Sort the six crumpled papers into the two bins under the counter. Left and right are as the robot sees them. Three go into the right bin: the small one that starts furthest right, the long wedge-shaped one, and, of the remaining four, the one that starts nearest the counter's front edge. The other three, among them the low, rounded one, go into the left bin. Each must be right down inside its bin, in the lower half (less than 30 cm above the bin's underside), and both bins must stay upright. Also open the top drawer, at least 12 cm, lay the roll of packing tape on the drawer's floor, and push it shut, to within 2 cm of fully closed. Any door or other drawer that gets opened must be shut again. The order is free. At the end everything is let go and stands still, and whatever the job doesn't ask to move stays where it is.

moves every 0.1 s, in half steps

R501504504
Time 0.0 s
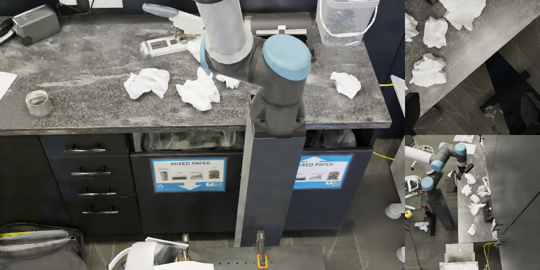C551 R549682561500600499576499435085

R499514516502496500500
R498530535502492502500
R496552556505484503500
R492576579507478505500
R487600596507472505500
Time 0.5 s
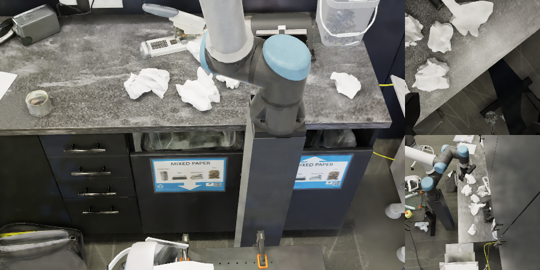C551 R549687567500600501580501439085

R480622610509466506500
R471644617511462506500
R459662619512456508500
R446680616514454508500
R434694608516450507500
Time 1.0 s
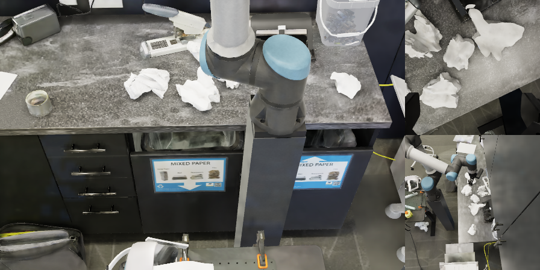C551 R545707585496600507590507457085

R422702594516448509500
R411708577516446509500
R403708557518446509500
R397704537518446507500
R393696518518446507500
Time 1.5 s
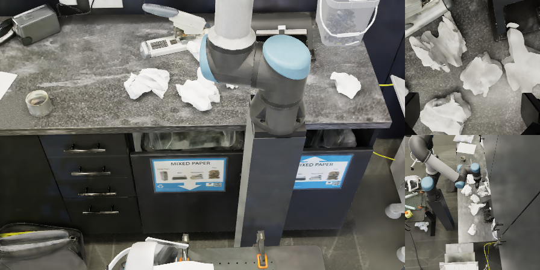C551 R533738597489598514598514483085

R392684500518448507500
R395670483516450507500
R399654470516454507500
R407634460513458506500
R417616456511462504500
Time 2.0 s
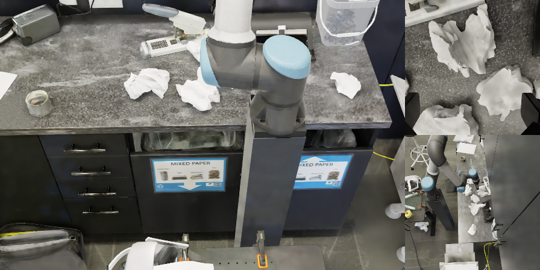C551 R518762596481596519598517509085

R429594456511468504500
R444574460509474502500
R457554467507480503500
R473534474502488502500
R483520483500492502500
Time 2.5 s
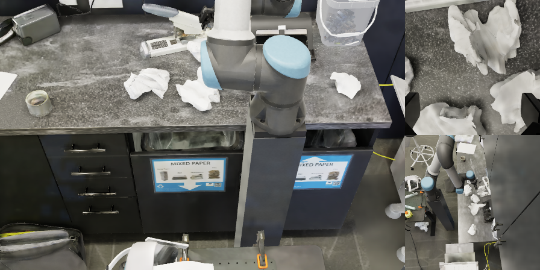C551 R510772592477595521596518522085

R490512488
R494508491
R497506492
R497504492
R497504494
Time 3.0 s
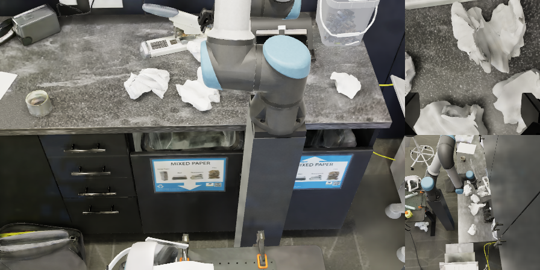C551 R509773591477595521595518524085

R497502494
hold
hold
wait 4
R501508508502500498500
R498530525504496491500
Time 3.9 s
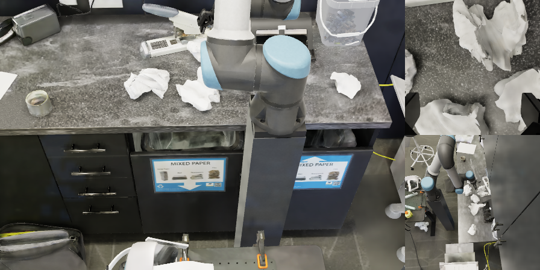C551 R509774590477595520595518524085

R492566544509490484500
R483604562516484475500
R475640572519478468500
R466666571522476463500
R461674562524476463500
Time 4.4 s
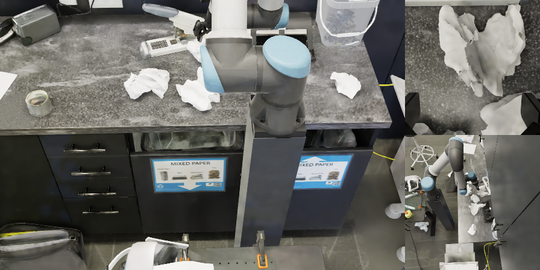C551 R506789599487596526594504533085

R462664546522480467500
R469632530518484474500
R479590516513490483500
R487554508508494490500
R495528505505496495500
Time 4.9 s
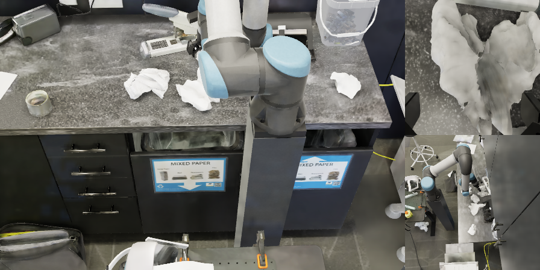C551 R502807603496594533591490540085

R498514502
R500506502
hold
hold
hold
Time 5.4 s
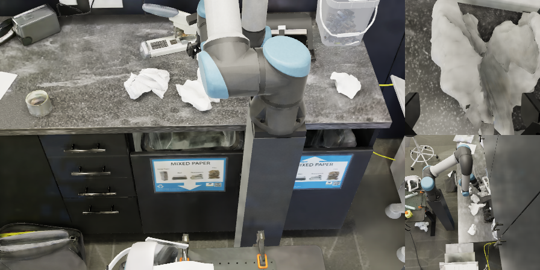C551 R502809603497594534591488540085

hold
hold
R500500500500500500460
R500500500498500500460
R500500500498500500460
hold
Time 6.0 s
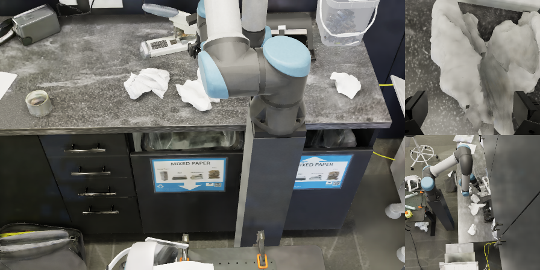C551 R502809603497594534591488540072

R500498500500500500460
R498496502500500500460
R498496502502500500460
R500496502500500500460
R500496502500500500465
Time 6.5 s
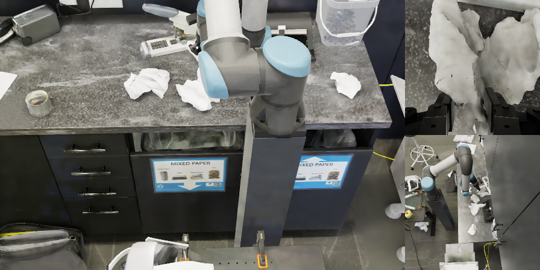C551 R502809603497594534591489541024

R500498500500500500476
R500486500500500500475
R500476500500500500475
R500466498
R500458498
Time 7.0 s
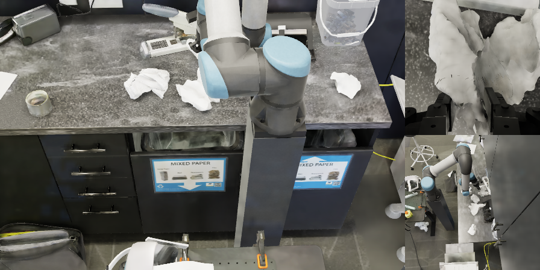C551 R502807604497594534591489541025

R500454498
R500456498
R500468498
R499480496
R501490496
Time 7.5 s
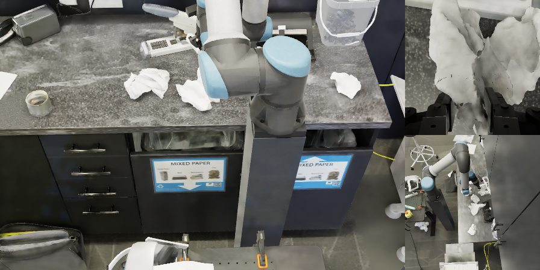C551 R502800604497594534591488541025

R501496496
hold
hold
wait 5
R491498496
R463490476502498498490
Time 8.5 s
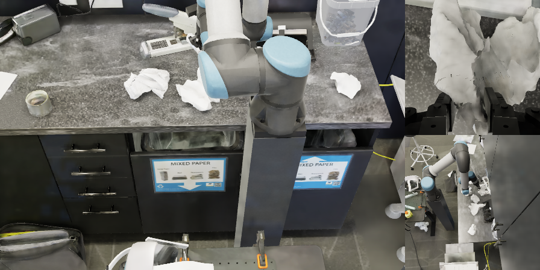C551 R502800603497594534591489541024

R423478449506496497490
R380462410508492497490
R340446371511488496490
R314432329515486495490
R350442357514488497490
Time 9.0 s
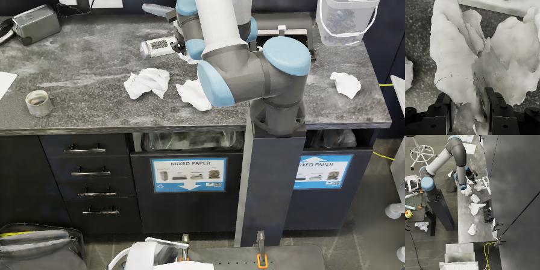C551 R486795592497593536589486543024

R344434329516486499490
R348426302520484500490
R382440337516488501490
R381430308519486505490
R392424290520484509490
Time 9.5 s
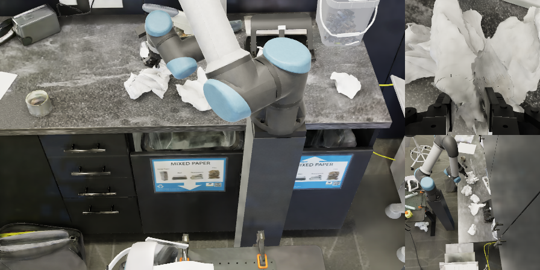C551 R463785563495589544585481549024

R401416270523482512490
R427432316518486511490
R442432318516486511490
R457438333515486514490
R468444347514488512490
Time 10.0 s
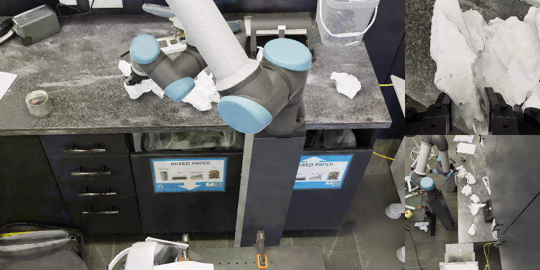C551 R451774534486584552582481554024

R478454378512490510490
R487468417508494509490
R493480450505496505490
R495488474
R498494488
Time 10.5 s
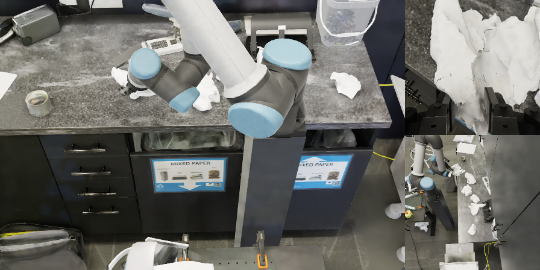C551 R449770521481582554581481556024

R499496494
R498496498
hold
hold
hold
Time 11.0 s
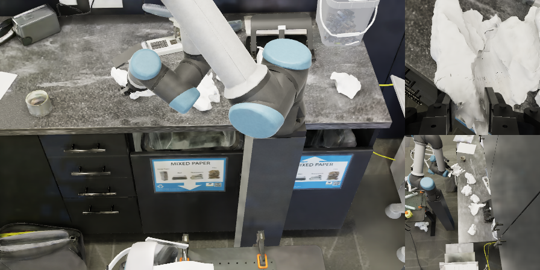C551 R449769521481582555581482556024

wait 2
R499508496
R495526483
R491556463
R489594439498500498490
R490630414
R500664390495498497490
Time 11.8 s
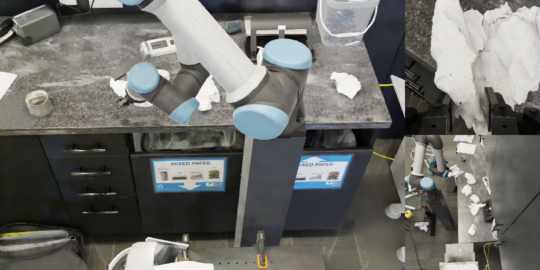C551 R448779515481582554581482556024

R515692371
R537712357497496496490
R538668387
R558672386
R581672387502496498490
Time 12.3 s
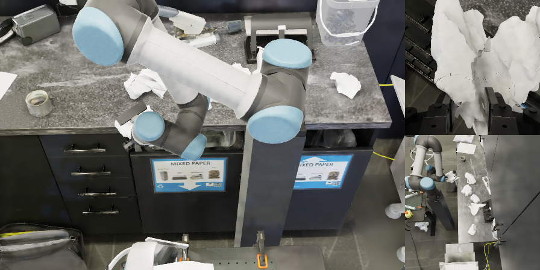C551 R451805496481583553580482557024

R601680386
R618678391504496497490
R623662406
R616634426504496499490
R594600448
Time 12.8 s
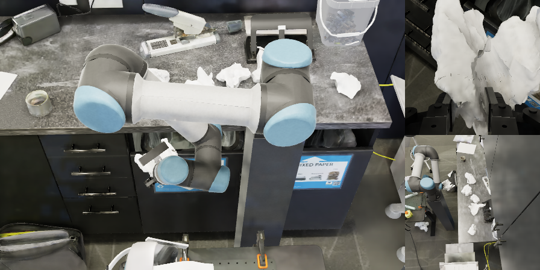C551 R467830481480582554579480558024

R565564468
R541538482
R523522492
R513512495
R508508499
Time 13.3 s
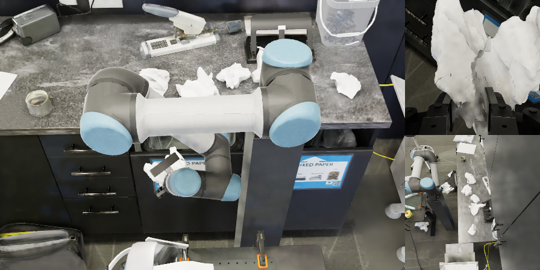C551 R473836478480582554578480559024

R506506499
R504504499
hold
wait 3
R494504509502502502490
R477516529507504505490
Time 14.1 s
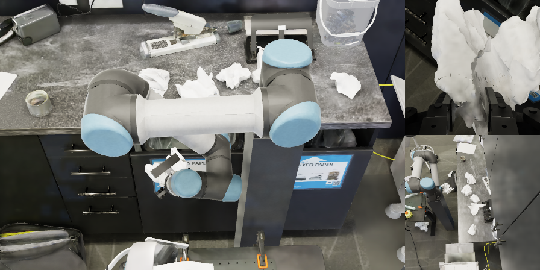C551 R473836478480582554578480559024

R452532562516506507490
R430550604525510514490
R415564648535516516490
R413574689546524518490
R425578723554532517490
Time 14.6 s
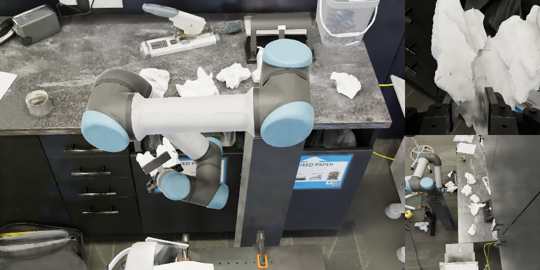C551 R463844494478571566583478551024

R452576747560538515490
R473556698549532509490
R502550701550538507490
R533546699549542503490
R560544703551548501490
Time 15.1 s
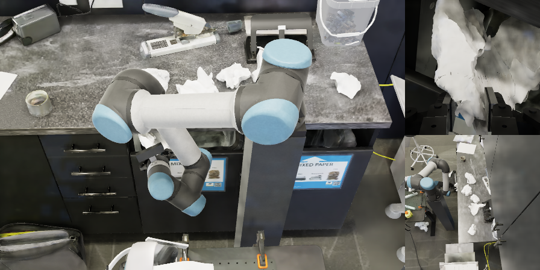C551 R458853523487552585591472531024

R583540694548552497490
R594534670544552496490
R594528637536546495490
R579520597526536497490
R556512561518524497490
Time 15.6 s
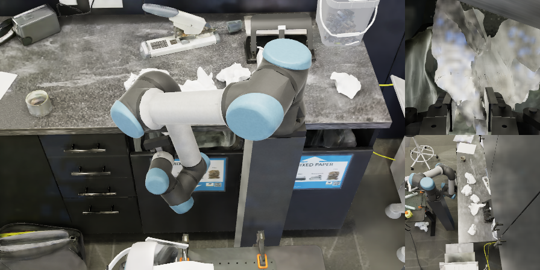C551 R470859550512530595595467499024

R535506534510514498490
R520502519506508499490
R510500510
R505500505
R503500504
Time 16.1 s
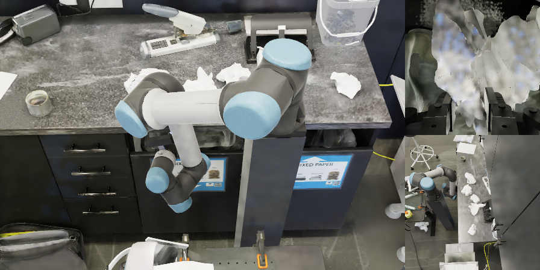C551 R473859553516526595594467493024

hold
hold
hold
R500500498500500500540
R499498496500500500540
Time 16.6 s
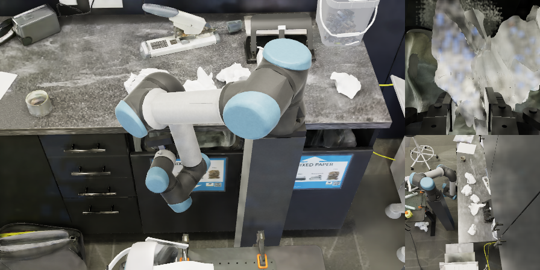C551 R474859553516526595594467493024

R499498494500500500540
R499498494498500500540
R497498494498500500540
R497498496498500500539
R496498499500500500524
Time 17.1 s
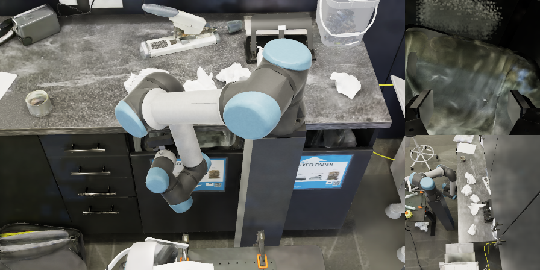C551 R474859552517527595594467492066

R494498499500498500521
R494498499500498500516
R494498501
R496498501
hold
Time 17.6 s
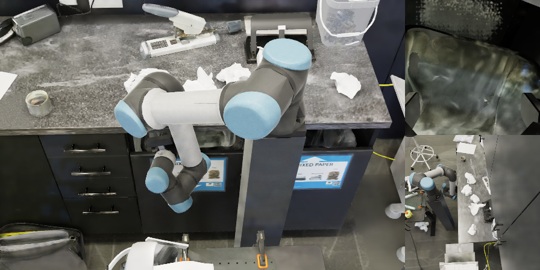C551 R474859552516527595594467493085

hold
hold
hold
R493500485498494498500
R474496446488476492500
R453488389477450484500
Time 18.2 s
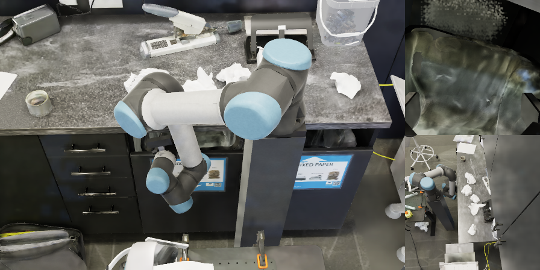C551 R472859550513528595594466497085

R438476330465426474500
R438464288460408469500
R451456277459406467500
R468458307466420472500
R483468363478444480500
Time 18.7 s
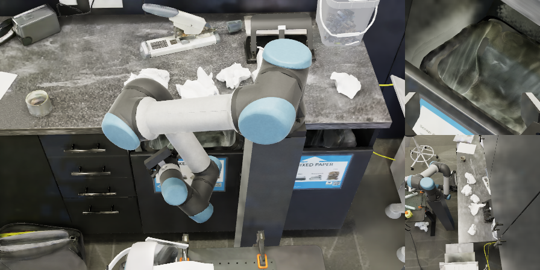C551 R464855525482545588582457538085

R493478416485466486500
R498488456493484493500
R500494480497492496500
R500498490
R499500496
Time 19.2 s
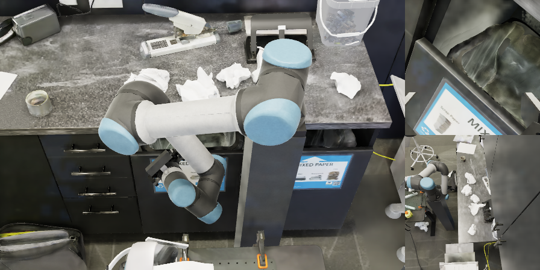C551 R463852514472551582573456552085

hold
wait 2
R494496503497498494500
R474484505492490481500
R452466505485478460500
R438442503475462440500
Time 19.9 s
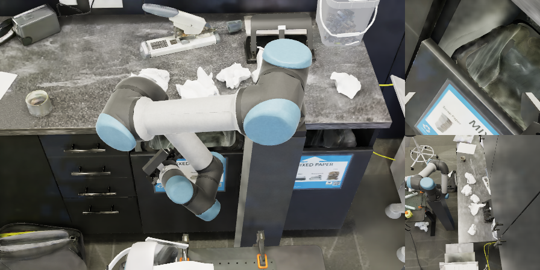C551 R460850514473555579567452557085

R436418497465448423500
R451398487456438415500
R476382472450432414500
R503378459447432422500
R523384451449438434500
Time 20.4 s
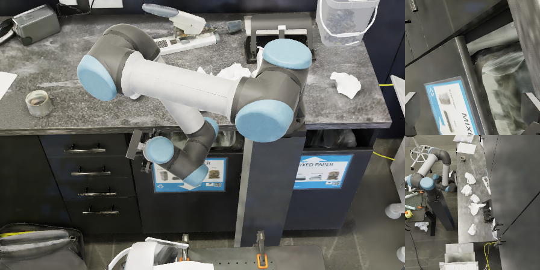C551 R453836512480580556523448582085

R530406456459452453500
R528436466472468469500
R521462480483482483500
R512480490490492492500
R508492497495496497500
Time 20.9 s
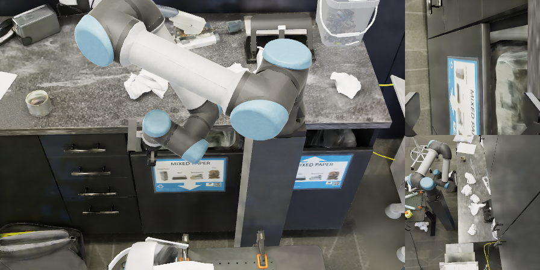C551 R457826507486590541500459591085

R504496499
hold
hold
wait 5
R499502504500500498500
R499502514497498494500
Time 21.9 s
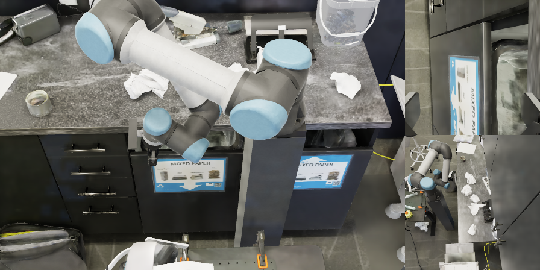C551 R457826507486591540499460591085

R500502533494496489500
R500502553489492482500
R502502575483488477500
R508498596476484472500
R515494615470480471500
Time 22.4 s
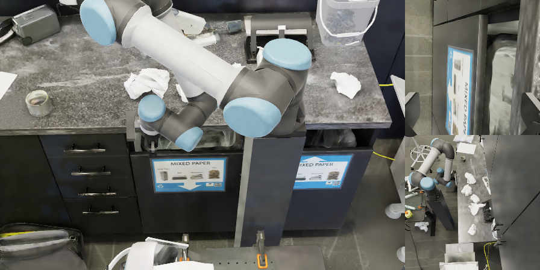C551 R457826515493594534492466594085

R526486631462478472500
R539476643456476473500
R552464651451474478500
R567452652446474485500
R581438652444474494500
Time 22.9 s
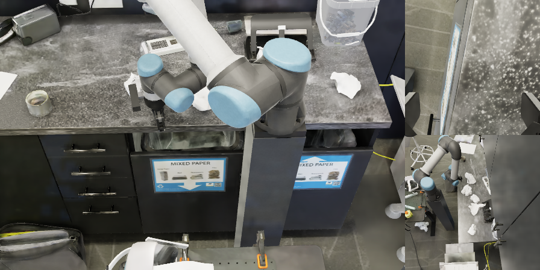C551 R463822537503599512477490597085

R594426645444474504500
R603414638445476512500
R609404626449478522500
R612398613454480527500
R612394599459482532500
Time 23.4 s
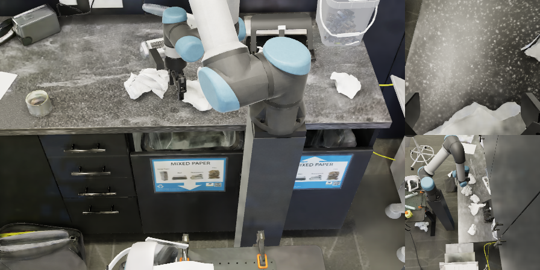C551 R478810557498599484465514592085

R607396584466486535500
R599402571472488534500
R586410557478492533500
R569426544485494527500
R550444529489496520500
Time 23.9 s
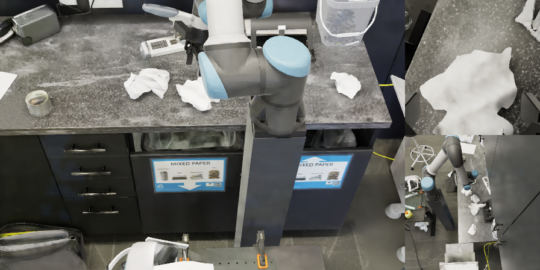C551 R491797567484594470457521588085

R532464519494498513500
R518478511496498509500
R509488506
R505494503
hold
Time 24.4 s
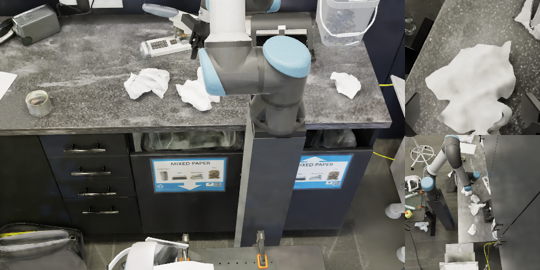C551 R495792569479592467455521587085

hold
hold
hold
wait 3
R498512502496498503500
R500540510484488515500
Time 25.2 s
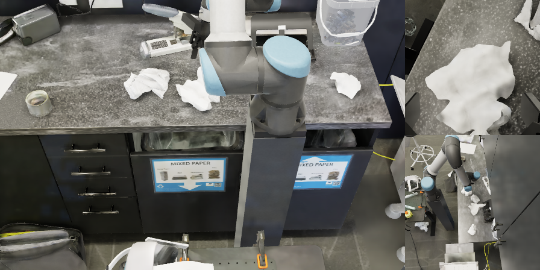C551 R495792569478592466454521586085

R499576518469480530500
R502604522456472547500
R502616522451472556500
R503602518459478552500
R502574510470486538500
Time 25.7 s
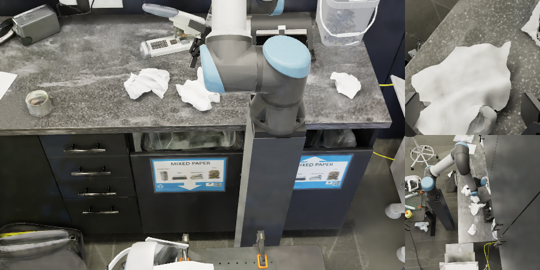C551 R496804573467579448440525576085

R501548504482492524500
R500526500490496514500
R502516498495498507500
R501508496
R501506496
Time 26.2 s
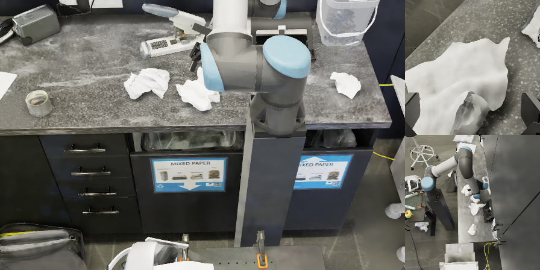C551 R496810574461571442435524572085

R499504496
R499504496
hold
hold
hold
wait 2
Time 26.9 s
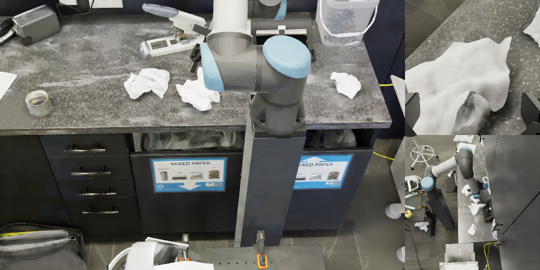C551 R496810573461571441435524572085

R500498500500500500460
R500498500500500500460
R500498500500500500460
hold
R500498500500500500460
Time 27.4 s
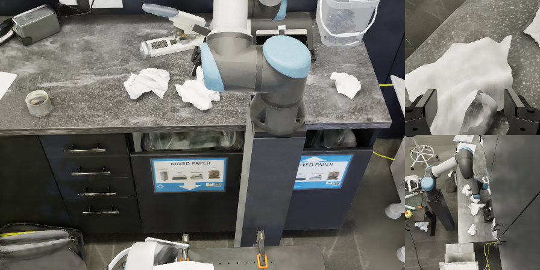C551 R496810573461571441435524572051

R500498500500500500460
R500496502500500500460
R500496502500500500460
R500498502500500500465
R500498500500500500474
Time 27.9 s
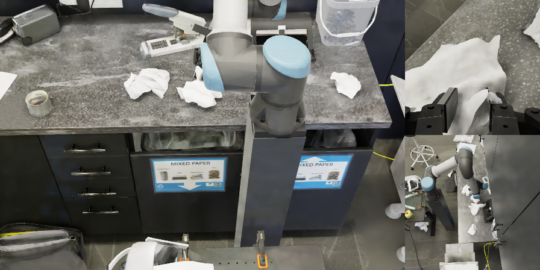C551 R496810573461571441435524572026

R500488500500500500474
R500476500500500500474
R500464500
R500458500
R500454500
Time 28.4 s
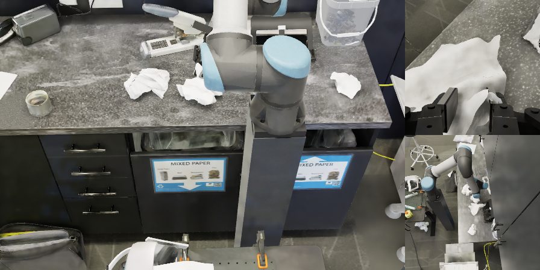C551 R496806573461571441435524572026

R500452500
R500452498
R500452498
R500464498
R500476498
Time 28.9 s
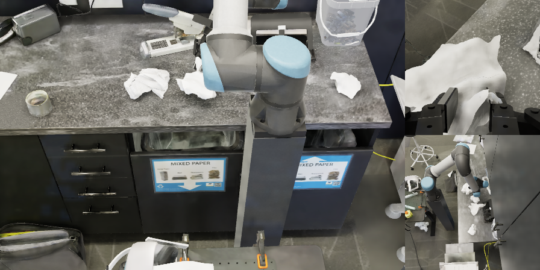C551 R496799573461571441435524572026

R500488498
R500494500
hold
hold
hold
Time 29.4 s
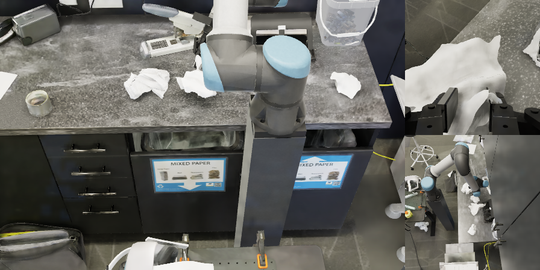C551 R496798573461571441435524572026

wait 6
R506502501
R525500504500506498490
R556498506497514496490
R593496509497524494490
R632492508495536495490
R667488504493546493490
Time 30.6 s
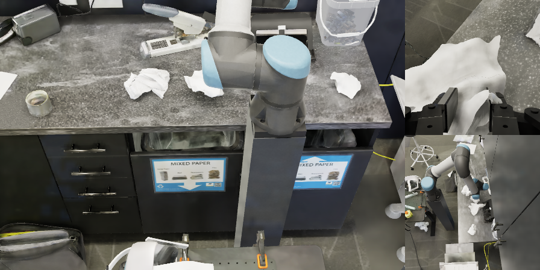C551 R505798574457570444442526577025

R698486492493556493490
R720482478490564492490
R736480456488570492490
R742478435486576492490
R740476411484580493490
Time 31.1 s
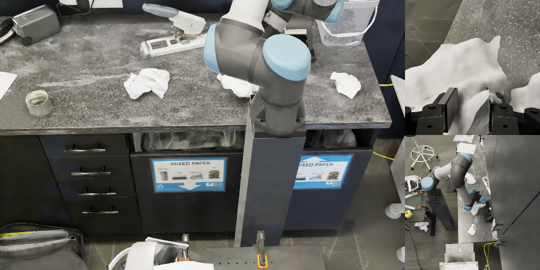C551 R538796571443570457471533590025

R681480424487562494490
R672478407487564496490
R661476391487568496490
R661474371485574497490
R654472354484580499490
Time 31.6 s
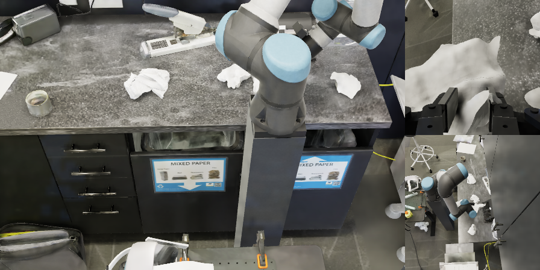C551 R565793556432568475506540592025

R638470344484582499490
R615470342484582501490
R592470347484578503490
R569470355484572503490
R549472369487566505490
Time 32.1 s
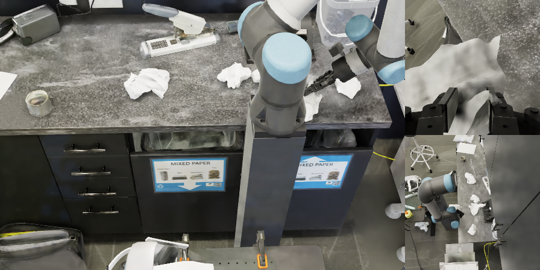C551 R583789533425567499541547578025

R534474386489558504490
R521478405491550504490
R513482426492540503490
R506486446494530503490
R502490467496520501490
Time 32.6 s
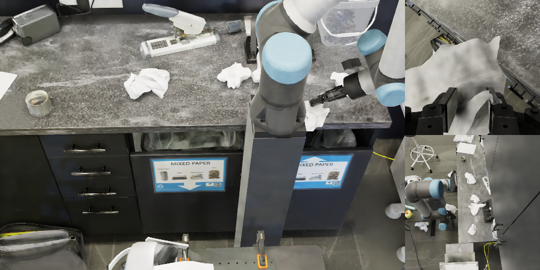C551 R586786521426565513557551564026

R500494480498512500490
R500496490
R501496494
R499496496
R500498498
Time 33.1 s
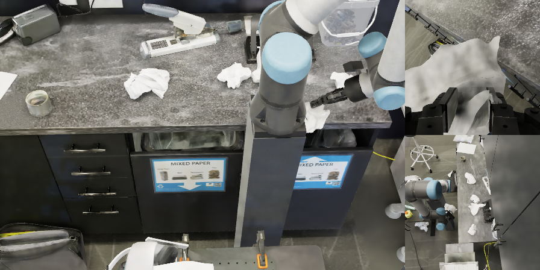C551 R586786518426565517560552561025

hold
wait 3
R506504499500502502490
R520518498503508504490
R542542494505518507490
R565570490510530512490
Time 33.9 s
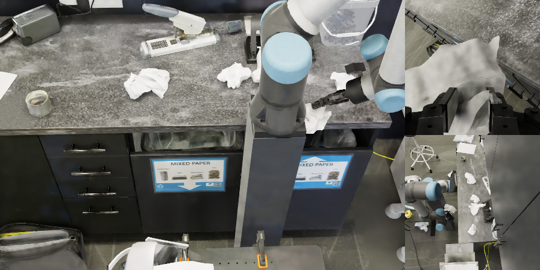C551 R588787518426565519561552559025

R586602482515544516490
R599634474518554519490
R604664467522564522490
R600690459525570524490
R589708455527576524490
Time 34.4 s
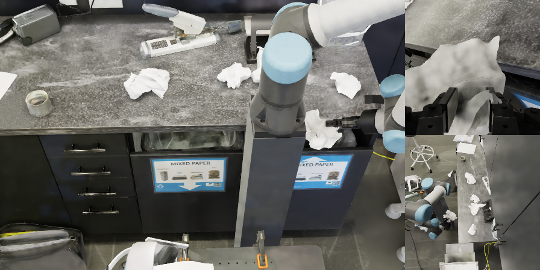C551 R603807513430554546571554545025

R571716454526576522490
R552716460526576520490
R533706468526570518490
R518686478523564514490
R508656486519552513490
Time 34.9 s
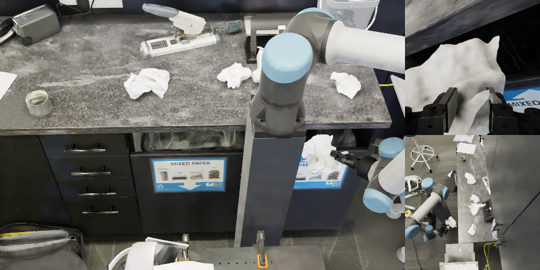C551 R611838507448540575579557524025

R503616495514540510490
R500576500509526506490
R498544502507516503490
R498524502504508501490
R498512502
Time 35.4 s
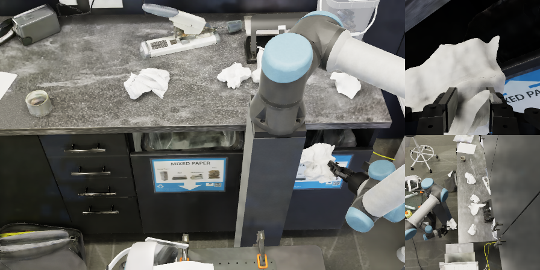C551 R612849507457535583580558516025

R498506502
R498504502
R497502505
R498502502
hold
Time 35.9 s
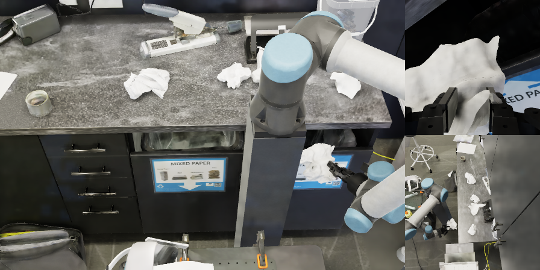C551 R611850507458535584580558516025

hold
R502500512504500499490
R505498540512498498490
R509498582525498493490
R512496630541500488490
R512496673552502486490
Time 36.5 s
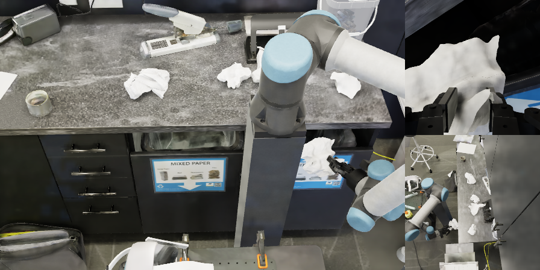C551 R612850515459527587581554521026

R507500702558506485490
R500504720561510487490
R490514721555514490490
R480522713548516493490
R474532690536518495490
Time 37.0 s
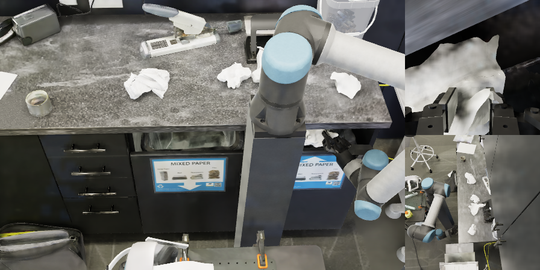C551 R613850547465503594586541531026

R470534658526516497490
R475532617516512497490
R481522575508508499490
R488514545504504499490
R492508524
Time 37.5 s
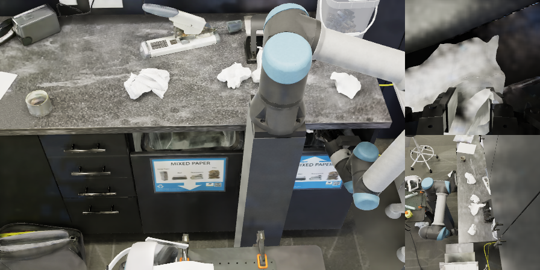C551 R610854563471495595588537529026

R494504511
R497502507
R496500503
hold
hold
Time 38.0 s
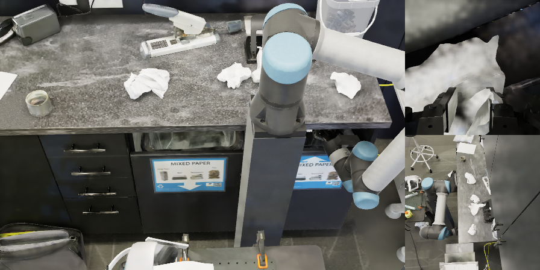C551 R609855564471494595588537529026

R500498498500500500540
R501500496500500500540
R503500493500500500540
R503500493500500500540
R503500495500500500540
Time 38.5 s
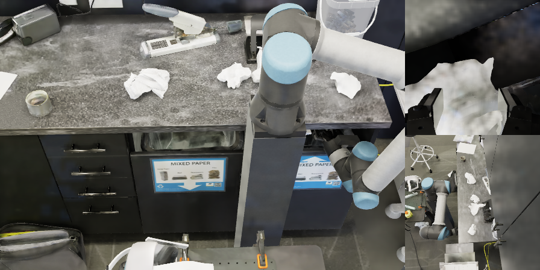C551 R609855564471494595588537529055

R503500495500500500538
R504500497500500500522
R504500497500500500519
R502500498500500500514
hold
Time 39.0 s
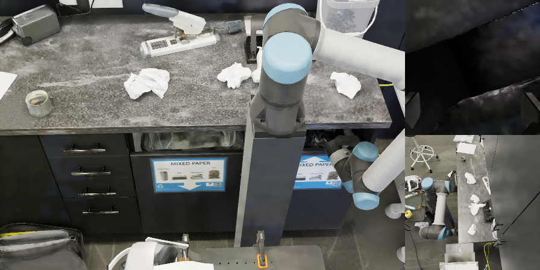C551 R609855564470494595588537530085

hold
hold
hold
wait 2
R504494489499500496500
R515482461499500486500
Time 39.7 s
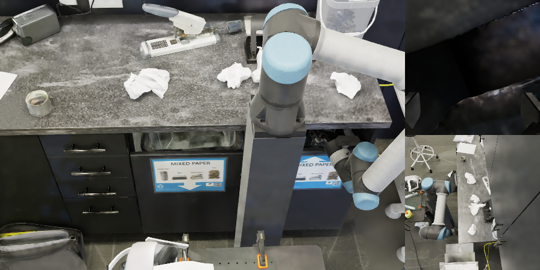C551 R609855563470494595588537529085

R527464416497498474500
R537450367493498461500
R539444324487496450500
R531444295478496445500
R521452285470496447500
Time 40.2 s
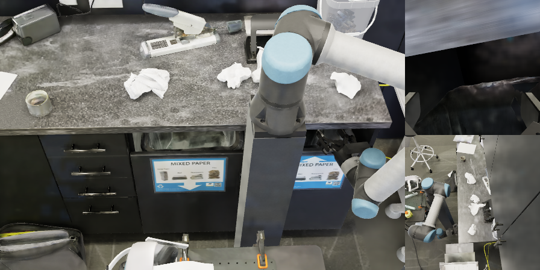C551 R614848544469505595593520530085

R509462297465496456500
R502472337470498467500
R500482388478498478500
R498490433485500486500
R499494464493500493500
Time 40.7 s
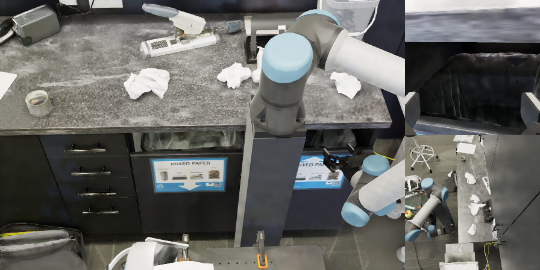C551 R615844522470522593595508529085

R501496482
R501498492
R501498496
hold
hold
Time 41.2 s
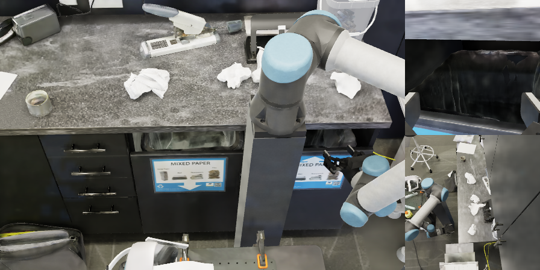C551 R615844520470524593596507529085

R502488502496498499500
R502458510489492494500
R500414524478484490500
R493364542467478484500
R479322561457474477500
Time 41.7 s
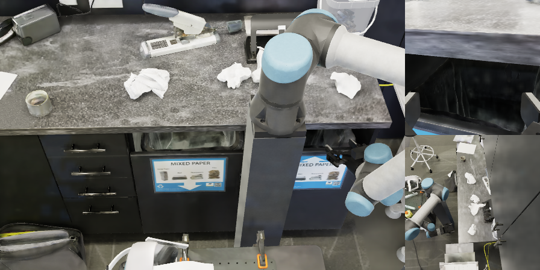C551 R615837521468530590595506532085

R461294576454472470500
R442288584453472468500
R432306582460476469500
R435346567469482473500
R452396548480488481500
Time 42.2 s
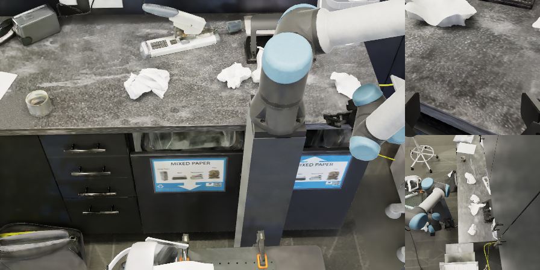C551 R609808532463554575590501544085

R467440529490494490500
R481470516495496495500
R489486508
R495494505
R497498505
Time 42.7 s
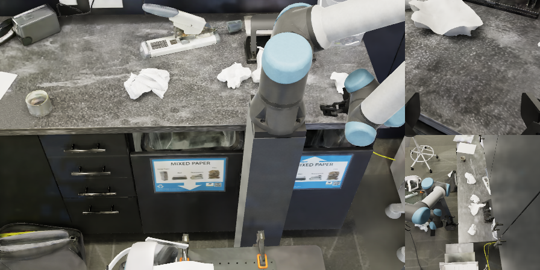C551 R605800535464560572589499546085

hold
hold
hold
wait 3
R498502509
R484504535498498500500
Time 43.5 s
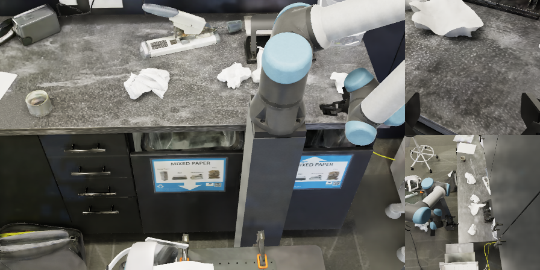C551 R605800536463560571589499546085

R464506572494496501500
R435506612492492501500
R404502642492490501500
R375494659494486503500
R358486656499486504500
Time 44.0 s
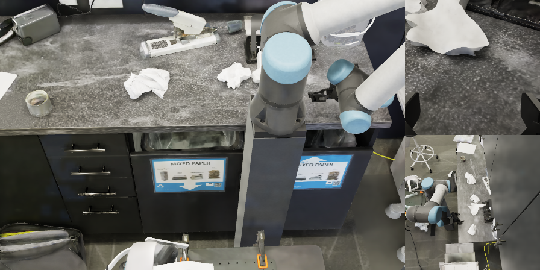C551 R597801550461562568587501549085

R354482637501486506500
R377482604501488506500
R411486567501492504500
R444490539
R469494518
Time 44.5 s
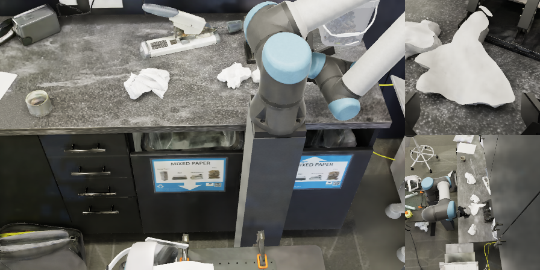C551 R580799567456561566584502555085

R483498507
R490498502
R494500501
R496500501
hold
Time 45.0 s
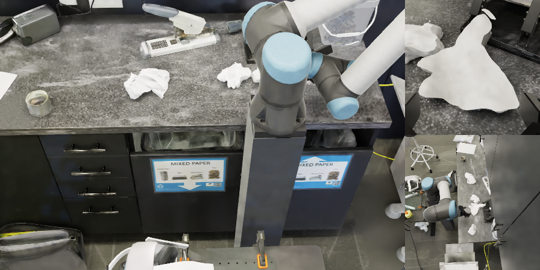C551 R578799568455561565584503555085

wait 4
R497514507500498498500
R489548527493490495500
R473590554488482490500
R455626577485476484500
R439642590484474481500
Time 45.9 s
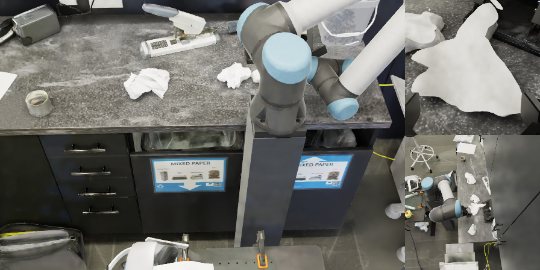C551 R575807573453565560580502560085

R440626582487478482500
R452590562492484487500
R468556538494490491500
R484530521497494494500
R494514511
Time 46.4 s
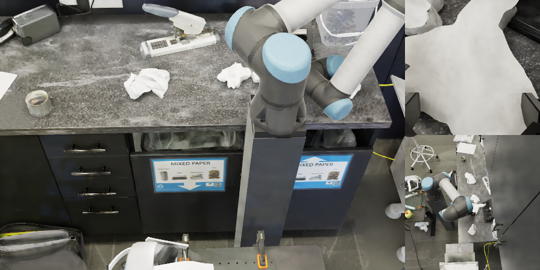C551 R568820581453570553575501566085

R499508504
R502504502
hold
hold
hold
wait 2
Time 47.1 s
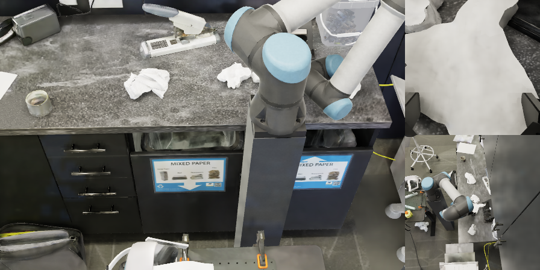C551 R568821582453571552575500567085

R500498500502502500460
R500498500500502500460
R500498500500502502460
hold
R500498500500500502460
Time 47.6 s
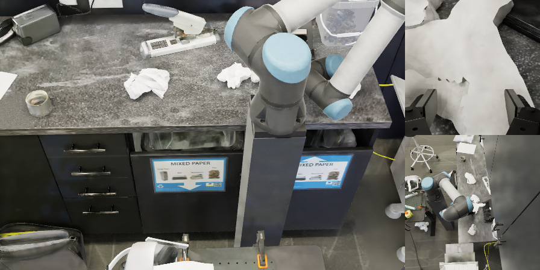C551 R568821582453571553575500566051

R498500500500500500460
R498500500500500500460
R500500500500500500460
R500500500500500500465
R500500500500500500470
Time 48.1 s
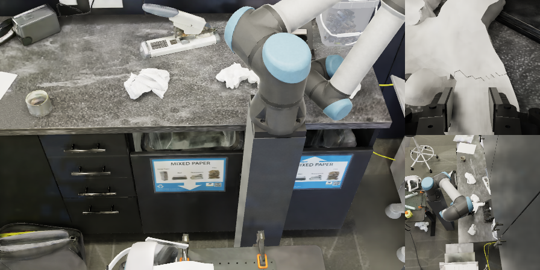C551 R568821582453571553575500566030

R500488500500500500470
R500476500500500500470
R500464500
R500456500
R500450500
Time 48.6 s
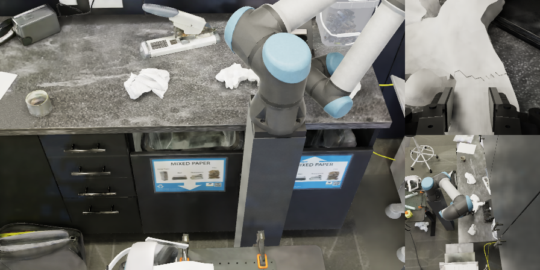C551 R568818582453571553575501566030

R502448502
R502458502
R502458502
R502458502
R502454502
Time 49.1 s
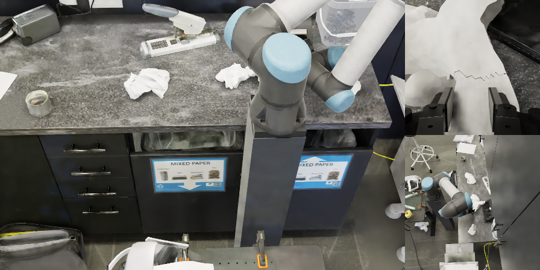C551 R568811582453571553575501566030

R502452502
R502450502
R502448502
R502456502
R502468502
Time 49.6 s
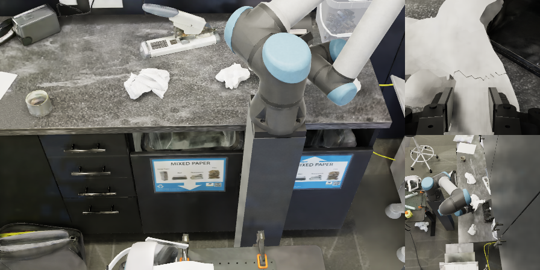C551 R568804582453571553575501566029

R502478502
R502488502
R502492502
R502496502
R502496502
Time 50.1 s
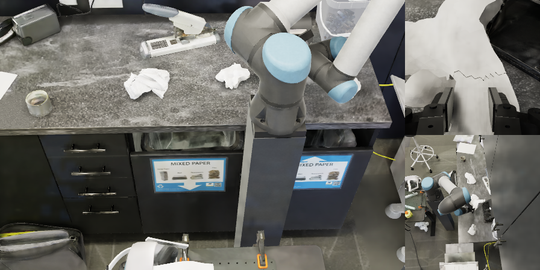C551 R568802582453571553575500566029

hold
hold
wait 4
R509500494
R533500480497502494490
R567496453496504489490
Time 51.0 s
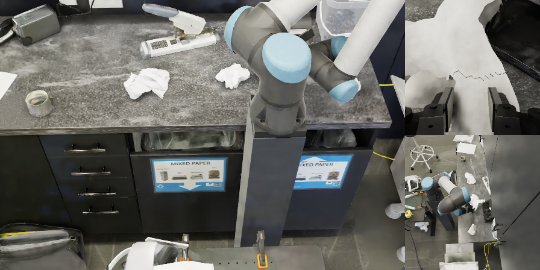C551 R570802581454571553575500566029

R603492420493508483490
R635488382488510478490
R652482344485512476490
R654476309482512477490
R641472283480510479490
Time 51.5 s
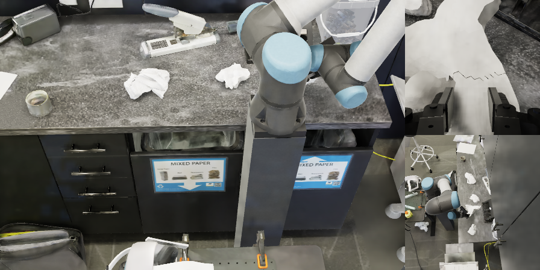C551 R587800566463578551578496562029

R600476325483506485490
R576472315483504487490
R553470313484504491490
R535466304485502495490
R515464308485502497490
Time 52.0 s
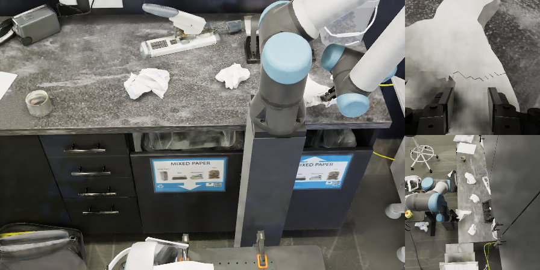C551 R601795534472585544580495560029

R498464325488502500490
R486468356492500501490
R483476395
R486484433
R491492463
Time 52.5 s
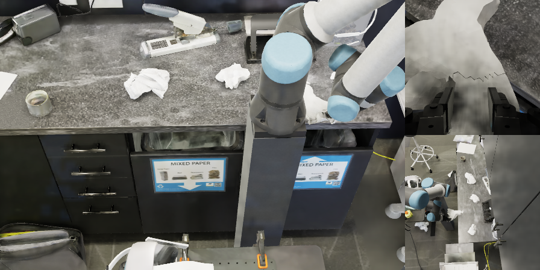C551 R600791515471587541580498560029

R494496481
R496498491
R499500494
R499500496
hold
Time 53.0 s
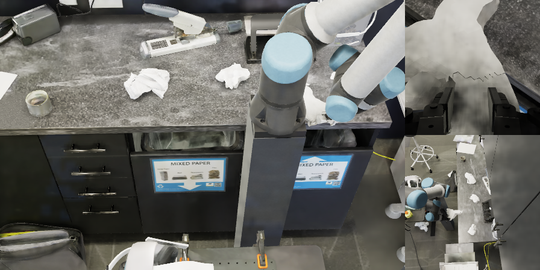C551 R600791513471587541580498560029

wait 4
R508508497
R527532483500502498490
R552568462499504496490
R576612439499506496490
R589654419497508494490
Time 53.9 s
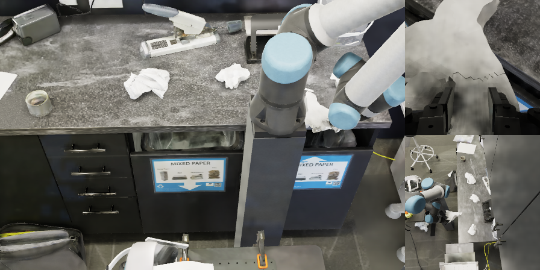C551 R605797509473587541581498559029

R588690406497508494490
R576712405497508492490
R557716412497508492490
R538700428497506494490
R521658447499506494490
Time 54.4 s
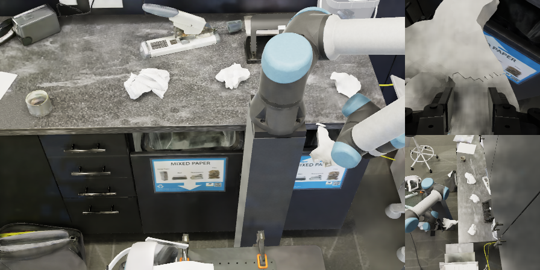C551 R616826496477589540583496556029

R510608466
R503566481
R500536490
R499518496
R500510498
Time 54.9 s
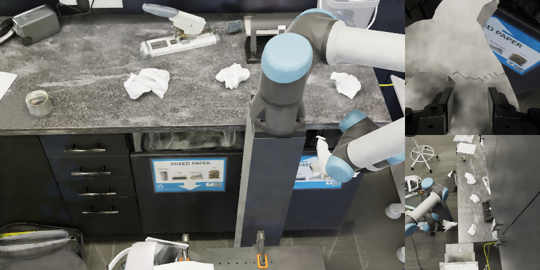C551 R617837492479589541584495555029

R500506500
hold
hold
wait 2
R501502508502500502490
R506514531509504502490
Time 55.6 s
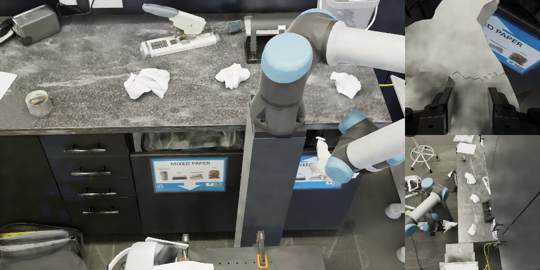C551 R617837492479589541584495554029

R510532567519512505490
R512552610532518506490
R511568650545526512490
R506580686554534517490
R498584710564540525490
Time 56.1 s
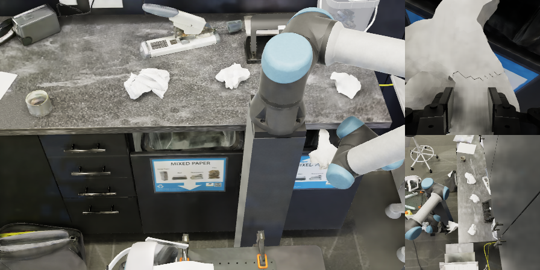C551 R619846509481580558589489544029

R486584724567544532490
R473578727570546538490
R461572719569546544490
R451562700566544549490
R445554677560542550490
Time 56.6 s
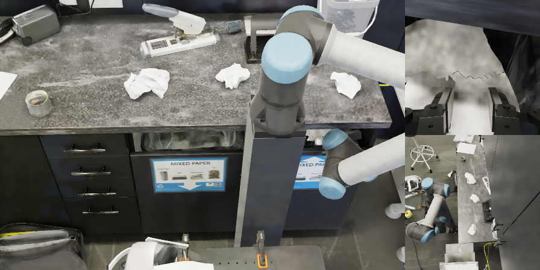C551 R615857542486551585598496519029

R446544648553536547490
R450534615544530541490
R460524583532522531490
R473516552520514521490
R483508530513508514490
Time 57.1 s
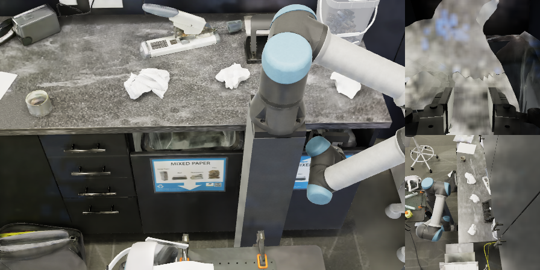C551 R609863558491529595599512505029

R491504516505504507490
R495502507
R497500505
hold
hold
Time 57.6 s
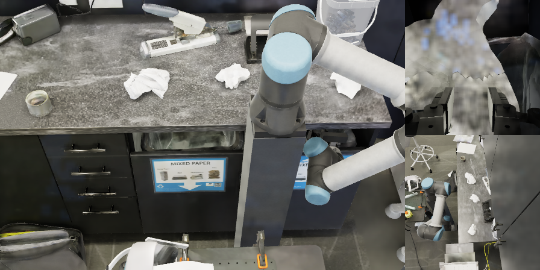C551 R608863560492528596599515504029

R500498500500500500540
R499498496500500500540
R501498494500500500540
R501498494500500500540
R501498494500500500540
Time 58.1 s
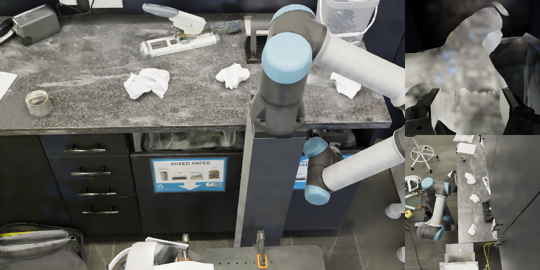C551 R608863559492527596599515504050

R503498495500500500535
R503498495500500500519
R504498497500500500516
R504498497500500500512
hold
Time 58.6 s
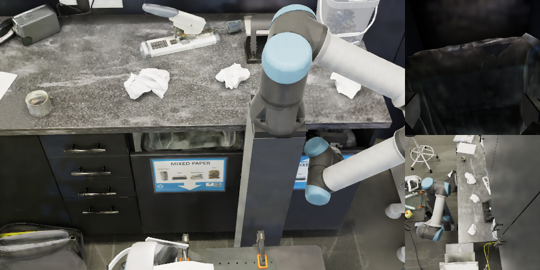C551 R608863559492527596599515504085

hold
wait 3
R507496493498498498500
R528482466488494492500
R556462427477488486500
R579438380463482478500
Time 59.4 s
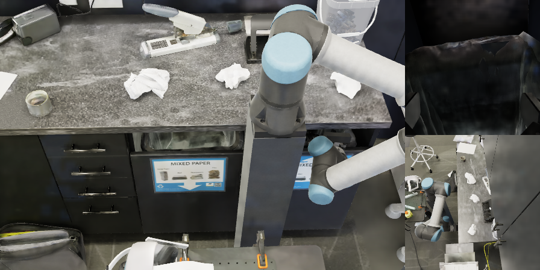C551 R611861555490531594599513506085

R593412330452476472500
R589392290442472472500
R565410325453478478500
R547402312450476481500
R526400312450478485500
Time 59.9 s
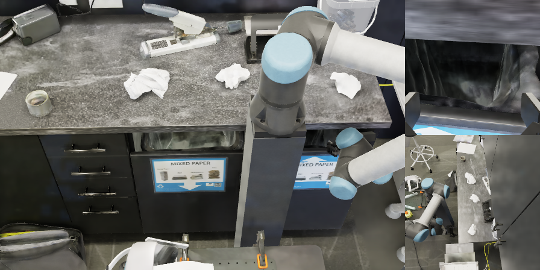C551 R623847529485555582599503516085

R511402319453478486500
R503418349462482491500
R497442395473488495500
R496464436483492497500
R498482466491496498500
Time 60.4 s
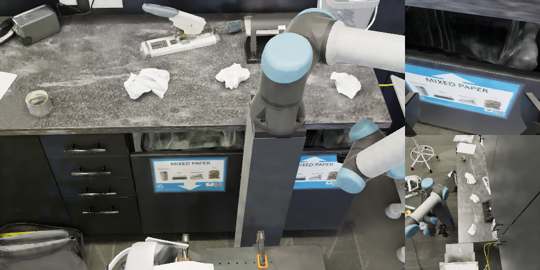C551 R624836509481570569597502524085

R499492484
R501496492
hold
hold
hold
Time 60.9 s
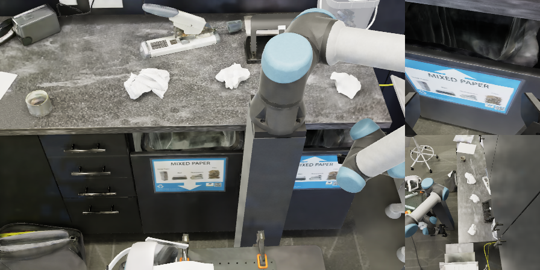C551 R624835507481571568597502525085

hold
R503498504498498500500
R508494513495492497500
R517484525489480494500
R529472546484468489500
R537456570476456482500
R546440597471444477500
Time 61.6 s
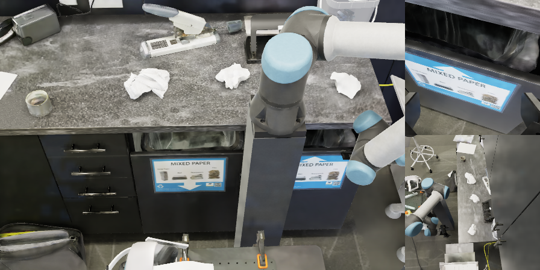C551 R627832512477576561593500536085

R548422629470436469500
R546406660469430463500
R535390689472428458500
R519376712475428454500
R507402672483446464500
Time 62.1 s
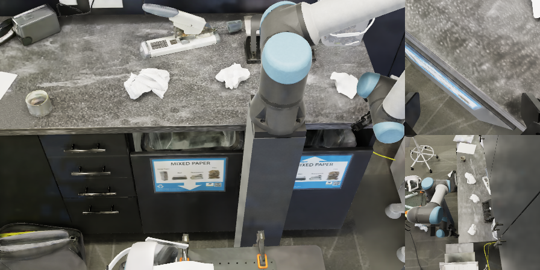C551 R634818535475589539574491566085

R489396681487448464500
R471392684491450463500
R456386691493450463500
R445386685497452464500
R441398663498458468500
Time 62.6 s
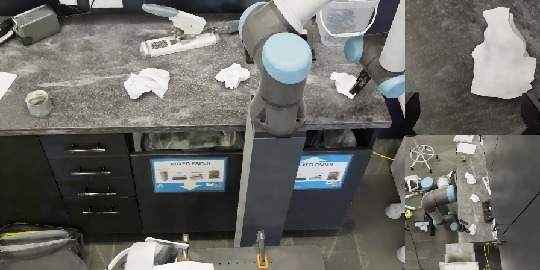C551 R630802562484594529552483584085

R448420626500468476500
R460448583501480484500
R475470549501488492500
R485484527501494496500
R490492514
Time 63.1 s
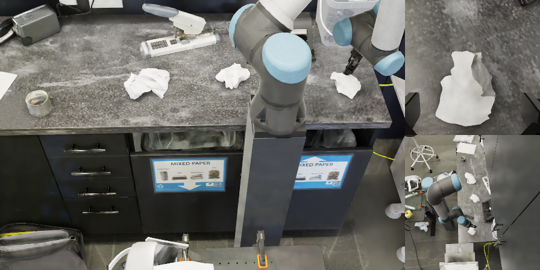C551 R625794574489595528541479589085

R495496507
R497498505
R496500503
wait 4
R501530504489494496500
R499594516467482488500
R495656527447470477500
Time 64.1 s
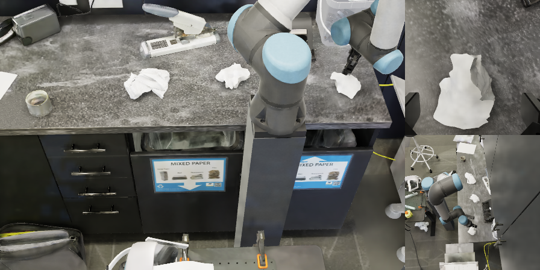C551 R624796575490596526539480590085

R494670532442468472500
R492638524453474476500
R495592515468482483500
R496552509482490491500
R498526502491494496500
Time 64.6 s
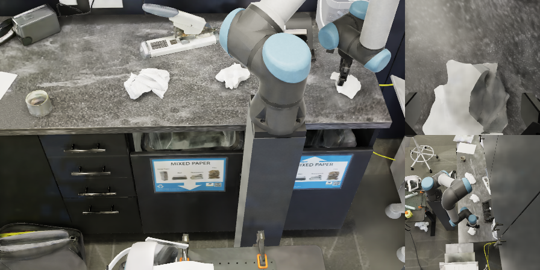C551 R624816579499600501525499597085

R500514500
R500508498
R500506498
hold
hold
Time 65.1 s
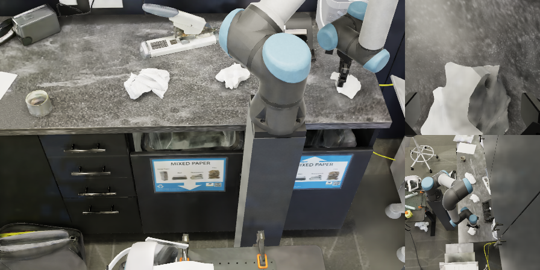C551 R624817579500600499524500597085

hold
hold
hold
R500498500502502500460
R500498500502502500460
R500498500502500500460
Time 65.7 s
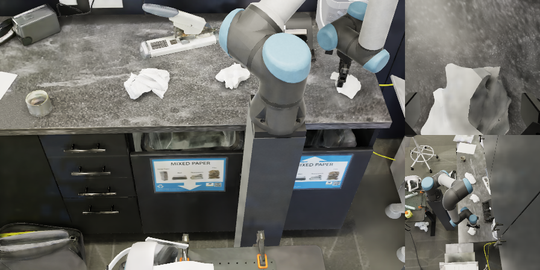C551 R623817579500600500524500597078

hold
R502498500500500500460
R502498500500500500460
R502496500500500500460
R502496502500500500460
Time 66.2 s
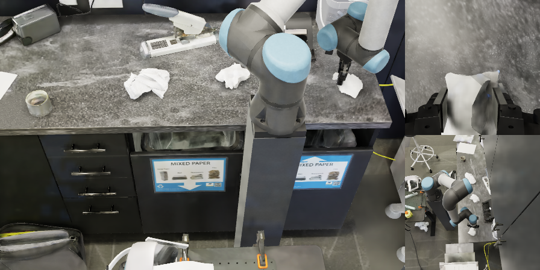C551 R623817579500600500524500597034

R502498500500500500464
R500498500500500500467
R500488500500500500467
R500476500500500500468
R500464500
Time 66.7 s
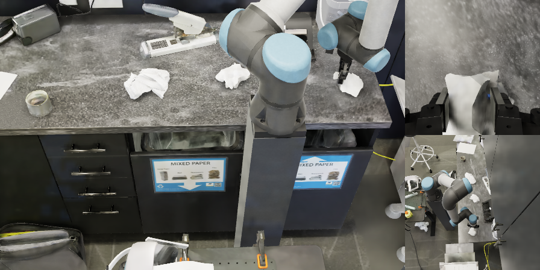C551 R624816579500600500524500597032

R500458500
R500454500
R500456500
R498466500
R498478500
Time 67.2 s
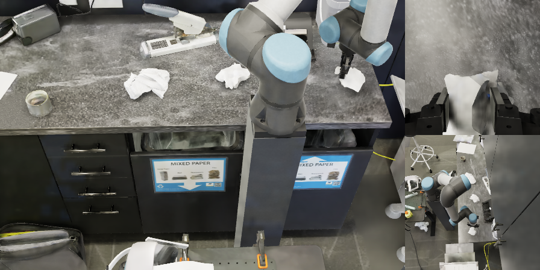C551 R624809579500600500524500597032

R498488500
R498494500
hold
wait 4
R502502489498502502490
R510506457500506510490
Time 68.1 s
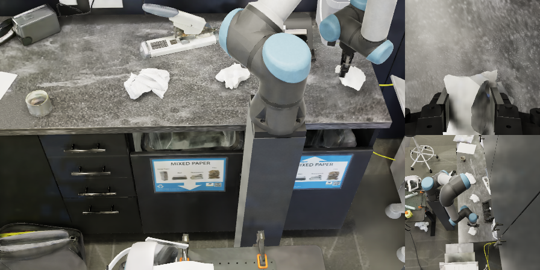C551 R624808578500600500524500597032

R518508411502512520490
R523506360504522534490
R519502317510530545490
R506494287518540554490
R490484278527546558490
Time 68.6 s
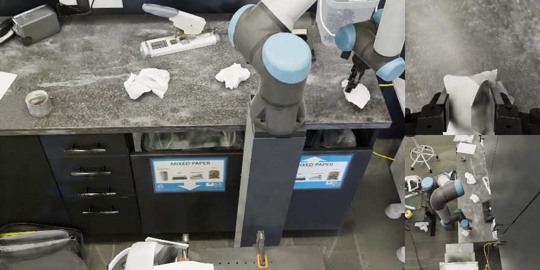C551 R626809561485599503533503594031

R473472285537552558490
R459460308544556553490
R452452338549558546490
R454446370549556536490
R460448404544550527490
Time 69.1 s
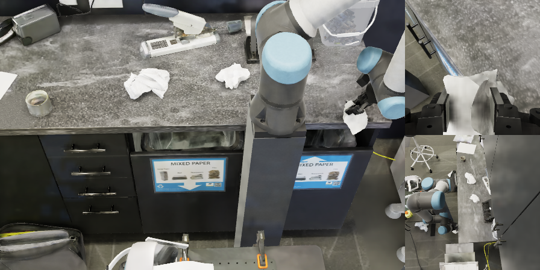C551 R620803529462586532560497580031

R472458434534540518490
R483470461522526510490
R490482477513516506490
R496492489509508502490
R499496494
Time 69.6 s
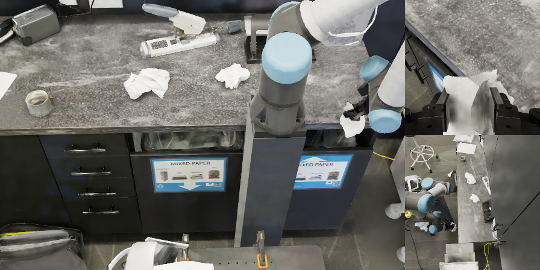C551 R617799523462579547571492570031

hold
hold
hold
R502506498500502502490
R505522495504504509490
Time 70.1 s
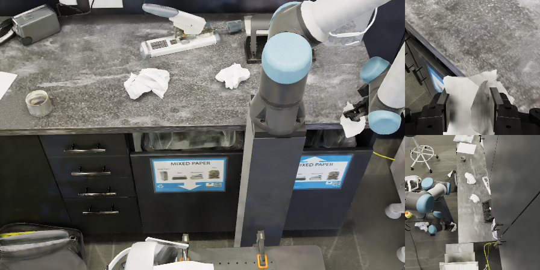C551 R618799523462579549571491570031

R509546492512510520490
R514574487521516535490
R516604485529524548490
R515628481537530558490
R511646482545536565490
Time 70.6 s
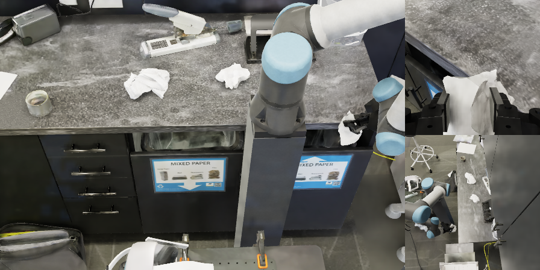C551 R619808521455567559577496563031

R505658483550542570490
R495662487554546571490
R489660494556550571490
R482652499555550567490
R477638506552548562490
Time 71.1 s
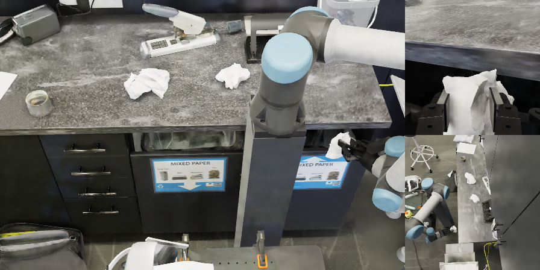C551 R619834519455527585589514543031

R476620511547544554490
R476598513539536546490
R480572512529528533490
R486548511518518523490
R491528508510510512490
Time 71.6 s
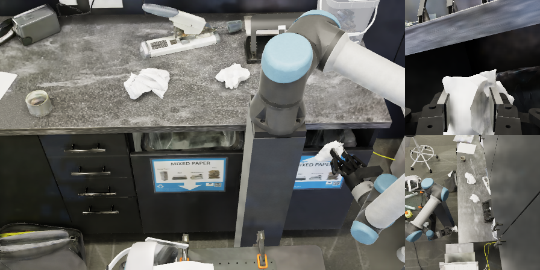C551 R617847520468501595591527530031

R495516505505504507490
R496508503
R496506503
R496504503
R496504503
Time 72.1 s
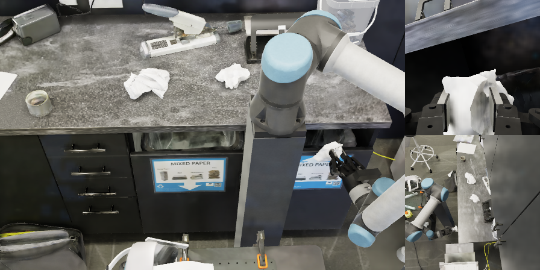C551 R616848520470499595591528530030

hold
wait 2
R501498514502500500490
R499494549508500499490
R494492601516500497490
R484494654524502498490
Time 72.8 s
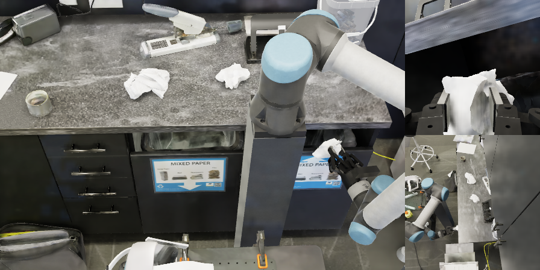C551 R616848526469496595591527531030

R467498697526504497490
R449508719524504500490
R432520718518504501490
R426528693511504502490
R432530649504504501490
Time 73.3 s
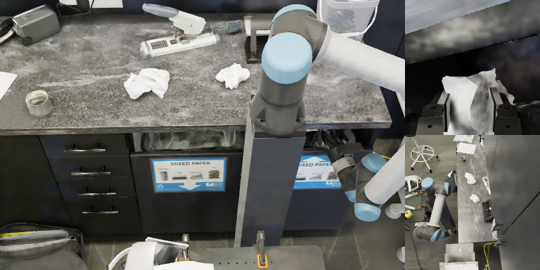C551 R609849556471485594592523532030

R451524599
R468516557
R483508530
R492504514
R497500507
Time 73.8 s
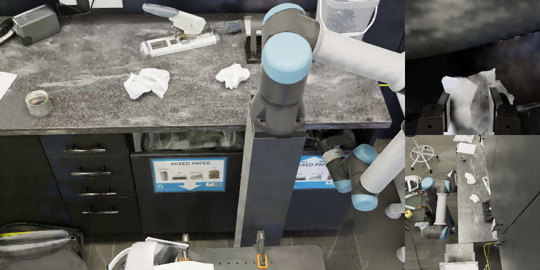C551 R604852566472485595592523531030

hold
hold
hold
R502500498500500500540
R503500495500500500540
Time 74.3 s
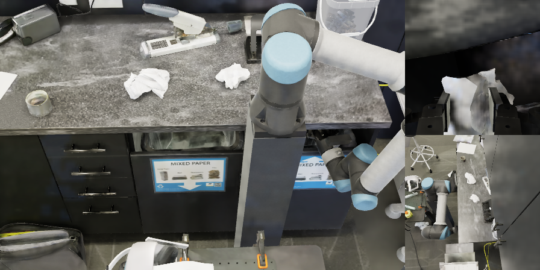C551 R603852566472485595592523531030

R503500493500500500540
R503500493500500500540
R503500493500500500540
R501500496500500500534
R501500496500500500518
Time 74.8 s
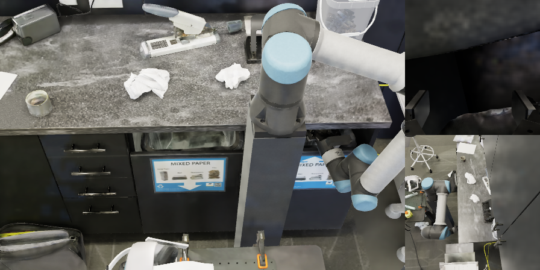C551 R604852566472485595592523531070

R502500498500500500515
R502500498500500500510
hold
hold
hold
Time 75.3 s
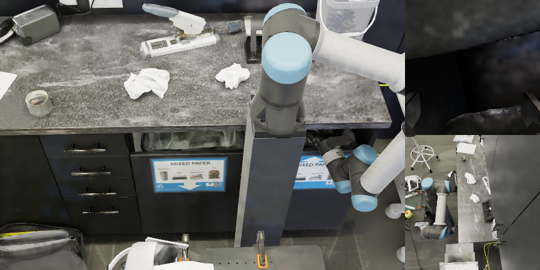C551 R604852565472485595592523531085

hold
hold
R502498498
R504496489498498500500
R510492476496494501500
R517490460492492501500
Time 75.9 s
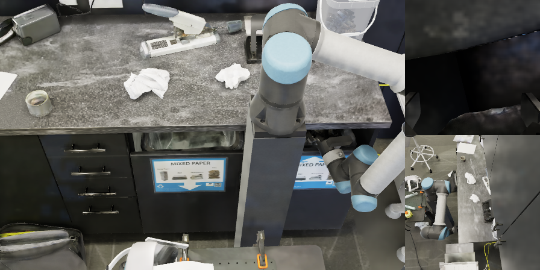C551 R604852564471485595592524532085

R522488443486488503500
R527490426478488504500
R532494411470486505500
R536498400461488507500
R539504389452490507500
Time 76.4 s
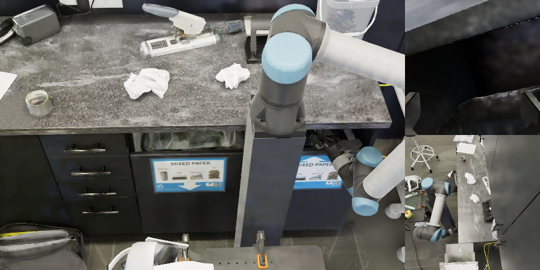C551 R607850555466493594589529535085

R541510383447494508500
R541514381443498509500
R541516383443502511500
R539516391447506510500
R534514406453506509500
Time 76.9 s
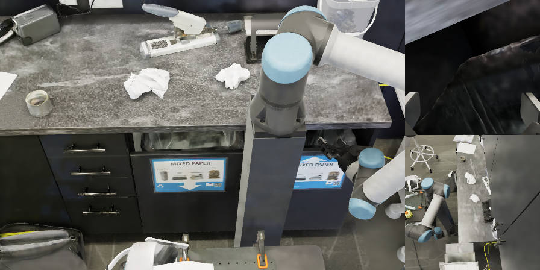C551 R613852536464519591587543526085

R525510428465506507500
R518506452476504504500
R511502472486504503500
R507500484492502501500
R505500493
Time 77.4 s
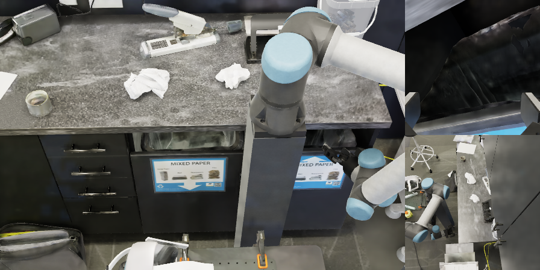C551 R616853529465530589586548518085

R504500497
R504500497
hold
hold
R500494500498498500500
R498484498490496500500
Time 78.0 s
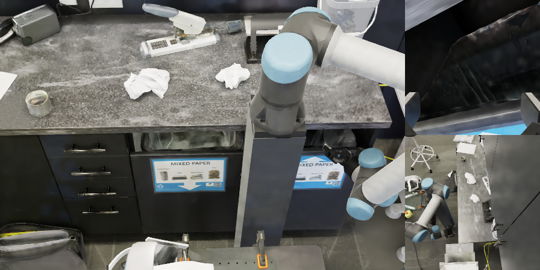C551 R616853529465531588586548517085

R496466499478492502500
R491446498462490503500
R489424496448488504500
R487404494435490502500
R485386495425494500500
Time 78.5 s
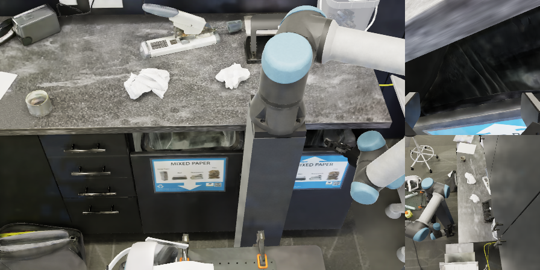C551 R615844528460548579585552511085

R484370493420500496500
R485362495421506490500
R485358495424512486500
R487366494434516484500
R487382496446516483500
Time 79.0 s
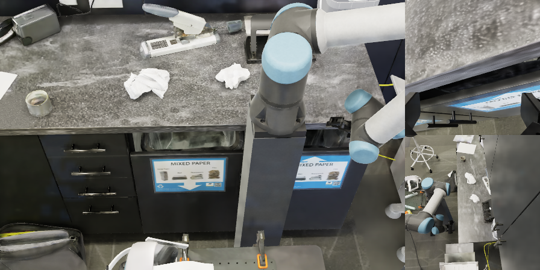C551 R613825526465576555587548488085

R489408498461514485500
R492438499474510491500
R494464501485506495500
R496482501493502497500
R496492503
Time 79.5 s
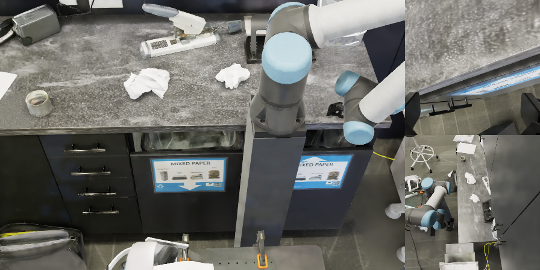C551 R613815526472585545588541477085

R496498503
R496500503
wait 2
R496500503
R494502509496498501500
R489504518492498499500
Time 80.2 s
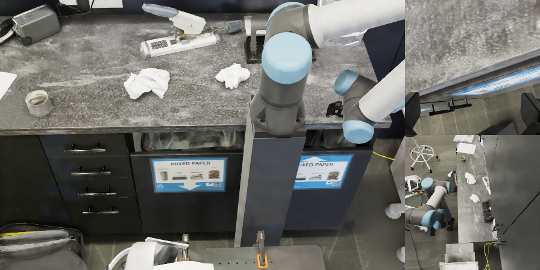C551 R612815527472585544588541478085

R483506530486498501500
R475508543482496499500
R465510555477496498500
R458510569475496496500
R447510579470496493500
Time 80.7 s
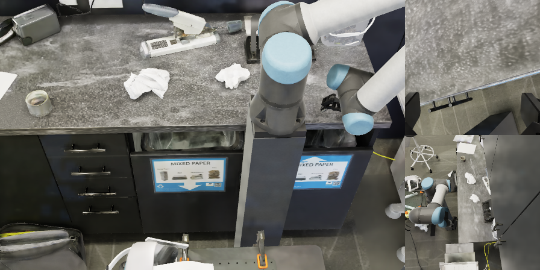C551 R608816534472589535589538476085

R439508590470496491500
R429506599469498487500
R418504607470500483500
R407500613474500478500
R395496615479502473500
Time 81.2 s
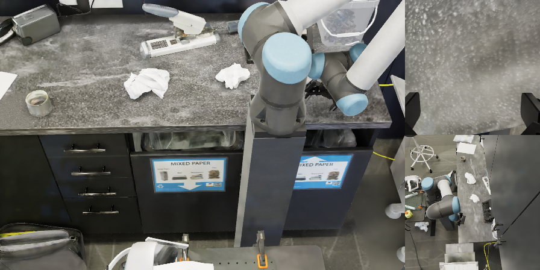C551 R597817548478595520592528472085

R383492617484504470500
R371488617490506469500
R359482616497508470500
R347478609503508471500
R338472601509510472500
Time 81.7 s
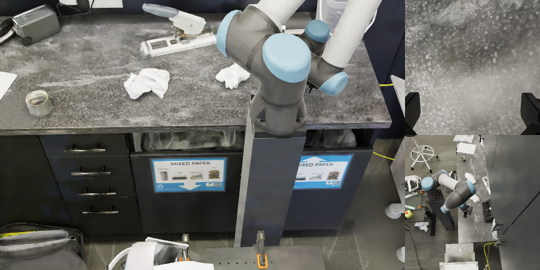C551 R578814566493599516594511468085

R330470592516510475500
R326466581521510480500
R324464569523510483500
R325464557526510489500
R333464543527508493500
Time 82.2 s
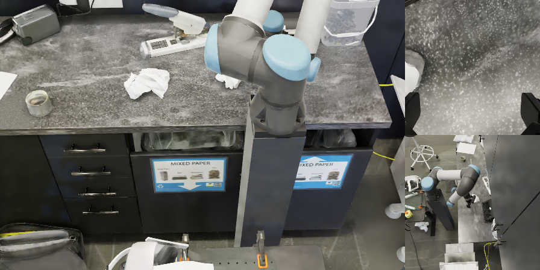C551 R552809578505597525593505464085

R345466531526508495500
R360468522524506500500
R381472514520506500500
R404478508517504503500
R430484505513504502500
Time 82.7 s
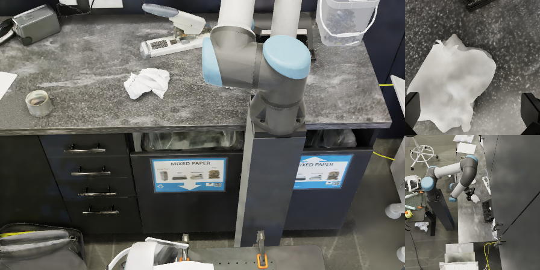C551 R532804581507593536592508462085

R456490502509502502500
R476496502
R488500502
R496502501
hold
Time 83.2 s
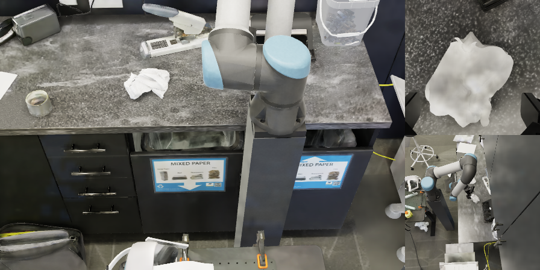C551 R527803581506592539592510462085

hold
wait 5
R496500503502506498500
R487500508505514493500
R481502510506518491500
R483502507507516493500
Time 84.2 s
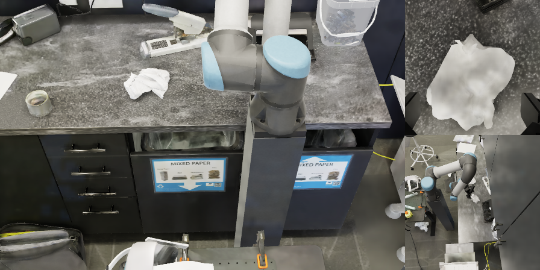C551 R526804582510591540590509458085

R487502505505512495500
R492500501502506498500
hold
hold
hold
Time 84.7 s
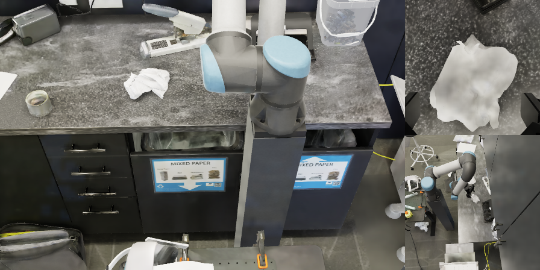C551 R525804582512590541589508455085

hold
R500508502501504496500
R497532505501514492500
R493562507503528485500
R487590508508540478500
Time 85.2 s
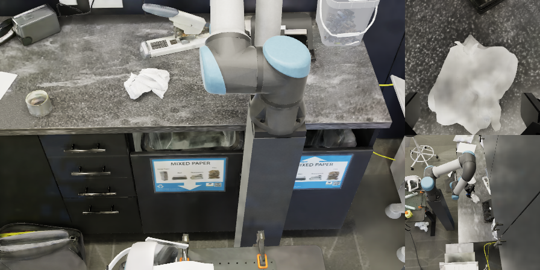C551 R525807583517590540587506450085

R481604508513548473500
R477602506517548472500
R478584502518540476500
R484558499513526483500
R489536498508516490500
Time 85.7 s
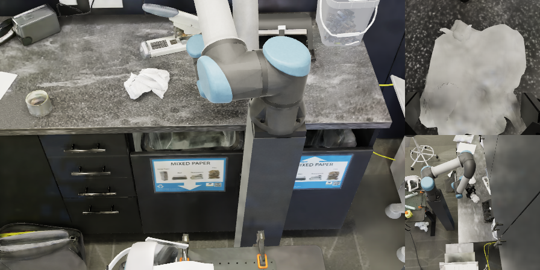C551 R522820585537583541574500433085

R495520497505508495500
R497512496
R499508496
R501506496
R501504496
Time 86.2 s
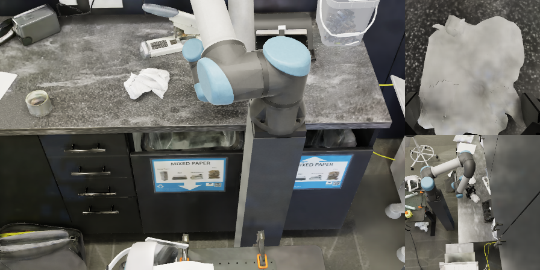C551 R521821584539582542572500431085

R502502498
hold
hold
hold
R500500500500500500460
R500500500500500500460
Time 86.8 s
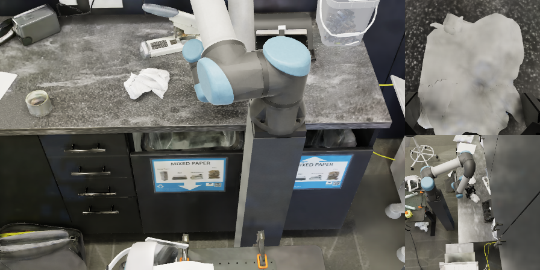C551 R521822584539582542572500431085

R500500500500500500460
hold
R500498500500500500460
R500500500498500500460
R500500498498500500460
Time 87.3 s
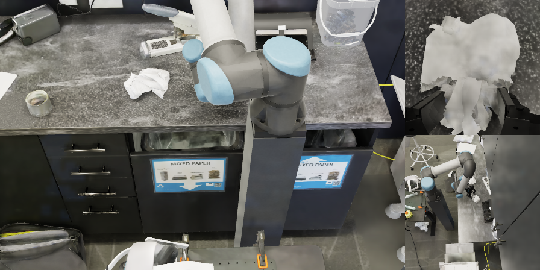C551 R521822584539582542572500431040

R500500500498500500460
R500498500500500500465
R502498500500500500475
R500486500500500500475
R500476500500500500475
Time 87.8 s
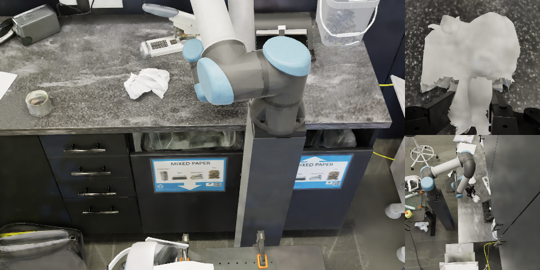C551 R521821584539582542573500431025

R500464500
R500456502
R500450502
R500452502
R500464502
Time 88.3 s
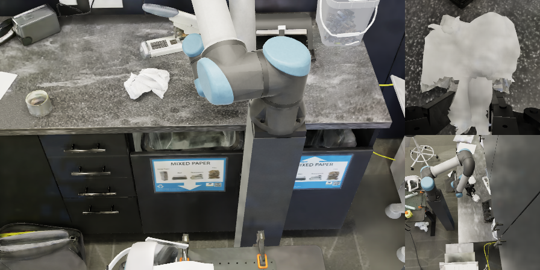C551 R521816584539582541573500431025

R500474502
R501484504
R501490504
R501494504
R501496504
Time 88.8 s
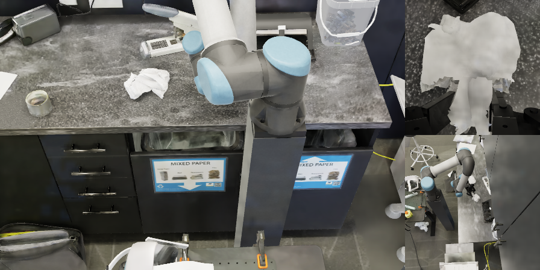C551 R521813584539582541573500431025

R500496502
hold
hold
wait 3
R493502495500498498490
R472504483500492498490
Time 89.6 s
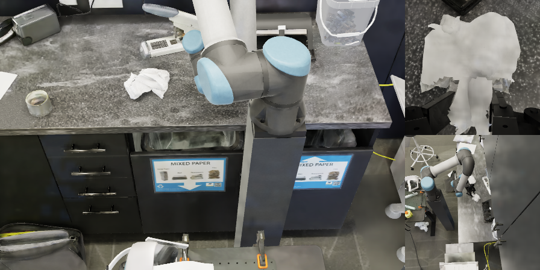C551 R521813584539582542573500431025

R444508463499482494490
R409512435500472490490
R379514404502460487490
R354516372503450483490
R343516342505440481490
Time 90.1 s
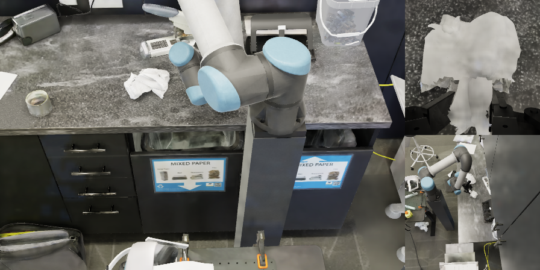C551 R507814574536580548582497443025

R340516316506432479490
R346514294508426478490
R388512336507442482490
R401508325509440482490
R416506318511436484490
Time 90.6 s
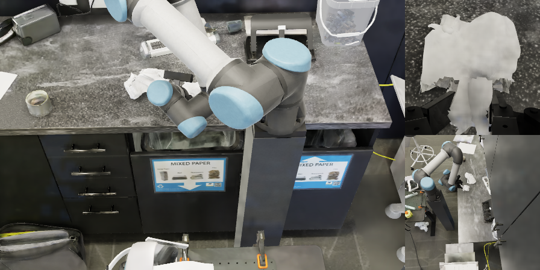C551 R486816548526575561596489473025

R425504302515432483490
R438500294517428483490
R455498299517430485490
R472496314518434487490
R485494340516442489490
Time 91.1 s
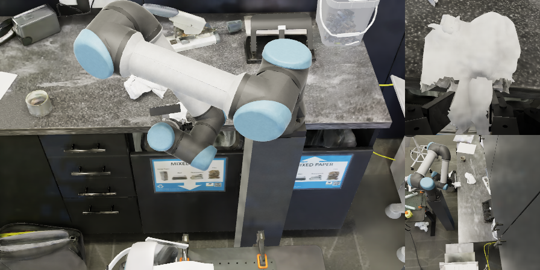C551 R477816519508568573598482507025

R494494371513452492490
R501496406509464494490
R503498438508476497490
R504500465504486499490
R505500481502492500490
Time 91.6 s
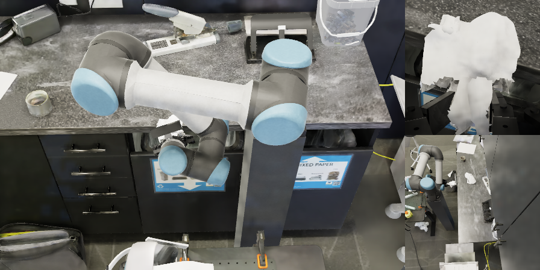C551 R476815506496564577595479522025

R504502489
R505502495
R503502495
R504502497
hold
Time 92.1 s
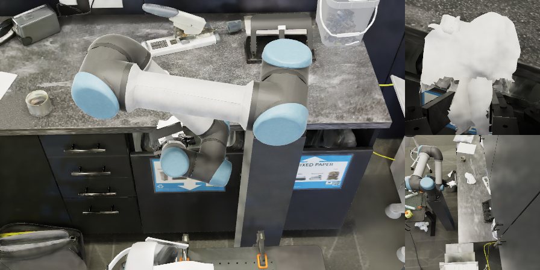C551 R476815505495564577595479524025

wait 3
R494516501
R484556503502496500490
R472610503504490499490
R466660502506486499490
R468694502508482499490
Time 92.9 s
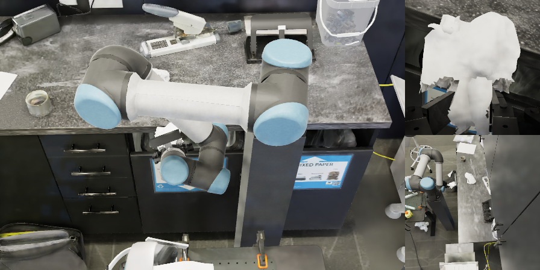C551 R474826505493563577594478527025

R478696500508482499490
R486664499506484499490
R494614499504490499490
R496570499502494500490
R498536500
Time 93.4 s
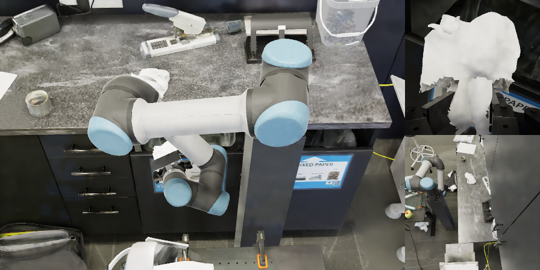C551 R472848505488561578591476533025

R498518500
R496508501
R496504501
hold
hold
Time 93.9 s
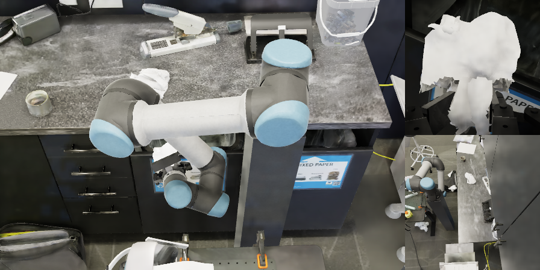C551 R472849505487561578591476533025

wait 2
R496504511502500500490
R485514539509504502490
R473528584517510505490
R468542636527518505490
R475550682538526505490
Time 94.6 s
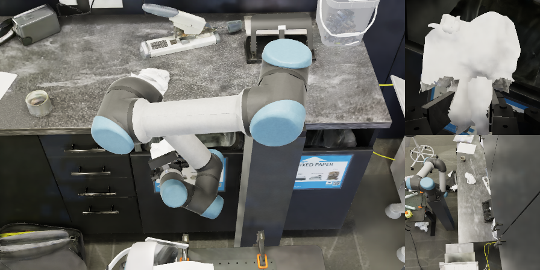C551 R468853513489556582593476529025

R495552714543534504490
R522546728547540501490
R549538721546544498490
R566530693540542495490
R564520647531536494490
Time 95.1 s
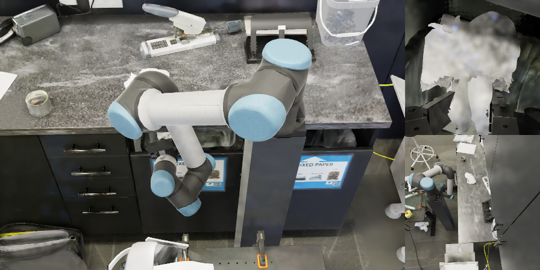C551 R470859545505536593596472505025

R550512596522524496490
R534506555512516498490
R519502527506508499490
R512500512
R507500505
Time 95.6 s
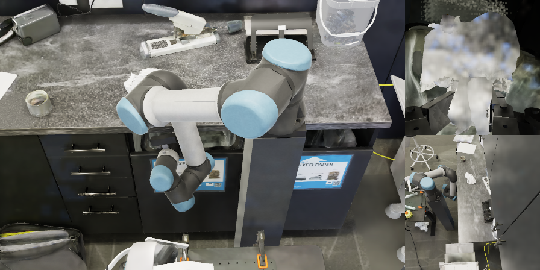C551 R475861554514529595596471495025

R505500503
R504500501
hold
hold
hold
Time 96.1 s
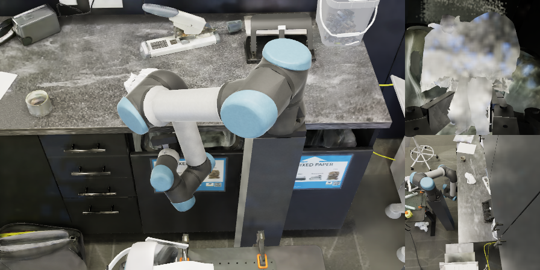C551 R476861554514529595596471495025

R500498498500500500540
R499498496500500500540
R499498494500500500540
R497498494500500500540
R495498495500500500540
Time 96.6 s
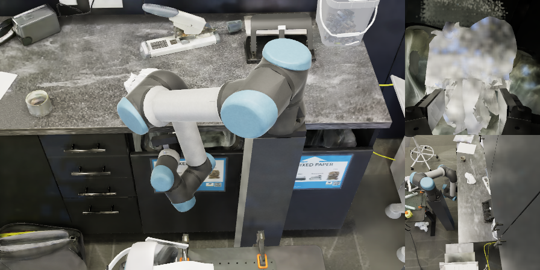C551 R476861554514529595596471494055

R495498497500500500538
R496498499500500500523
R494498499500498500520
R494498501500498500515
R494498501
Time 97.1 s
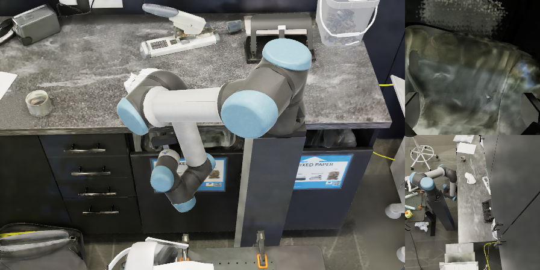C551 R476861553514529595595471494085

R494498501
R496498501
hold
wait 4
R492498491
R470488471495494505500
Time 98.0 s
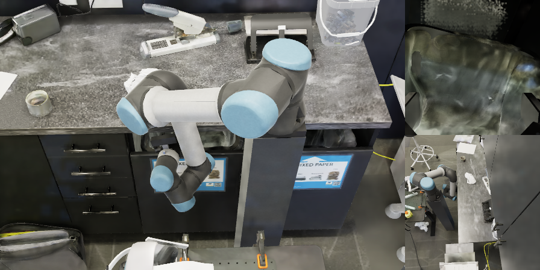C551 R475860553514529595596471495085

R440474438489486508500
R412458398482478513500
R394442357477472517500
R396428322473470517500
R410418301470470516500
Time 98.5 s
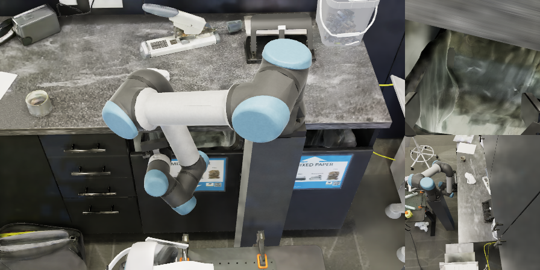C551 R462854537501538592597478508085

R437414300472474513500
R462420318475478509500
R484436357483484505500
R494456403489490504500
R500474443494494501500
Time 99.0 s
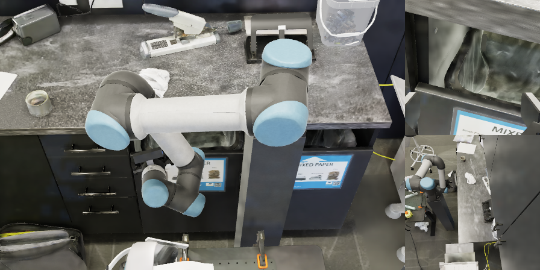C551 R456843513489548587597484521085

R501488471
R502494487
R501498494
hold
hold
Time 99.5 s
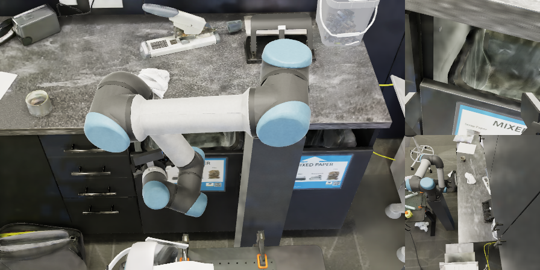C551 R456842510488549586596485522085

hold
R488492510498502502500
R458464534495510505500
R419424570490520512500
R387374614485532517500
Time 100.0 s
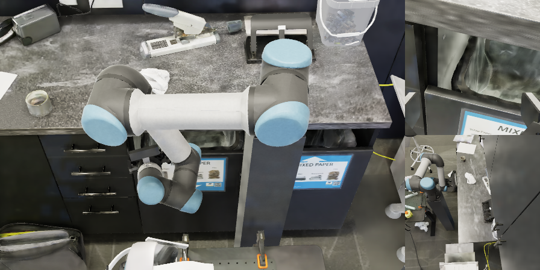C551 R451838513490550586597487519085

R372328656482542522500
R401354634485536519500
R414332652486540521500
R437324656486540521500
R455324655488538521500
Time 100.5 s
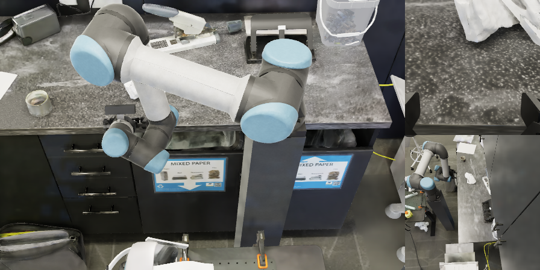C551 R437817532500556583600497503085

R471348631489532518500
R487394594492524514500
R496434558495514507500
R500466533497508505500
R501484518
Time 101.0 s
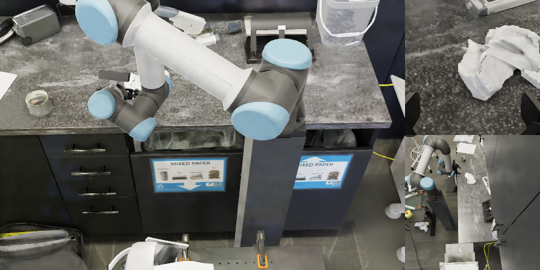C551 R433799547506560580599504489085

R502492510
R501496508
R501498506
hold
hold
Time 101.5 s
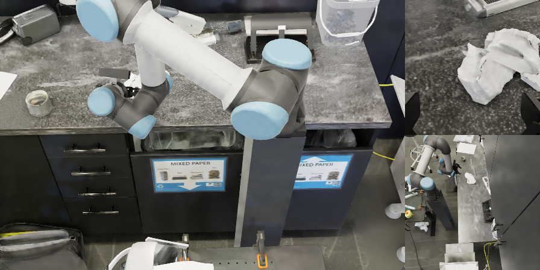C551 R433798548506561579599505488085

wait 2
R503522526496508499500
R514568585481524497500
R532612641467540498500
R543622655461546499500
R539600623469538500500
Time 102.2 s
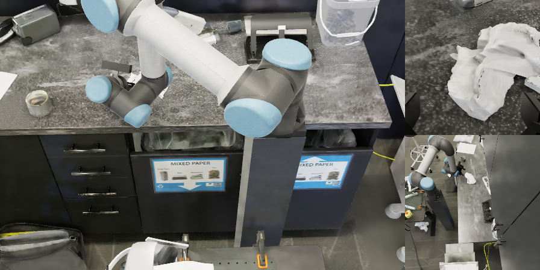C551 R435807562517568571597502475085

R529568582478526500500
R520540543488514500500
R512522520494508499500
R507512507
R504508501
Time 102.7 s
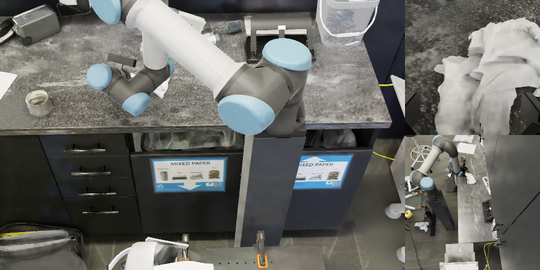C551 R438813570522573565594501467085

R502506500
R502504498
hold
hold
hold
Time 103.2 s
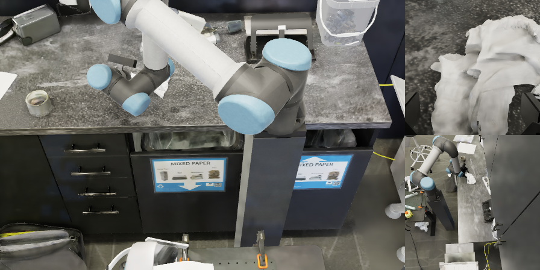C551 R439814570523573564594500466085

hold
R498498498500498500460
R498498498500498500460
R498498498500498500460
hold
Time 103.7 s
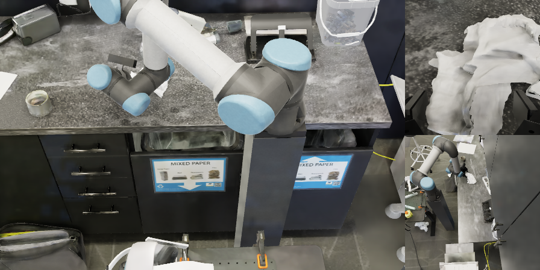C551 R439814570523573564594500467065

R500498500500500500460
R500498500500500500460
R500498500500500500460
R500498500500500500460
R498498500500500500460
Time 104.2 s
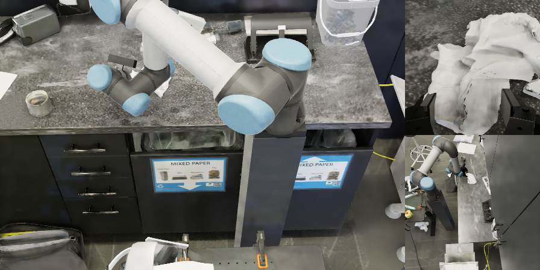C551 R439814569523573564594500467051

hold
R498486502
R498474502
R498464502
R500456500
R500452500
R500454500
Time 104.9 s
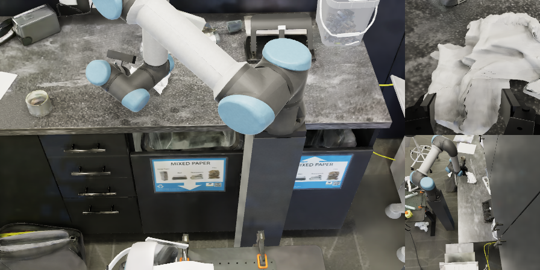C551 R438810570523573564594500467051

R500466500
R500478500
R500488500
R500494500
hold
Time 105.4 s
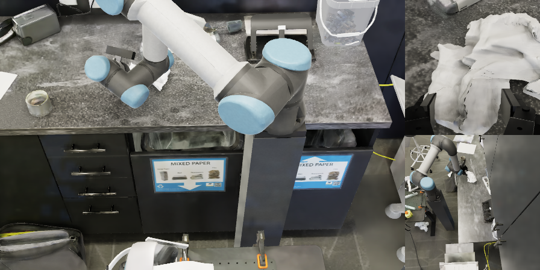C551 R438805570523573564594500467051

hold
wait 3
R498506480500496500490
R490514425502486500490
R487522344502472498490
R494528257504454497490
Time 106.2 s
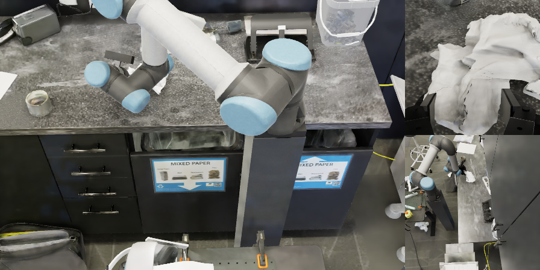C551 R437806565521573565595500470051

R497524287504460497490
R517522241504448497490
R545514215503442495490
R545510268503452495490
R569500255503446495490
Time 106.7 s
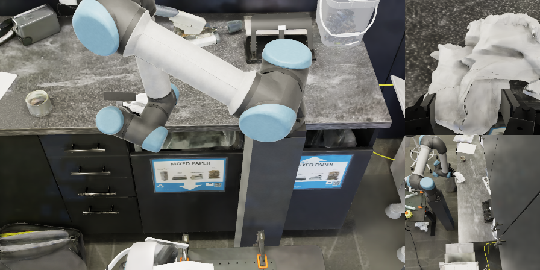C551 R439809523503572570600499498051

R585492269506444497490
R595486285506446497490
R586484328504454497490
R564488384504468497490
R543492433502482500490
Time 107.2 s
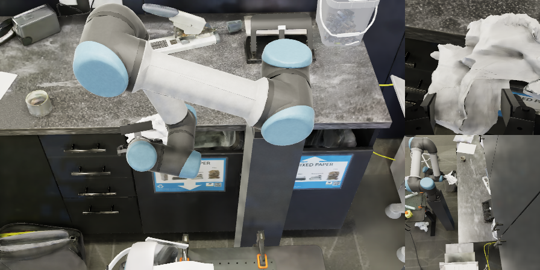C551 R450807494486570570597497522051

R524496467502490500490
R514498485
R507500495
R506502499
R504502499
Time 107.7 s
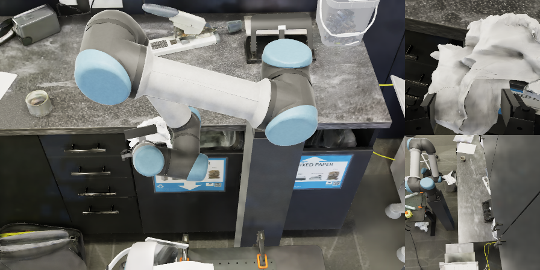C551 R452806491484570570597497525051

hold
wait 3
R500516500
R505556495498498502490
R518612489499494504490
R538666483497492507490
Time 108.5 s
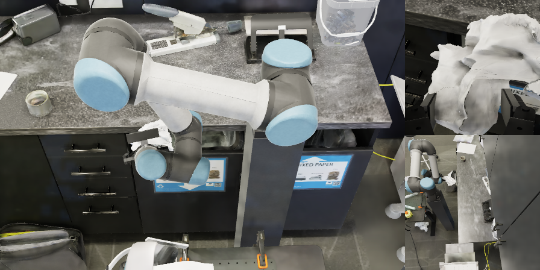C551 R454813491483570570596497526051

R561698479497488507490
R577700478497488507490
R574668482497490507490
R557616488499494504490
R537570491
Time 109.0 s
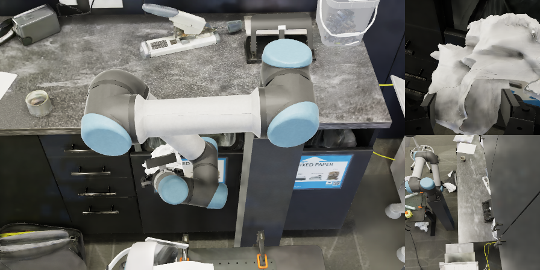C551 R463838488478570568595500531051

R519538494
R508518497
R502508498
hold
hold
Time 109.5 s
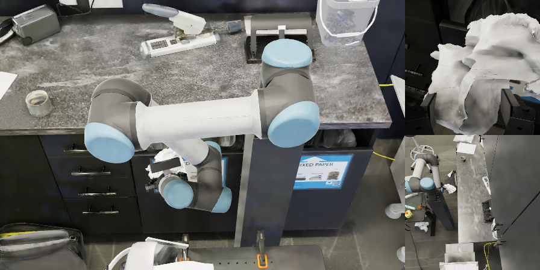C551 R465842488477570568595501531051

hold
R494502509
R482512534508500501490
R466524571516502499490
R457538618528506497490
R453550663537512493490
R464556704547518489490
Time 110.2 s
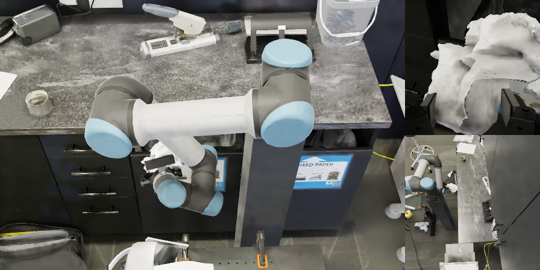C551 R460846499478563575595498530051

R486558732552524482490
R515556747555530476490
R546550748553536470490
R573544731549540467490
R590536703543542468490
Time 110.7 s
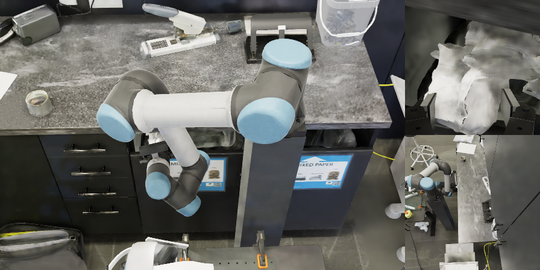C551 R461854535497542591597480513051

R593528664535540469490
R581520619524532477490
R559512577515522483490
R537508544508514490490
R520504523505508495490
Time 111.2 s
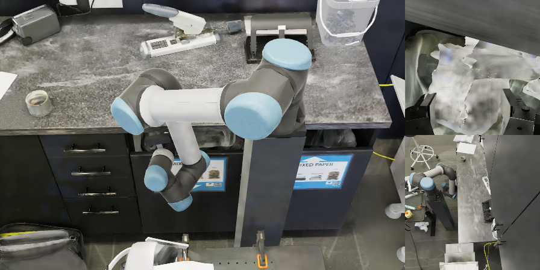C551 R471857552514529595595469495051

R512502512
R507500507
R505500505
R505500503
hold
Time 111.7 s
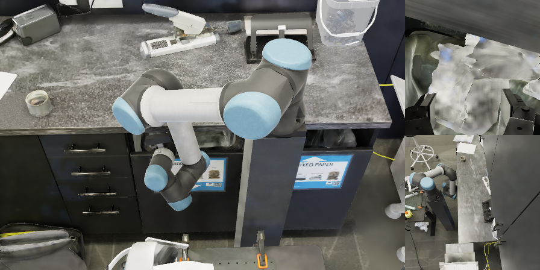C551 R472858553516528595595469493051

hold
hold
hold
R497498496498498500534
R497498494498498500534
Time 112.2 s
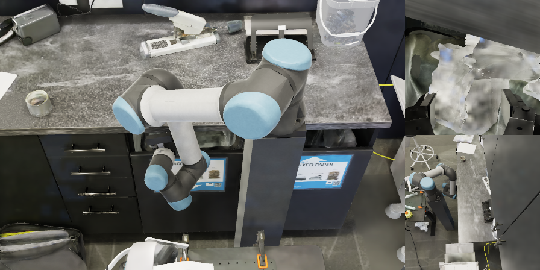C551 R473858553516528595595469493051

R497498492498498500534
R495496495500500500534
R495496497500500500530
R494496499500500500514
R494496499
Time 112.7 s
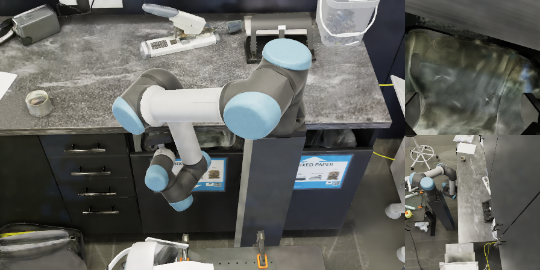C551 R473858552516529594595468493085

R494498499
R494498499
R494498499
hold
hold
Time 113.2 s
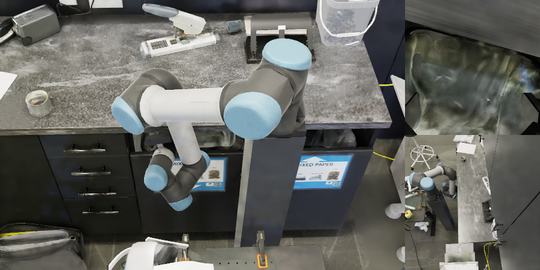C551 R472857552516529594595468494085

hold
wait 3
R490502492498496498500
R459502467494490491500
R422504429489480482500
R390502386485470472500
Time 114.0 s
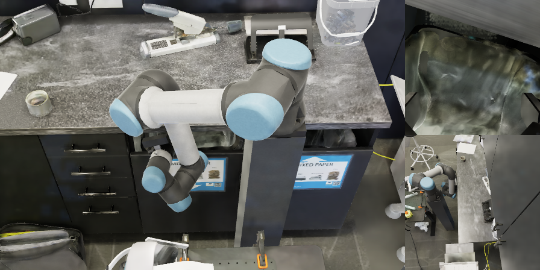C551 R468858548513530594594465498085

R375500354484464466500
R382496343487462464500
R408496362490468469500
R439496401494478479500
R466496439497486486500
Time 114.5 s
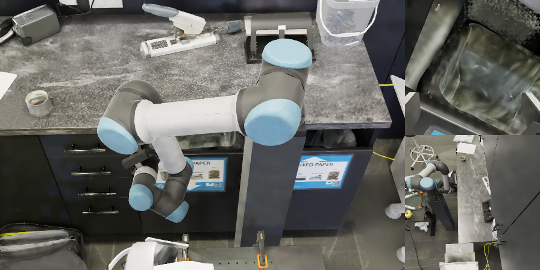C551 R452857529503535594586451516085

R482498469499494492500
R491498485
R497500492
hold
hold
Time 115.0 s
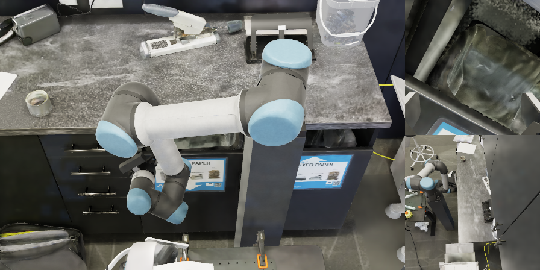C551 R451857526502536593584449518085

hold
hold
R490500502499498496500
R465502500497492486500
R426504497496484468500
R381504493493476448500
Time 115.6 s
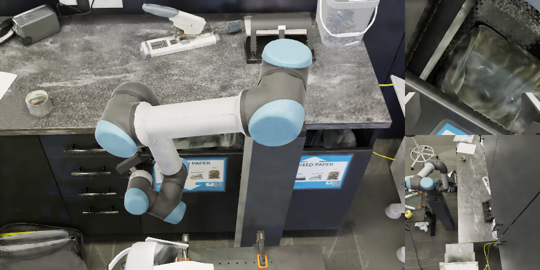C551 R447857526502536593581444520085

R337502487491466428500
R303494481490458414500
R283484473488452405500
R276472466488450401500
R281462461490450400500
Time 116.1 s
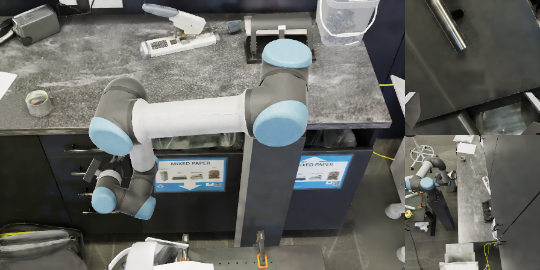C551 R419856523499541591544418537085

R301454457491454408500
R332454460492460422500
R372460469493470440500
R417472479495480462500
R451482487498488478500
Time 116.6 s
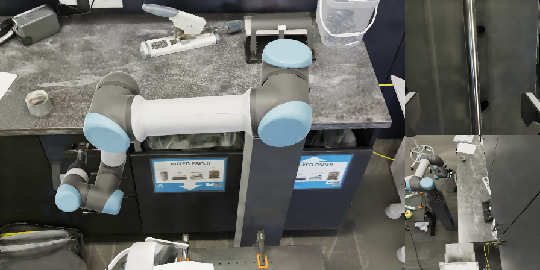C551 R397851517498545589503411545085

R472490493498494488500
R485496497499496494500
R492498499
R494500499
R496500501
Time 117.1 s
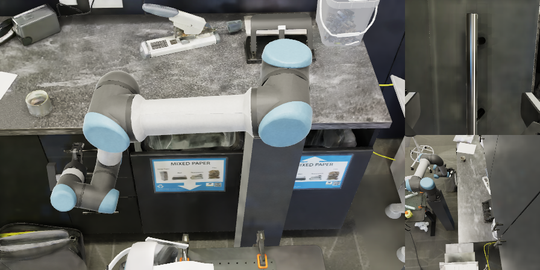C551 R394850517498545589498411545085

R496500503500500502460
R499502504500500502460
R501504506500500502460
R503504506
R505506505500500500460
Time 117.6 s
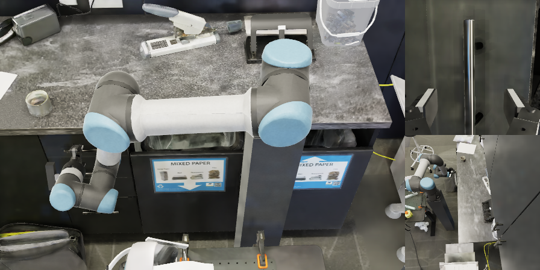C551 R393849517497545589499411545057

R507506505500502500472
R509508504500502498484
R509508504500502498484
R509508502500502498494
R509506502
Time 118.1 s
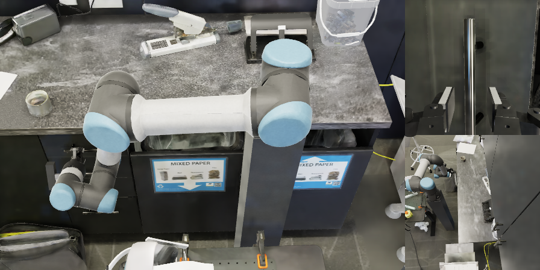C551 R393850517498546589499411546029

R506504501
R504502501
hold
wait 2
R497508519
R496526556
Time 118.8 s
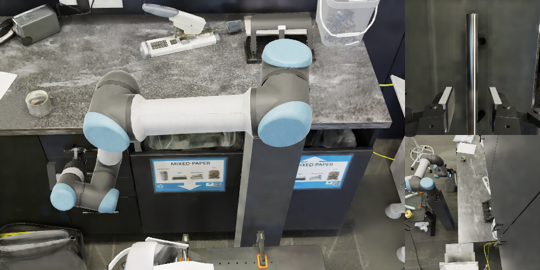C551 R394851518498546589498411546029

R496534576
R496530568
R497522549
R497512527
R496506513
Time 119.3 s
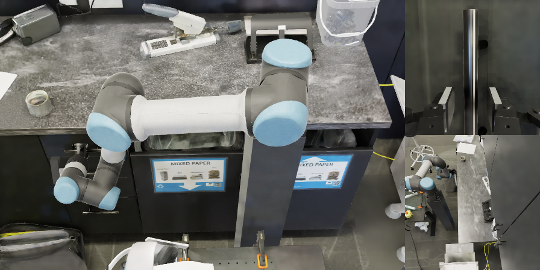C551 R394855527499546589498411546029

R495502507
R496500503
R496498501
hold
R498498498500500502471
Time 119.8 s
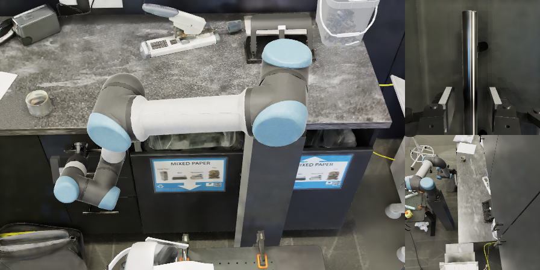C551 R394855527498546589499411546029

R498498498500500500471
R500498498500500500471
hold
R500500500500500500484
R500498500500500500488
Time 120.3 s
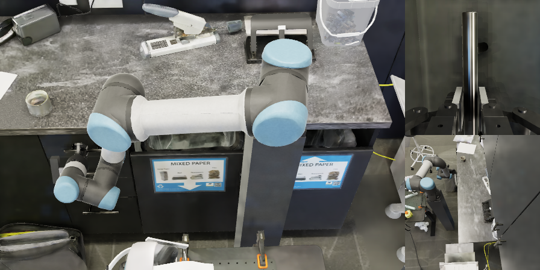C551 R394855527498546589499411546012

R500498500500500500488
R500498500500500500488
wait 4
R500498488
R500498476
R502498465
R502498457
R501498451
R501498449
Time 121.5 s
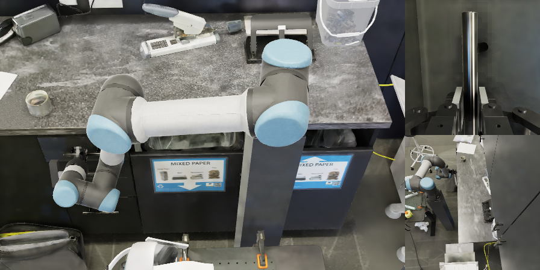C551 R394855523498546589499411546012

R502498455
R502498455
R501498453
R501498451
R501498449
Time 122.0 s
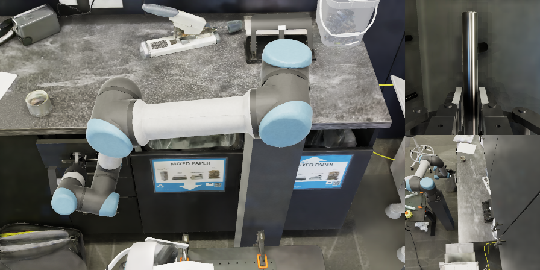C551 R394855516498546589499411546012

R501498449
R503498449
R502498455
R501498453
R501498453
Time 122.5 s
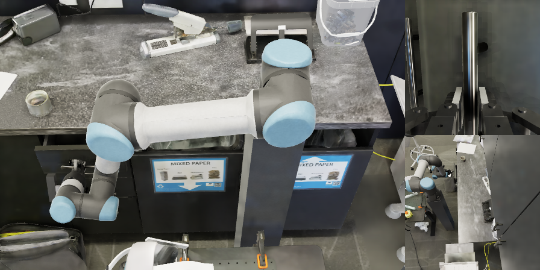C551 R394855509498546589499411546012

R501498451
R501498449
R503498449
R502498447
R501498453
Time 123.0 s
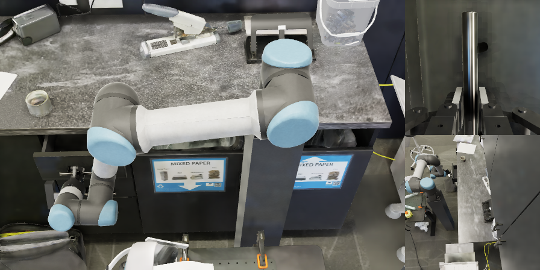C551 R394855502498546589499411546012

R501498453
R501498453
R501498451
R501498449
R501498449
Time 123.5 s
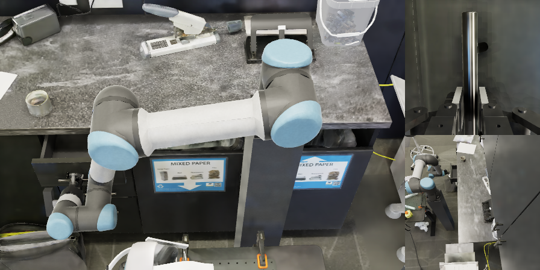C551 R394855495498546589499411546012

R501498451
R501498453
R502498465
R502498475
R501498486
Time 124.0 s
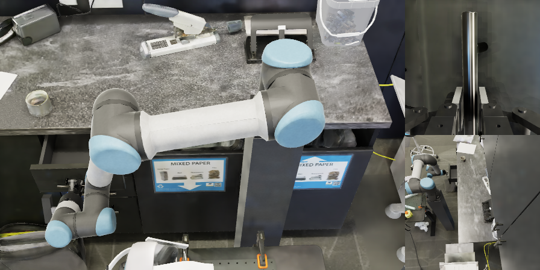C551 R395855489498546589499411546012

R501498492502498500522
R501500494502498500522
R501498496502498500522
R501498496500500500522
R502500498500500500515
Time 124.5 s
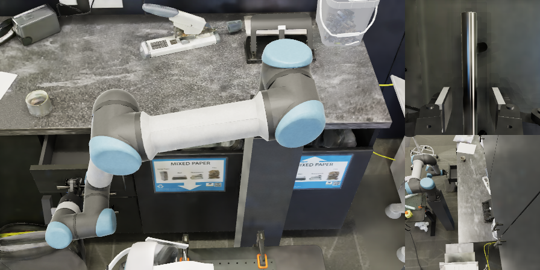C551 R395855489498546589499411545033

hold
hold
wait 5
R499496492500500500509
R497492486500500500509
R499488482500500500509
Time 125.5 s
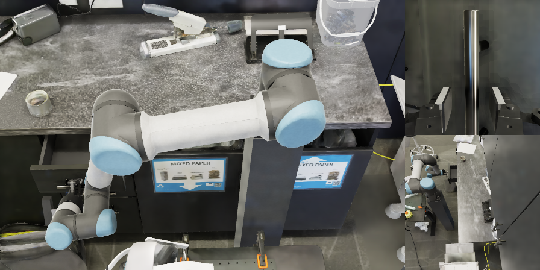C551 R395855488498546589499411546037

R498488478500500500509
R498486478
R498488480
R499488482
R499490482
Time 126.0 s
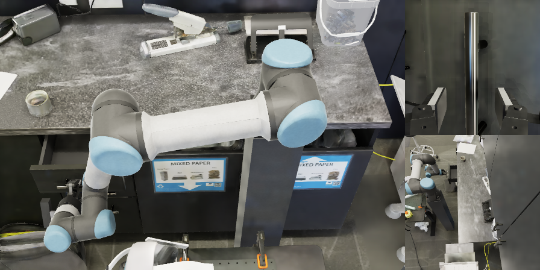C551 R395853485498546589499411546042

R499490484
R499482486500500500507
R500472488500500500507
R498466490500500500507
R499472494500500500507
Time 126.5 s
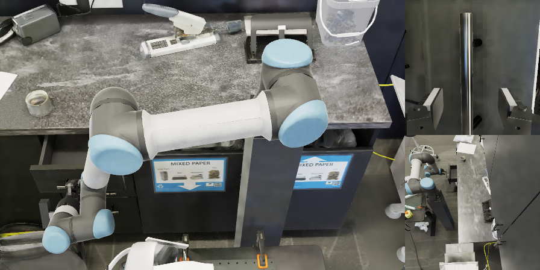C551 R395850483498546589498411546048

R499480496
R500488498
R498492498
R498496498
hold
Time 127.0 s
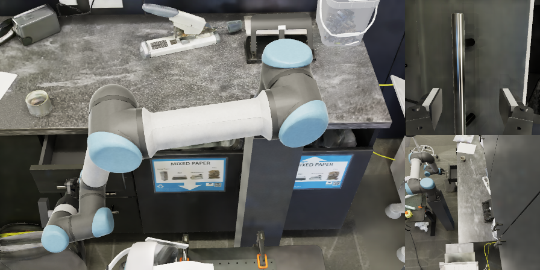C551 R395848482498546589498411546049

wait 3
R498500500
R494496501497498494500
R488490500491494485500
R480482500485490476500
R472474501477486466500
R465466500472482458500
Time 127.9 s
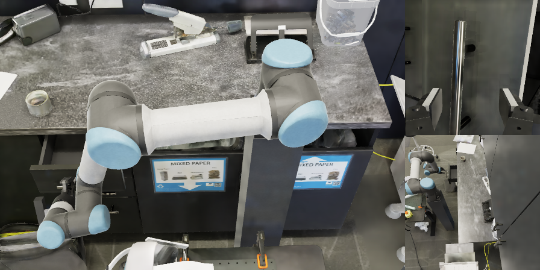C551 R393846482499550586489414550049

R459458499467476451500
R455450496462470446500
R452442495457464443500
R450434493455458443500
R449428489453454444500
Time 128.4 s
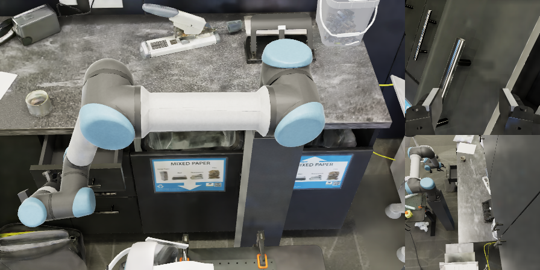C551 R386840481502565576462430561049

R449424487452450448500
R451422487452446452500
R455422486456446457500
R459424485459446463500
R463428486462450468500
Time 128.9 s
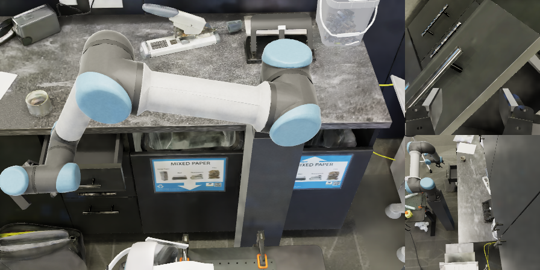C551 R378827478503582557429461558049

R469436487467456476500
R476446490474464480500
R483460495481472487500
R489474498488482492500
R496486501493490495500
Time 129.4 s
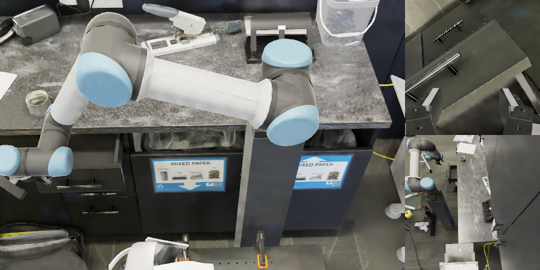C551 R374820475501588547416476548049

R499494504495496497500
R501498504
R501500506
R501500506
R501500504
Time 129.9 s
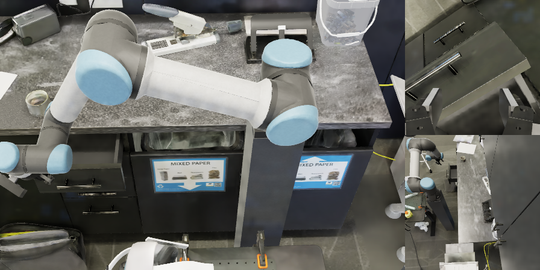C551 R374819476502589545415477548049

hold
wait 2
R499500504
R493496518497496496500
R487494541493492493500
R478488567488486488500
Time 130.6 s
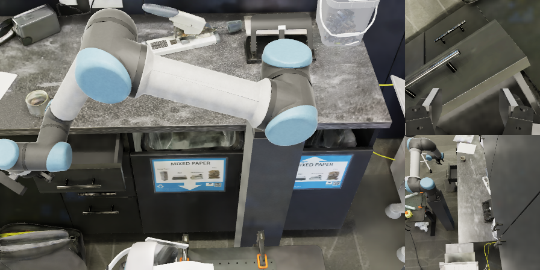C551 R374819478503590544414479547049

R471482595481480483500
R464476623474474482500
R462468647468470481500
R462462668464466482500
R463454686463462485500
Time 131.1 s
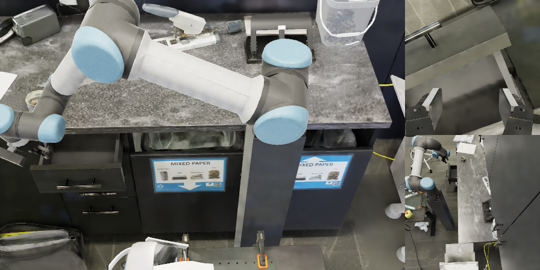C551 R369816497507594532407494537049

R467448697461458487500
R475442704460456491500
R481438707460456495500
R489436703462458501500
R495436694466460504500
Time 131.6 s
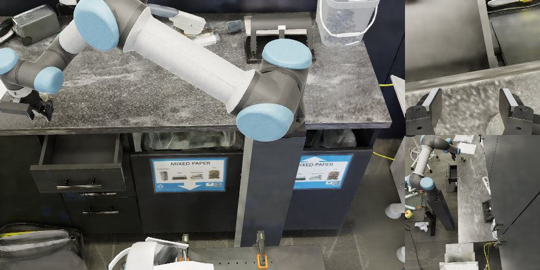C551 R366808527506599513401504516049

R500440679471464507500
R504444656475468509500
R506452629481474510500
R505464595485480509500
R503474562491486506500
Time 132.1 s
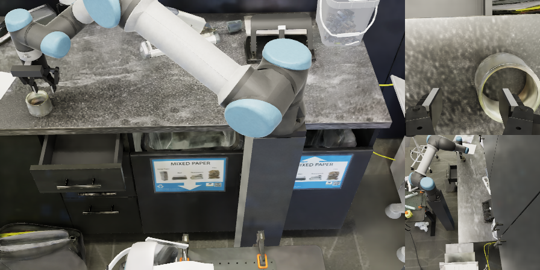C551 R367800549502600501400502500049

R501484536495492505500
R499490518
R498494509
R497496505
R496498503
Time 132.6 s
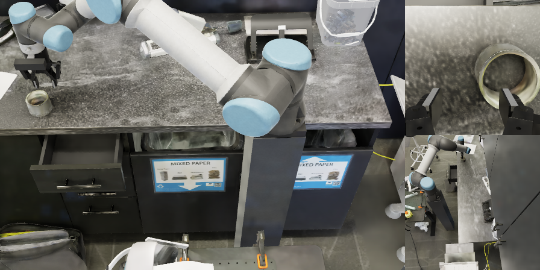C551 R367799552500600500400500498049

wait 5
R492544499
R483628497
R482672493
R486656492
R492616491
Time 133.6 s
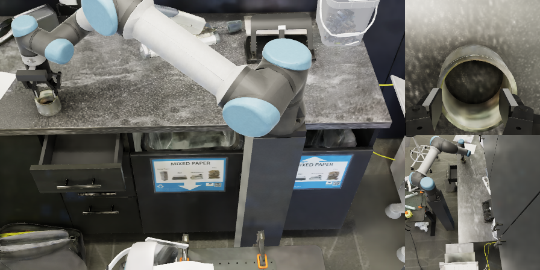C551 R365811553499600500400499498049

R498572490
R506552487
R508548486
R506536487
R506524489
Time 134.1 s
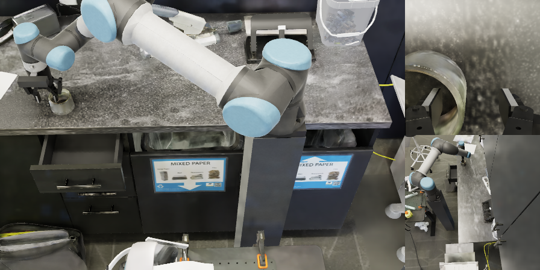C551 R364818553499600500400499498049

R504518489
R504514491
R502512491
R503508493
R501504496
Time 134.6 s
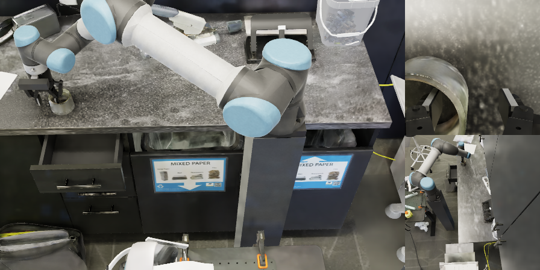C551 R364820552500600500400500498049

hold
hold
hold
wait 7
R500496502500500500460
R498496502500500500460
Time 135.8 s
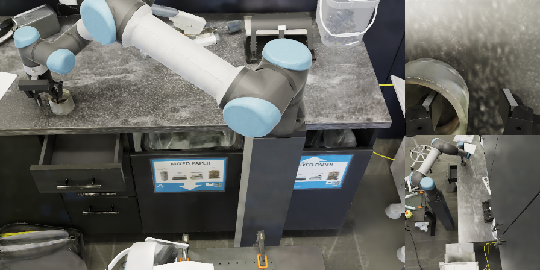C551 R365820551500600500400500497049

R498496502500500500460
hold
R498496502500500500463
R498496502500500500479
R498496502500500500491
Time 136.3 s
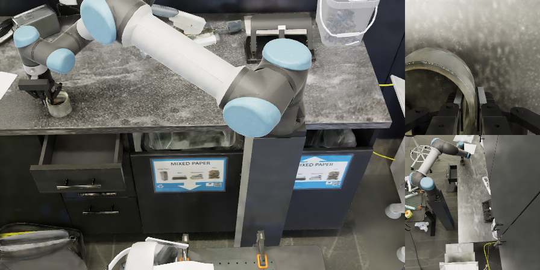C551 R365820551500600500400500497009

R498498502500500500491
R498486502500500500491
R500476500
R500464500
R502458500
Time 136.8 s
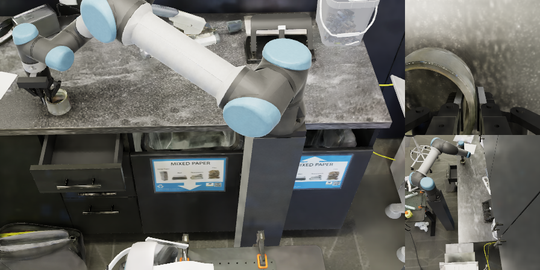C551 R364818552500600500400500497009

R502468500
R504478497
R504490497
R504496497
R504500497
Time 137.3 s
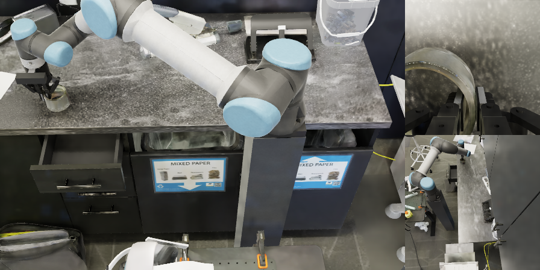C551 R364814552500600500400500497009

R504502497
R504502497
R504502497
R502502500
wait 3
R503502483
R517506438502498500491
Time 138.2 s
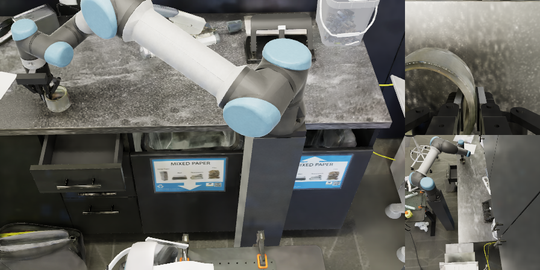C551 R365814551500600500400500497009

R538510377504498501491
R566512317506496501491
R590510280508496501491
R603506278508496501491
R594502314506496501491
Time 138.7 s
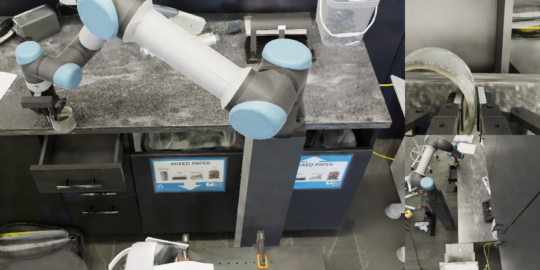C551 R375816526500600502400500496009

R569498369
R544498421
R523498457
R510498478
R504498489
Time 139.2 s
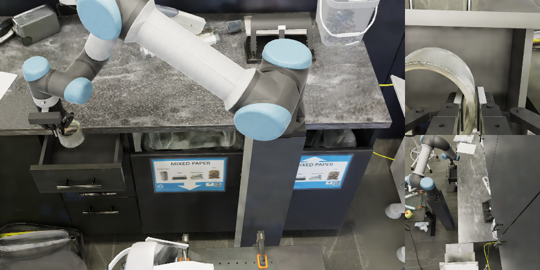C551 R382816514500600503400500495009

R501498494
R499498496
hold
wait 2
R505526503
R520590511498502500491
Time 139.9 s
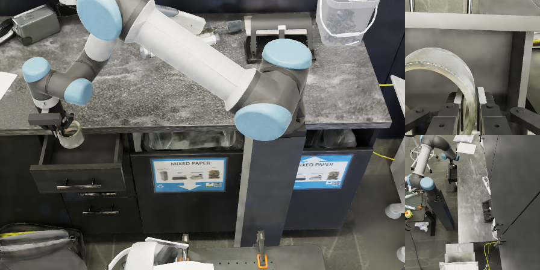C551 R382816513500600504400500495009

R547672514496504499491
R576742514494504499491
R571712511494504499491
R585718507494504499491
R578680502494504499491
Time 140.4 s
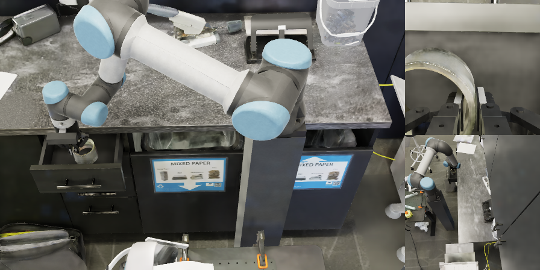C551 R390844514500600502400500496009

R559632501
R541588501
R525552502
R514530501
R511518502
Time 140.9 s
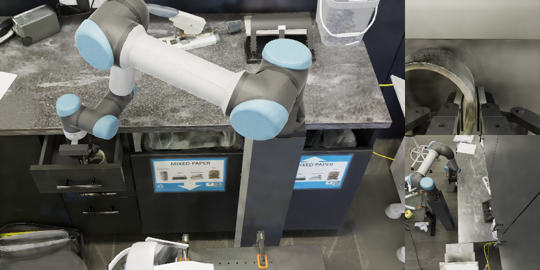C551 R396856514500600500400500497009

R507512503
R504506501
hold
hold
R498496500
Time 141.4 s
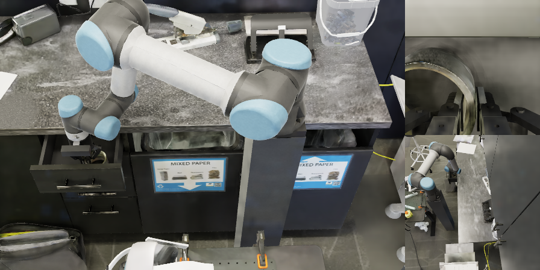C551 R397858514500600500400500498009

R498496500
R498496500
R498496500
R498496500
R498496500
R498496500
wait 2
R500502498
R500508498
R500508498
R500510498
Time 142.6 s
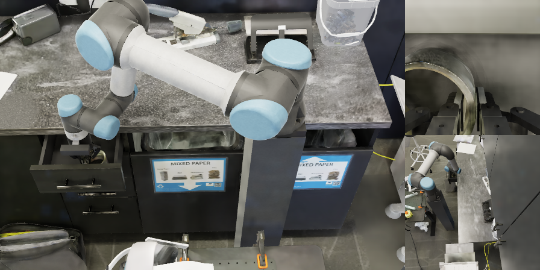C551 R396857515500600500400500498009

R502510498500500500516
R504510497500500500516
R504508497500500500516
R504508497500500500516
R504496497500500500509
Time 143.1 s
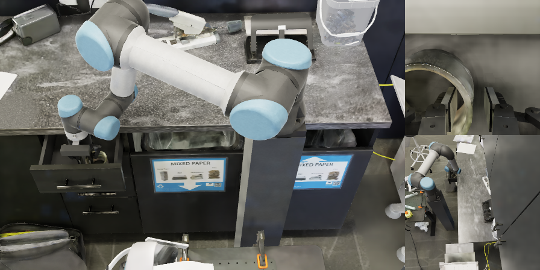C551 R396858515500600500400500498025

R502482498
R502468498
R500458500
R498450500
R498446500
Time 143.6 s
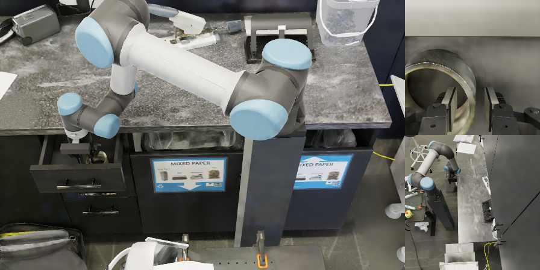C551 R397855514500600500400500498025

R498452500
R498464500
R498474500
R498484500
R498488500
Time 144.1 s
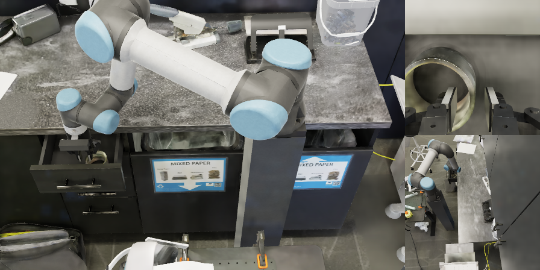C551 R397850514500600500400500498025

R498490500
R498492500
R498492500
R498494500
hold
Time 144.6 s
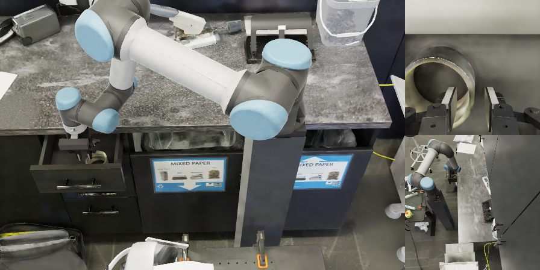C551 R396849514500600500400500498025

hold
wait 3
R494476487508500499500
R484416458528498497500
R474356427547500500500
R475336417551500501500
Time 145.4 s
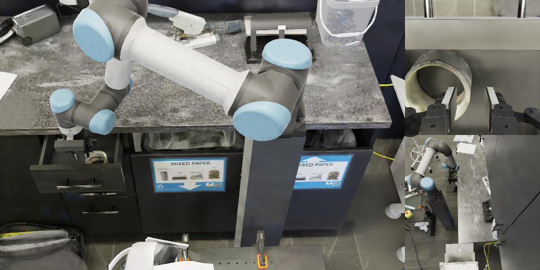C551 R395841510501600509400501497025

R479364433541500503500
R485408454527500503500
R493448473515500503500
R495474487509500502500
R497488494
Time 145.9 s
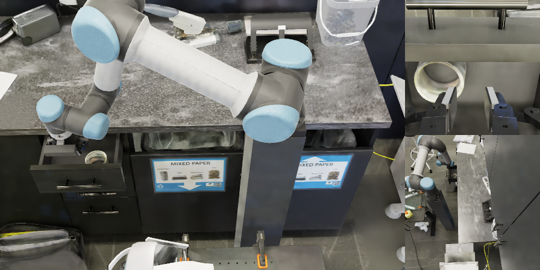C551 R393828503500597523400501497025

R498494498
hold
hold
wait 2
R497520462
R498560378506500499500
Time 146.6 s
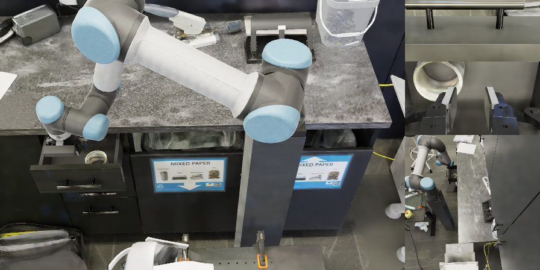C551 R393827503499597525400500498025

R503598296510500500500
R506592312510500500500
R515592316511500502500
R516566375508500501500
R514544420
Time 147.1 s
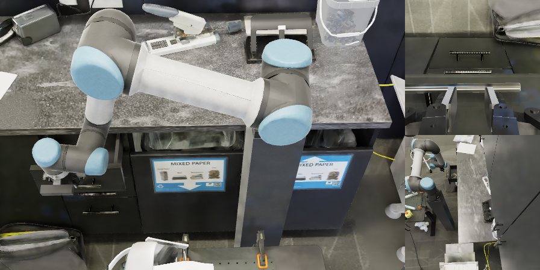C551 R393838478498596529400499498025

R510528455
R506516479
R506512491
R505510495
R506508497
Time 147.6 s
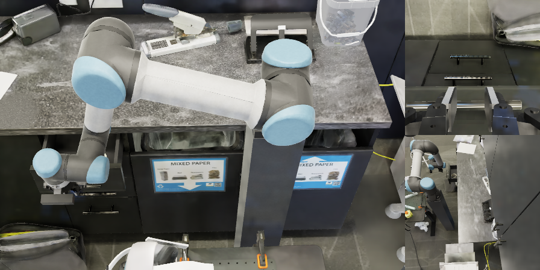C551 R393841473498595530400499498025

R504506499
hold
hold
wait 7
R500530512506500501500
R503588530522500500500
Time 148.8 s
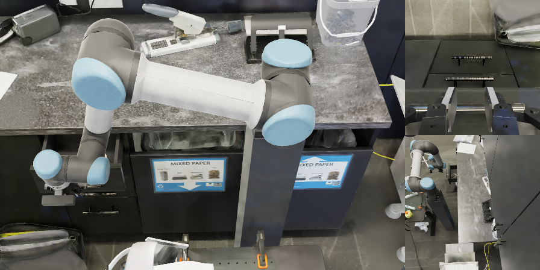C551 R394842473499595531400500497025

R509616539528500499500
R508604533526500499500
R508576523518500501500
R506544511510500500500
R505524503
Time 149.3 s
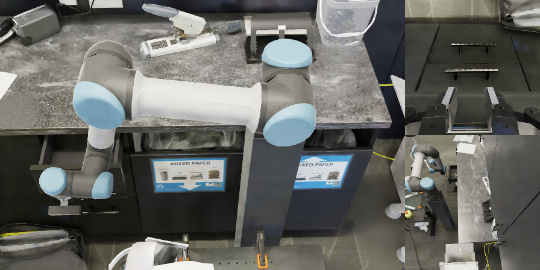C551 R395855478499591541400500498025

R502512500
R502506498
R502504498
hold
hold
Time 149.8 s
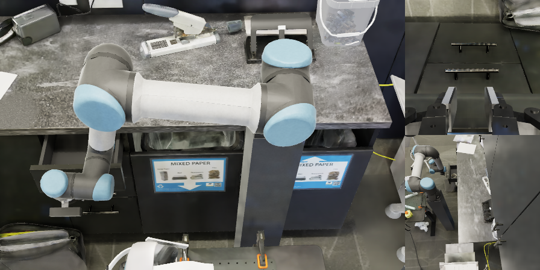C551 R395856478499591542400500498025

hold
R500504510
R498508523
R498512533
R497516541
R499514539
R500510543
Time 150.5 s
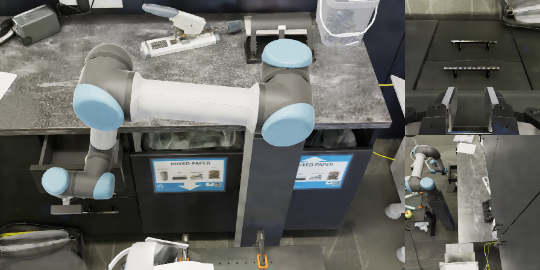C551 R395858481499591542400500497025

R500506545
R499504549
R499502551
R500502553
R498502555
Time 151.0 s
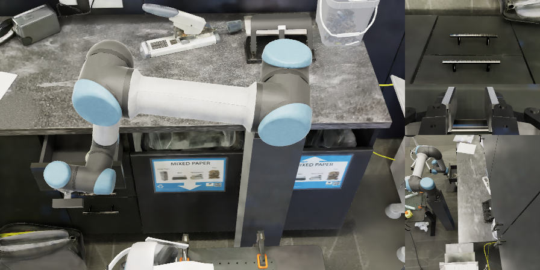C551 R395859488499591542400500497025

R498502555
R498502557
R500500547
R500500547
R500500547
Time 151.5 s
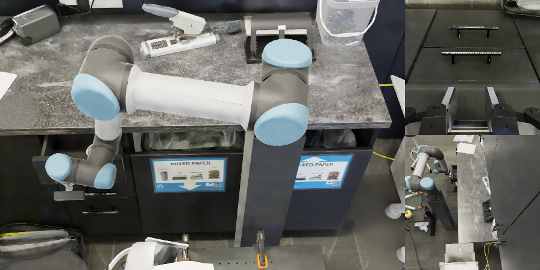C551 R394859494499591542400500497025

R499500551
R500500553
R500500555
R500500557
R498500557
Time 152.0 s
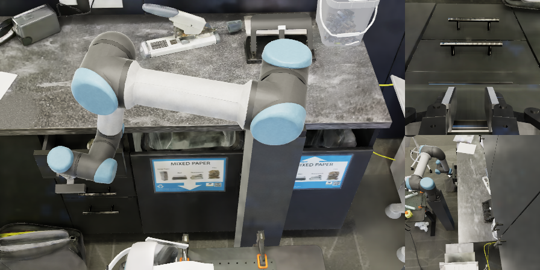C551 R394859501499591542400500497025

R498500557
R499500547
R500500547
R500500547
R499500551
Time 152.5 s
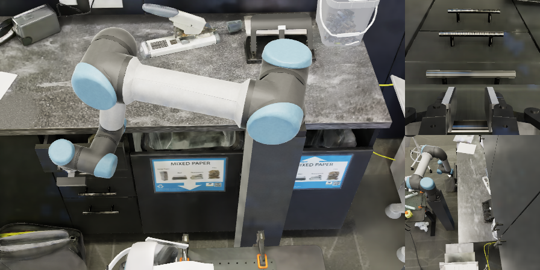C551 R394859507499591542400500497025

R500500553
R500500555
R500500557
R498500557
R498500557
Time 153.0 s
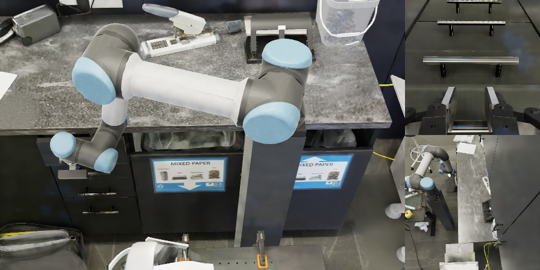C551 R394859514499591542400500497025

R499500547
R499500541
R501500536
R499500529
R500500524
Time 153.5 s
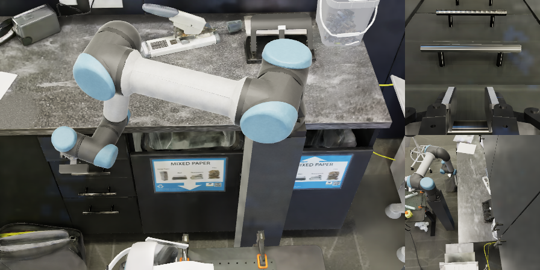C551 R394859520499591542400500497025

R501500518
R501500514
R500494502500500500526
R502486489500500500526
R502480477500500500526
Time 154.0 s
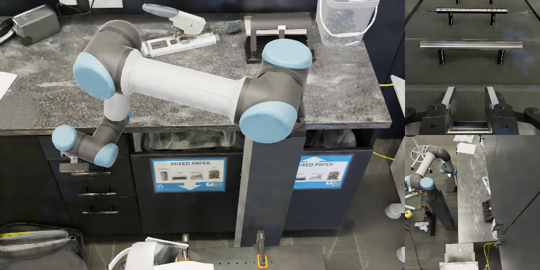C551 R394859521499591542400500497031

R500474469500500500526
R499470464500500500514
R497470464
R498466466500500500534
R497460470500500500534
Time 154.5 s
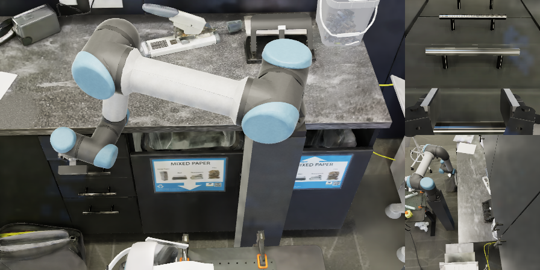C551 R394856516499591542400500497051

R497456472500500500534
R497452474500500500534
R497450474500500500521
R497450474500500500506
R497450474
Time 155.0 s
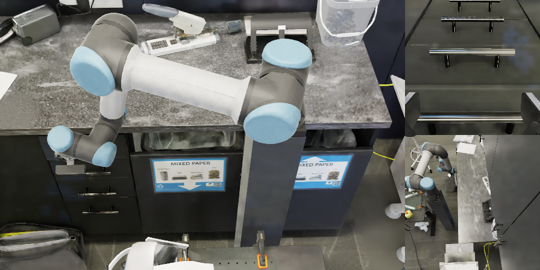C551 R394850512499591542400500497085

R498454476
R499464482
R498474488
R499482492
R497488496
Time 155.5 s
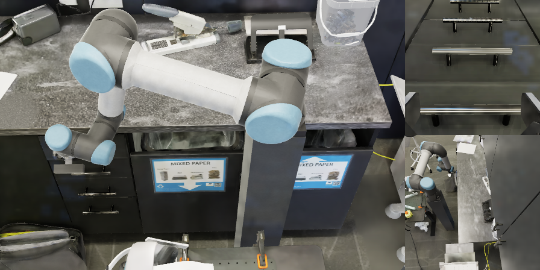C551 R394846510499591542400500497085

R497490496
R498492498
R498494498
R498496498
hold
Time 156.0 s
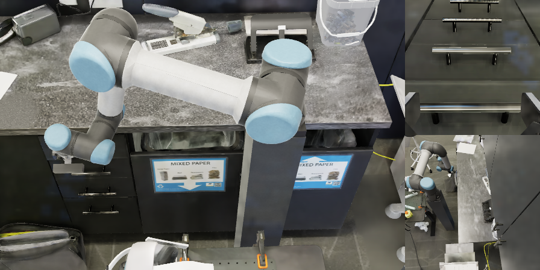C551 R394845510499591542400500497085

hold
hold
hold
hold
hold
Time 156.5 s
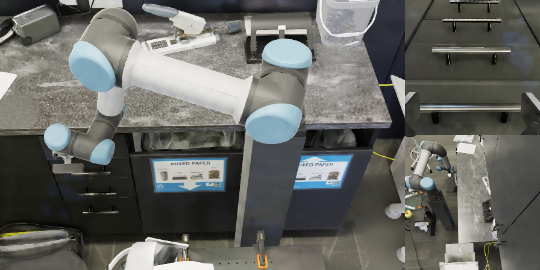C551 R394845510499591542400500497085

hold
hold
hold
hold
hold
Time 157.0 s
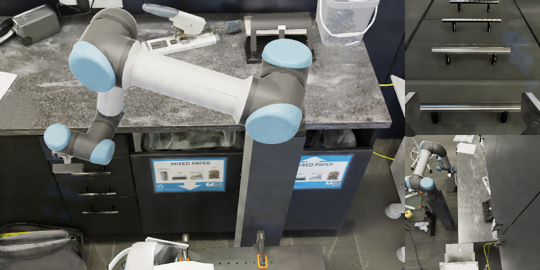C551 R394845510499591542400500497085

hold
hold
hold
hold
hold
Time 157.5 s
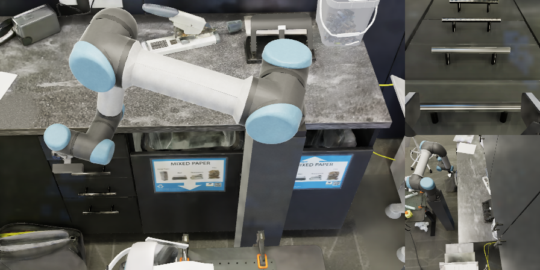C551 R394845510499591542400500497085

done
